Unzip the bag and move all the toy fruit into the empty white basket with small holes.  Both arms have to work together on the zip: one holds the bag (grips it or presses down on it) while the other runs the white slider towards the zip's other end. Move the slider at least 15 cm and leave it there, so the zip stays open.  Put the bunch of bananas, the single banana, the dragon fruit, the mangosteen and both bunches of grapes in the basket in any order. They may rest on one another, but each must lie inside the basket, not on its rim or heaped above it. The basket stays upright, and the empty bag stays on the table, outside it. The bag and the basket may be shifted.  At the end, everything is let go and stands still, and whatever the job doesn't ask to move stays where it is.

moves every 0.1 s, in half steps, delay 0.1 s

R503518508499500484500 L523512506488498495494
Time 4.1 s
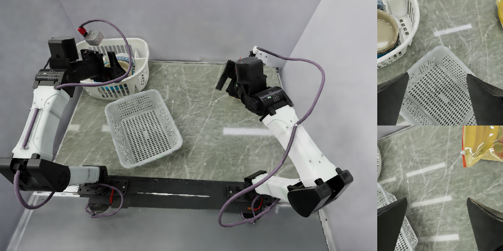C559 R541640378502548588593531481087 L434636391545545577590476462087

R505538518500500470500 L543524511475496488494
R510556525499500454492 L565536517463494483489
R508558533502500446492 L572534521456492479492
R509548537506500443490 L570524521456488477488
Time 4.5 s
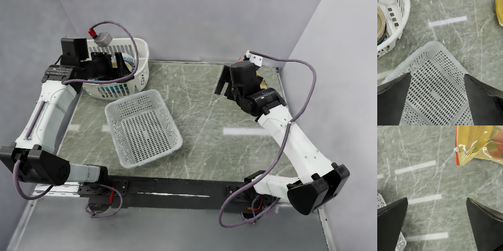C559 R541650380509552585597515481080 L443643394547555569588466467076

R513538541510500443495 L570518519456488477493
R515534541512500443492 L571520517456486475489
R515534541512502443495 L573522515456488475493
R513534541512502443492 L573524513454488475489
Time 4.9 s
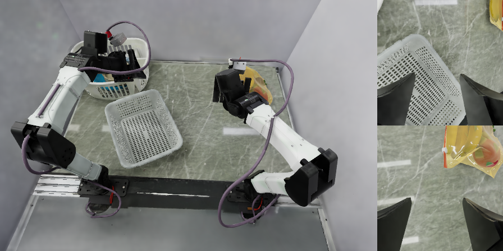C559 R543661384521548585598488483072 L454649397550564558585451480063

R511532541512502443495 L575522515454488475493
R511532541512502441492 L579520515454490475489
R511530541512502443495 L583520510454492473493
R511528541512500443492 L585520508452492471489
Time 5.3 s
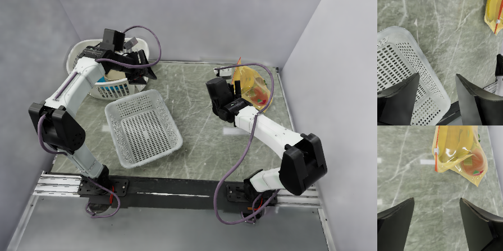C559 R545671389532542585591461485064 L464656401553572546581442498051

R513528541512500445495 L585518506452492471493
R508508532513502459500 L562506502464496476495
R508506533514502467500 L552500498470496478494
R506500532514502473500 L542492495477498482495
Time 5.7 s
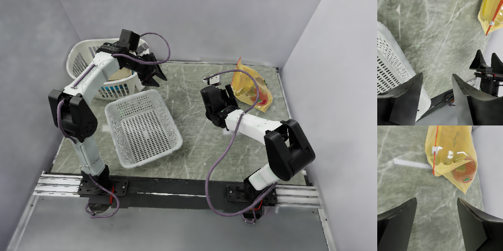C559 R547679393539534586579441487060 L473663403557575533576436514044

R506508532514502475500 L542488497479498481500
R508512526511502479500 L540490497483502485500
R510506521511504485500 L530490494487502487500
R509496519511504489500 L519486491491504491500
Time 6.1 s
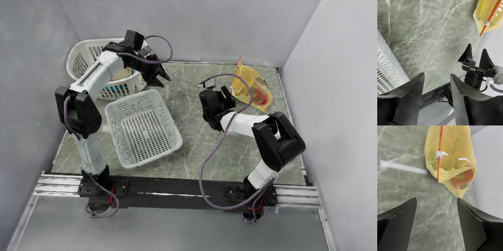C559 R547684396540528587573432488060 L477664404560574529572434521040

R511492519510504493500 L515480491495504492500
R513498517508504493500 L513480491497504492500
R515502513506504494500 L512482493499504492500
R511506513506504494500 L512484493500504494500
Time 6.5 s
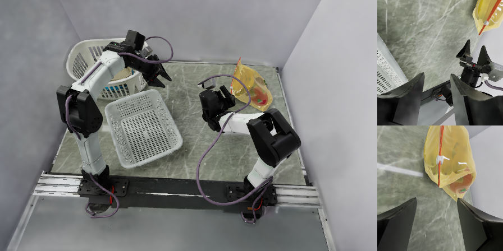C559 R548685399541525588570430487060 L478663404561574528571433522040

R511508511506504494500 L512486495500504494500
R509502509506504496500 L508488495
R510496505506504498500 L504492498
R508490503506504500500
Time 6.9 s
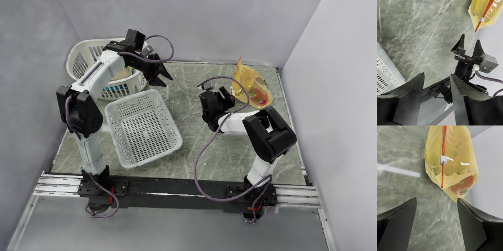C559 R548687400542524588569428487060 L479661403564572527569431521040

R508490503506504500500
R508492501504504500500
R508492501
R506494502
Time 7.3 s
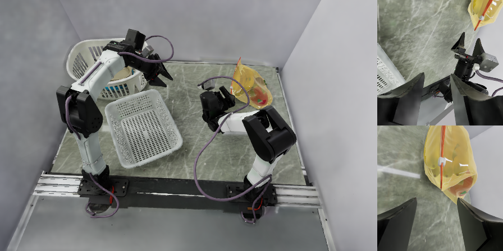C559 R548686400542523588569429486060 L479661403564572527569431521040

R504496500
R502496500
hold
hold
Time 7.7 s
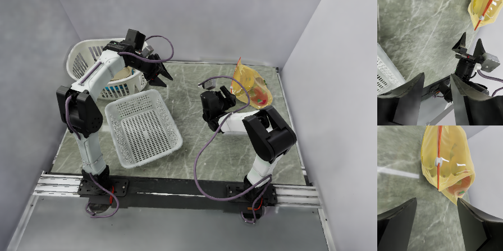C559 R549686400543522588568429484060 L479661403564572527569431521040

hold
R507504516
R514506527
R517508537
R509504537
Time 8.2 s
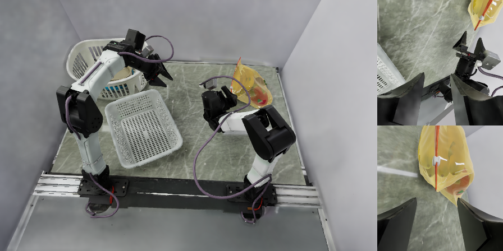C559 R553688401546522586567427483060 L479661403564572527569431521040

R497494540504496504500
R491486539506494506500
R491486539506494506500
R492490535504494506500
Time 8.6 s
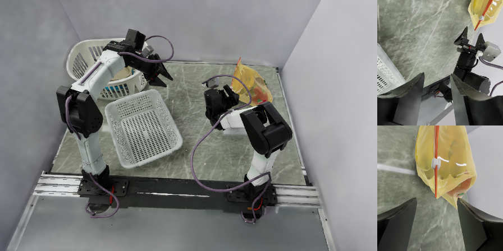C559 R555689405547523585566427483060 L479661403564572526569431521040

R494490534504494506500
R492490535504494506500
R490488529504494504500
R488488525504494504500
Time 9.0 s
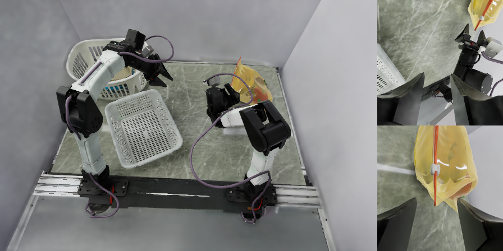C559 R556690407547523585566427483060 L479661403564572526569431521040

R485486521504492504500
R485486519504492506500
R485486519504494506500
R485486517506494506500
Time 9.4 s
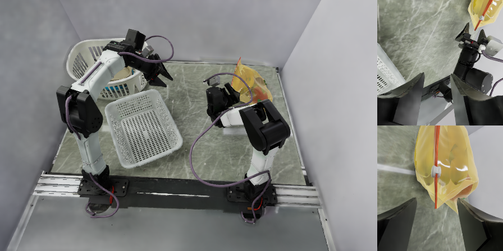C559 R556690408546523586567427483060 L479661403564572526569431521040

R487488515504496504500
R493494509
R496498504
hold
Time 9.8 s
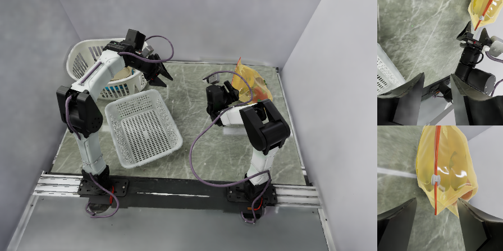C559 R554688410544522587568429483060 L479661403564572526569431521040

hold
hold
hold
R500502498500500500460
R500502498500500500460
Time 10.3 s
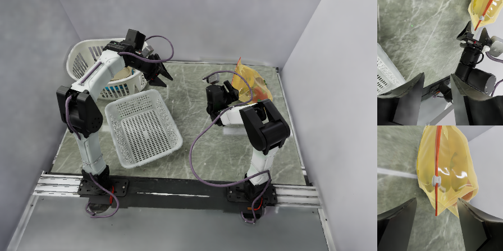C559 R554688410544522587568429483049 L479661403564572527569431521040

R500502498500500500460
R500502498500500500479
R500500498500500500481
R500500498500500500481
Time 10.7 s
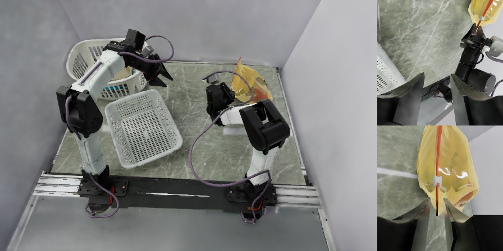C559 R554688410544522587568429483020 L479661403564572527569431521040

R500500498500500500481
R485500483500488500490 L518508495
R470500468500478500490 L533514488
R455502453500466500490 L549520483
R440500442500458500490 L559528478
R428496441500452502490 L557528480
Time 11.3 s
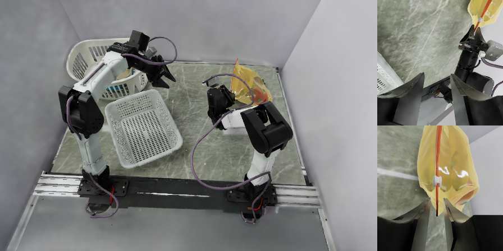C559 R552689405537522590568428490020 L485664400563573525571432520040

R422494443500450502490 L555524484
R418490446502448506490 L553520488502494498500
R416490446502446506490 L555520486504494498500
R414490446504446506490 L555522486502496498500
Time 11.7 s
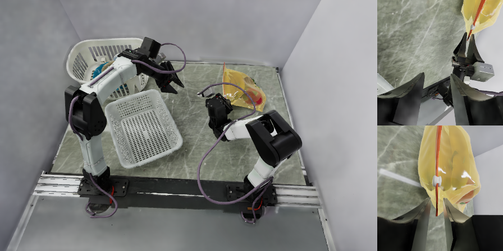C559 R545689396520524595568427504019 L493667397563574525571432520040

R412490446504444506490 L555524486
R414492448502446506490 L555524488502496498500
R418492452502448506490 L555530488502494498500
R435492464502458506490 L555538486
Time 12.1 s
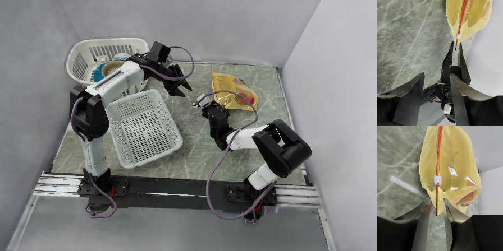C559 R536689389501524597567428517019 L502669394564573526571432519040

R450494477502470506490 L555538486
R463494487502478506490 L540528493
R467494490502482504490 L536526495
R467494490502482504490 L530524496
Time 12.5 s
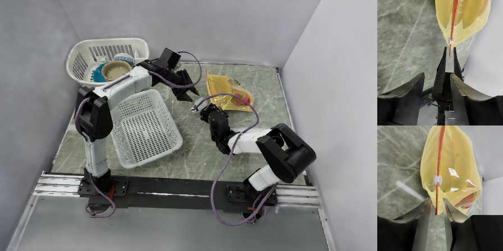C559 R534689387496524597567428520019 L509672391563573526571432519040

R467494490502482504490 L530524496
R471496490502482504490 L528524492
R477496494500486504490 L524524494498498500495
R486496497500492504490 L520522497498496500495
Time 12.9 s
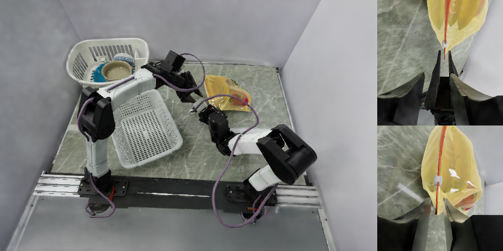C559 R531688386489523597566429524019 L513674390563573526571432520039

R494498500 L518520497
L522516496
L522512494
L520510497
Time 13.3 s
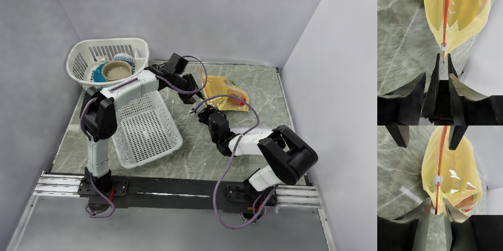C559 R530688386487523596566429526019 L515676389562574526571433521036

L514508499
L510506501
L508506503
L506506504
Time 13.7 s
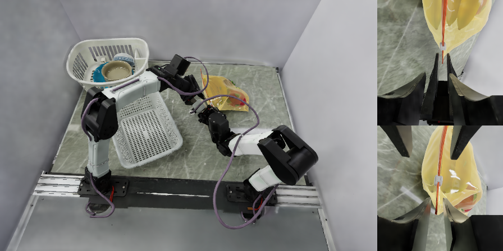C559 R530688386486523596566429526019 L516677388562574526571433521036

L506506504
L506504502
L506504502
L504508498
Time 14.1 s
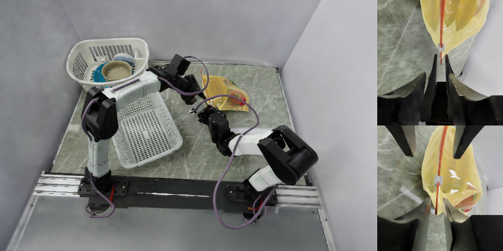C559 R530688386486523596566429526019 L516676389563573527570432521036

L500508498
L498508498
L498504498
hold
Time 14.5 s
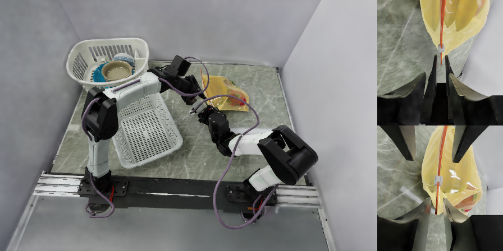C559 R530688386486523596566429526019 L517677389563573527570432521036

hold
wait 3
L512510505500502500500
L527522510
L527520510
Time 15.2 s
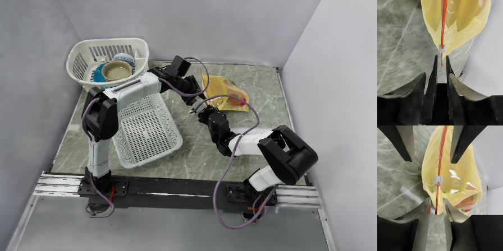C559 R530688386486523596566429526019 L517679389562574526571433522036

L533516512
L533496516506502494500
L536484522509502491500
L536482522507502491500
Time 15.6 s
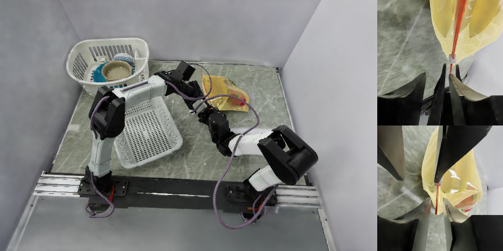C559 R530688386487522597566430526019 L520686389561575524572434522036

L527484518508502493500
L525484514506502494500
L523484512506502494500
L525486514506502494500
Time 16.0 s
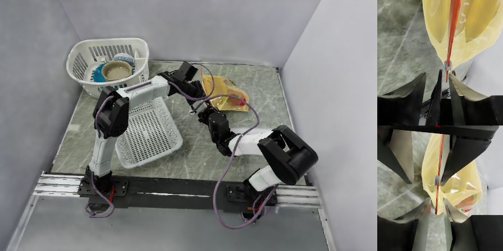C559 R530688386487523597566430526019 L523687390562575524572434521036

L527492514506502496500
L525494512504502496500
L519488509
L513480509504500496500
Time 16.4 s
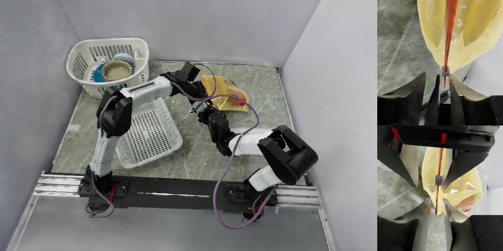C559 R530688386487523596566430526019 L525689391562575524572433521036

L509478507504500496500
L509478509504500496500
L509478509504500496500
L509480507
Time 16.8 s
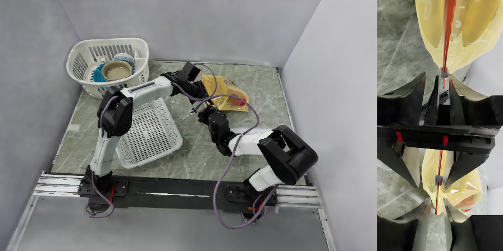C559 R530688386487523596566430526019 L526687392563574525571432520036

L504488504
L500498500
L498504498
L498506496
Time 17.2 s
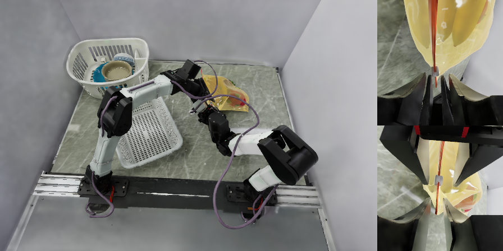C559 R530688386487523596566430526019 L527685393564572526570431519036

L498504496
L498504496
L498504496
L498504498
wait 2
L500502498500500500464
L500502498500500500464
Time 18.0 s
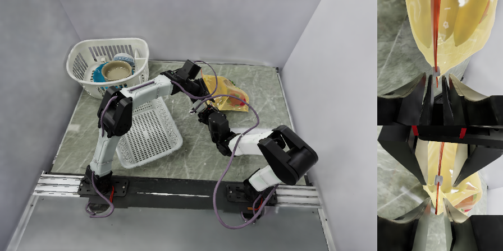C559 R530688386487523596566430526019 L527685392564573525570432519024

L500502498500500500476
L500502498500500500489
L500500498500500500489
L500502498500500500489
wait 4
L494500526506494502490
L488498555514486503490
L482496585520480505490
L479492608526474506490
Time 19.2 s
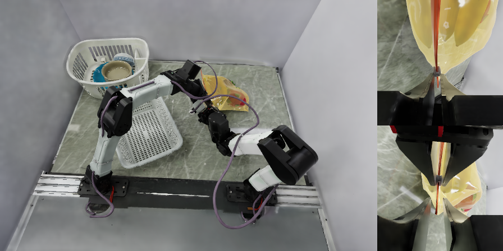C559 R530688386487523596566429526019 L526686393563573526571432519011

L481492602524476506490
R496496500 L478488614528474506490
R496496500 L476486618530472506490
R496494500 L479486604528476506490
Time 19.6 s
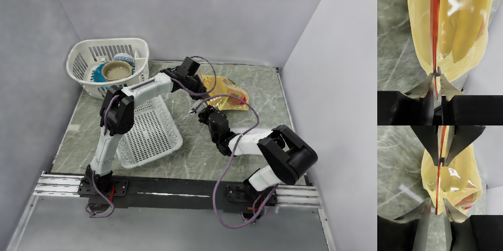C559 R531689386488524596565429526018 L525686403559572537571432519011

R496494500 L478486612530474506490
R496494500 L478486614530472506490
R496494500 L481486604528476504490
R496494500 L481486602528476504490
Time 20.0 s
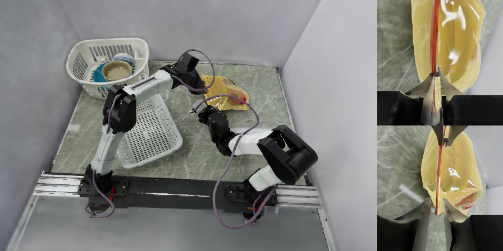C559 R531689386488524596565429526018 L522685414552570548572433520010

R496494500 L484486591526478502490
R496496500 L484486591526478502490
R496496500 L486486585524480502490
R496496500 L487486577522482500490
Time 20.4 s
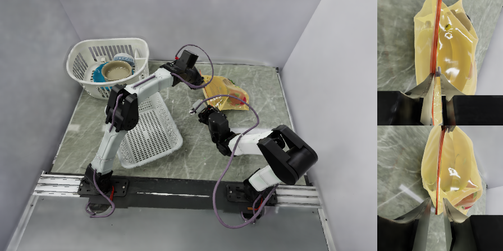C559 R531689386488524596565429526018 L520685422547567557572433520010

R496496500 L491486567520484501490
R496496500 L492488559518488499490
R496496500 L492488555516488499490
R498496500 L494488555516488499490
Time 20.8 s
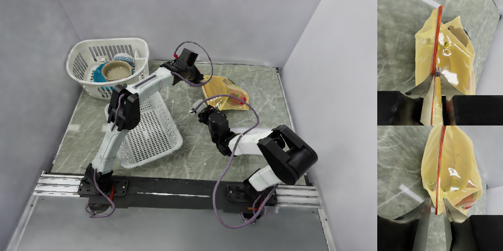C559 R531689386488524596565429526018 L519685427544565561572433520010

R498496500 L494488555516488499490
R498496500 L494488553516490499490
R498496500 L495488542514492499490
R498496500 L497488536512492497490
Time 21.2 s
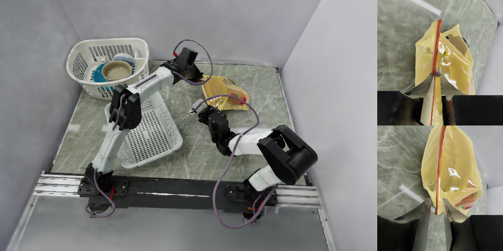C559 R531689386488524596566429526018 L519685430542564564572433520010

R498496500 L498488532510494497490
R498496500 L498488532510494497490
R498496500 L498490532510494497490
L498490528510494497490
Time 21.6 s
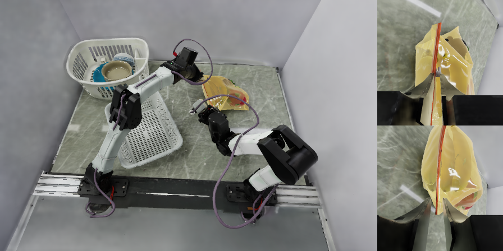C559 R530689386488523596566429526018 L518685431541563565572433519010

L500490524508496497490
L501490518506496498490
L503490512506498498490
L504492506
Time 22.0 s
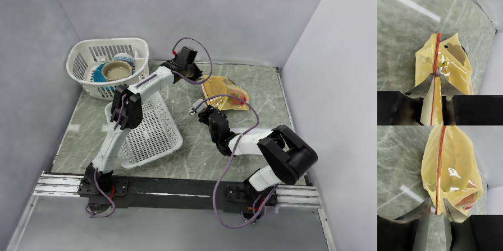C559 R530688386487523596566430526018 L517685435540562568572433519010

L502492502
L500492502
L502492500
L502492500
L502492500
L502492500
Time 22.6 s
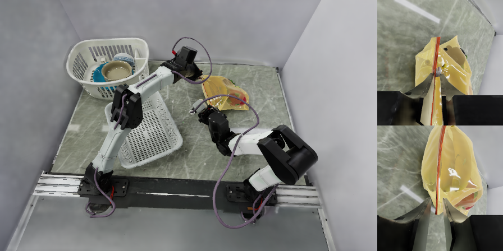C559 R530688386487523596566430526018 L517685435539561569571433519010

L502492498
L500494498
L502492498
L500494496
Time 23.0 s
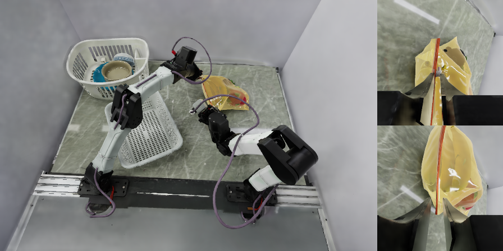C559 R530688386487523596566430526018 L517685436539561569571432519010

L502494496
L502494496
L502494494
L502494494
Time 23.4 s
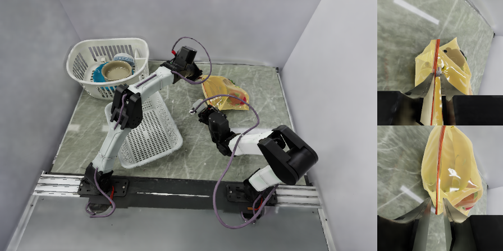C559 R530688386487523596566430526018 L517685436539560569571432519010

R500500500500500498523 L500494496498500500522
R500500500500500498523 L500494496498500500522
R500502500500500498521 L500494496498500500520
R514508501498506496500 L495502492
R522514502496510494500 L495502490496502504500
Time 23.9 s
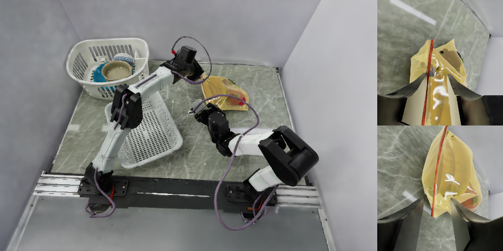C559 R527686386482520596567431527040 L518684436540559570569430519031

R522516500495508492500 L493502492496502504500
R520516501496508494500 L493502492496502504500
R518516501496506494500 L493502492
R514516499496506494500 L496500494
R516510475496504494500 L489486483
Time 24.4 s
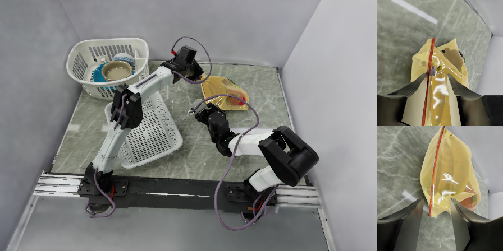C559 R528686386484520597567431526040 L517684436539561569570431520031

R515506453496502494500 L484476471
R513502451 L484474471
R508500447 L484468471
R507506453 L486472477
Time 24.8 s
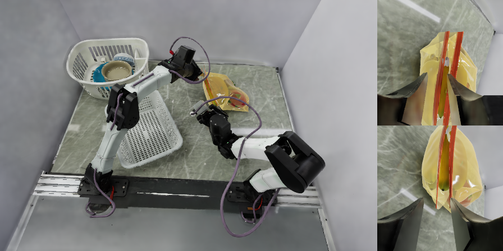C559 R530683382486519597567430523040 L515680431539561568570432520031

R507518453494500496500 L484486477
R505518458494500496500 L489490481
R506518466494500498500 L493490488
R504520476494500498500 L495490490
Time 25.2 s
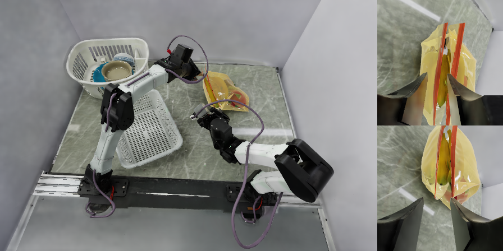C559 R531683377487520597566429523040 L513677427539562568571433521031

R505522482494498500500 L495492492
R501522484494498500500 L495492492
R499520484494498500500 L495490492
R499518486 L497490492
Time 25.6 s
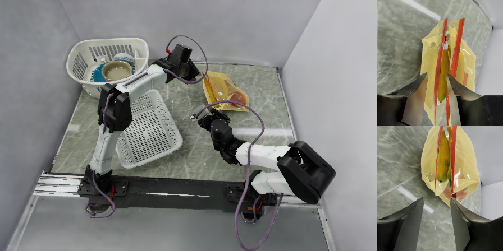C559 R531684376488521597566428524040 L511676425539563567571433521031

R499514488 L500492496506500498500
R500508494 L502494502506500498500
R498504496 L502500504
L502502506
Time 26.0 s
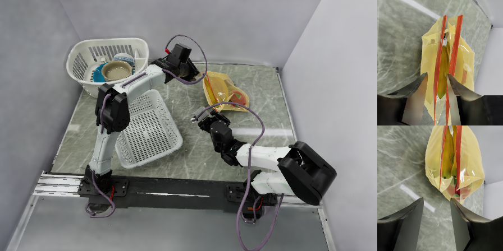C559 R531685375487523597566429526040 L511674424540562567571433520031

L502502506
L502502506
L502500506
L502496506
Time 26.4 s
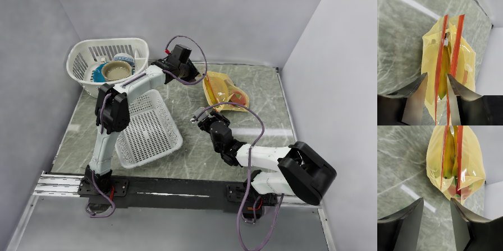C559 R531685375487523596566429526040 L511676424540562567571433520031

L502492506
L500494504
hold
hold
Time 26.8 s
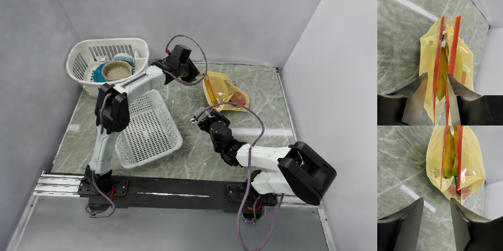C559 R531685375487523596566429526040 L512674425541560569570431519031

hold
L498504500
L498504500
R504498504500502502488 L473494486
R509496507500504504488 L448482474500496502500
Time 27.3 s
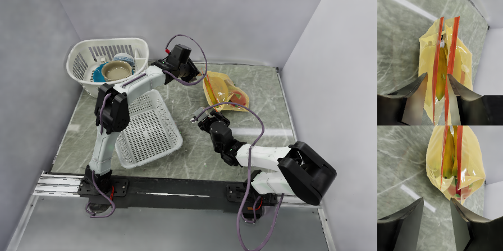C559 R531685375487523596566429526037 L511675424541560569570431519031

R511496509500506504491 L434472467
R513496511498508506486 L432448469506496500500
R513494513498510506487 L426442477510494499500
R515492517498512506490 L420456476506492502500
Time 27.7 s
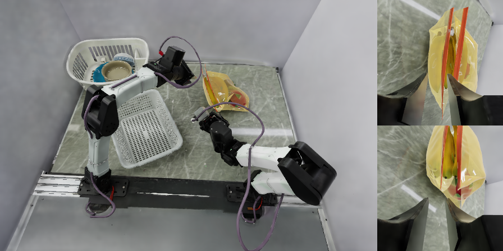C559 R532686375488523597567430525017 L502669416540560569571432519031

R513490515500510506500 L437480484502494502500
R511488519500510506490 L437484484502494504500
R510486521500510506491 L434488481500496504500
R510486523500510506494 L422488471498494506500
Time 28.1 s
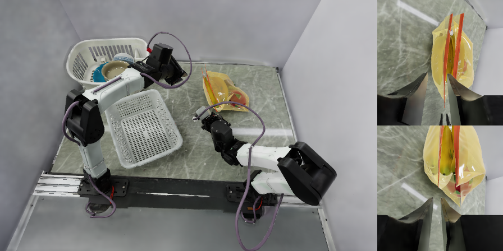C559 R534686376491524597569431523003 L493663412537559572571432519031

R508484522500510506500 L436484478
R506488528500508506496 L436480474
R503490536500506504500 L434488471498496504500
R503494544500506504500 L421500463495496508500
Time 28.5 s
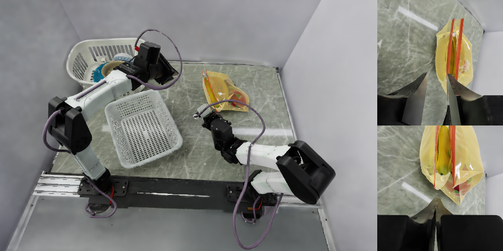C559 R535686378494524597570432522000 L483656408536555575570431518031

R497490538502502506500 L436504470492498507500
R491484541505500508500 L438496468492498507500
R487478543507498508500 L438498466492500507500
R486478551507498508500 L427506459491498509500
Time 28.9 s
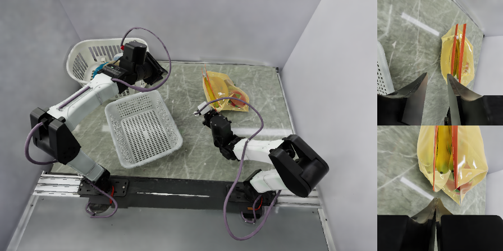C559 R536689381497527596570432522000 L472651403532554578571432518031

R487478543507498508500 L439510464490500507500
R488476533509496507500 L439504464490500505507
R488476523508496505500 L439504462490500505507
R487476521508496505500 L431508459488500507505
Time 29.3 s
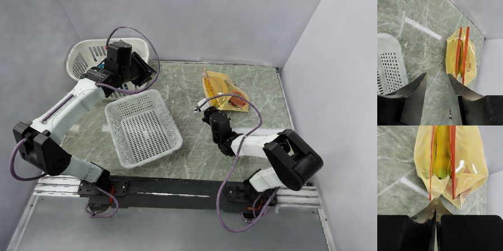C559 R536689384497526596571432521000 L462646398529553580571432519037

R491480519506496504500 L445512466488500507500
R504462522504498504500 L445508464488502507508
R518446523504498504500 L443510462488502507508
R529434520 L431512459486500507506
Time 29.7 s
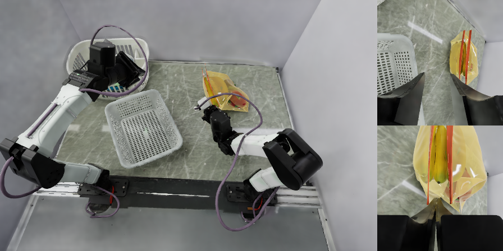C559 R536686387496524597572434520000 L451642393526552582572433520044

R527446510 L447514464486502505500
R530452506496502504500 L449510463488502505508
R537458507493508509500 L447512464486504505508
R549454509491512513500 L435510460486502505506
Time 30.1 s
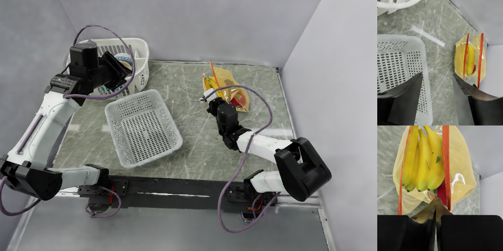C559 R541677389497522598575435516000 L441638387523551583572434521051

R540462505493512513500 L449510465488504503500
R538466503491514517500 L453504463488506503508
R540476503489514521500 L453500463490506501508
R549472507488518525500 L439496460488504501506
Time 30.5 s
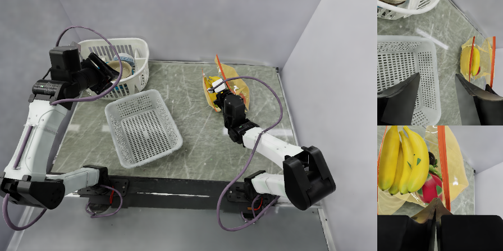C559 R547670391503523597580441512000 L430636382519552584573436523059

R544474505492516523500 L456492467492506501500
R540474503494516524500 L459482465494508500508
R538478501492516525500 L459480465494510498508
R548476505492520527500 L445476462494508498506
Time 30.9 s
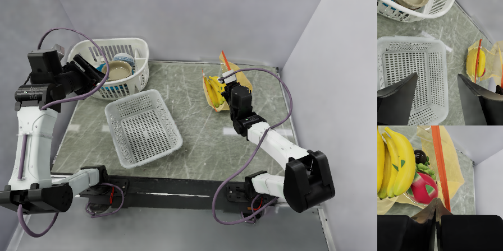C559 R555666393510526596586450505000 L420634376515552584574437526066

R538476503494518523500 L458482469494508498500
R538482503494518524500 L466482466496512496509
R538490503492518525500 L463482462496512496509
R549490507490520529500 L447476460496510496506
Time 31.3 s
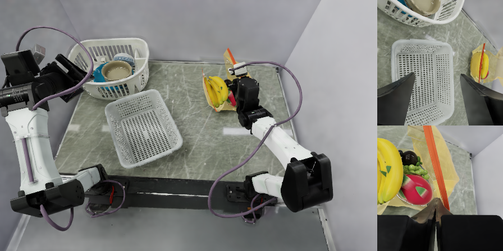C559 R561661395516528595591459497000 L409630371510552585574439528074

R540494505492518523500 L462480471496510494500
R538498505492516525500 L468484472495516492507
R538504505490518525500 L464490472493516490507
R549500509490520529500 L447482466495512490506
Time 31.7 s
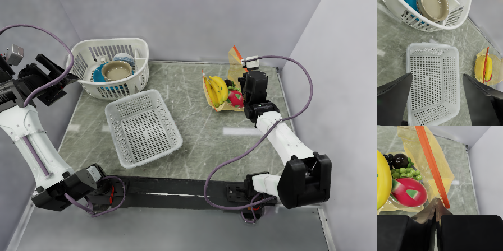C559 R568658396522532592594469488000 L399625365506551586575441530081

R540498505492518523500 L464484476497514490500
R549500507492520529500 L476486478499518488505
R559502510490522533500 L478486477501518486505
R555504510492520529500 L481484481501514486500
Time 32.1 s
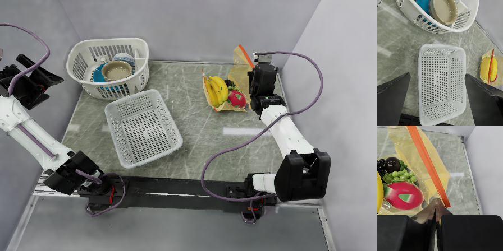C559 R577657399528536589595479478000 L390622360503552585576443531085

R561508510492522529500 L491492491501512486500
R551516506492518527500 L512500501501514482500
R547512511492516527500 L516498505503512482500
R547510509494514524500 L513496507503510484500
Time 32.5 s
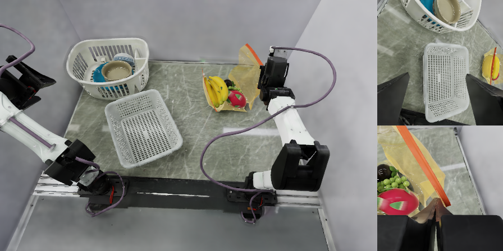C559 R587657401534541584594490467000 L387622358504553585577444531086

R528508504493510519500 L511496509503510484500
R518508501495506514500 L509494509503508484500
R514508501495504512500 L507496510503508486500
R518508501497504510500 L505498508503504488500
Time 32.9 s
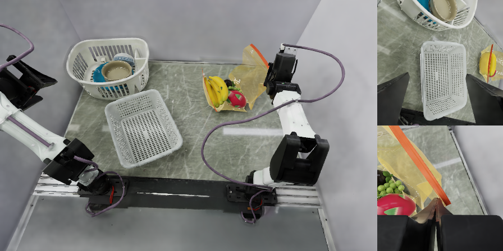C559 R592658402535545582593495463000 L388621358509552585575441528086

R522508502497506510500 L504498504502502494500
R518506503497506508500 L502496500
R516504503497504508500 L500498500
R516502503499504508500
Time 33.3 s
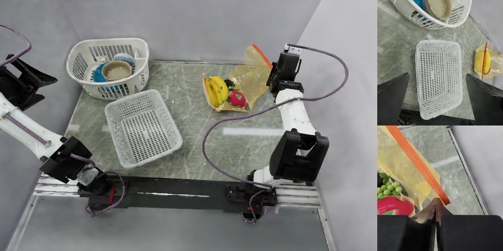C559 R595659403536547581592497461000 L389621359512551585574438526086

R514502499499504508500
R510502499498504506500
hold
hold
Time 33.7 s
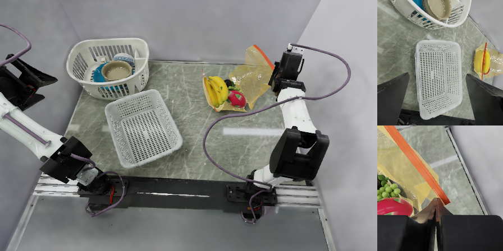C559 R597659403536547580591499459000 L389621359512551585574438526086

hold
hold
hold
hold
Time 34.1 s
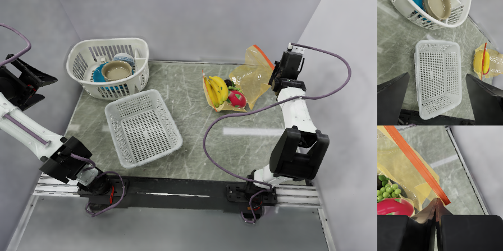C559 R597659404536548580591500459000 L389621359512551585574438527086

R500504498
hold
hold
hold
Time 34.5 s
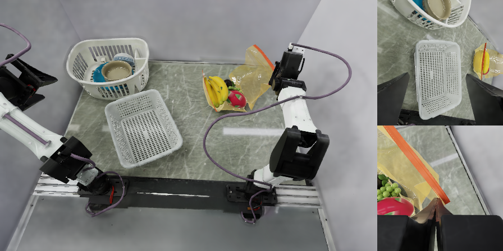C559 R597659403536549580591500459000 L389621359512551585574438527086

hold
hold
hold
hold
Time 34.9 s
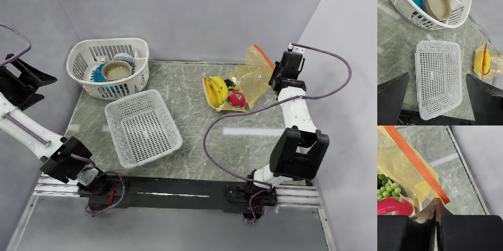C559 R597659403536549580591500459000 L389621359511551585574438527086

hold
hold
R472500504492488501500
R447502510486478501500
R421508516478468502500
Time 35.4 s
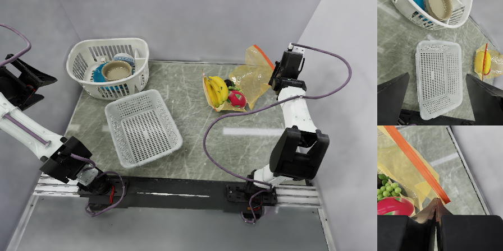C559 R596659404535550579592501460000 L389621359511551585574439527086

R399518517472460502500
R420524508474468500500
R422532503472468500514
R422536501472466498507
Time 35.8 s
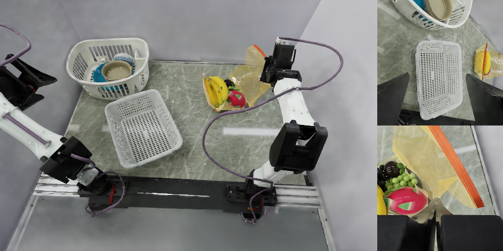C559 R584660407521558579597499474001 L389621359511551585574439527086

R434526503478472498507
R422532507476468500509
R422538507476466500513
R430534509478470500510
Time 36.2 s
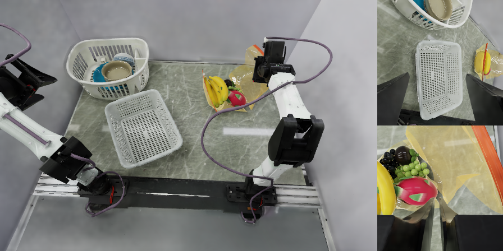C559 R575663410511566575599498487018 L389621359511551585574439527086

R423542511478468498514
R421546512476466498514
R427540511478468498510
R427542511480468499515
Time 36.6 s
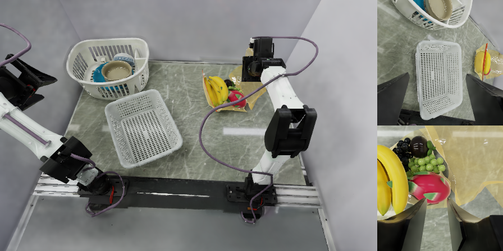C559 R564669414501572569600498500031 L389621359511551585574439527086

R434540505480472499514
R440534504482474499510
R446528504486476499500
R458522497488480499500
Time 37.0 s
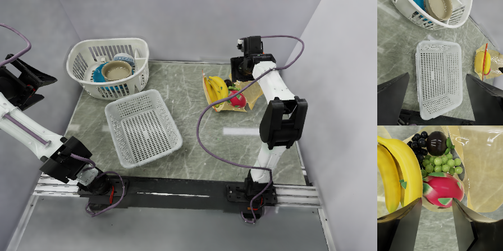C559 R556674416494577563599500510045 L389621359511551585574439527086

R464520495490482499508
R468516494490484499508
R468514496492486499506
R468516496492486499500
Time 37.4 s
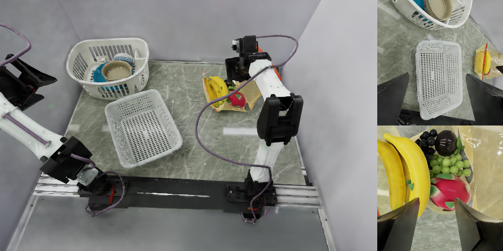C559 R553676417491579560599501515052 L389621359511551585574439527086

R470516494490486499500
R470516494492486499500
R474512494492486499500
R477512492494488498500
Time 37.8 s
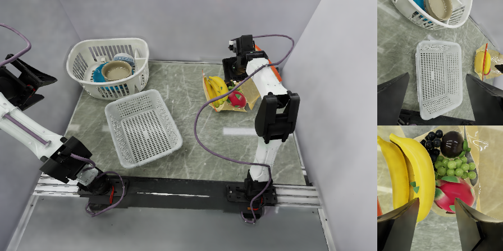C559 R551677418489581558598501517052 L389621359511551585574439527086

R481508491494490498500
R485506491496490498500
R485504491496490498500
R485504491496490498500
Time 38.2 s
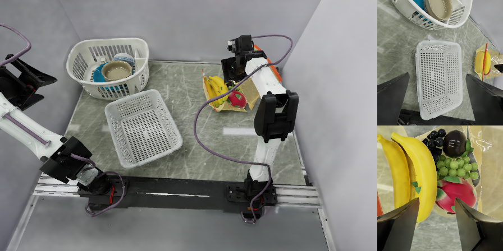C559 R550678418488581557598501519052 L389621359511551585574439527086

R487504491496492498500
R492504495
R496504496
hold
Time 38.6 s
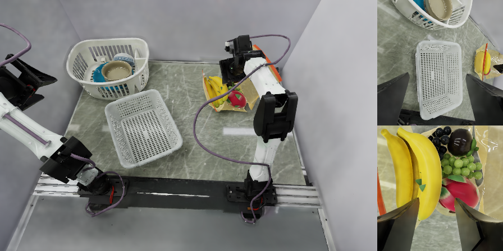C559 R548678417486582555597501523052 L389621359511551585574439527086

hold
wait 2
R491526509
R481548515
R479550517
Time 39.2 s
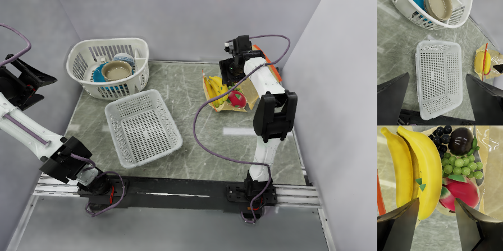C559 R548679417486582555597501523052 L389621359511551585574439527086

R483564517
R491562515
R497556514502506500500
R499550514504506500500
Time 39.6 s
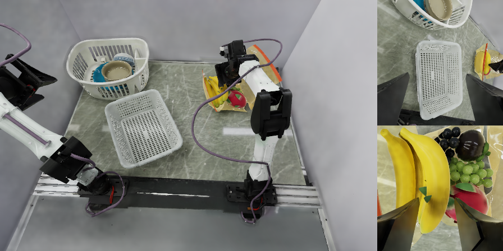C559 R545687419485583554597501525052 L389621359511551585574439527086

R499536512504506500500
R501532510502506500500
R501528510502508500500
R503532508502508500500
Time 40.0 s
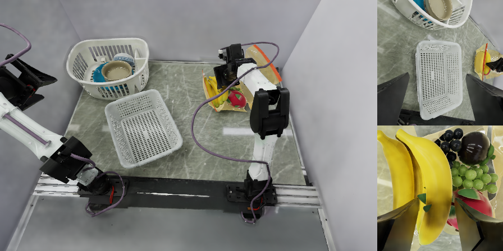C559 R544690421485582555597501526052 L389621359511551585574439527086

R502534506500508500500
R502536504500506500500
R504536504500506500500
R504532502500506500500
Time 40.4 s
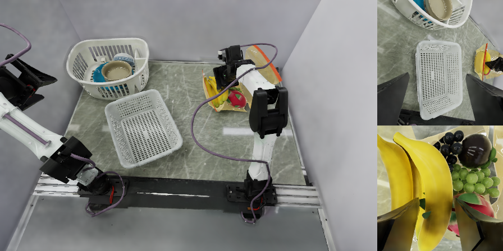C559 R544693422485582555597501525052 L389621359511551585574439527086

R504526500500506500500
R504520500500506500500
R504518498500506500500
R506518498498506500500
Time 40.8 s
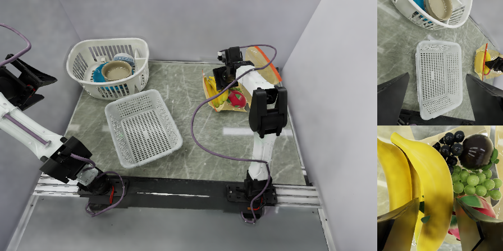C559 R544694422485582556597501525052 L389621359511551585574439527086

R506518496498506500500
R504514496498506500500
R504510498
R502504502
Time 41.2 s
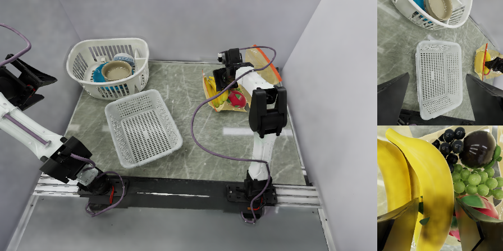C559 R544696421485582555597502523052 L389621359511551585574439527086

R502500504
R500498502
hold
hold
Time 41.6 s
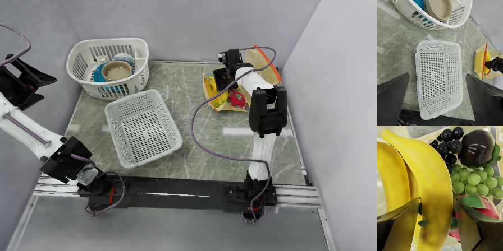C559 R544696421486582555597501522052 L389621359511551585574439527086

R500500500500500498460
R500500500500500498460
R500498500500500500460
R502502498500498498468
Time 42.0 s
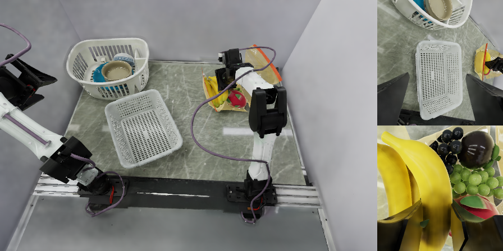C559 R544696422486582556598502522032 L389621359511551585574439527086

R502500498500498498469
R502500498500498498469
hold
R502472498
R502444498
R502402498
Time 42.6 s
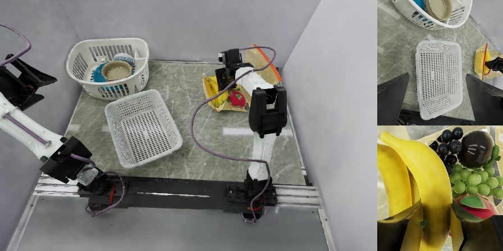C559 R544695421486582555598501522032 L389621359511551585574439527086

R500364500
R498342500
R497342492
R499376482494498502490
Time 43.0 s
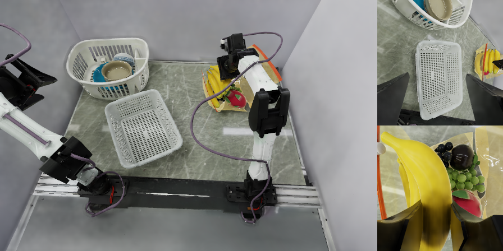C559 R544672425487579560598499521032 L389621359511551585574439527086

R500412472488498501490
R500462468484498499490
R500490468484498499490
R498502472488498501490
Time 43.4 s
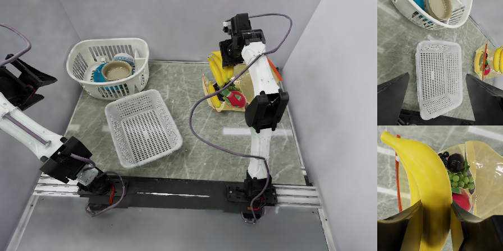C559 R545662425488580558598499521032 L389621359511551585574439527086

R497496480494498502490
R495486492
R496484494
R496484496
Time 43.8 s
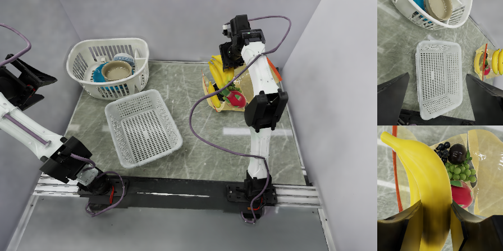C559 R545663422488583555598500521032 L389621359511551585574439527086

R496484498
R496484500
R496484500
R498484500
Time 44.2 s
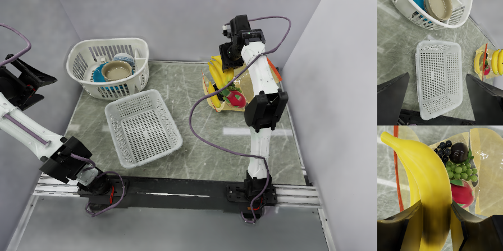C559 R544663422487583554598501522032 L389621359511551585574439527086

R500486500
R500486500
R500488500
R502490500
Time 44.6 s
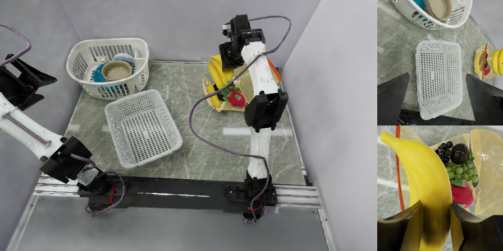C559 R544662422486583555597501522032 L389621359511551585574439527086

R502492500
R502492500
R502494500
R500496500
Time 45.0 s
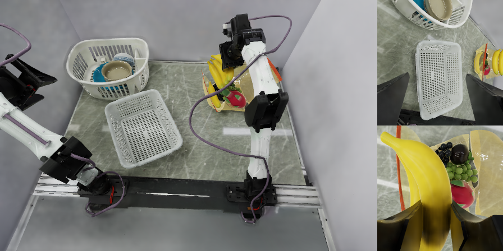C559 R544661422486582555597501522032 L389621359511551585574439527086

hold
hold
R500504502
R500504502
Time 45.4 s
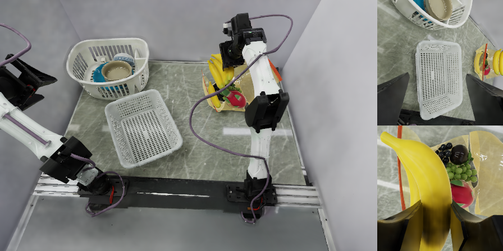C559 R544661422486582556597501522032 L389621359511551585574439527086

R500504502
R500504502
R500504502
R500504502
R500504502
R473504490496498504490
R444504478495498510490
R432504473493496515490
R415502464491496519490
R411498462492498523490
R411494458490498525490
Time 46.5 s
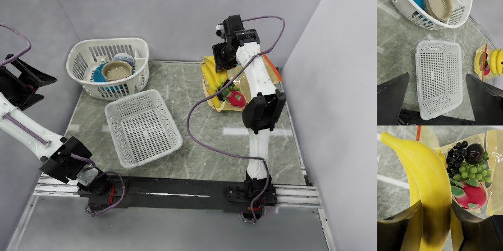C559 R533662418480582553596507526032 L389621359511551585574439527086

R407496456490498525490
R403496457490498527490
R403500455488500525490
R403498457488500527490
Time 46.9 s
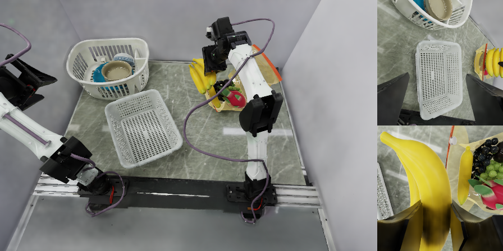C559 R519661412470582549595518527032 L389621359511551585574439527086

R405496459490500527490
R405498457490500527490
R405498457490498527490
R403496459490498527490
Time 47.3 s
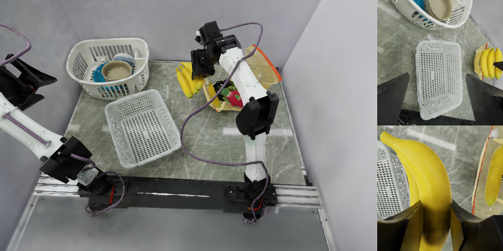C559 R505661406461580545592528528032 L389621359511551585574439527086

R403496461490498527490
R405500461488500527490
R405504459488500527490
R405504459488498527490
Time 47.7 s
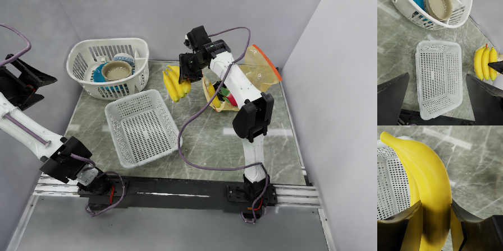C559 R491662401452578541588539528032 L389621359511551585574439527086

R403504459490498525490
R403502461492498525490
R403506463492500525490
R405510463492500523490
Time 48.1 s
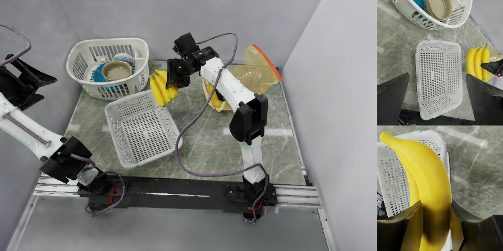C559 R477664395444574537583548529032 L389621359511551585574439527086

R405512465492500523490
R405512465492500523490
R405520467490498523490
R405528467490498523490
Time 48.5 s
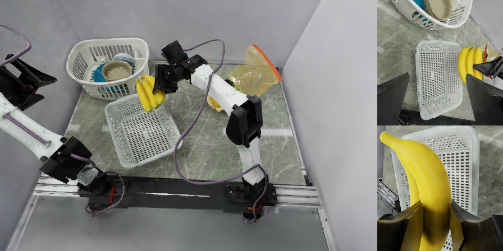C559 R464664388437570535578556529032 L389621359511551585574439527086

R404534469487498521490
R430538479489500515490
R428546481487500513490
R424558479487500513490
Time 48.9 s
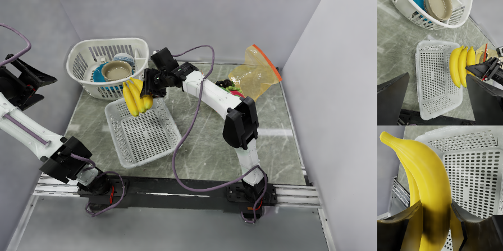C559 R453664383430564533572563529032 L389621359511551585574439527086

R414566476485498515490
R418590474485498511490
R426606475487498509490
R441614484488500507490
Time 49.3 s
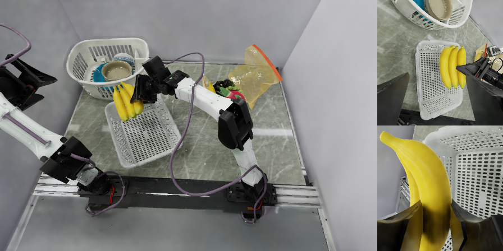C559 R442671379426561530567569528032 L389621359511551585574439527086

R460618495492500507490
R474620502494502504490
R482614505
R486586505
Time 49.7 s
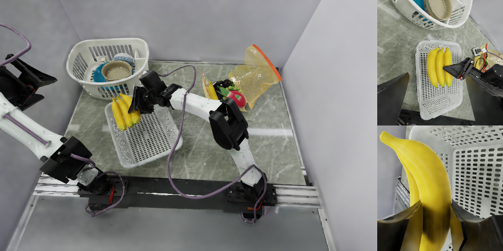C559 R439685378426561528567570526032 L389621359511551585574439527086

R486576505
R488570503
R492574501
R494578498
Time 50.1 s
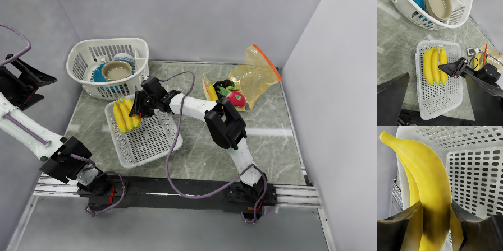C559 R438691379424558529565571527032 L389621359511551585574439527086

R496578496
R496570496
R498562496
R498560496
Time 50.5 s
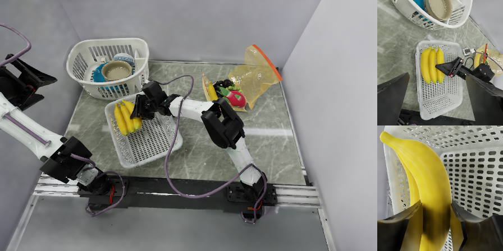C559 R437696379424558529565571527032 L389621359511551585574439527086

R498562494
R500566494494500496490
R502564494494500496490
R501558492494500496490
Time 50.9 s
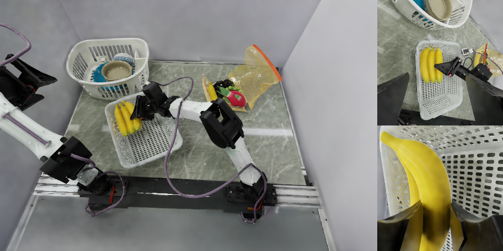C559 R437698379424558530564572527032 L389621359511551585574439527086

R499550492494500496490
R500546494494500496490
R500544494494500496490
R501546492494500496490
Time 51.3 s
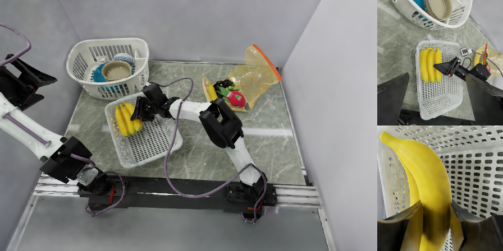C559 R437699379424557530564572527032 L389621359511551585574439527086

R501544492494500494490
R503532492494500496490
R500512494
R500500496
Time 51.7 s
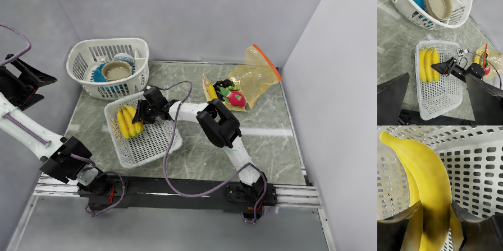C559 R438705378425560528566571525032 L389621359511551585574439527086

R498494496
R498494498
R498494498
R498494498
R498494498
R498496498
R498496498
R498496498
R500496498
R500496500
hold
R500496500
R500496502500500500515
R500496500500500500515
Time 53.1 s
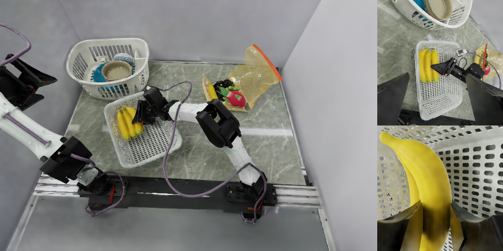C559 R437705378425560528566571524032 L389621359511551585574439527086

R500496502500500500515
hold
R502498504
R502496504
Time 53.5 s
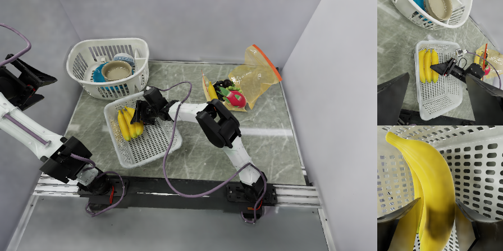C559 R437705378425560527565572525046 L389621359511551585574439527086

R502498504
R514466501
R528436496
R550402499506494494500
R569372505511488489500
R593368516519476483500
R613378532522470474500
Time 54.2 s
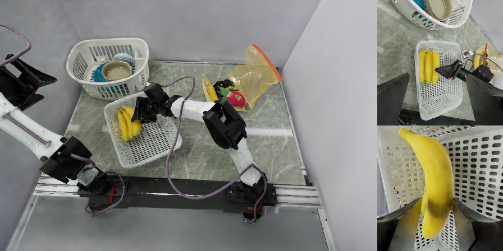C559 R442691376425561525566569529046 L389621359511551585574439527086

R621418534522470472505
R624458523516472469505
R621488510510474469500
R586498500506480477500
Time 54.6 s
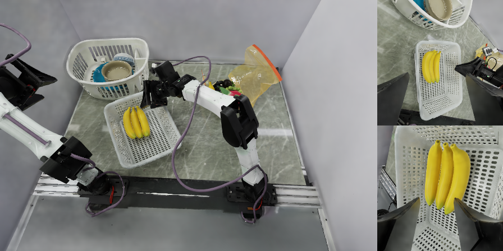C559 R458679383429566523569559543050 L389621359511551585574439527086

R584492504507480481506
R587480510511480485506
R601474517513478485505
R581470518513484489500
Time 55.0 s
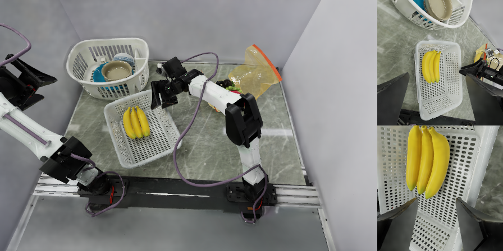C559 R469681384433572519570553549056 L389621359511551585574439527086

R583470518513484489506
R585474514513480489505
R595476513513478487500
R577478511509482489500
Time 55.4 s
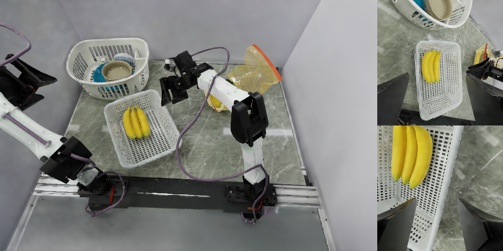C559 R479679388435574518569547556061 L389621359511551585574439527086

R583476514511484489506
R585476512511480489506
R597478511511478487505
R577478507509482489500
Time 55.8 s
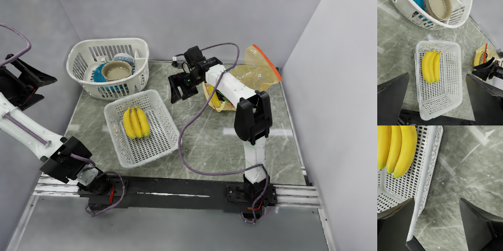C559 R490678391438576517567540562066 L389621359511551585574439527086

R583480510509482489506
R585484506509480487505
R595482509509478485500
R577486505505482490500
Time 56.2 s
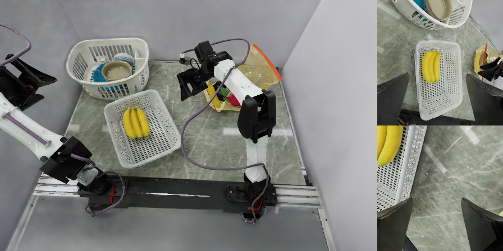C559 R501676395441579518565533569071 L389621359511551585574439527086

R583492506505482488506
R584502504503480486506
R595504507503478484500
R575506505499482488500
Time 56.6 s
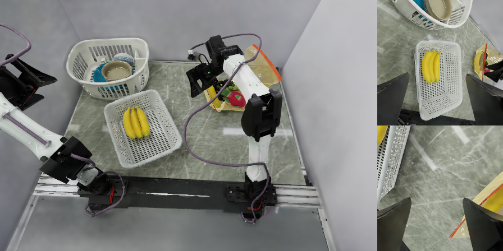C559 R513672398443580520562525575076 L389621359511551585574439527086

R581516506497484486506
R582524504495482484506
R595524507497478484500
R576520503497482486500
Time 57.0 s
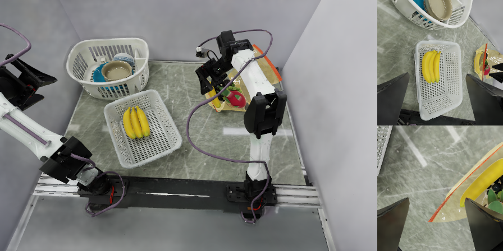C559 R523671402446582520558519579081 L389621359511551585574439527086

R584522502497484486505
R584524502497482484505
R593524508499480482500
R577526505497484486500
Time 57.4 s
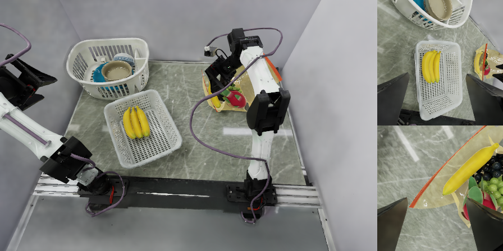C559 R534670405449583520553512584086 L389621359511551585574439527086

R586534502495486484500
R588536502493486486500
R599536509495484484500
R579534505493488488500
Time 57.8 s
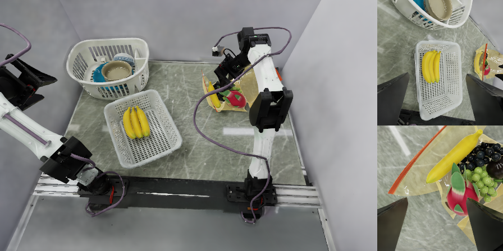C559 R545672408452585521549507587086 L389621359511551585574439527086

R580538498491488489500
R572538493491488489500
R572536497493488488500
R568536495493488490500
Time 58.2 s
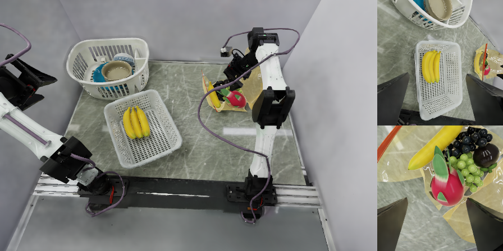C559 R554674411454587521546503589086 L389621359511551585574439527086

R560534494491492491500
R550532493491492493500
R541530489491494493500
R537530489492494495500
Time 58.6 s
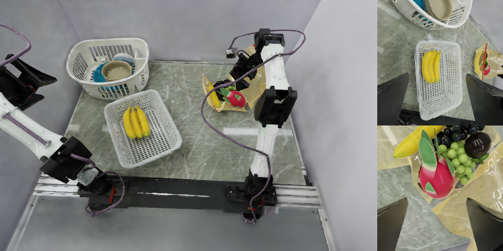C559 R561676413456587521543500590086 L389621359511551585574439527086

R537530487492496495500
R537530487490496495500
R537532489490496495500
R535534490490496497500
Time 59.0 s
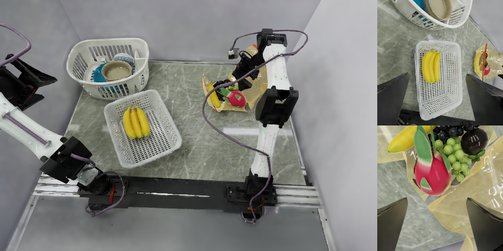C559 R564676414457588522542497591086 L389621359511551585574439527086

R531532488490498497500
R525528486490498497500
R521526485488500497500
R517526485488500499500
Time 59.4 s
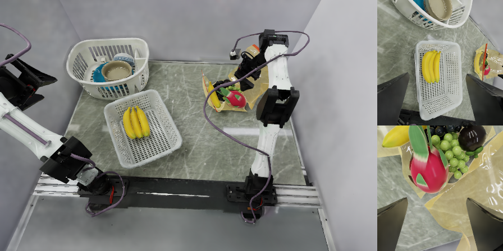C559 R566677414458588522541497591086 L389621359511551585574439527086

R517526485488500499500
R515526485488500499500
R515524485488500499500
R511520487490500499500
R505512488492500499500
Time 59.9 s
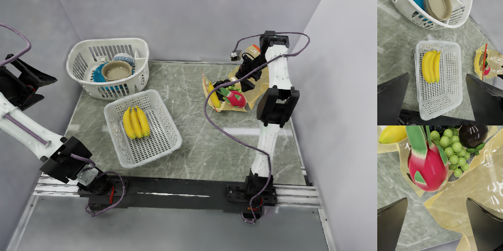C559 R568680413458589520541499591086 L389621359511551585574439527086

R499502492
R498496496
R498496498
R496496500
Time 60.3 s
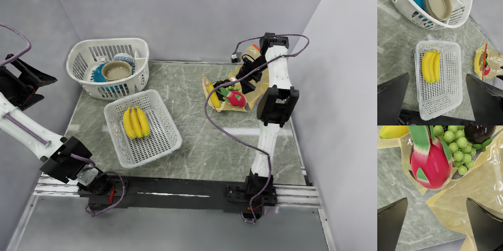C559 R568681412459589517541501591086 L389621359511551585574439527086

R496494502
R498496502
R500496502
R500496502
R498494502
R498496502
R500496502
R492522499502486500500
R484548495500470500500
R473574492498454500500
R468580494500446502500
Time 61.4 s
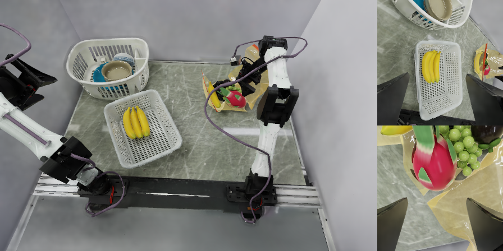C559 R568686410458590511534504594086 L389621359511551585574439527086

R468560502504456504500
R468570502502470504500
R470572502500482504500
R472570502500490506500
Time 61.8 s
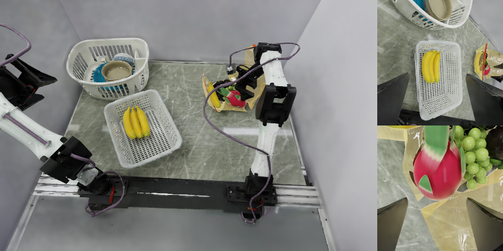C559 R566695409457590504518504598086 L389621359511551585574439527086

R473550510504492506500
R475536514506494506500
R477526512506494506500
R476526506504496506500
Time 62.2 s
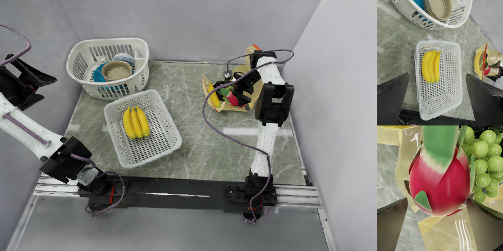C559 R565702410457590504517503599086 L389621359511551585574439527086

R476526502502496506500
R476524502502496506500
R476518502502496506500
R476518502502496506500
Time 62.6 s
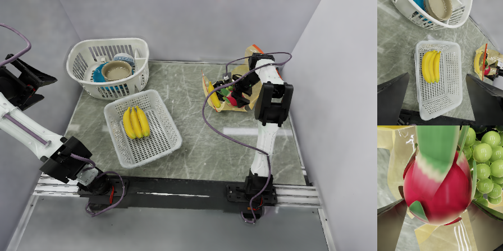C559 R565706411457590505517503599086 L389621359511551585574439527086

R476514500500496506500
R476510498500496506500
R478506498500496506500
R478506498500496506500
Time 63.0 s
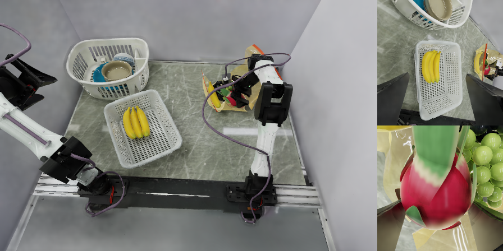C559 R564707411457590505516502599086 L389621359511551585574439527086

R480506497500496506500
R480506495
R480504497
R486500499
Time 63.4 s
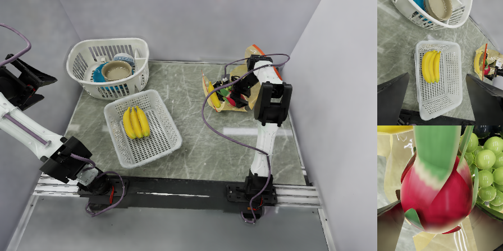C559 R563708411456590504515503599086 L389621359511551585574439527086

R492496499
R494496498
R496494498
R498494498
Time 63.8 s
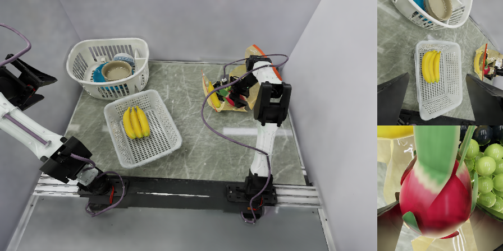C559 R562708411455589505515502599086 L389621359511551585574439527086

R498494498
R500494498
R500496498
R500496498
R500496498
R500496498
R500496498
R502496498
R500496498500502498460
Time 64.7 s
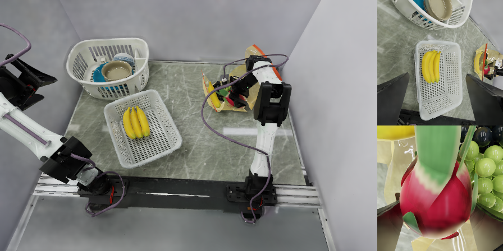C559 R562708411455589505514502599086 L389621359511551585574439527086

R500496498500502498460
R502496498500502498460
R502498500500502498460
R504500502500502498460
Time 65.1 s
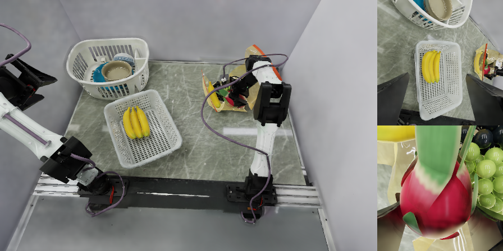C559 R561707410454589504514502599078 L389621359511551585574439527086

R504502502500502498460
R504478500
R502454500
R494420494
R486390495
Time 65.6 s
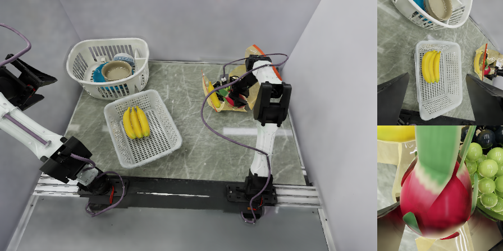C559 R561704410454589503514503599078 L389621359511551585574439527086

R477372486
R470366476502500498490
R468370468506502500490
R469378464510502499490
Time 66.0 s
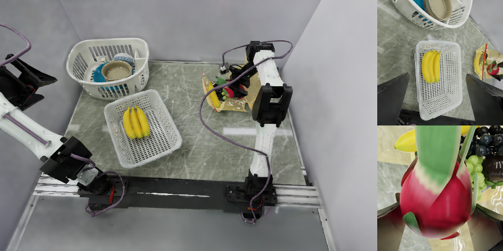C559 R556684410454589508513498599078 L389621359511551585574439527086

R476400466512504499490
R483412479514504499490
R491446493512504499490
R500478502506504500490
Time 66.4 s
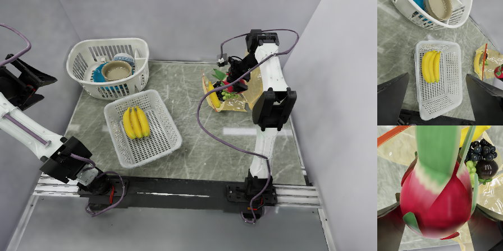C559 R552669405454588514513491599078 L389621359511551585574439527086

R505498508
R505506510
R505506510
R505506510
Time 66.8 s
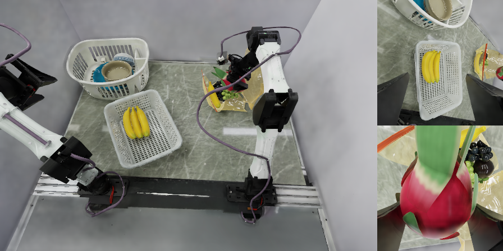C559 R551668404454588515514491599078 L389621359511551585574439527086

R505506510
R505506508
R505506508
R504506506
R504506506
R504506506
R504506506
R504506506
R504506506
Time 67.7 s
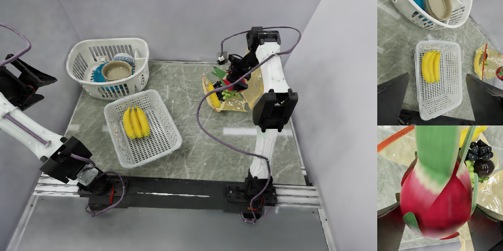C559 R551669405454588515515491599078 L389621359511551585574439527086

R502504504
hold
hold
hold
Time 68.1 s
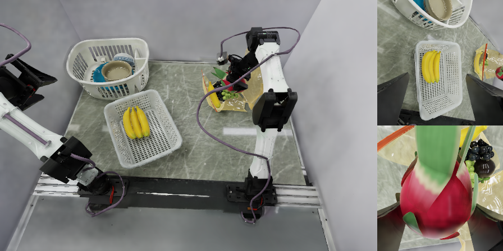C559 R552669405455588514515491599078 L389621359511551585574439527086

hold
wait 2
R475498484
R450498467498500500490
R435498456
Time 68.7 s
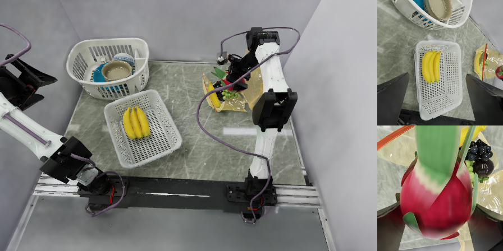C559 R551672405455588513516493599078 L389621359511551585574439527086

R418482448500500500490
R414470448
R416470446504504500490
R439478458502506500490
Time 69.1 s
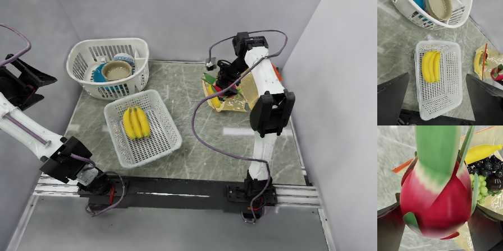C559 R538671397455589511514495599078 L389621359511551585574439527086

R439484458500506500490
R439488456500508500490
R428492445498506500490
R439484452
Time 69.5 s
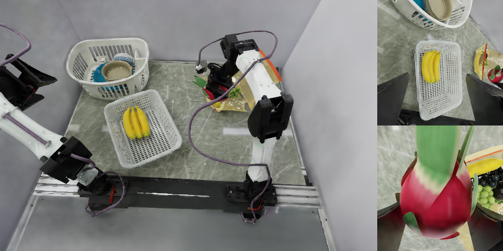C559 R528671391456589510515497599078 L389621359511551585574439527086

R437480454
R439484454502506502490
R430490447500508500490
R439490454
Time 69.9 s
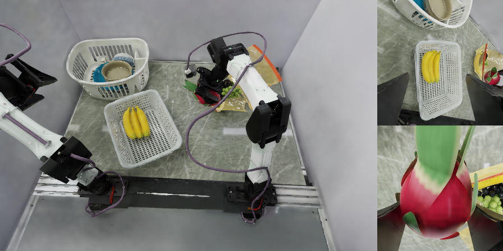C559 R518670385456590509515497599078 L389621359511551585574439527086

R439490454500506502490
R441490454500508502490
R432492449500508502490
R441490454
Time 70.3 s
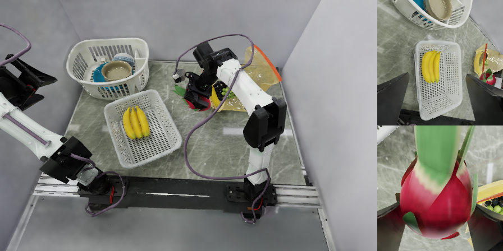C559 R507671379457590508517499599078 L389621359511551585574439527086

R439492454
R441492456502506502490
R432494451502508502490
R441492456
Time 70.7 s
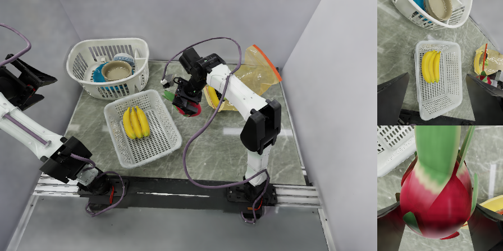C559 R497671372457590508517499599078 L389621359511551585574439527086

R441496458502506502490
R441500460500506502490
R431504455500506502490
R437506462
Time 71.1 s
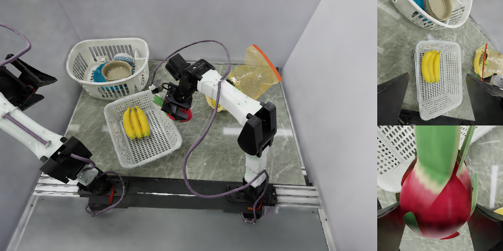C559 R488671365457590508518500598078 L389621359511551585574439527086

R433510465
R430512469500508500490
R419512466500508502490
R430506471502506502490
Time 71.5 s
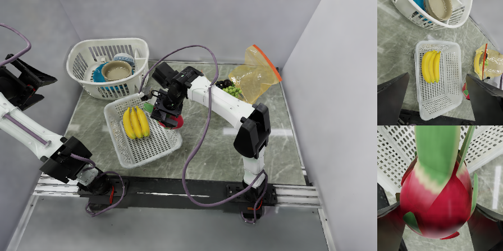C559 R478673359458590507518501598078 L389621359511551585574439527086

R436522470502506504490
R442534474502506502490
R434548473502506504490
R448546478
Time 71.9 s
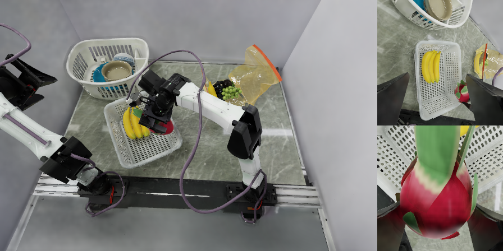C559 R469676354457590507519501598078 L389621359511551585574439527086

R467570484
R484582495
R490594501
R488568501
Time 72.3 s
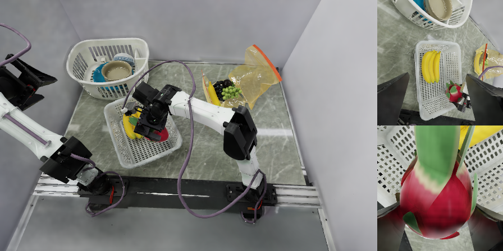C559 R467688351460591505521503598078 L389621359511551585574439527086

R480552505507500508490
R480546505507500508490
R486550501506500506490
R490550499
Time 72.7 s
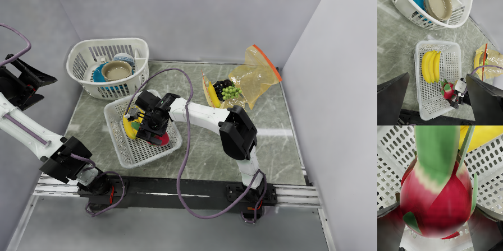C559 R466695351458590507521502598078 L389621359511551585574439527086

R490542499
R490536499
R492534497
R494536494
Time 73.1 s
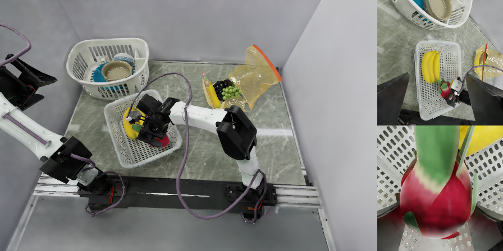C559 R466700352457590508521502598078 L389621359511551585574439527086

R496536494
R496536494
R497532492
R497526492
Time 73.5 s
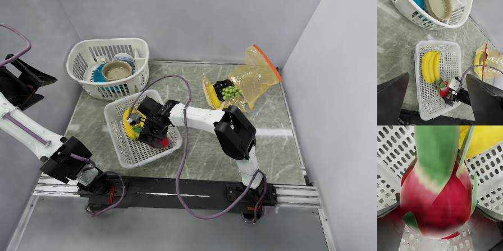C559 R465703352457590508521502598078 L389621359511551585574439527086

R497520492
R497516492
R499516492
R499516492
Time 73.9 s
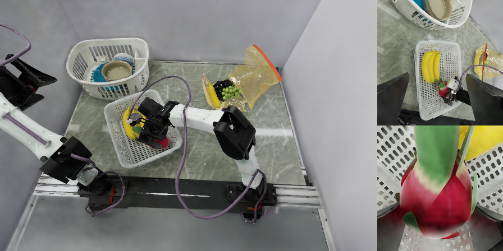C559 R465703352456589509521501598078 L389621359511551585574439527086

R501516492
R500510496
R500504500
hold
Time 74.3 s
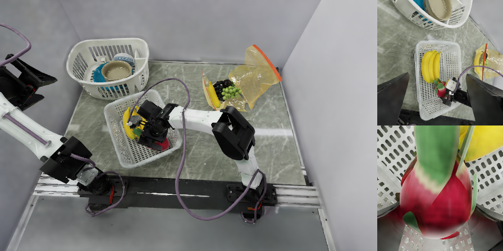C559 R465705351457590508521501598078 L389621359511551585574439527086

hold
hold
R500498500500500500514
R500498500500500500510
R500498500500500500510
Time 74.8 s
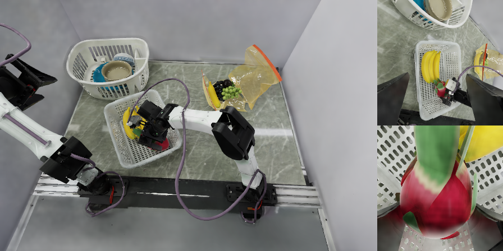C559 R465705351457590508521501598086 L389621359511551585574439527086

hold
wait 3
R508464499
R516430499
R533394510500496500500
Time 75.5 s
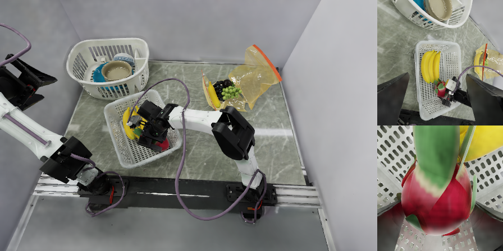C559 R466705351458591508521501598087 L389621359511551585574439527086

R546360523504494502500
R571350543508488503500
R594356560508482505500
R604394561506480502500
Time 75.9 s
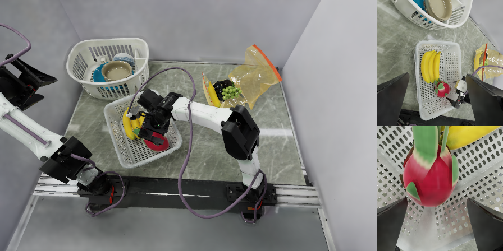C559 R471688357457590510520498598087 L389621359511551585574439527086

R602428553504480500500
R591452542502478498500
R564464522502480500500
R560460524502480504500
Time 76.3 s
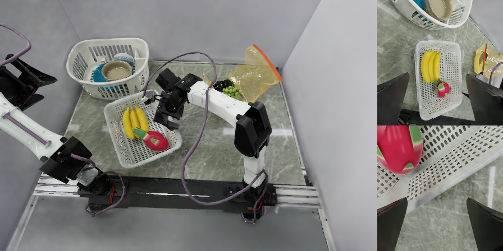C559 R485683367459591509516497599087 L389621359511551585574439527086

R560456532505482508500
R571454543507482508500
R559454536507484508500
R559454536509484507500
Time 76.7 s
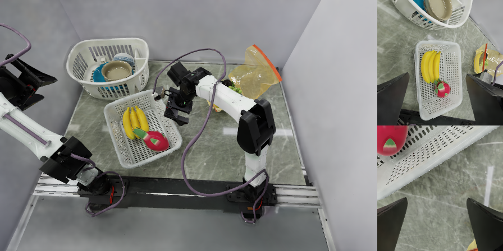C559 R495682374459591509513497599087 L389621359511551585574439527086

R557456534507480508500
R565458540507480508500
R556460532505484508500
R559468534505484508500
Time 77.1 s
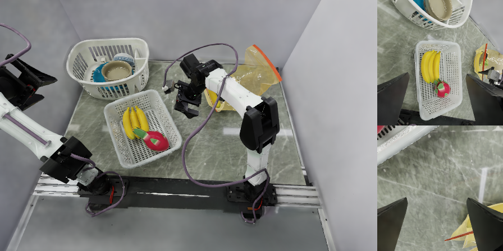C559 R504679382457590510509493599087 L389621359511551585574439527086

R558476530502482506500
R563476538502480506500
R552482530500484504500
R554490532498484504500
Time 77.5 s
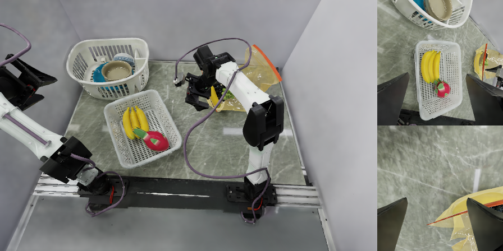C559 R514675389456589512506489599087 L389621359511551585574439527086

R556494530496482502500
R563490538498482504500
R552490528498484504500
R558492526496484504500
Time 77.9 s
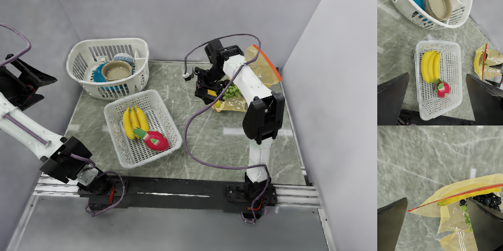C559 R523675397456589512502488599087 L389621359511551585574439527086

R556490524496482506500
R561488534498482506500
R552492520496486506500
R556498520496486506500
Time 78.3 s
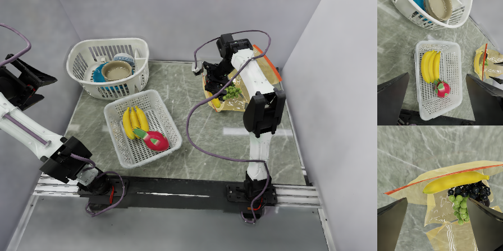C559 R532674405456589512499486599087 L389621359511551585574439527086

R554500520498484506500
R560500532500482506500
R548502521498484506500
R554510520502486506500
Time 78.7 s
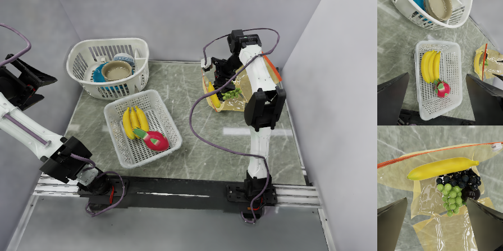C559 R541675413455588514495482598087 L389621359511551585574439527086

R551516516504486506500
R558516528511486507500
R542516525509486507500
R546524533511488507500
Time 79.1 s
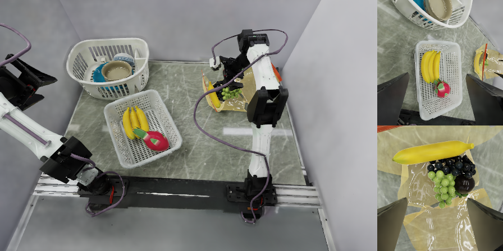C559 R550678416456588514491480598087 L389621359511551585574439527086

R541522537512488505500
R539518539517488507500
R535516536515488507500
R528512528513490507500
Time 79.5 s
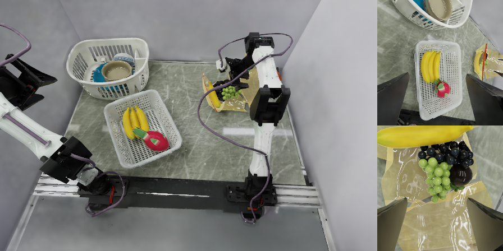C559 R557682421456588518488474596087 L389621359511551585574439527086

R523512520509492507500
R515508517508492505500
R511506515507492508500
R511508511507494508500
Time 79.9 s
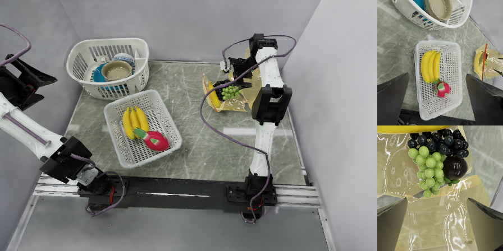C559 R560684425456587521486471595087 L389621359511551585574439527086

R513510511505494508500
R513508509504494506500
R513510507502494506500
R508510505503494508500
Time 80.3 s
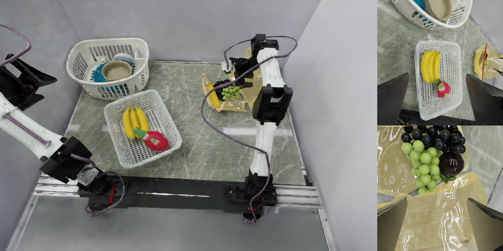C559 R562686426456587522485469594087 L389621359511551585574439527086

R506504504503496508500
R504498502503496508500
R500498498501496508500
R498498494499496508500
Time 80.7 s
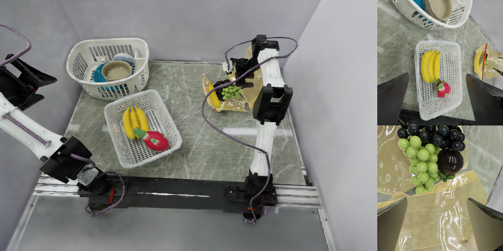C559 R564687428456587523485468593087 L389621359511551585574439527086

R498498494499496508500
R500498494498498506500
R500500494
R500498496
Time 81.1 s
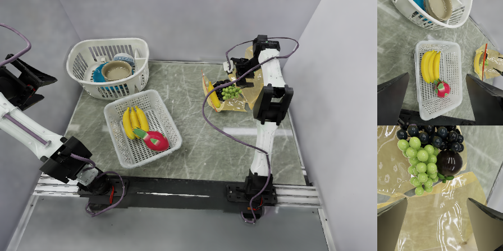C559 R564686428454585523485466593087 L389621359511551585574439527086

R498500496
R498500496
hold
hold
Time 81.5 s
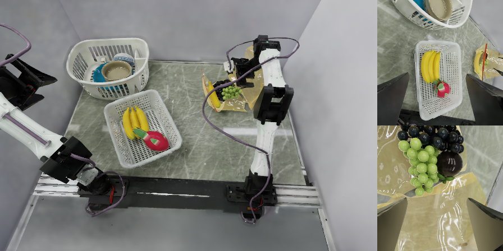C559 R563686427453585523485467593087 L389621359511551585574439527086

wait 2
R500530496492500499491
R501560492484498495491
R501560492484498495492
R501576490480498495494
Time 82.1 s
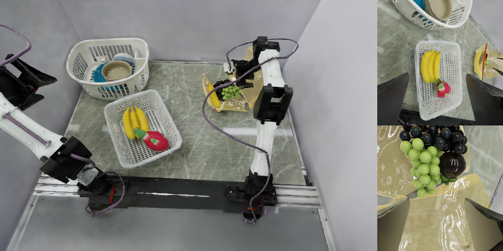C559 R563692427452586518485471595078 L389621359511551585574439527086

R503572490481498493494
R503554492487498493500
R500552494489498493500
R498548496489498493500
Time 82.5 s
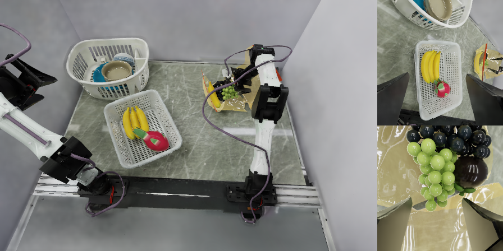C559 R564701426452587511485479597073 L389621359511551585574439527086

R496550496489498493500
R494552496489498493500
R494536496494498494500
R492522501498498494500
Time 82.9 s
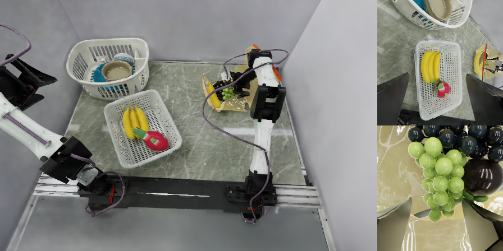C559 R563708425453588507485484597073 L389621359511551585574439527086

R492520499498498494500
R490526499496498494500
R490532499496498494500
R492536497494498494500
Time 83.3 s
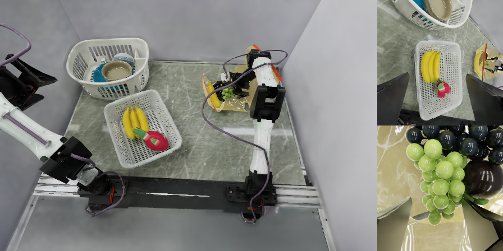C559 R563708426453588508484483597073 L389621359511551585574439527086

R492538497494498494500
R492534495492498495500
R491530493492498495500
R492522495494498494500
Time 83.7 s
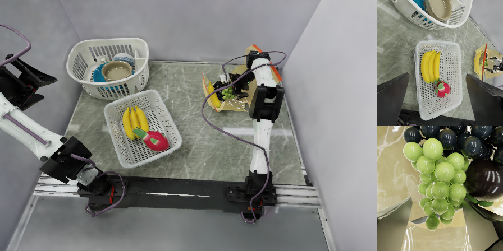C559 R563712426453588506484485598073 L389621359511551585574439527086

R491512493496498494500
R492506495498500494500
R494504494
R494504494
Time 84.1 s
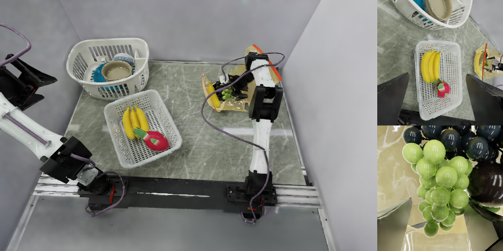C559 R562713425453588505483486598073 L389621359511551585574439527086

R498502496
hold
R502496500
R502496500
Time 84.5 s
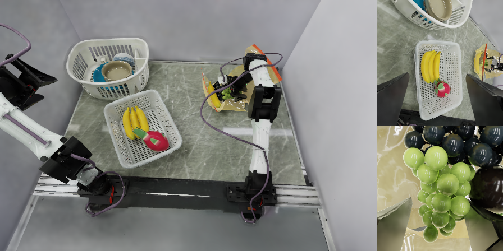C559 R562714425454589504484487598073 L389621359511551585574439527086

hold
hold
hold
hold
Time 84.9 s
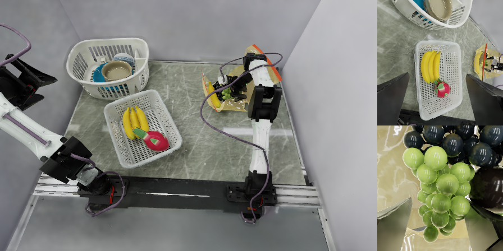C559 R562714425455589504484487598073 L389621359511551585574439527086

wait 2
R502496500500498500460
R502496500500498500460
R500496498500498500460
R498496500500498502460
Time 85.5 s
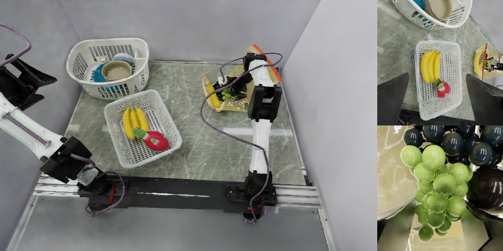C559 R562714425455589504484487598062 L389621359511551585574439527086

R498496500500500502460
R498470500504500502490
R496444502508500501490
R488408497512500501490
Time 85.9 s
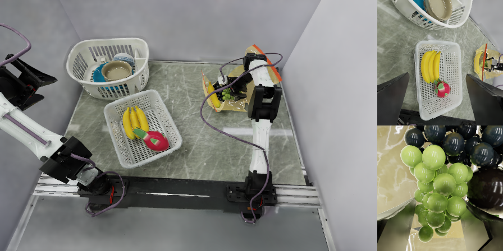C559 R562714424455589503484488598062 L389621359511551585574439527086

R481372491518500501490
R471340488524500500490
R463326485526500500490
R458340477524500502490
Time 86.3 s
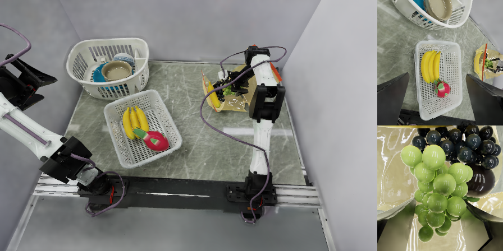C559 R559695424456589512482479596062 L389621359511551585574439527086

R460362473520502503490
R468392478516502503490
R475408484516504503490
R485440491512504503490
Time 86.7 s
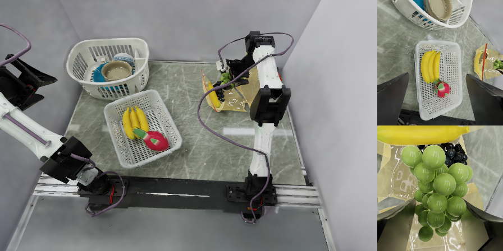C559 R554677420455588518481471594062 L389621359511551585574439527086

R492460501508504503490
R496476504506504502490
R496488504
R497490508
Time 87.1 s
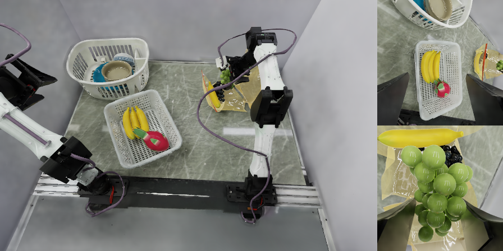C559 R553673418455587520482469593062 L389621359511551585574439527086

R497490508504502502490
R496490506
R496492506
R496494506
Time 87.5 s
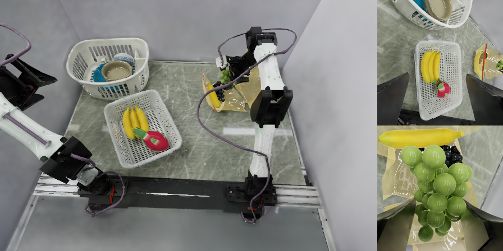C559 R553673419455587521483469594062 L389621359511551585574439527086

R498496506
R498496506
R500496506
hold
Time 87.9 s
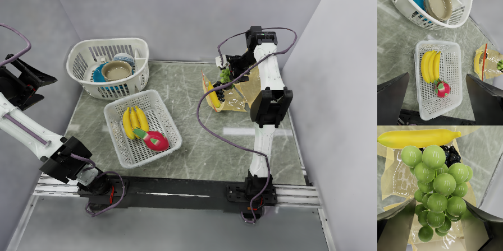C559 R553672419455587522483468593062 L389621359511551585574439527086

hold
R500504502
R500506500
R500506500
R500506500
R500506500
R475506482498508502490
R451504463494516504490
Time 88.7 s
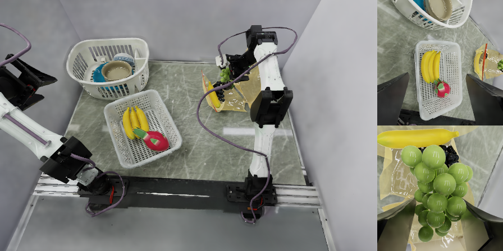C559 R553672419455587522484468593062 L389621359511551585574439527086

R439498454494520504490
R429470457502524504490
R431462461506530504490
R437474456502534502490
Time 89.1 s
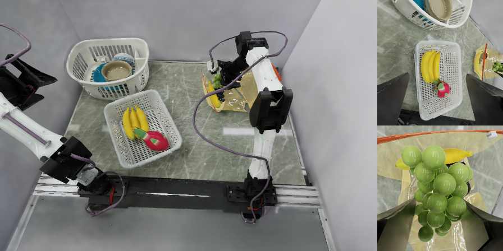C559 R541674410454587520491473596062 L389621359511551585574439527086

R458484471502530502490
R456488473500530502490
R454492469498532502490
R445492458496536500490
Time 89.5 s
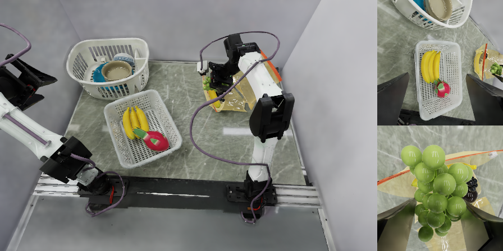C559 R532673404455586523503475597062 L389621359511551585574439527086

R453488465500528500490
R451482465502530502490
R456484467502534502490
R447490458498536502490
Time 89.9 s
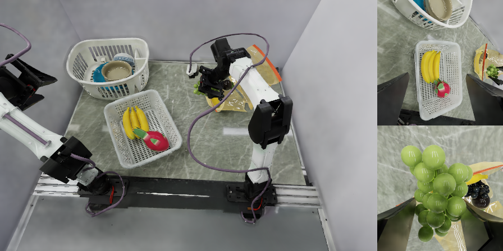C559 R523673397457587525513478597062 L389621359511551585574439527086

R456490467500528502490
R454490467500530502490
R456490467500534502490
R447490462498538502490
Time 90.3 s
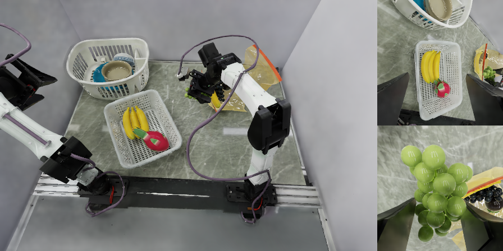C559 R513673390459587527523482596062 L389621359511551585574439527086

R454490467500530502490
R454488467502532504490
R456490469502534504490
R447490462500538504490
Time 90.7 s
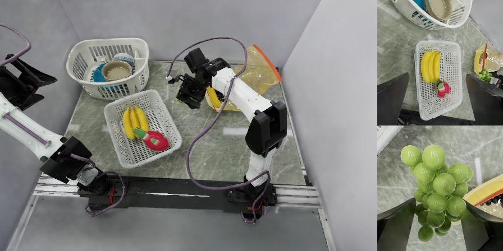C559 R504673382462588528534485593062 L389621359511551585574439527086

R454488469502530504490
R454490469502532504490
R454490473502534504490
R442490468502536504490
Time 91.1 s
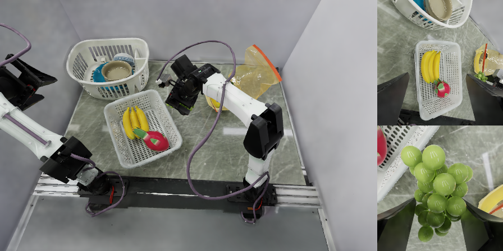C559 R495673375464589529543488589062 L389621359511551585574439527086

R450488477504528504490
R446490478504530504490
R446498480502532502490
R436506472500534500490
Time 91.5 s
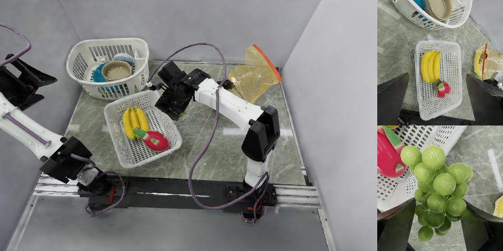C559 R486671368464588532552490585062 L389621359511551585574439527086

R448508478500526500490
R450510473500528500490
R454508475500530498490
R442504472500534500490
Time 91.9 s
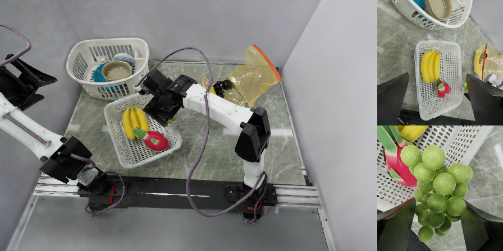C559 R476672361466588533559494580062 L389621359511551585574439527086

R450506475502526500490
R452512471500528498490
R454512473500530496490
R440508470500534498490
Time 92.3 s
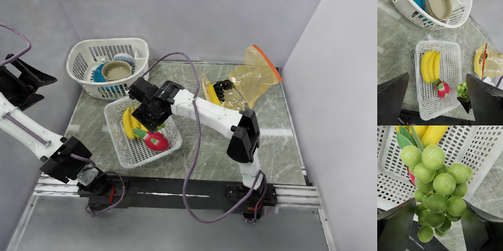C559 R466673354467588533566497575062 L389621359511551585574439527086

R454510475502528498490
R458514471500528496490
R460514473502530496490
R444510470502534498490
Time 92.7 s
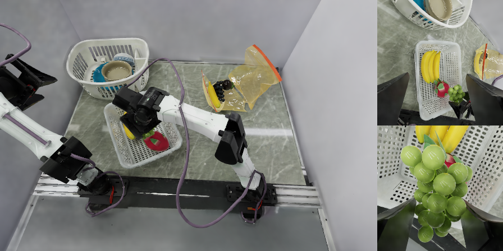C559 R456673347468589533573500569062 L389621359511551585574439527086

R458514475504528496490
R468538476502524494490
R481558481501524492490
R475568488504526494490
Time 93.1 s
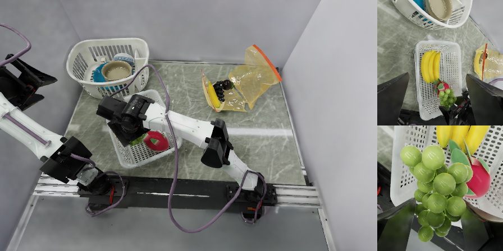C559 R447676340470589534578503562062 L389621359511551585574439527086

R478588496506520494490
R484604503508516495490
R493608513510512495490
R492570523512510501490
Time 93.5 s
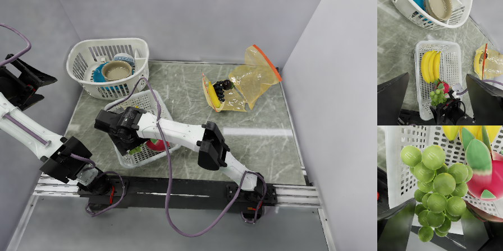C559 R447693336479592532581499558062 L389621359511551585574439527086

R482534527515508511490
R478522528515506513490
R490528525515506509490
R494520523515506507490
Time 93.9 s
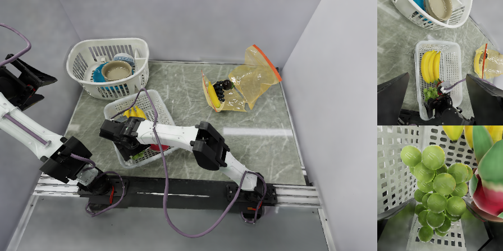C559 R446702337478592532582500557062 L389621359511551585574439527086

R492510523515506507490
R492502523515506507490
R494500523515506507490
R499504520512506505490
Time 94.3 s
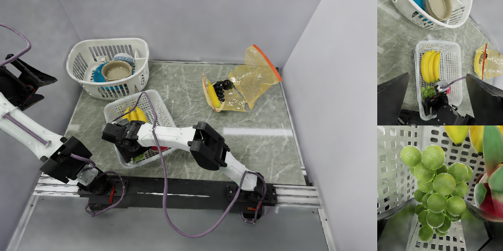C559 R445706337476591533582501557062 L389621359511551585574439527086

R503506520512506503490
R501502520512506503490
R499498520512506503490
R499492520512506503490
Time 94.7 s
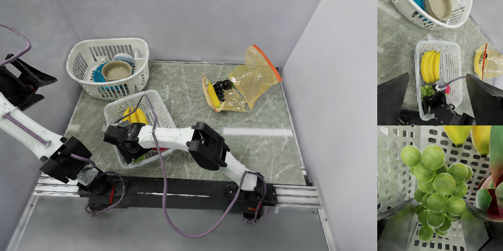C559 R445709337476591533582501557062 L389621359511551585574439527086

R499490520512506503490
R501492518512506503490
R503492518512506501490
R503490516510504501490
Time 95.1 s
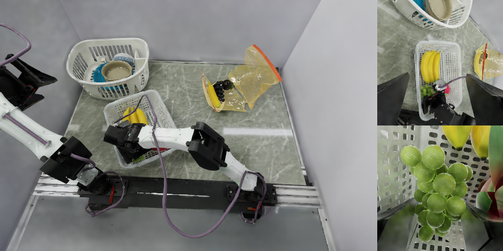C559 R445710338476591535583500556062 L389621359511551585574439527086

R501484512508504501490
R499484508504502504490
R500486504
R500488500
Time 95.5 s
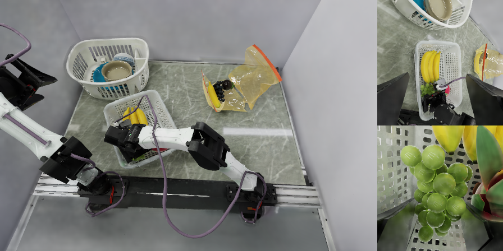C559 R445709339476589538584499555062 L389621359511551585574439527086

R500494500
hold
R502506500
R502508500
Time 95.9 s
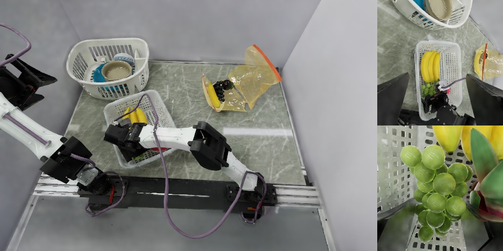C559 R445707339475589539584500555062 L389621359511551585574439527086

R502508500
R502506500
R502506500
R502506500
R502506500
R502506498
R502506498500498498515
R502506498500498498515
R502506498500500498514
R502506498
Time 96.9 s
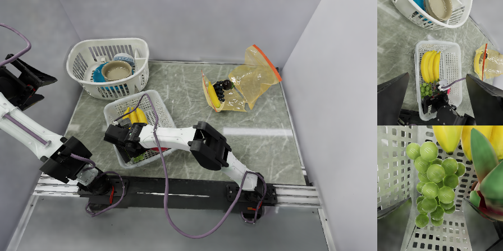C559 R445707339475589539584500555075 L389621359511551585574439527086

R502506500
R502506500
R502506500
R506472494
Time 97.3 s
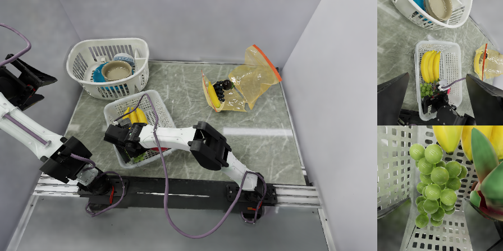C559 R445707339475589539584500555075 L389621359511551585574439527086

R511438489
R524400498500502502500
R533362508501506508500
R554346528499512516500
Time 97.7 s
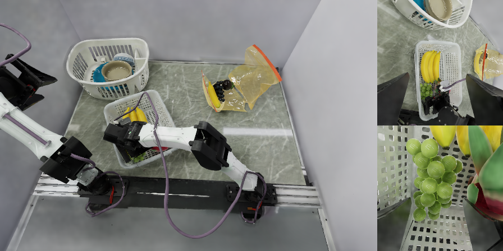C559 R447702339478590538583498555075 L389621359511551585574439527086

R570340549500516522500
R557382546499514518500
R565426548499514512500
R565468538496508506500
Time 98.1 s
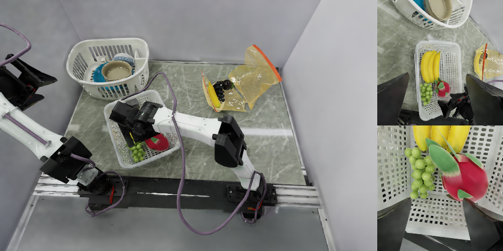C559 R455680348470585543588507547075 L389621359511551585574439527086

R571490537494506502500
R548482531497502508500
R543464547501504514493
R544460549503502518493
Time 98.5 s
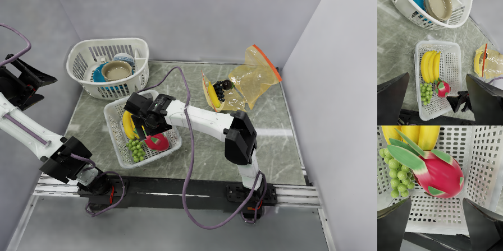C559 R466682353474588540590507542074 L389621359511551585574439527086

R554466554503502518494
R541472541503500514500
R541472547503502516500
R539472547503500516500
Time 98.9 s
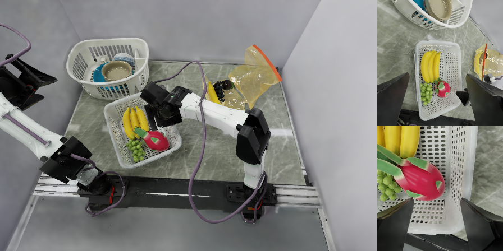C559 R475679360472587542592511538069 L389621359511551585574439527086

R552478553501500516500
R541476545503500514500
R543472547505500514492
R541472545505498516492
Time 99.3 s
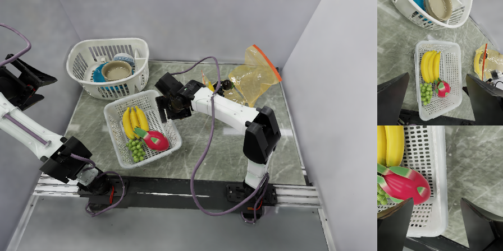C559 R485679367471586542593515533067 L389621359511551585574439527086

R552476551503500516494
R541476545505500514500
R544474549505500514500
R541476547505498514500
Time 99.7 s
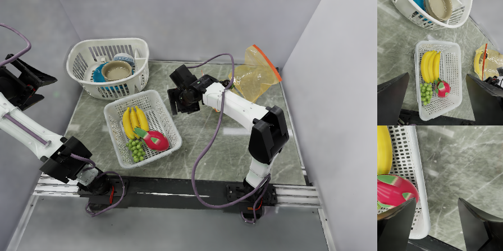C559 R494678375470585543594519529062 L389621359511551585574439527086

R552476551505498516500
R543478543505498514500
R545476545507498514492
R541474545507496514492
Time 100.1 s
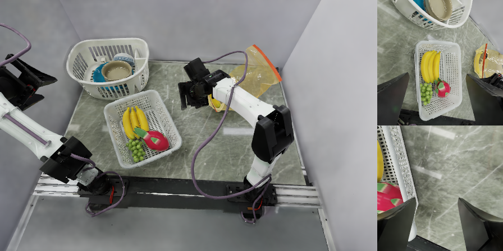C559 R503677382468584544594522525060 L389621359511551585574439527086

R550474553505498516494
R541476545505498514500
R541478547507498514495
R538482552507496514495
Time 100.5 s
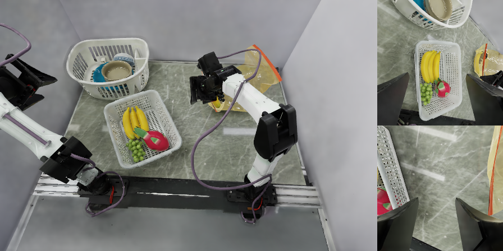C559 R512677388467583544594526521053 L389621359511551585574439527086

R546484559507498516500
R536486554507498512500
R538494559507498512500
R534500562507496512500
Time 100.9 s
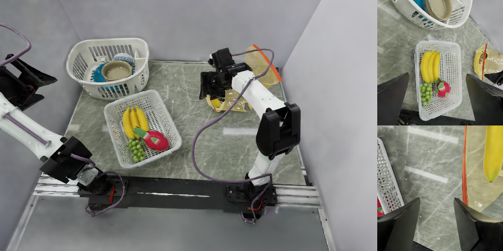C559 R521677394465582545594530518050 L389621359511551585574439527086

R543506569507496514500
R534500562509496511500
R534504562509496509500
R526504556511494509500
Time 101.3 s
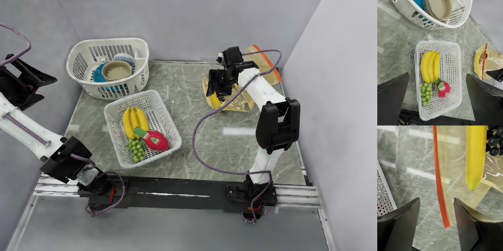C559 R530680400464582545593533514050 L389621359511551585574439527086

R526504558511492509500
R528508556511494509500
R521502549511494509500
R513496543511494509500
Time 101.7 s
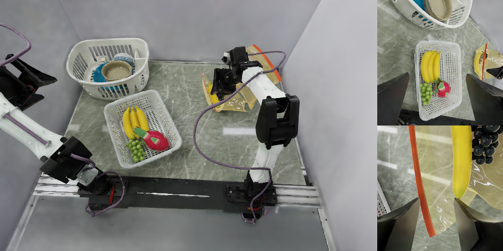C559 R535684405463581545593535514050 L389621359511551585574439527086

R505492538511492507500
R505492538511494507500
R506494536509494507500
R506496534509494507500
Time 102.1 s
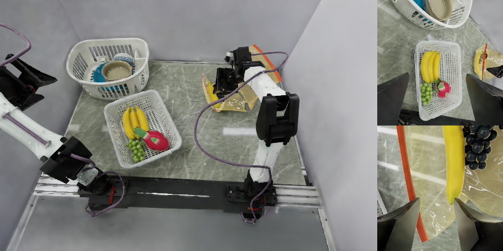C559 R537685407462580546592536514050 L389621359511551585574439527086

R506494534508494505500
R506494534508494505500
R502490532510494505500
R500490528510494505500
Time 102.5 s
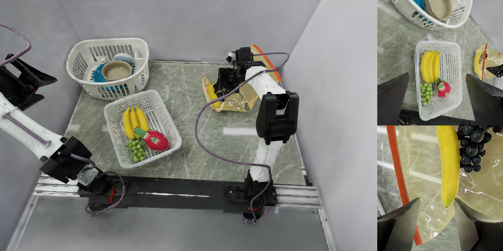C559 R539687409461580546592537514050 L389621359511551585574439527086

R498488524508494505500
R496488522508494505500
R493488521508494505500
R495488520508496505500
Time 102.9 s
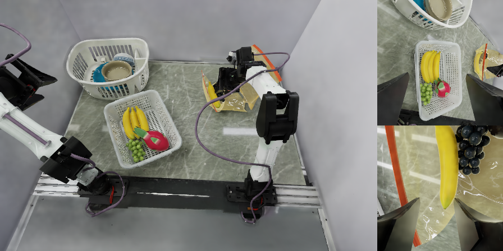C559 R539686410461579547592537515050 L389621359511551585574439527086

R495490518506496504500
R497492514504498504500
R499494508
hold
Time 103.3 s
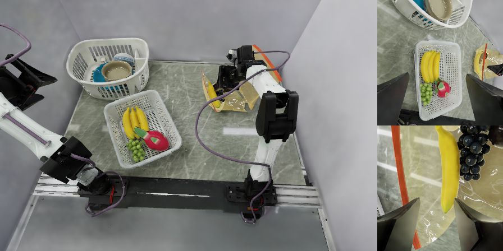C559 R538685413458577548591538517050 L389621359511551585574439527086

hold
hold
hold
R497530490500506498500
R495558480500512498500
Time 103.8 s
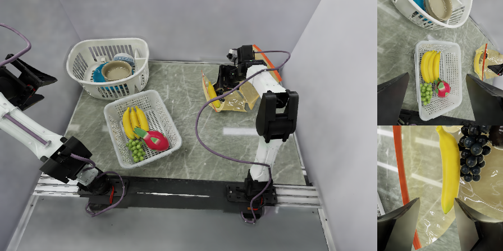C559 R538685413458577549591539517050 L389621359511551585574439527086

R495560480498512498500
R495564480498514498500
R490542497508514499500
R488536499508512499500
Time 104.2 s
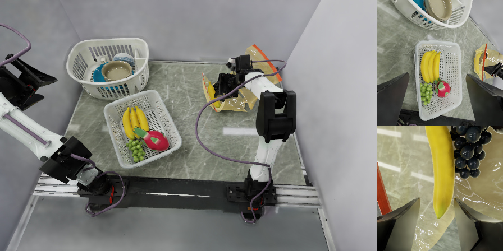C559 R539697410460578548591539513050 L389621359511551585574439527086

R486538497506510500500
R486528507506508500500
R486532507504506498500
R486538501500506498500
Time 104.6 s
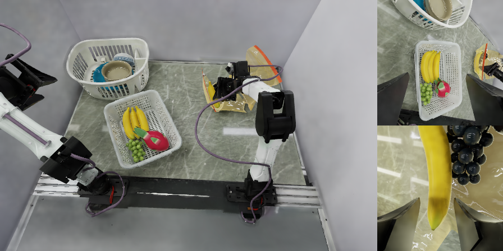C559 R538701411461576552591539512050 L389621359511551585574439527086

R490540495498506498500
R489544491494506498500
R491540491494504496500
R491538493496504496500
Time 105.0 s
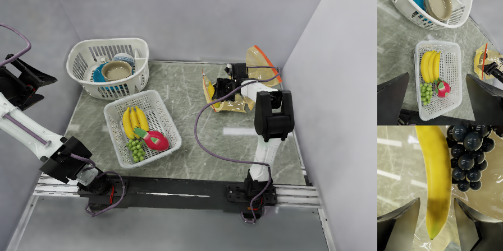C559 R537704412461575553591539512050 L389621359511551585574439527086

R491538491494504496500
R491538491496504498500
R491540489494504498500
R491536487494504498500
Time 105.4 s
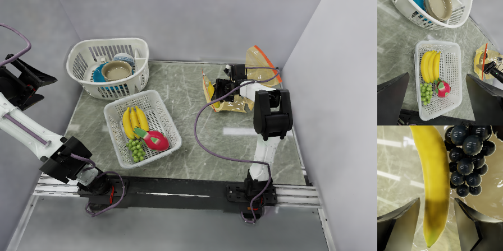C559 R537707413461575553591539512050 L389621359511551585574439527086

R491530485494504496500
R493524484494504496500
R493524482494504496500
R495524482492504499500
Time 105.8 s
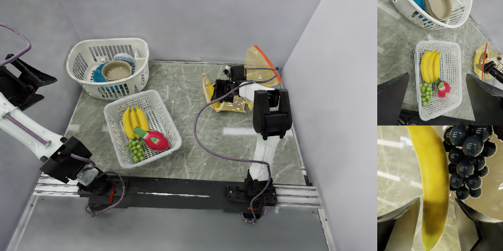C559 R537708414461575554591538512050 L389621359511551585574439527086

R495524482492504499500
R495520484494504498500
R497514490
R497510492
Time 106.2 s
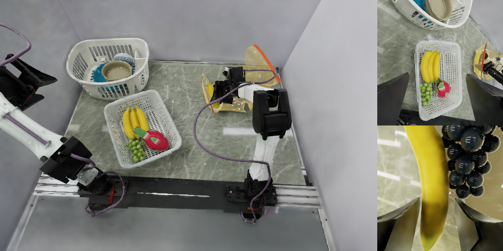C559 R536709413463576553592538510050 L389621359511551585574439527086

R497506492
R498504494
R498502496
hold
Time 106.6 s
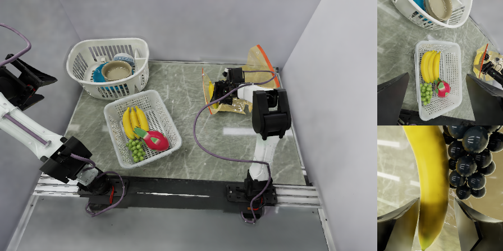C559 R536710412463577553592538509050 L389621359511551585574439527086

hold
hold
hold
R500500498498498500460
R502500498498500500460
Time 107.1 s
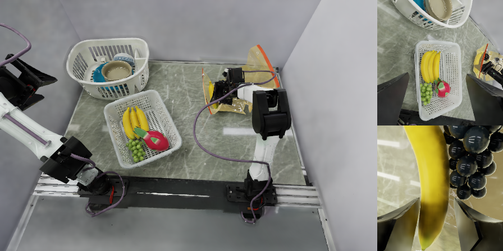C559 R536710412463576553592538510039 L389621359511551585574439527086

R502502498498500498462
R504500498498500498465
R502502498498500498465
R502500498498500498465
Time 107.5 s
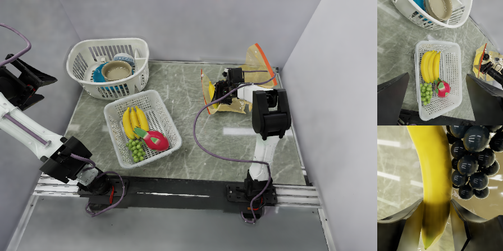C559 R536710412463577552592538510036 L389621359511551585574439527086

R510478493
R517456491
R521424488
R523390490
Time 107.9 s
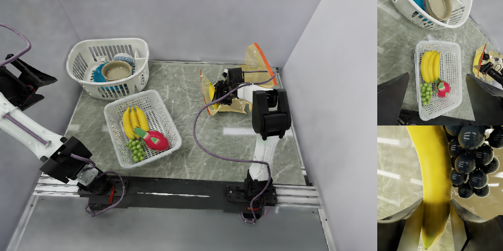C559 R536710410463579549592538508036 L389621359511551585574439527086

R520352499508500501490
R517326511514500501490
R511354513514498503490
R509362509512498501490
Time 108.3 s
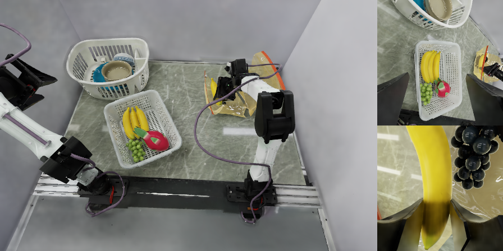C559 R537694410464579549592538508036 L389621359511551585574439527086

R508372499508498501490
R508376499506498502490
R506378504510498503490
R508410499510498503490
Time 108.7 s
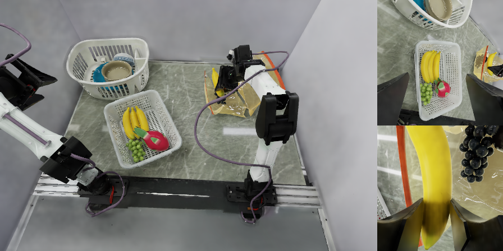C559 R537680410464579549592537508036 L389621359511551585574439527086

R508440497508498501490
R508458497508498501490
R506456506512498503490
R505452512516500503490
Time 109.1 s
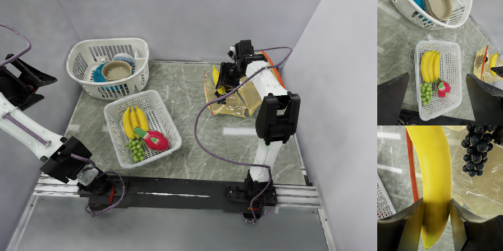C559 R538679408464581546593537507036 L389621359511551585574439527086

R505450514516500503490
R505452514516500503490
R503454514516498503490
R501468508512498503490
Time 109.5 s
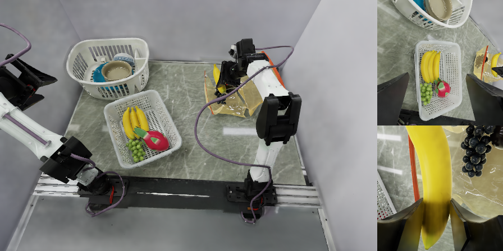C559 R538675409464579549592537508036 L389621359511551585574439527086

R498484506506498502490
R496500506
R498508506
R498512504
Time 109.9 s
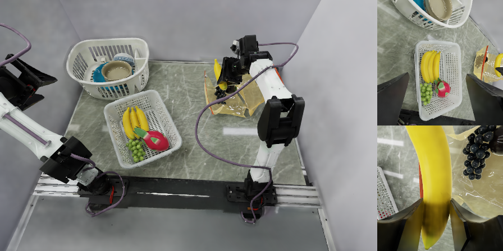C559 R538671410463577552592538510036 L389621359511551585574439527086

R498514502
R500514502
R500514502
R500514502
R500514502
R500512500
R500506500
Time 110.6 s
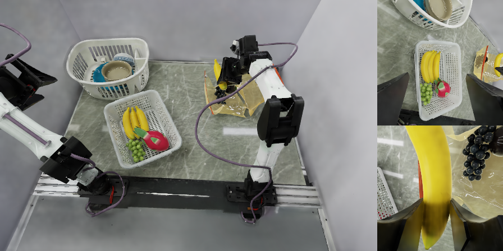C559 R538673410463577551592538510036 L389621359511551585574439527086

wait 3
R471500488498498504490
R442498478496494506490
R430498473497494508490
R409500462493490513490
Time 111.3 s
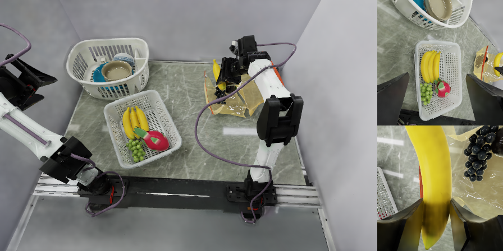C559 R534673410461577551591539512036 L389621359511551585574439527086

R405500457491492515490
R406494452491494515490
R429492461493496513490
R427488461495496512490
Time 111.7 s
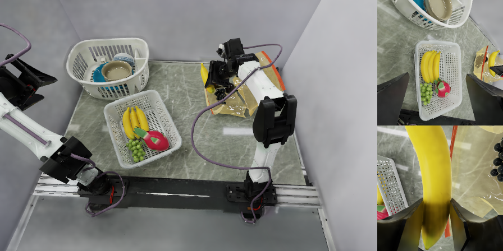C559 R521674405454577545589543516036 L389621359511551585574439527086

R425484461495496514490
R413484456493496515490
R427484459495496512490
R425484457495496514490
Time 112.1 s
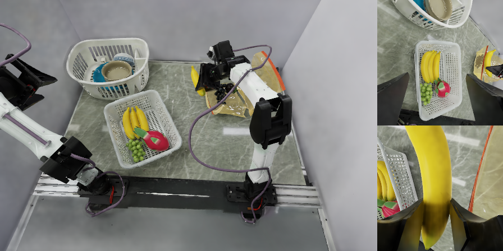C559 R509674401449576541586547519036 L389621359511551585574439527086

R425486459493496515490
R417486456493496515490
R429484461493496513490
R425488461493494515490
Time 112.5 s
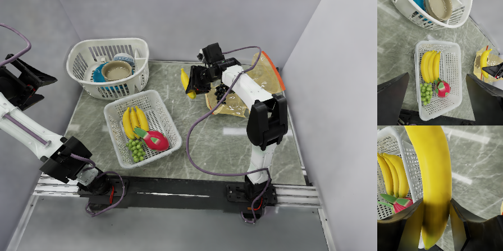C559 R499673396444574538583552521036 L389621359511551585574439527086

R425490463493496515490
R413492464493494515490
R426496467493496513490
R423500465491494511490
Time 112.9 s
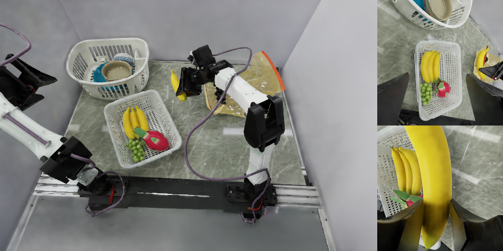C559 R488672391439571534579556524035 L389621359511551585574439527086

R422502469491496513490
R412500468491496513490
R424496473493496513490
R420490474493496513490
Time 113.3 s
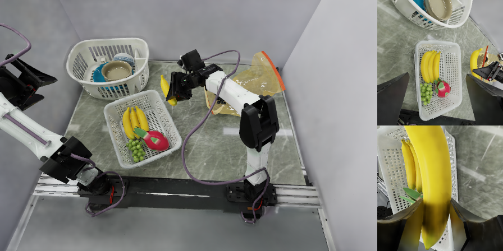C559 R477674387435570529576560525035 L389621359511551585574439527086

R420488476495496512490
R408488472495496514490
R424490473495496512490
R422494471493496511490
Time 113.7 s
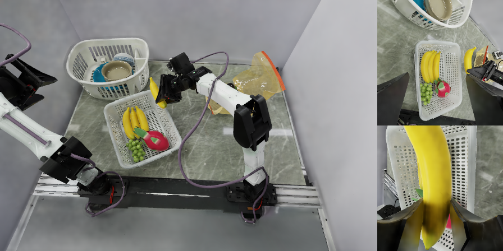C559 R466674383431568525572564526035 L389621359511551585574439527086

R420492474493498511490
R410490472495496512490
R426494471495498510490
R424496469495496510490
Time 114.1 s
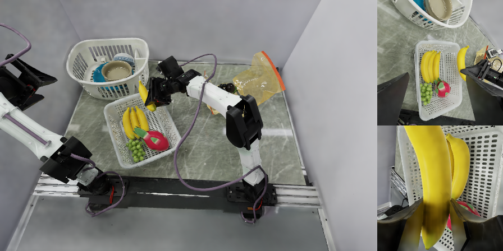C559 R455674379428566521569567527035 L389621359511551585574439527086

R422494471493498511490
R410490472495498512490
R426492473495498510490
R424500469495496510490
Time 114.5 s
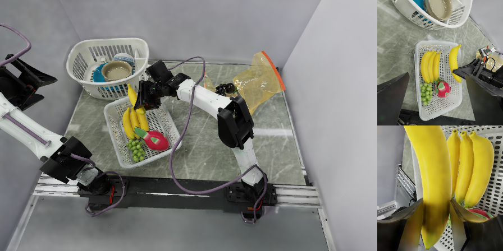C559 R444675375424563517565570528035 L389621359511551585574439527086

R422500471493496511490
R410500472493496513490
R428500471493496511490
R444526470495498508490
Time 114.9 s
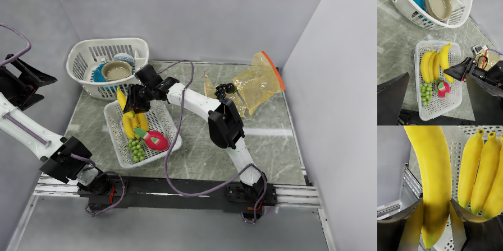C559 R433677372422561514562573529035 L389621359511551585574439527086

R456546475494498506490
R459560485497500508490
R471578486496500504490
R481584485
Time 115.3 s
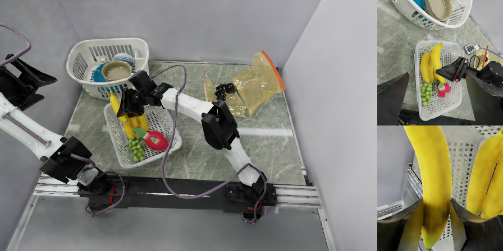C559 R428683370420558513559575529035 L389621359511551585574439527086

R489568487
R489544491
R489532491
R489528491
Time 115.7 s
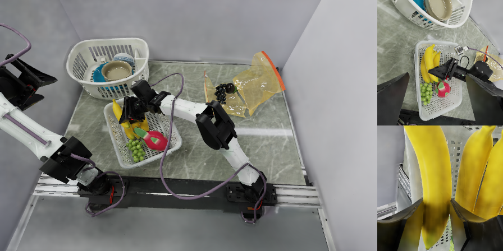C559 R427691370420558512559575529035 L389621359511551585574439527086

R491530491
R495536488
R497538486494502498490
R497538486494502498490
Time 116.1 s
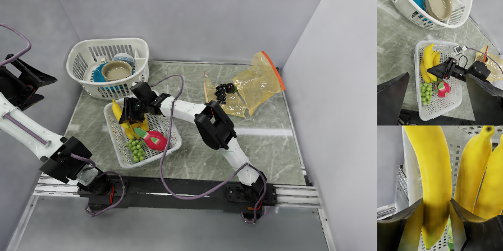C559 R427694370419557513558576530035 L389621359511551585574439527086

R497534486494502498490
R497526486
R497522486
R497518486
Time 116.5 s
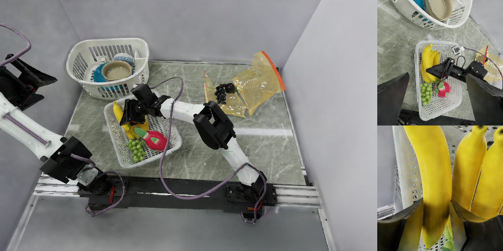C559 R427696370419557513558576529035 L389621359511551585574439527086

R497518486
R499518486
R499518486
R499518486
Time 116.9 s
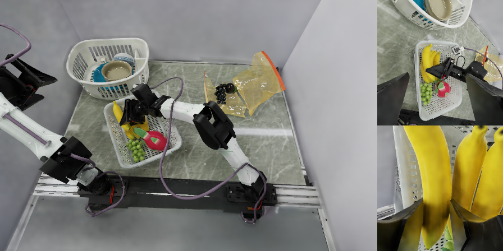C559 R427696370419557513558576528035 L389621359511551585574439527086

R497512490
R498506494
hold
R502502502
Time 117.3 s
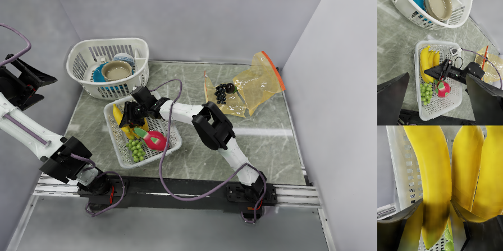C559 R426698368419558512559576527035 L389621359511551585574439527086

R502502504
R502502504
R502500504
hold
R502502504
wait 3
R502500502500500500515
R502500502500500500515
R502500502500500500515
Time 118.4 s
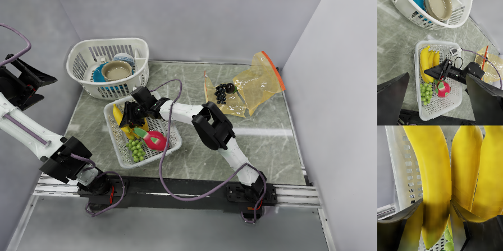C559 R426698368419558512559576527047 L389621359511551585574439527086

hold
hold
hold
hold
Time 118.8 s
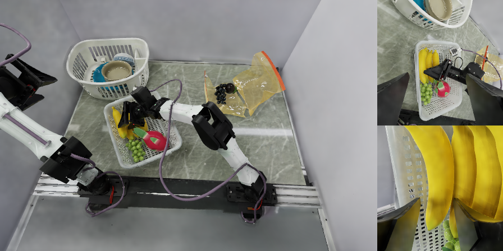C559 R426698368419558512559576527049 L389621359511551585574439527086

R514470499
R530438498
R555410506503506490500
R577378517507512483500
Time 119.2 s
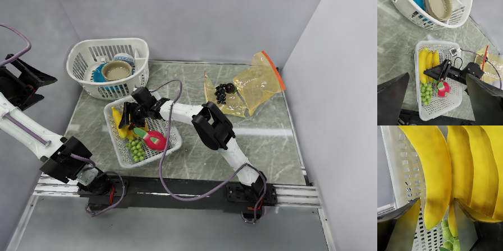C559 R428698367421561511561575525049 L389621359511551585574439527086

R590370530511516481500
R595378539515516481500
R593398544515516479500
R595426543513514479507
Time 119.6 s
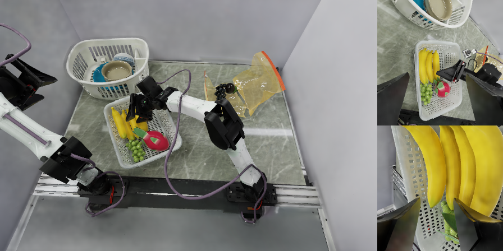C559 R440686373429568519570568522049 L389621359511551585574439527086

R599442541511512479507
R601446539509512481505
R576442527509508487500
R576442525511506489505
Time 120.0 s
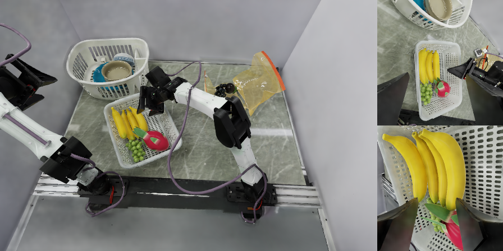C559 R454684380438575525579559517055 L389621359511551585574439527086

R578446525511506489505
R588446530511506487500
R574450521509506489500
R580454524509506487505
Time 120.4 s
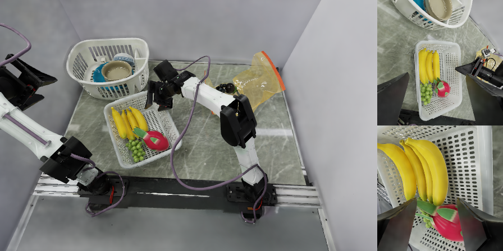C559 R463682385444577529582555515059 L389621359511551585574439527086

R582458522509506487505
R592458528509506485500
R573456519509504489500
R580454523509506487506
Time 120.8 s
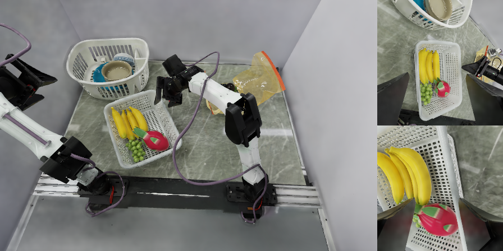C559 R474682390450581532586549512064 L389621359511551585574439527086

R582454522509506487506
R592454526509508485500
R572450519511504489500
R578446525511506489505
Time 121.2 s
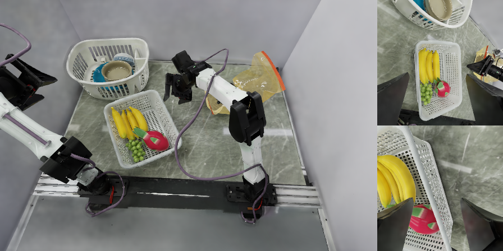C559 R485682394457584534590542508069 L389621359511551585574439527086

R578442525513506487505
R586442530513506485500
R570440523513506489500
R574440527513506489506
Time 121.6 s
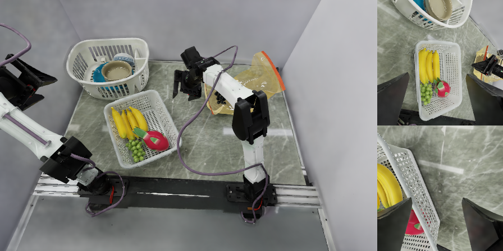C559 R495681399464586537593536505073 L389621359511551585574439527086

R578444527513506487506
R588442532513506485500
R572446525511506489500
R576454527511506487505
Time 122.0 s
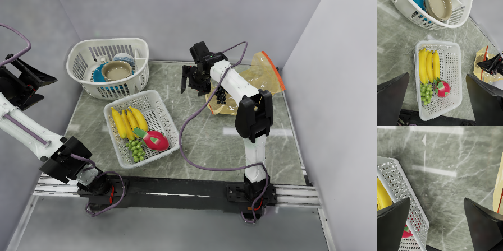C559 R506679404471587541595531502078 L389621359511551585574439527086

R576466525509506485505
R586470530509508483500
R568468523509506487500
R574480527509506487500
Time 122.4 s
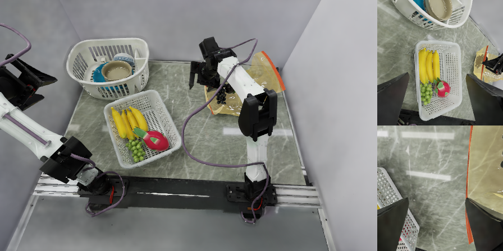C559 R517678409478587544597525499083 L389621359511551585574439527086

R576492527507504485500
R584498532507504485500
R566498527505502488500
R566510529505504488500
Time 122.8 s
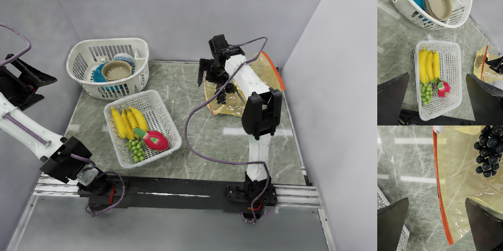C559 R527678413484587546598521496083 L389621359511551585574439527086

R558518528503502490500
R556520530505502490500
R552520526503502490500
R546518521503502492500
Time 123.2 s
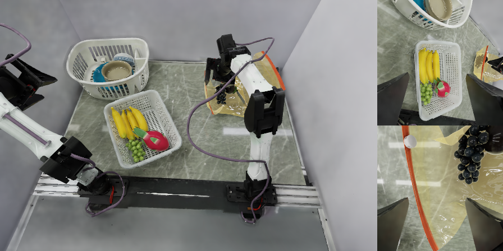C559 R535681416488587547598517494083 L389621359511551585574439527086

R537514519501500492500
R529512516502500494500
R527510514502500494500
R525506514504500496500
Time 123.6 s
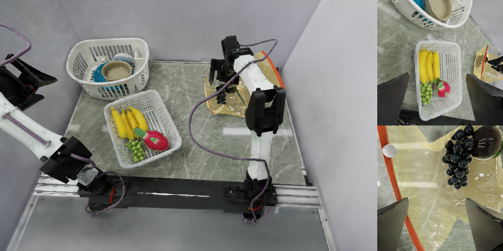C559 R539684418490588547599515493083 L389621359511551585574439527086

R525502514504500496500
R523504512504500496500
R523506510
R521506509
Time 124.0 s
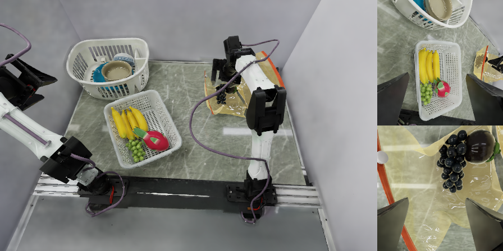C559 R542685420491587549599515493083 L389621359511551585574439527086

R514506505
R512504503
R508502501
R506502502
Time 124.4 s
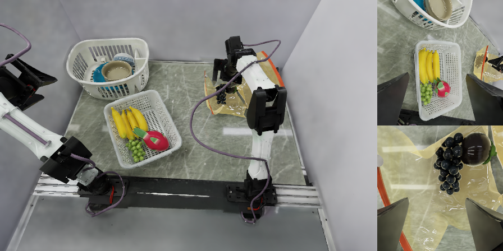C559 R543685420491587549599514493083 L389621359511551585574439527086

R506502502
R506502502
R506502502
R504500502
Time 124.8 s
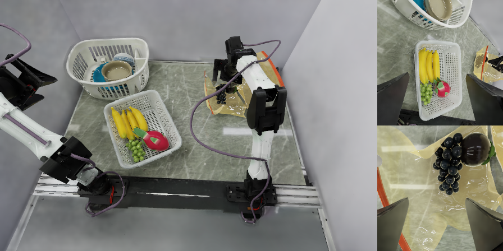C559 R543686420491587549599514494083 L389621359511551585574439527086

hold
hold
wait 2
R502526502500500498494
R504556504500498498494
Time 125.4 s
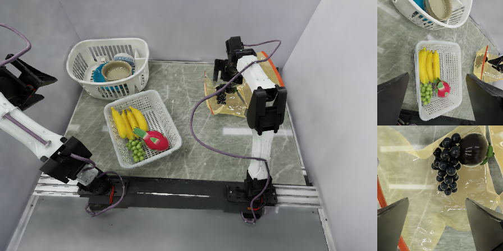C559 R544686421492587549599513493082 L389621359511551585574439527086

R506560504500496498495
R507570508502496500495
R505564518506496502495
R501550518506496502500
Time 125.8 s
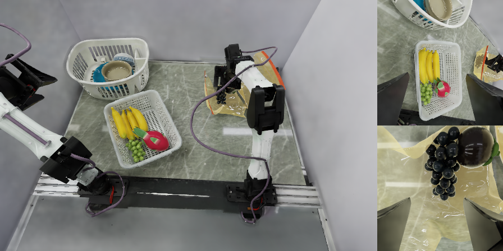C559 R545697420493588547599511494074 L389621359511551585574439527086

R497548520506496502500
R495542520506498504500
R495540516504498504500
R495536512
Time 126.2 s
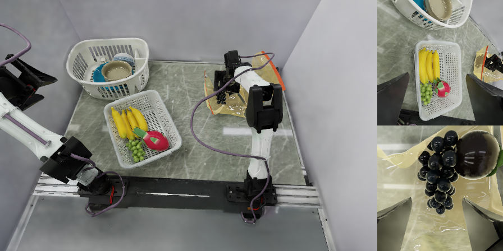C559 R546705422493588548599511495074 L389621359511551585574439527086

R495522508
R494518506
R494514504
R494518504
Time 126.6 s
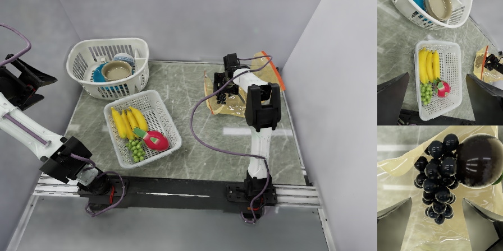C559 R546708423493587549599511495074 L389621359511551585574439527086

R494524502
R496526500
R496524500
R496516498
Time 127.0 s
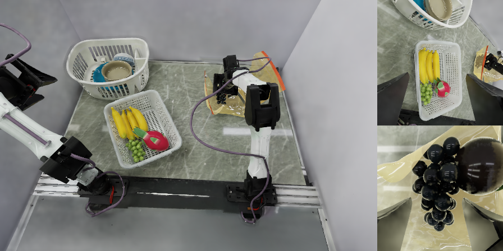C559 R546711424493587549599511495074 L389621359511551585574439527086

R494508500
R496504498
R496502498
R496502498
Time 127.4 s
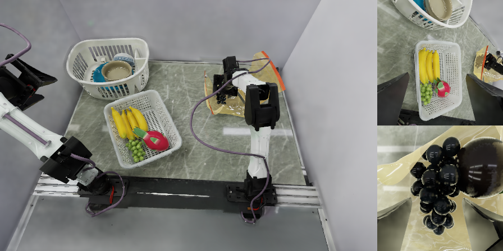C559 R546712424493587549599511495074 L389621359511551585574439527086

R496504496
R496504496
R496502496
hold
hold
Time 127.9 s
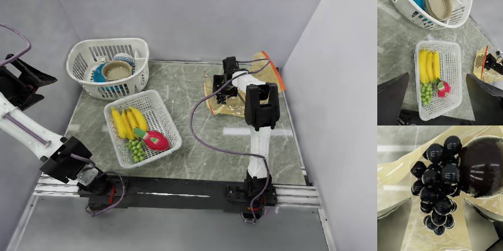C559 R545713424492587548599512496074 L389621359511551585574439527086

hold
hold
hold
R500498500500500500460
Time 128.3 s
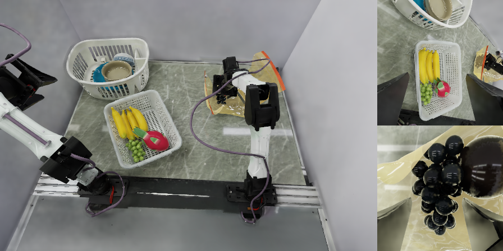C559 R545713424491587548599512496074 L389621359511551585574439527086

R500500500500500500460
R500500500500500500460
R500500500500500500460
R500500500500500500460
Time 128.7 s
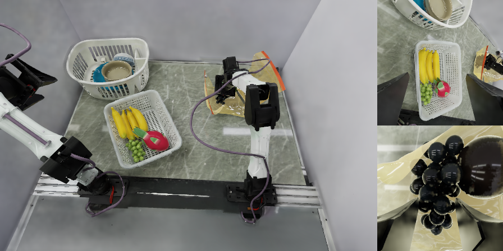C559 R545713424491587548599512496053 L389621359511551585574439527086

R500500500500500500460
R501476488
R502454474
R500420466
R495388458
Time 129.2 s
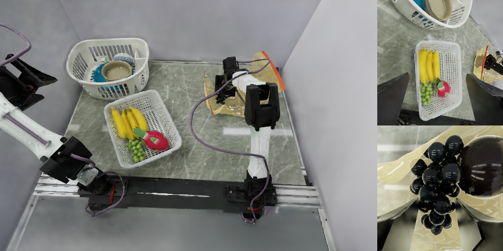C559 R545712422491588547599512496053 L389621359511551585574439527086

R486348469
R477322482508500499490
R480348495510502501490
R473354488508502499490
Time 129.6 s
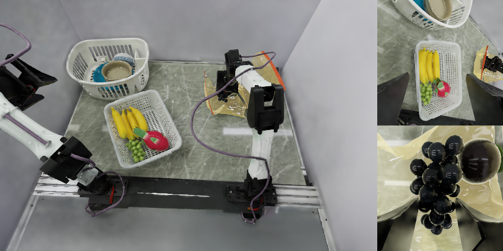C559 R545695421491587548599512496053 L389621359511551585574439527086

R470362474
R470368474
R472376478
R484426475
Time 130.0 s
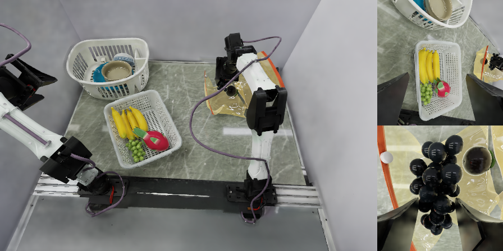C559 R541676421490585552599513498053 L389621359511551585574439527086

R492470472492504499490
R496498478490504497490
R495500484494504498490
R493496492
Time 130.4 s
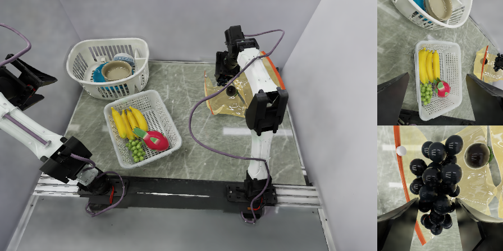C559 R541674418490587548599513497053 L389621359511551585574439527086

R494490496
R494488496
R494488498
R496488500
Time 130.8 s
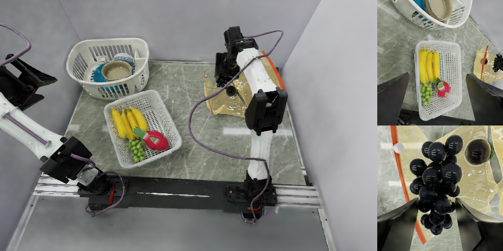C559 R540674417491588548599512496053 L389621359511551585574439527086

R498488502
R502490504
R502492502
R500492502
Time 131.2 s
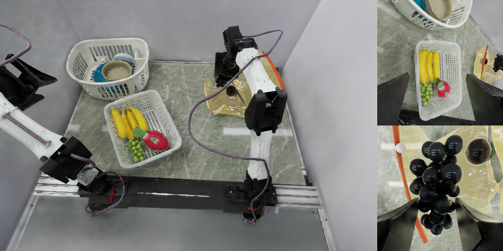C559 R540673417491587548599513495053 L389621359511551585574439527086

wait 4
R473496490502496500490
R444496480502492500490
R428496473502492500490
R413496466502490502490
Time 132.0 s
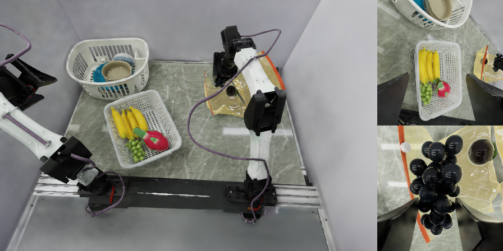C559 R534673416490587548599512498053 L389621359511551585574439527086

R415494464504492502490
R419490466506492502490
R444490478506496502490
R440490478506496504490
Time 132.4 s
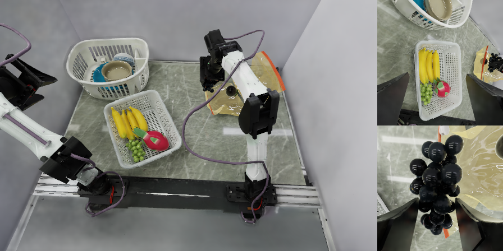C559 R520673410487587547599512506053 L389621359511551585574439527086

R438494476506496504490
R426494471506496502490
R436494474506496502490
R434494475506494502490
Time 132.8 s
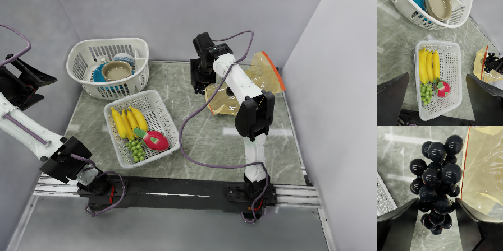C559 R509673406485587548599512510053 L389621359511551585574439527086

R434494479506496504490
R428496477508496503490
R439496482506496504490
R431498483506496504490
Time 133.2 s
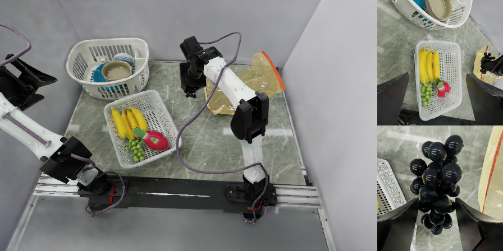C559 R499672401482586548598513515053 L389621359511551585574439527086

R431502485506496502490
R421504483506496502490
R433514487
R431530485500496498490
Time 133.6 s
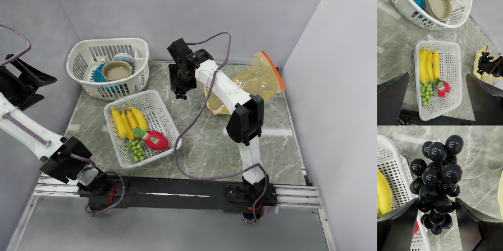C559 R488669397477583551597514520053 L389621359511551585574439527086

R433536485500498498490
R425534483500498498490
R437530484
R433528483500498498490
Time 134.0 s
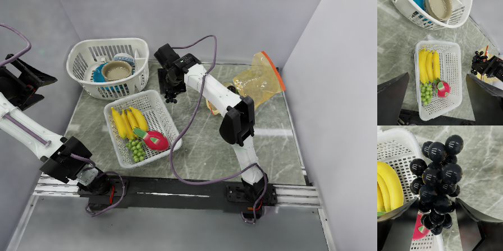C559 R476672394475582551596515523053 L389621359511551585574439527086

R434532479500498496490
R426534477500498496490
R442536480
R444552476498498494490
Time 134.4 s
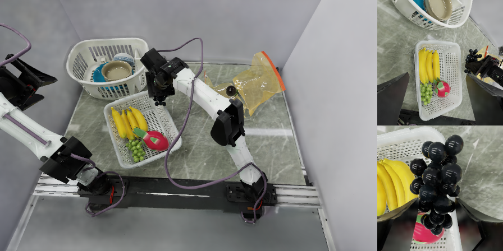C559 R465673390472581551595516527053 L389621359511551585574439527086

R448562478498498494490
R441568482500498494490
R449560490
R460574497
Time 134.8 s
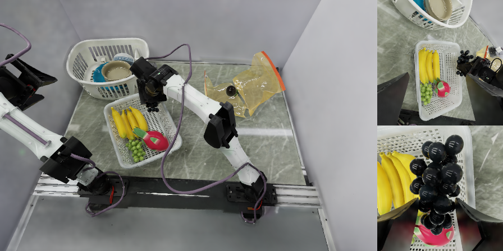C559 R457679386472582549595514530053 L389621359511551585574439527086

R478586504
R489596511
R493568509
R487536513509502507490
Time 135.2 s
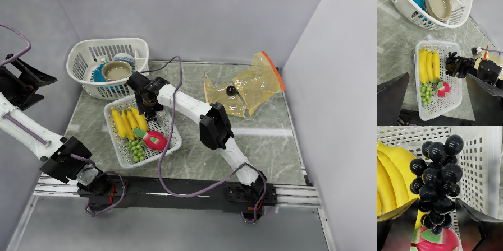C559 R457697384478586545595510529053 L389621359511551585574439527086

R481516517513502511490
R487520513511502509490
R493522509509502507490
R494512506509502507490
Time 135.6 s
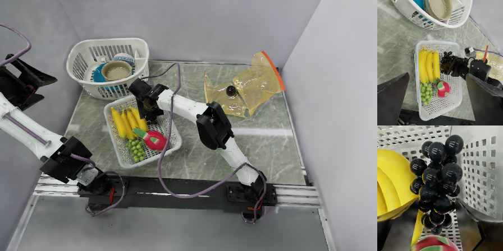C559 R455703385476585547595511529053 L389621359511551585574439527086

R492504507509502507490
R492500505507502508490
R492500505507500508490
R494504502504500506490
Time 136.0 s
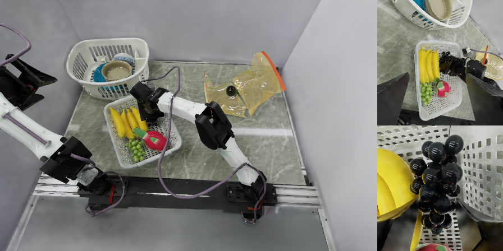C559 R455706386475584549595511529053 L389621359511551585574439527086

R496506500504500506490
R496502500504500506490
R496500500504500504490
R498494500
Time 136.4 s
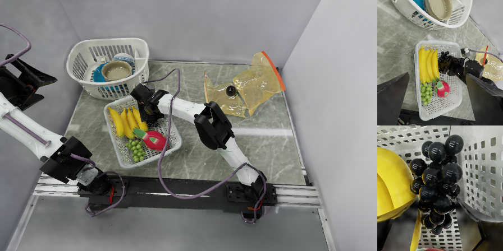C559 R455708385475584549595511529053 L389621359511551585574439527086

R496490500
R496490500
R498490500
R498490500
R498490498
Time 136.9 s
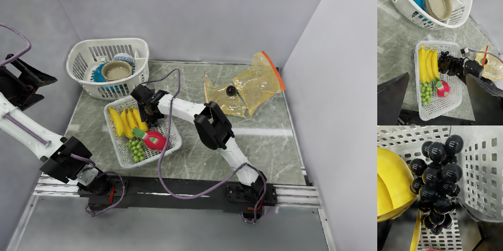C559 R455708386475583549595512529053 L389621359511551585574439527086

R498490498
R498490498
R498494500
hold
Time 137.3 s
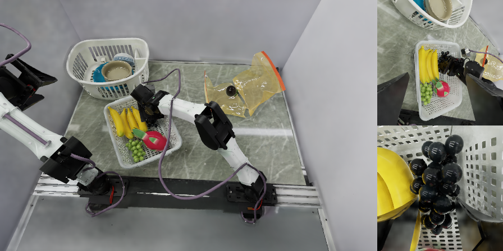C559 R455707386474582550595513529053 L389621359511551585574439527086

hold
hold
hold
R502502500498500500514
R502502500498500500512
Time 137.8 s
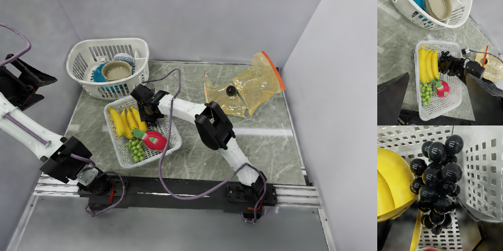C559 R454707386473582551595513529053 L389621359511551585574439527086

R502502500498500500512
hold
hold
hold
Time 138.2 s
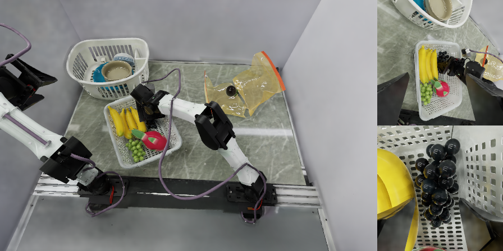C559 R454707386474582551595513529064 L389621359511551585574439527086

hold
R507468491
R513434485
R531396488498504498500
R544366497500508498500
R571364515500514496500
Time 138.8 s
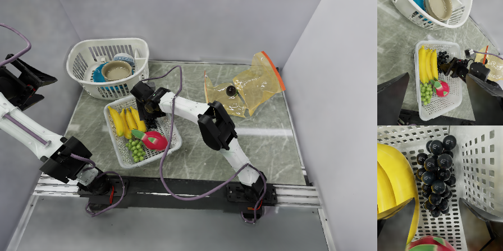C559 R456696384473582551595513529064 L389621359511551585574439527086

R602382531497520492500
R623430538495522486500
R627466543493522484500
R619488538493518482500
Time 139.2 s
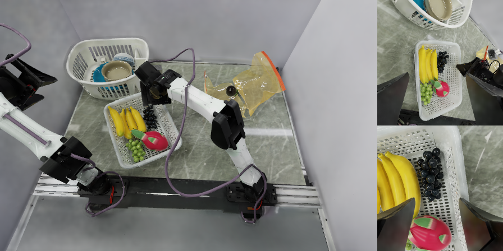C559 R468678390476581554597515520064 L389621359511551585574439527086

R586504520493510484500
R583510518493508484505
R588514522495506484505
R600510531495506486500
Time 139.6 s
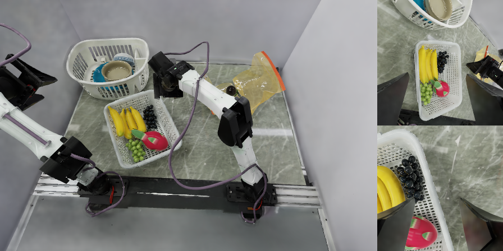C559 R479676394482582554598513513068 L389621359511551585574439527086

R586508528497506488500
R582502530497506490500
R578502529497504490500
R584506530497502490500
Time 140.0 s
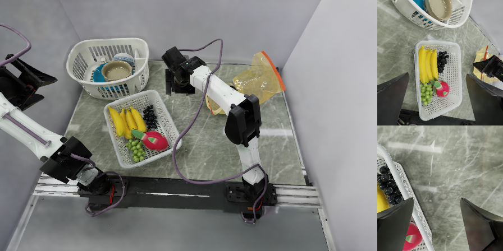C559 R492675399488583555599510507068 L389621359511551585574439527086

R572510523495500490500
R578508529495504492505
R578504531497504492505
R586504532495504492500
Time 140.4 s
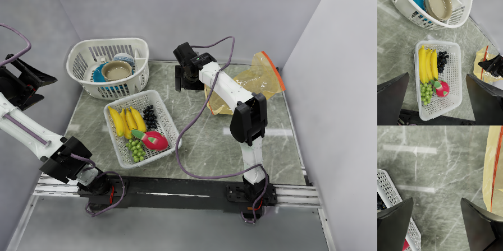C559 R502675403492583555600508503073 L389621359511551585574439527086

R572504525495502492500
R576504527495502492500
R576504525495502492500
R586502528495502492500
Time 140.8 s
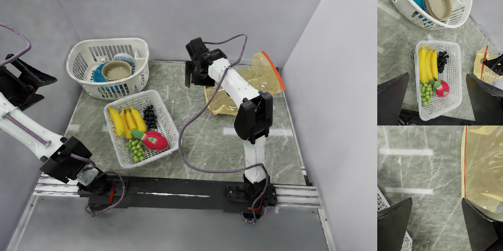C559 R513674408495584555600507498073 L389621359511551585574439527086

R570502521495502492500
R578502525495502492505
R576504525495502492505
R584504530496502494500
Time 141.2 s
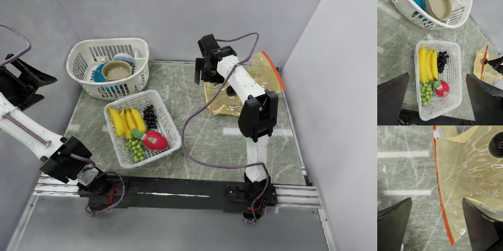C559 R524675412499584554600505494077 L389621359511551585574439527086

R568504527496502494500
R574512531496502494500
R572526531496502494500
R579540535493500492500
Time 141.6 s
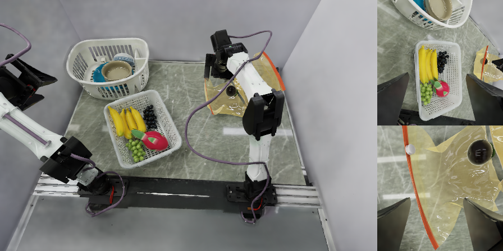C559 R536673417502583555599504489077 L389621359511551585574439527086

R564542530494500494500
R566556533492500495500
R559566534492498495500
R557576534490498495500
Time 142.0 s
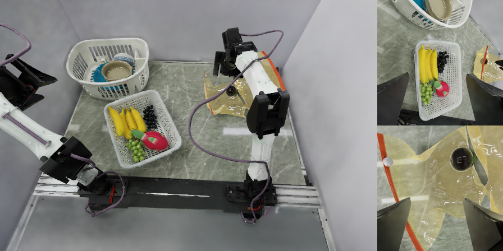C559 R546673420505582556599504486077 L389621359511551585574439527086

R552578532490498495500
R544572525490498495500
R536566522490496495500
R529562518490496497500
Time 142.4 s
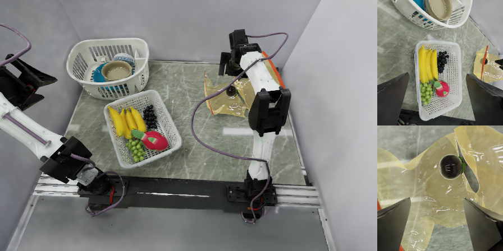C559 R553677423507583556599502485077 L389621359511551585574439527086

R527562518490496497500
R527562516490498497500
R525562514490498497500
R523560512490498497500
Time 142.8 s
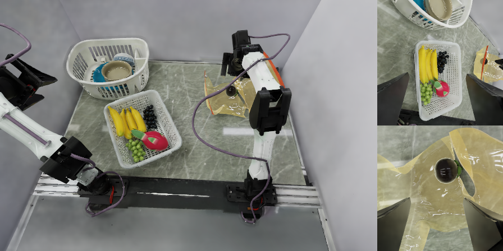C559 R555678425507582556599502484077 L389621359511551585574439527086

R523562512490498497500
R523562510490498497500
R519560509488496497500
R515558507488496497500
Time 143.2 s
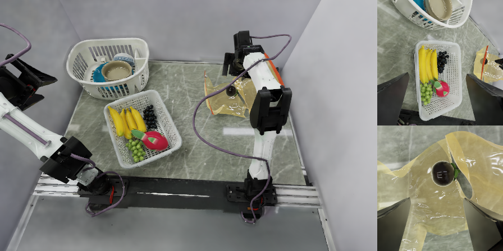C559 R557680426508582556599502484077 L389621359511551585574439527086

R511554507488496497500
R511550507490496497500
R510546505490496499500
R510544505492496499500
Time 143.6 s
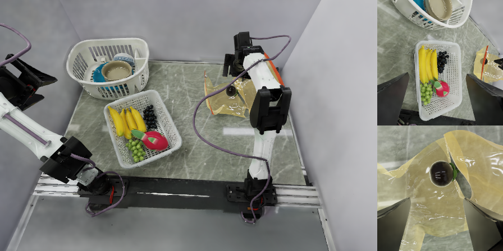C559 R557681426508583555599501484077 L389621359511551585574439527086

R508540505492498499500
R506528504
R502512500
hold
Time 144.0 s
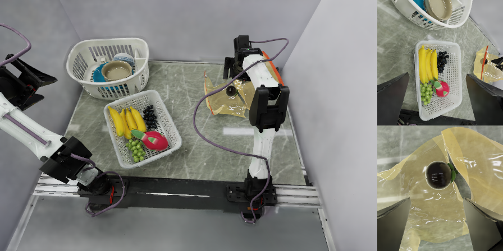C559 R559687426508585552599500485077 L389621359511551585574439527086

R500494500
R500494500
R500494498
R500494498
R500494498
R500494498
R500494498
R500496498
R500496498
R500526502
R503554508
R503554508
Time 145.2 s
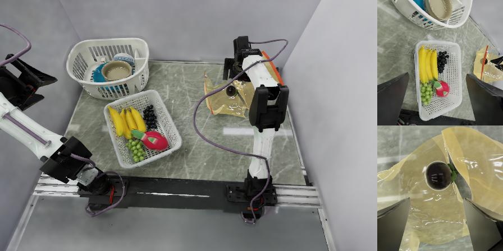C559 R559691426508586551599500485077 L389621359511551585574439527086

R503558518
R504558526506500500500
R504556526
R504564522
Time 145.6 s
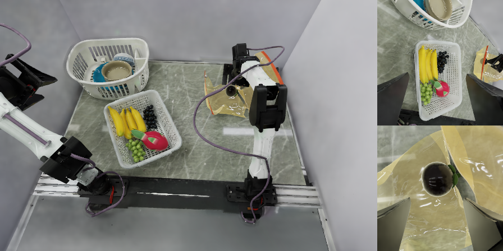C559 R559698427508585552599500485077 L389621359511551585574439527086

R504568522
R503570518
R503564514
R503550510
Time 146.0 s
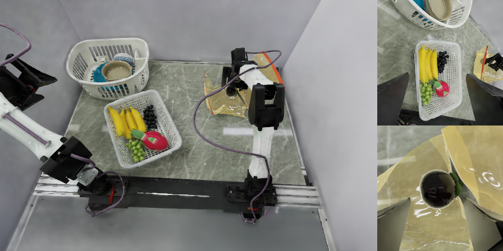C559 R559704429508585553599500485077 L389621359511551585574439527086

R505542510
R505540510
R505544508
R502548504
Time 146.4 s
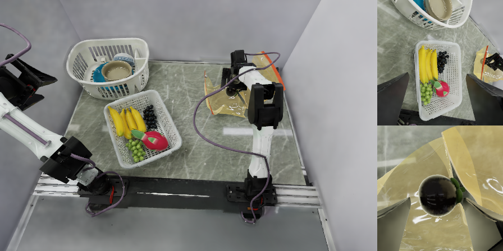C559 R559706430508584554599500485077 L389621359511551585574439527086

R502550502
R502548504
R502542504
R502538502
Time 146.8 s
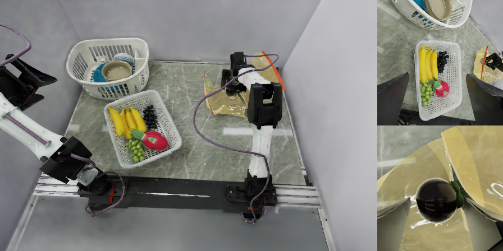C559 R559709431508584554599500485077 L389621359511551585574439527086

R502532500
R502530498
R502530498
R502530498
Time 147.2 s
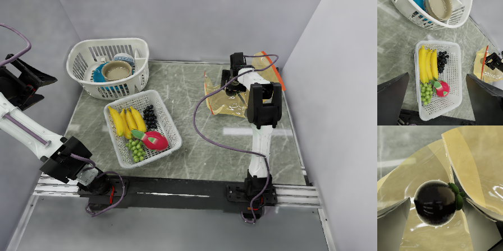C559 R559710431508584554599500485077 L389621359511551585574439527086

R502528498
R502520496
R502506498
hold
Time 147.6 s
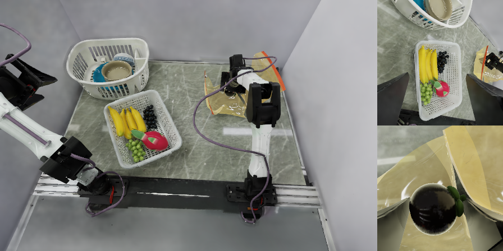C559 R559713431507585552599500486077 L389621359511551585574439527086

hold
R502500498500500500460
R502500498500500500460
R502500500500500500460
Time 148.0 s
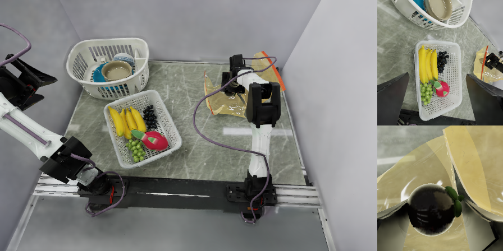C559 R559714431507585552599500486068 L389621359511551585574439527086

R500498500500500500460
R500498500500500500460
R500498500500500500460
R500472494
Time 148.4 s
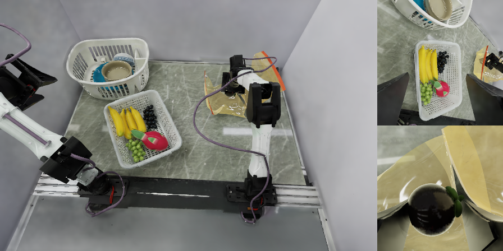C559 R559714431507585552599500486068 L389621359511551585574439527086

R499448488
R491414481
R482378475
R470342474
R475352488510502501490
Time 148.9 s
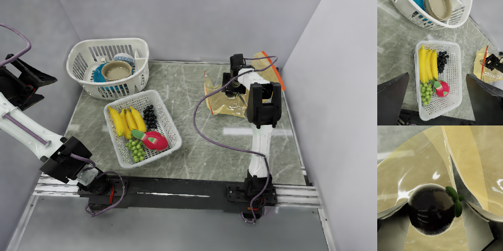C559 R560709427508588548599499486068 L389621359511551585574439527086

R463342487512502501490
R456350479508502501490
R450346473
R454354473
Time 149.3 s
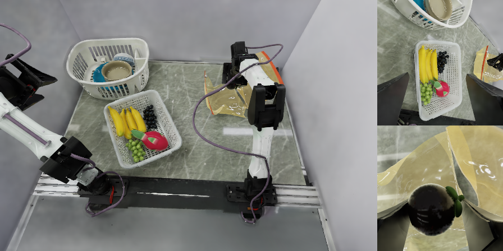C559 R556691427507586551599500487068 L389621359511551585574439527086

R462372469
R476412468
R486446471
R490466477
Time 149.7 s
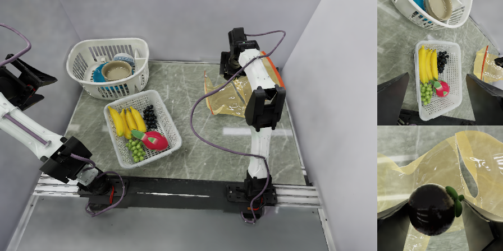C559 R552679426506585551599500487068 L389621359511551585574439527086

R491468485
R489464493506504500490
R490462495508504499490
R490464497508502499490
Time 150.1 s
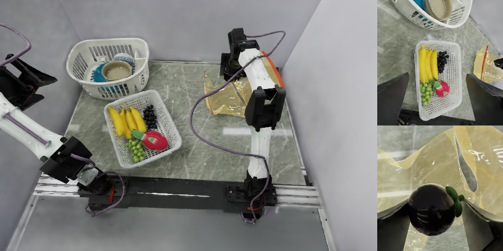C559 R552679424508587549599499486068 L389621359511551585574439527086

R490466499508502501490
R496468500508502501490
R500476502
R502488502
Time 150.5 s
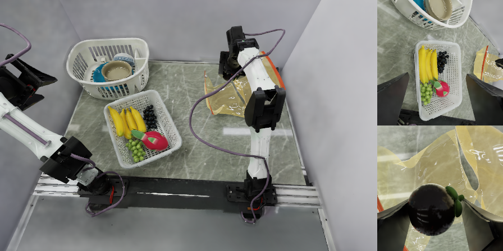C559 R551674424508585552599500485068 L389621359511551585574439527086

hold
R502508502
R500510502
R500510502
R500510500
R500510502
R500510502
R500510500
R500508500
R500508500
R475508486496502502490
R448508470496504504490
R435506462496504506490
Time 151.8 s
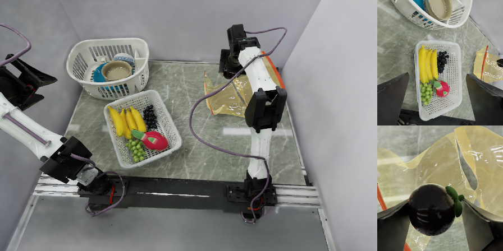C559 R549674423508585552599501484068 L389621359511551585574439527086

R420498451497506508490
R421480453503508510490
R424472451505512510490
R447474462505512508490
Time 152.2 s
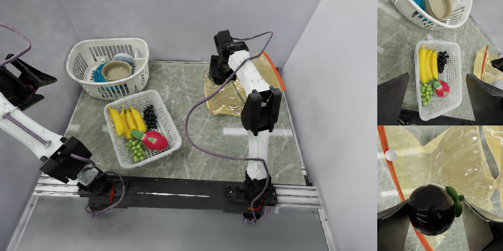C559 R536677416505587549599503484068 L389621359511551585574439527086

R445480462503512508490
R443486458501514508490
R434492448498514506490
R445490454498510506490
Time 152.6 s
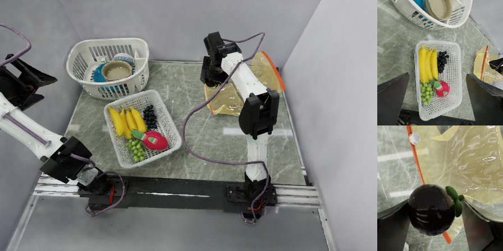C559 R526675411504587550598507480068 L389621359511551585574439527086

R445488452498510506490
R446488450496514506490
R442490444496516506490
R450492449496512504490
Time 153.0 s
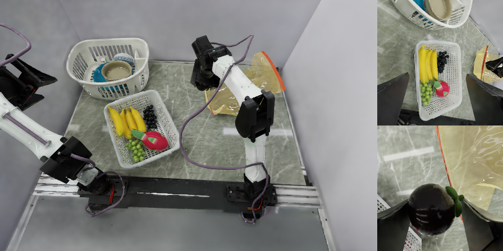C559 R515675406502587549597511477068 L389621359511551585574439527086

R448492449496512504490
R450492449496514504490
R442492446496514504490
R453490455498510504490
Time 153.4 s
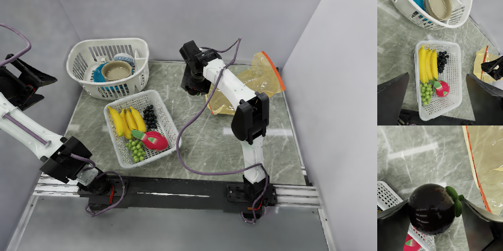C559 R505675399501588548596513474068 L389621359511551585574439527086

R449490455498510504490
R447492460498512504490
R439492454498514504490
R447496462498510502490
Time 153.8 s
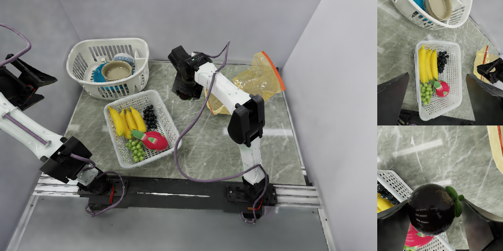C559 R495673393499587548594517472068 L389621359511551585574439527086

R447512460496512500490
R447524462494512498490
R439528458492514499490
R449524465494510498490
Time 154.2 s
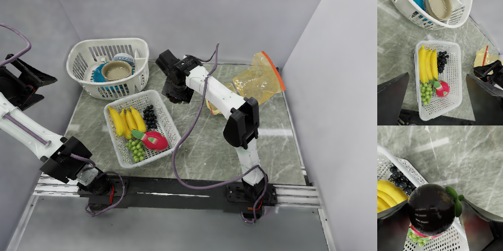C559 R485673387497588548593520469068 L389621359511551585574439527086

R449522461494510498490
R451522461494512498490
R439520458496514498490
R451522463496510496490
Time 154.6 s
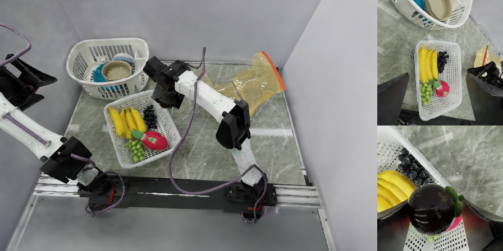C559 R474674381495588548591524466068 L389621359511551585574439527086

R453536459494510496490
R459546461494512496490
R451548463496514498490
R460540471496510496490
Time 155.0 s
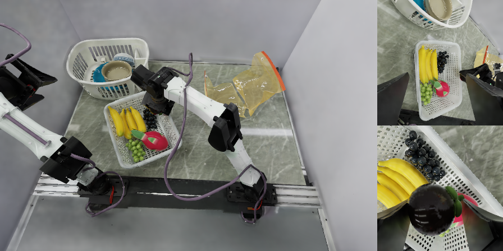C559 R466678375495589546590524463068 L389621359511551585574439527086

R473560480498508496490
R491578491498506494490
R502592498500506494490
R498562500
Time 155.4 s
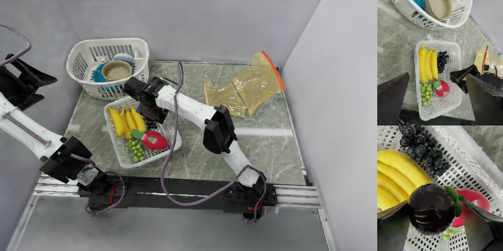C559 R463691371499591542590519461068 L389621359511551585574439527086

R490536507506504504490
R486522507509502507490
R494528504508502503490
R500528500506502502490
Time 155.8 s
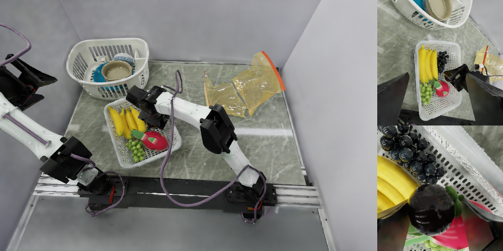C559 R462700371499591543590520460068 L389621359511551585574439527086

R498514502506502504490
R496504502506502504490
R498500502506502502490
R502500500
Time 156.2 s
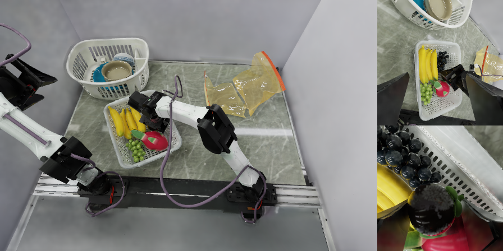C559 R461704372498590543589522460068 L389621359511551585574439527086

R506504500
R508510497
R510508497
R514506499
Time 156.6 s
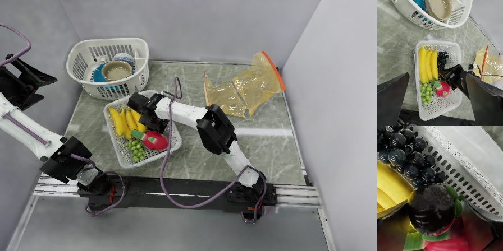C559 R459705372496589545589524461068 L389621359511551585574439527086

R518504499
R518504499
R520502499500502494490
R520502499500502494490
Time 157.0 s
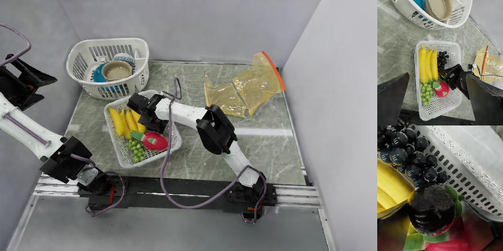C559 R459705372495589545589525461068 L389621359511551585574439527086

R520502499500502494490
R518502497500502494490
R514502497
R510502497
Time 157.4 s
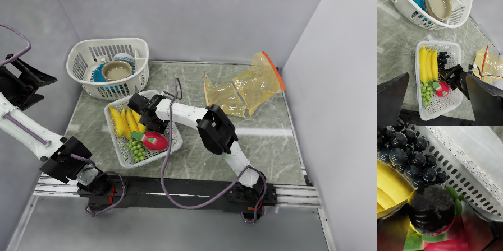C559 R460705372496589546589524461068 L389621359511551585574439527086

R508500497
R506500498
R504500498
hold
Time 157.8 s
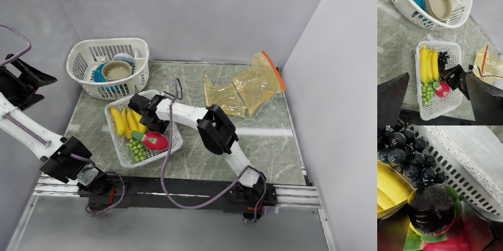C559 R461705372497589546589523461068 L389621359511551585574439527086

hold
hold
hold
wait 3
R498500500500500500514
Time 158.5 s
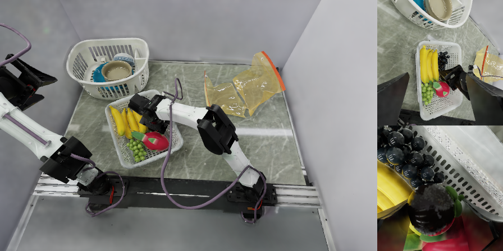C559 R461706371497589546589523461068 L389621359511551585574439527086

R498498500500500500512
R498498500500500500511
hold
hold
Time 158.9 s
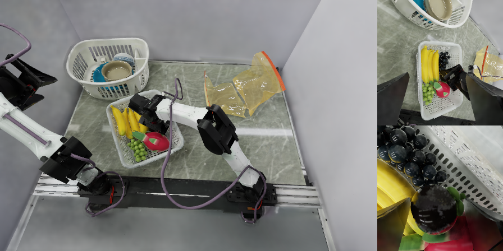C559 R461705371498589545589522461078 L389621359511551585574439527086

hold
R496500502
R494472500
R494444496
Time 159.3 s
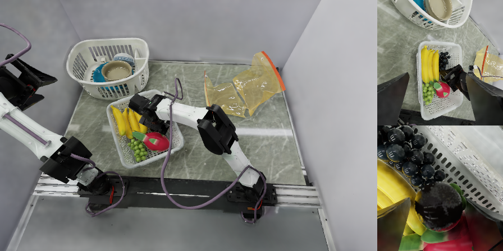C559 R462705371499589545589521460078 L389621359511551585574439527086

R494412494
R493394492
R499384486
R503380482
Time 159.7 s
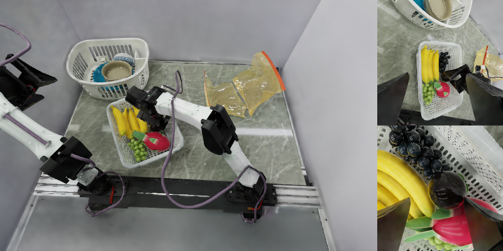C559 R461690372497589546588524460078 L389621359511551585574439527086

R504388478502498504500
R506408474504498506500
R510448473502498504500
R504450478505498508500
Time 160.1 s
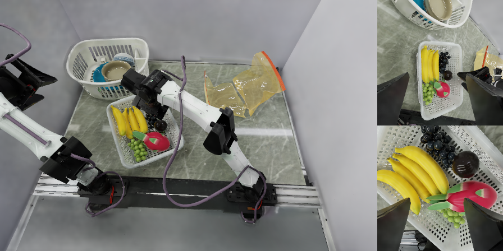C559 R462673370494588548587528460078 L389621359511551585574439527086

R495448486509498511500
R491452491509498511500
R489466493507496510500
R488480495505496508500
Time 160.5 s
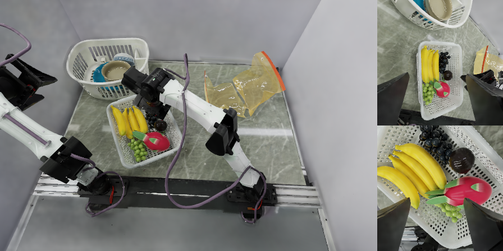C559 R463668369492587549586531460078 L389621359511551585574439527086

R486484497504496506500
R486484497504498506500
R488486497504498506500
R490488499504498506500
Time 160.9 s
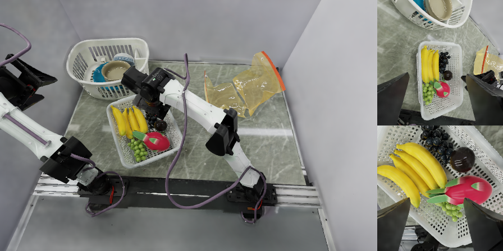C559 R462667368491586550586532461078 L389621359511551585574439527086

R492492501
R496496504
R498502504
R500508504
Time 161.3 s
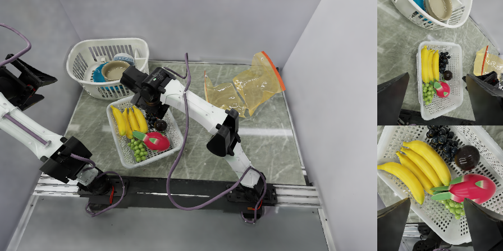C559 R461665368488585551586535462078 L389621359511551585574439527086

R500508502
R500508502
R502506502
R502506500
R502506500
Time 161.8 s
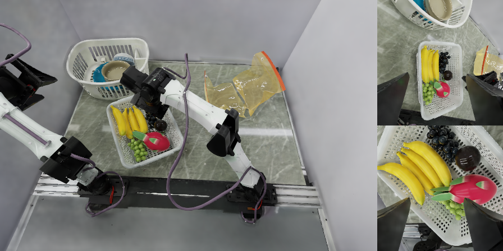C559 R461666368489585551586534462078 L389621359511551585574439527086

hold
hold
hold
hold
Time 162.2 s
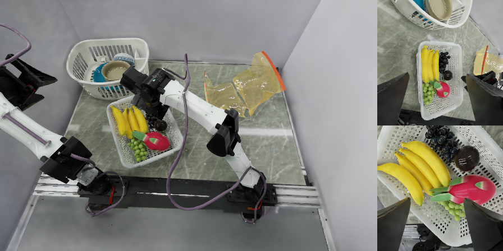C559 R461667368489585551586534462078 L389621359511551585574439527086

hold
hold
hold
hold
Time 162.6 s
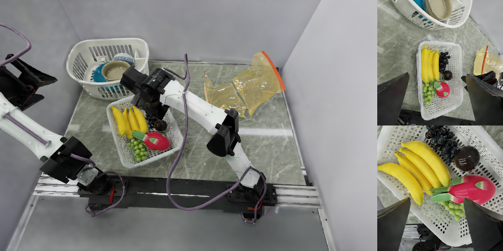C559 R461667368489585551586534462078 L389621359511551585574439527086

hold
hold
hold
hold
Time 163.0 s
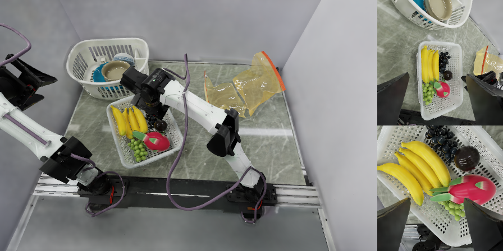C559 R461667368489585551586534462078 L389621359511551585574439527086

hold
hold
hold
hold
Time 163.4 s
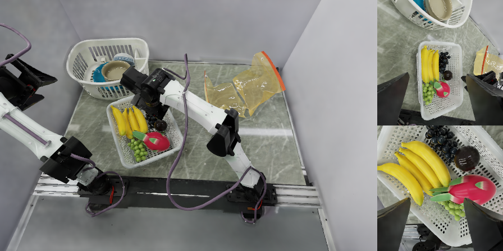C559 R461667368489585551586534462078 L389621359511551585574439527086

done
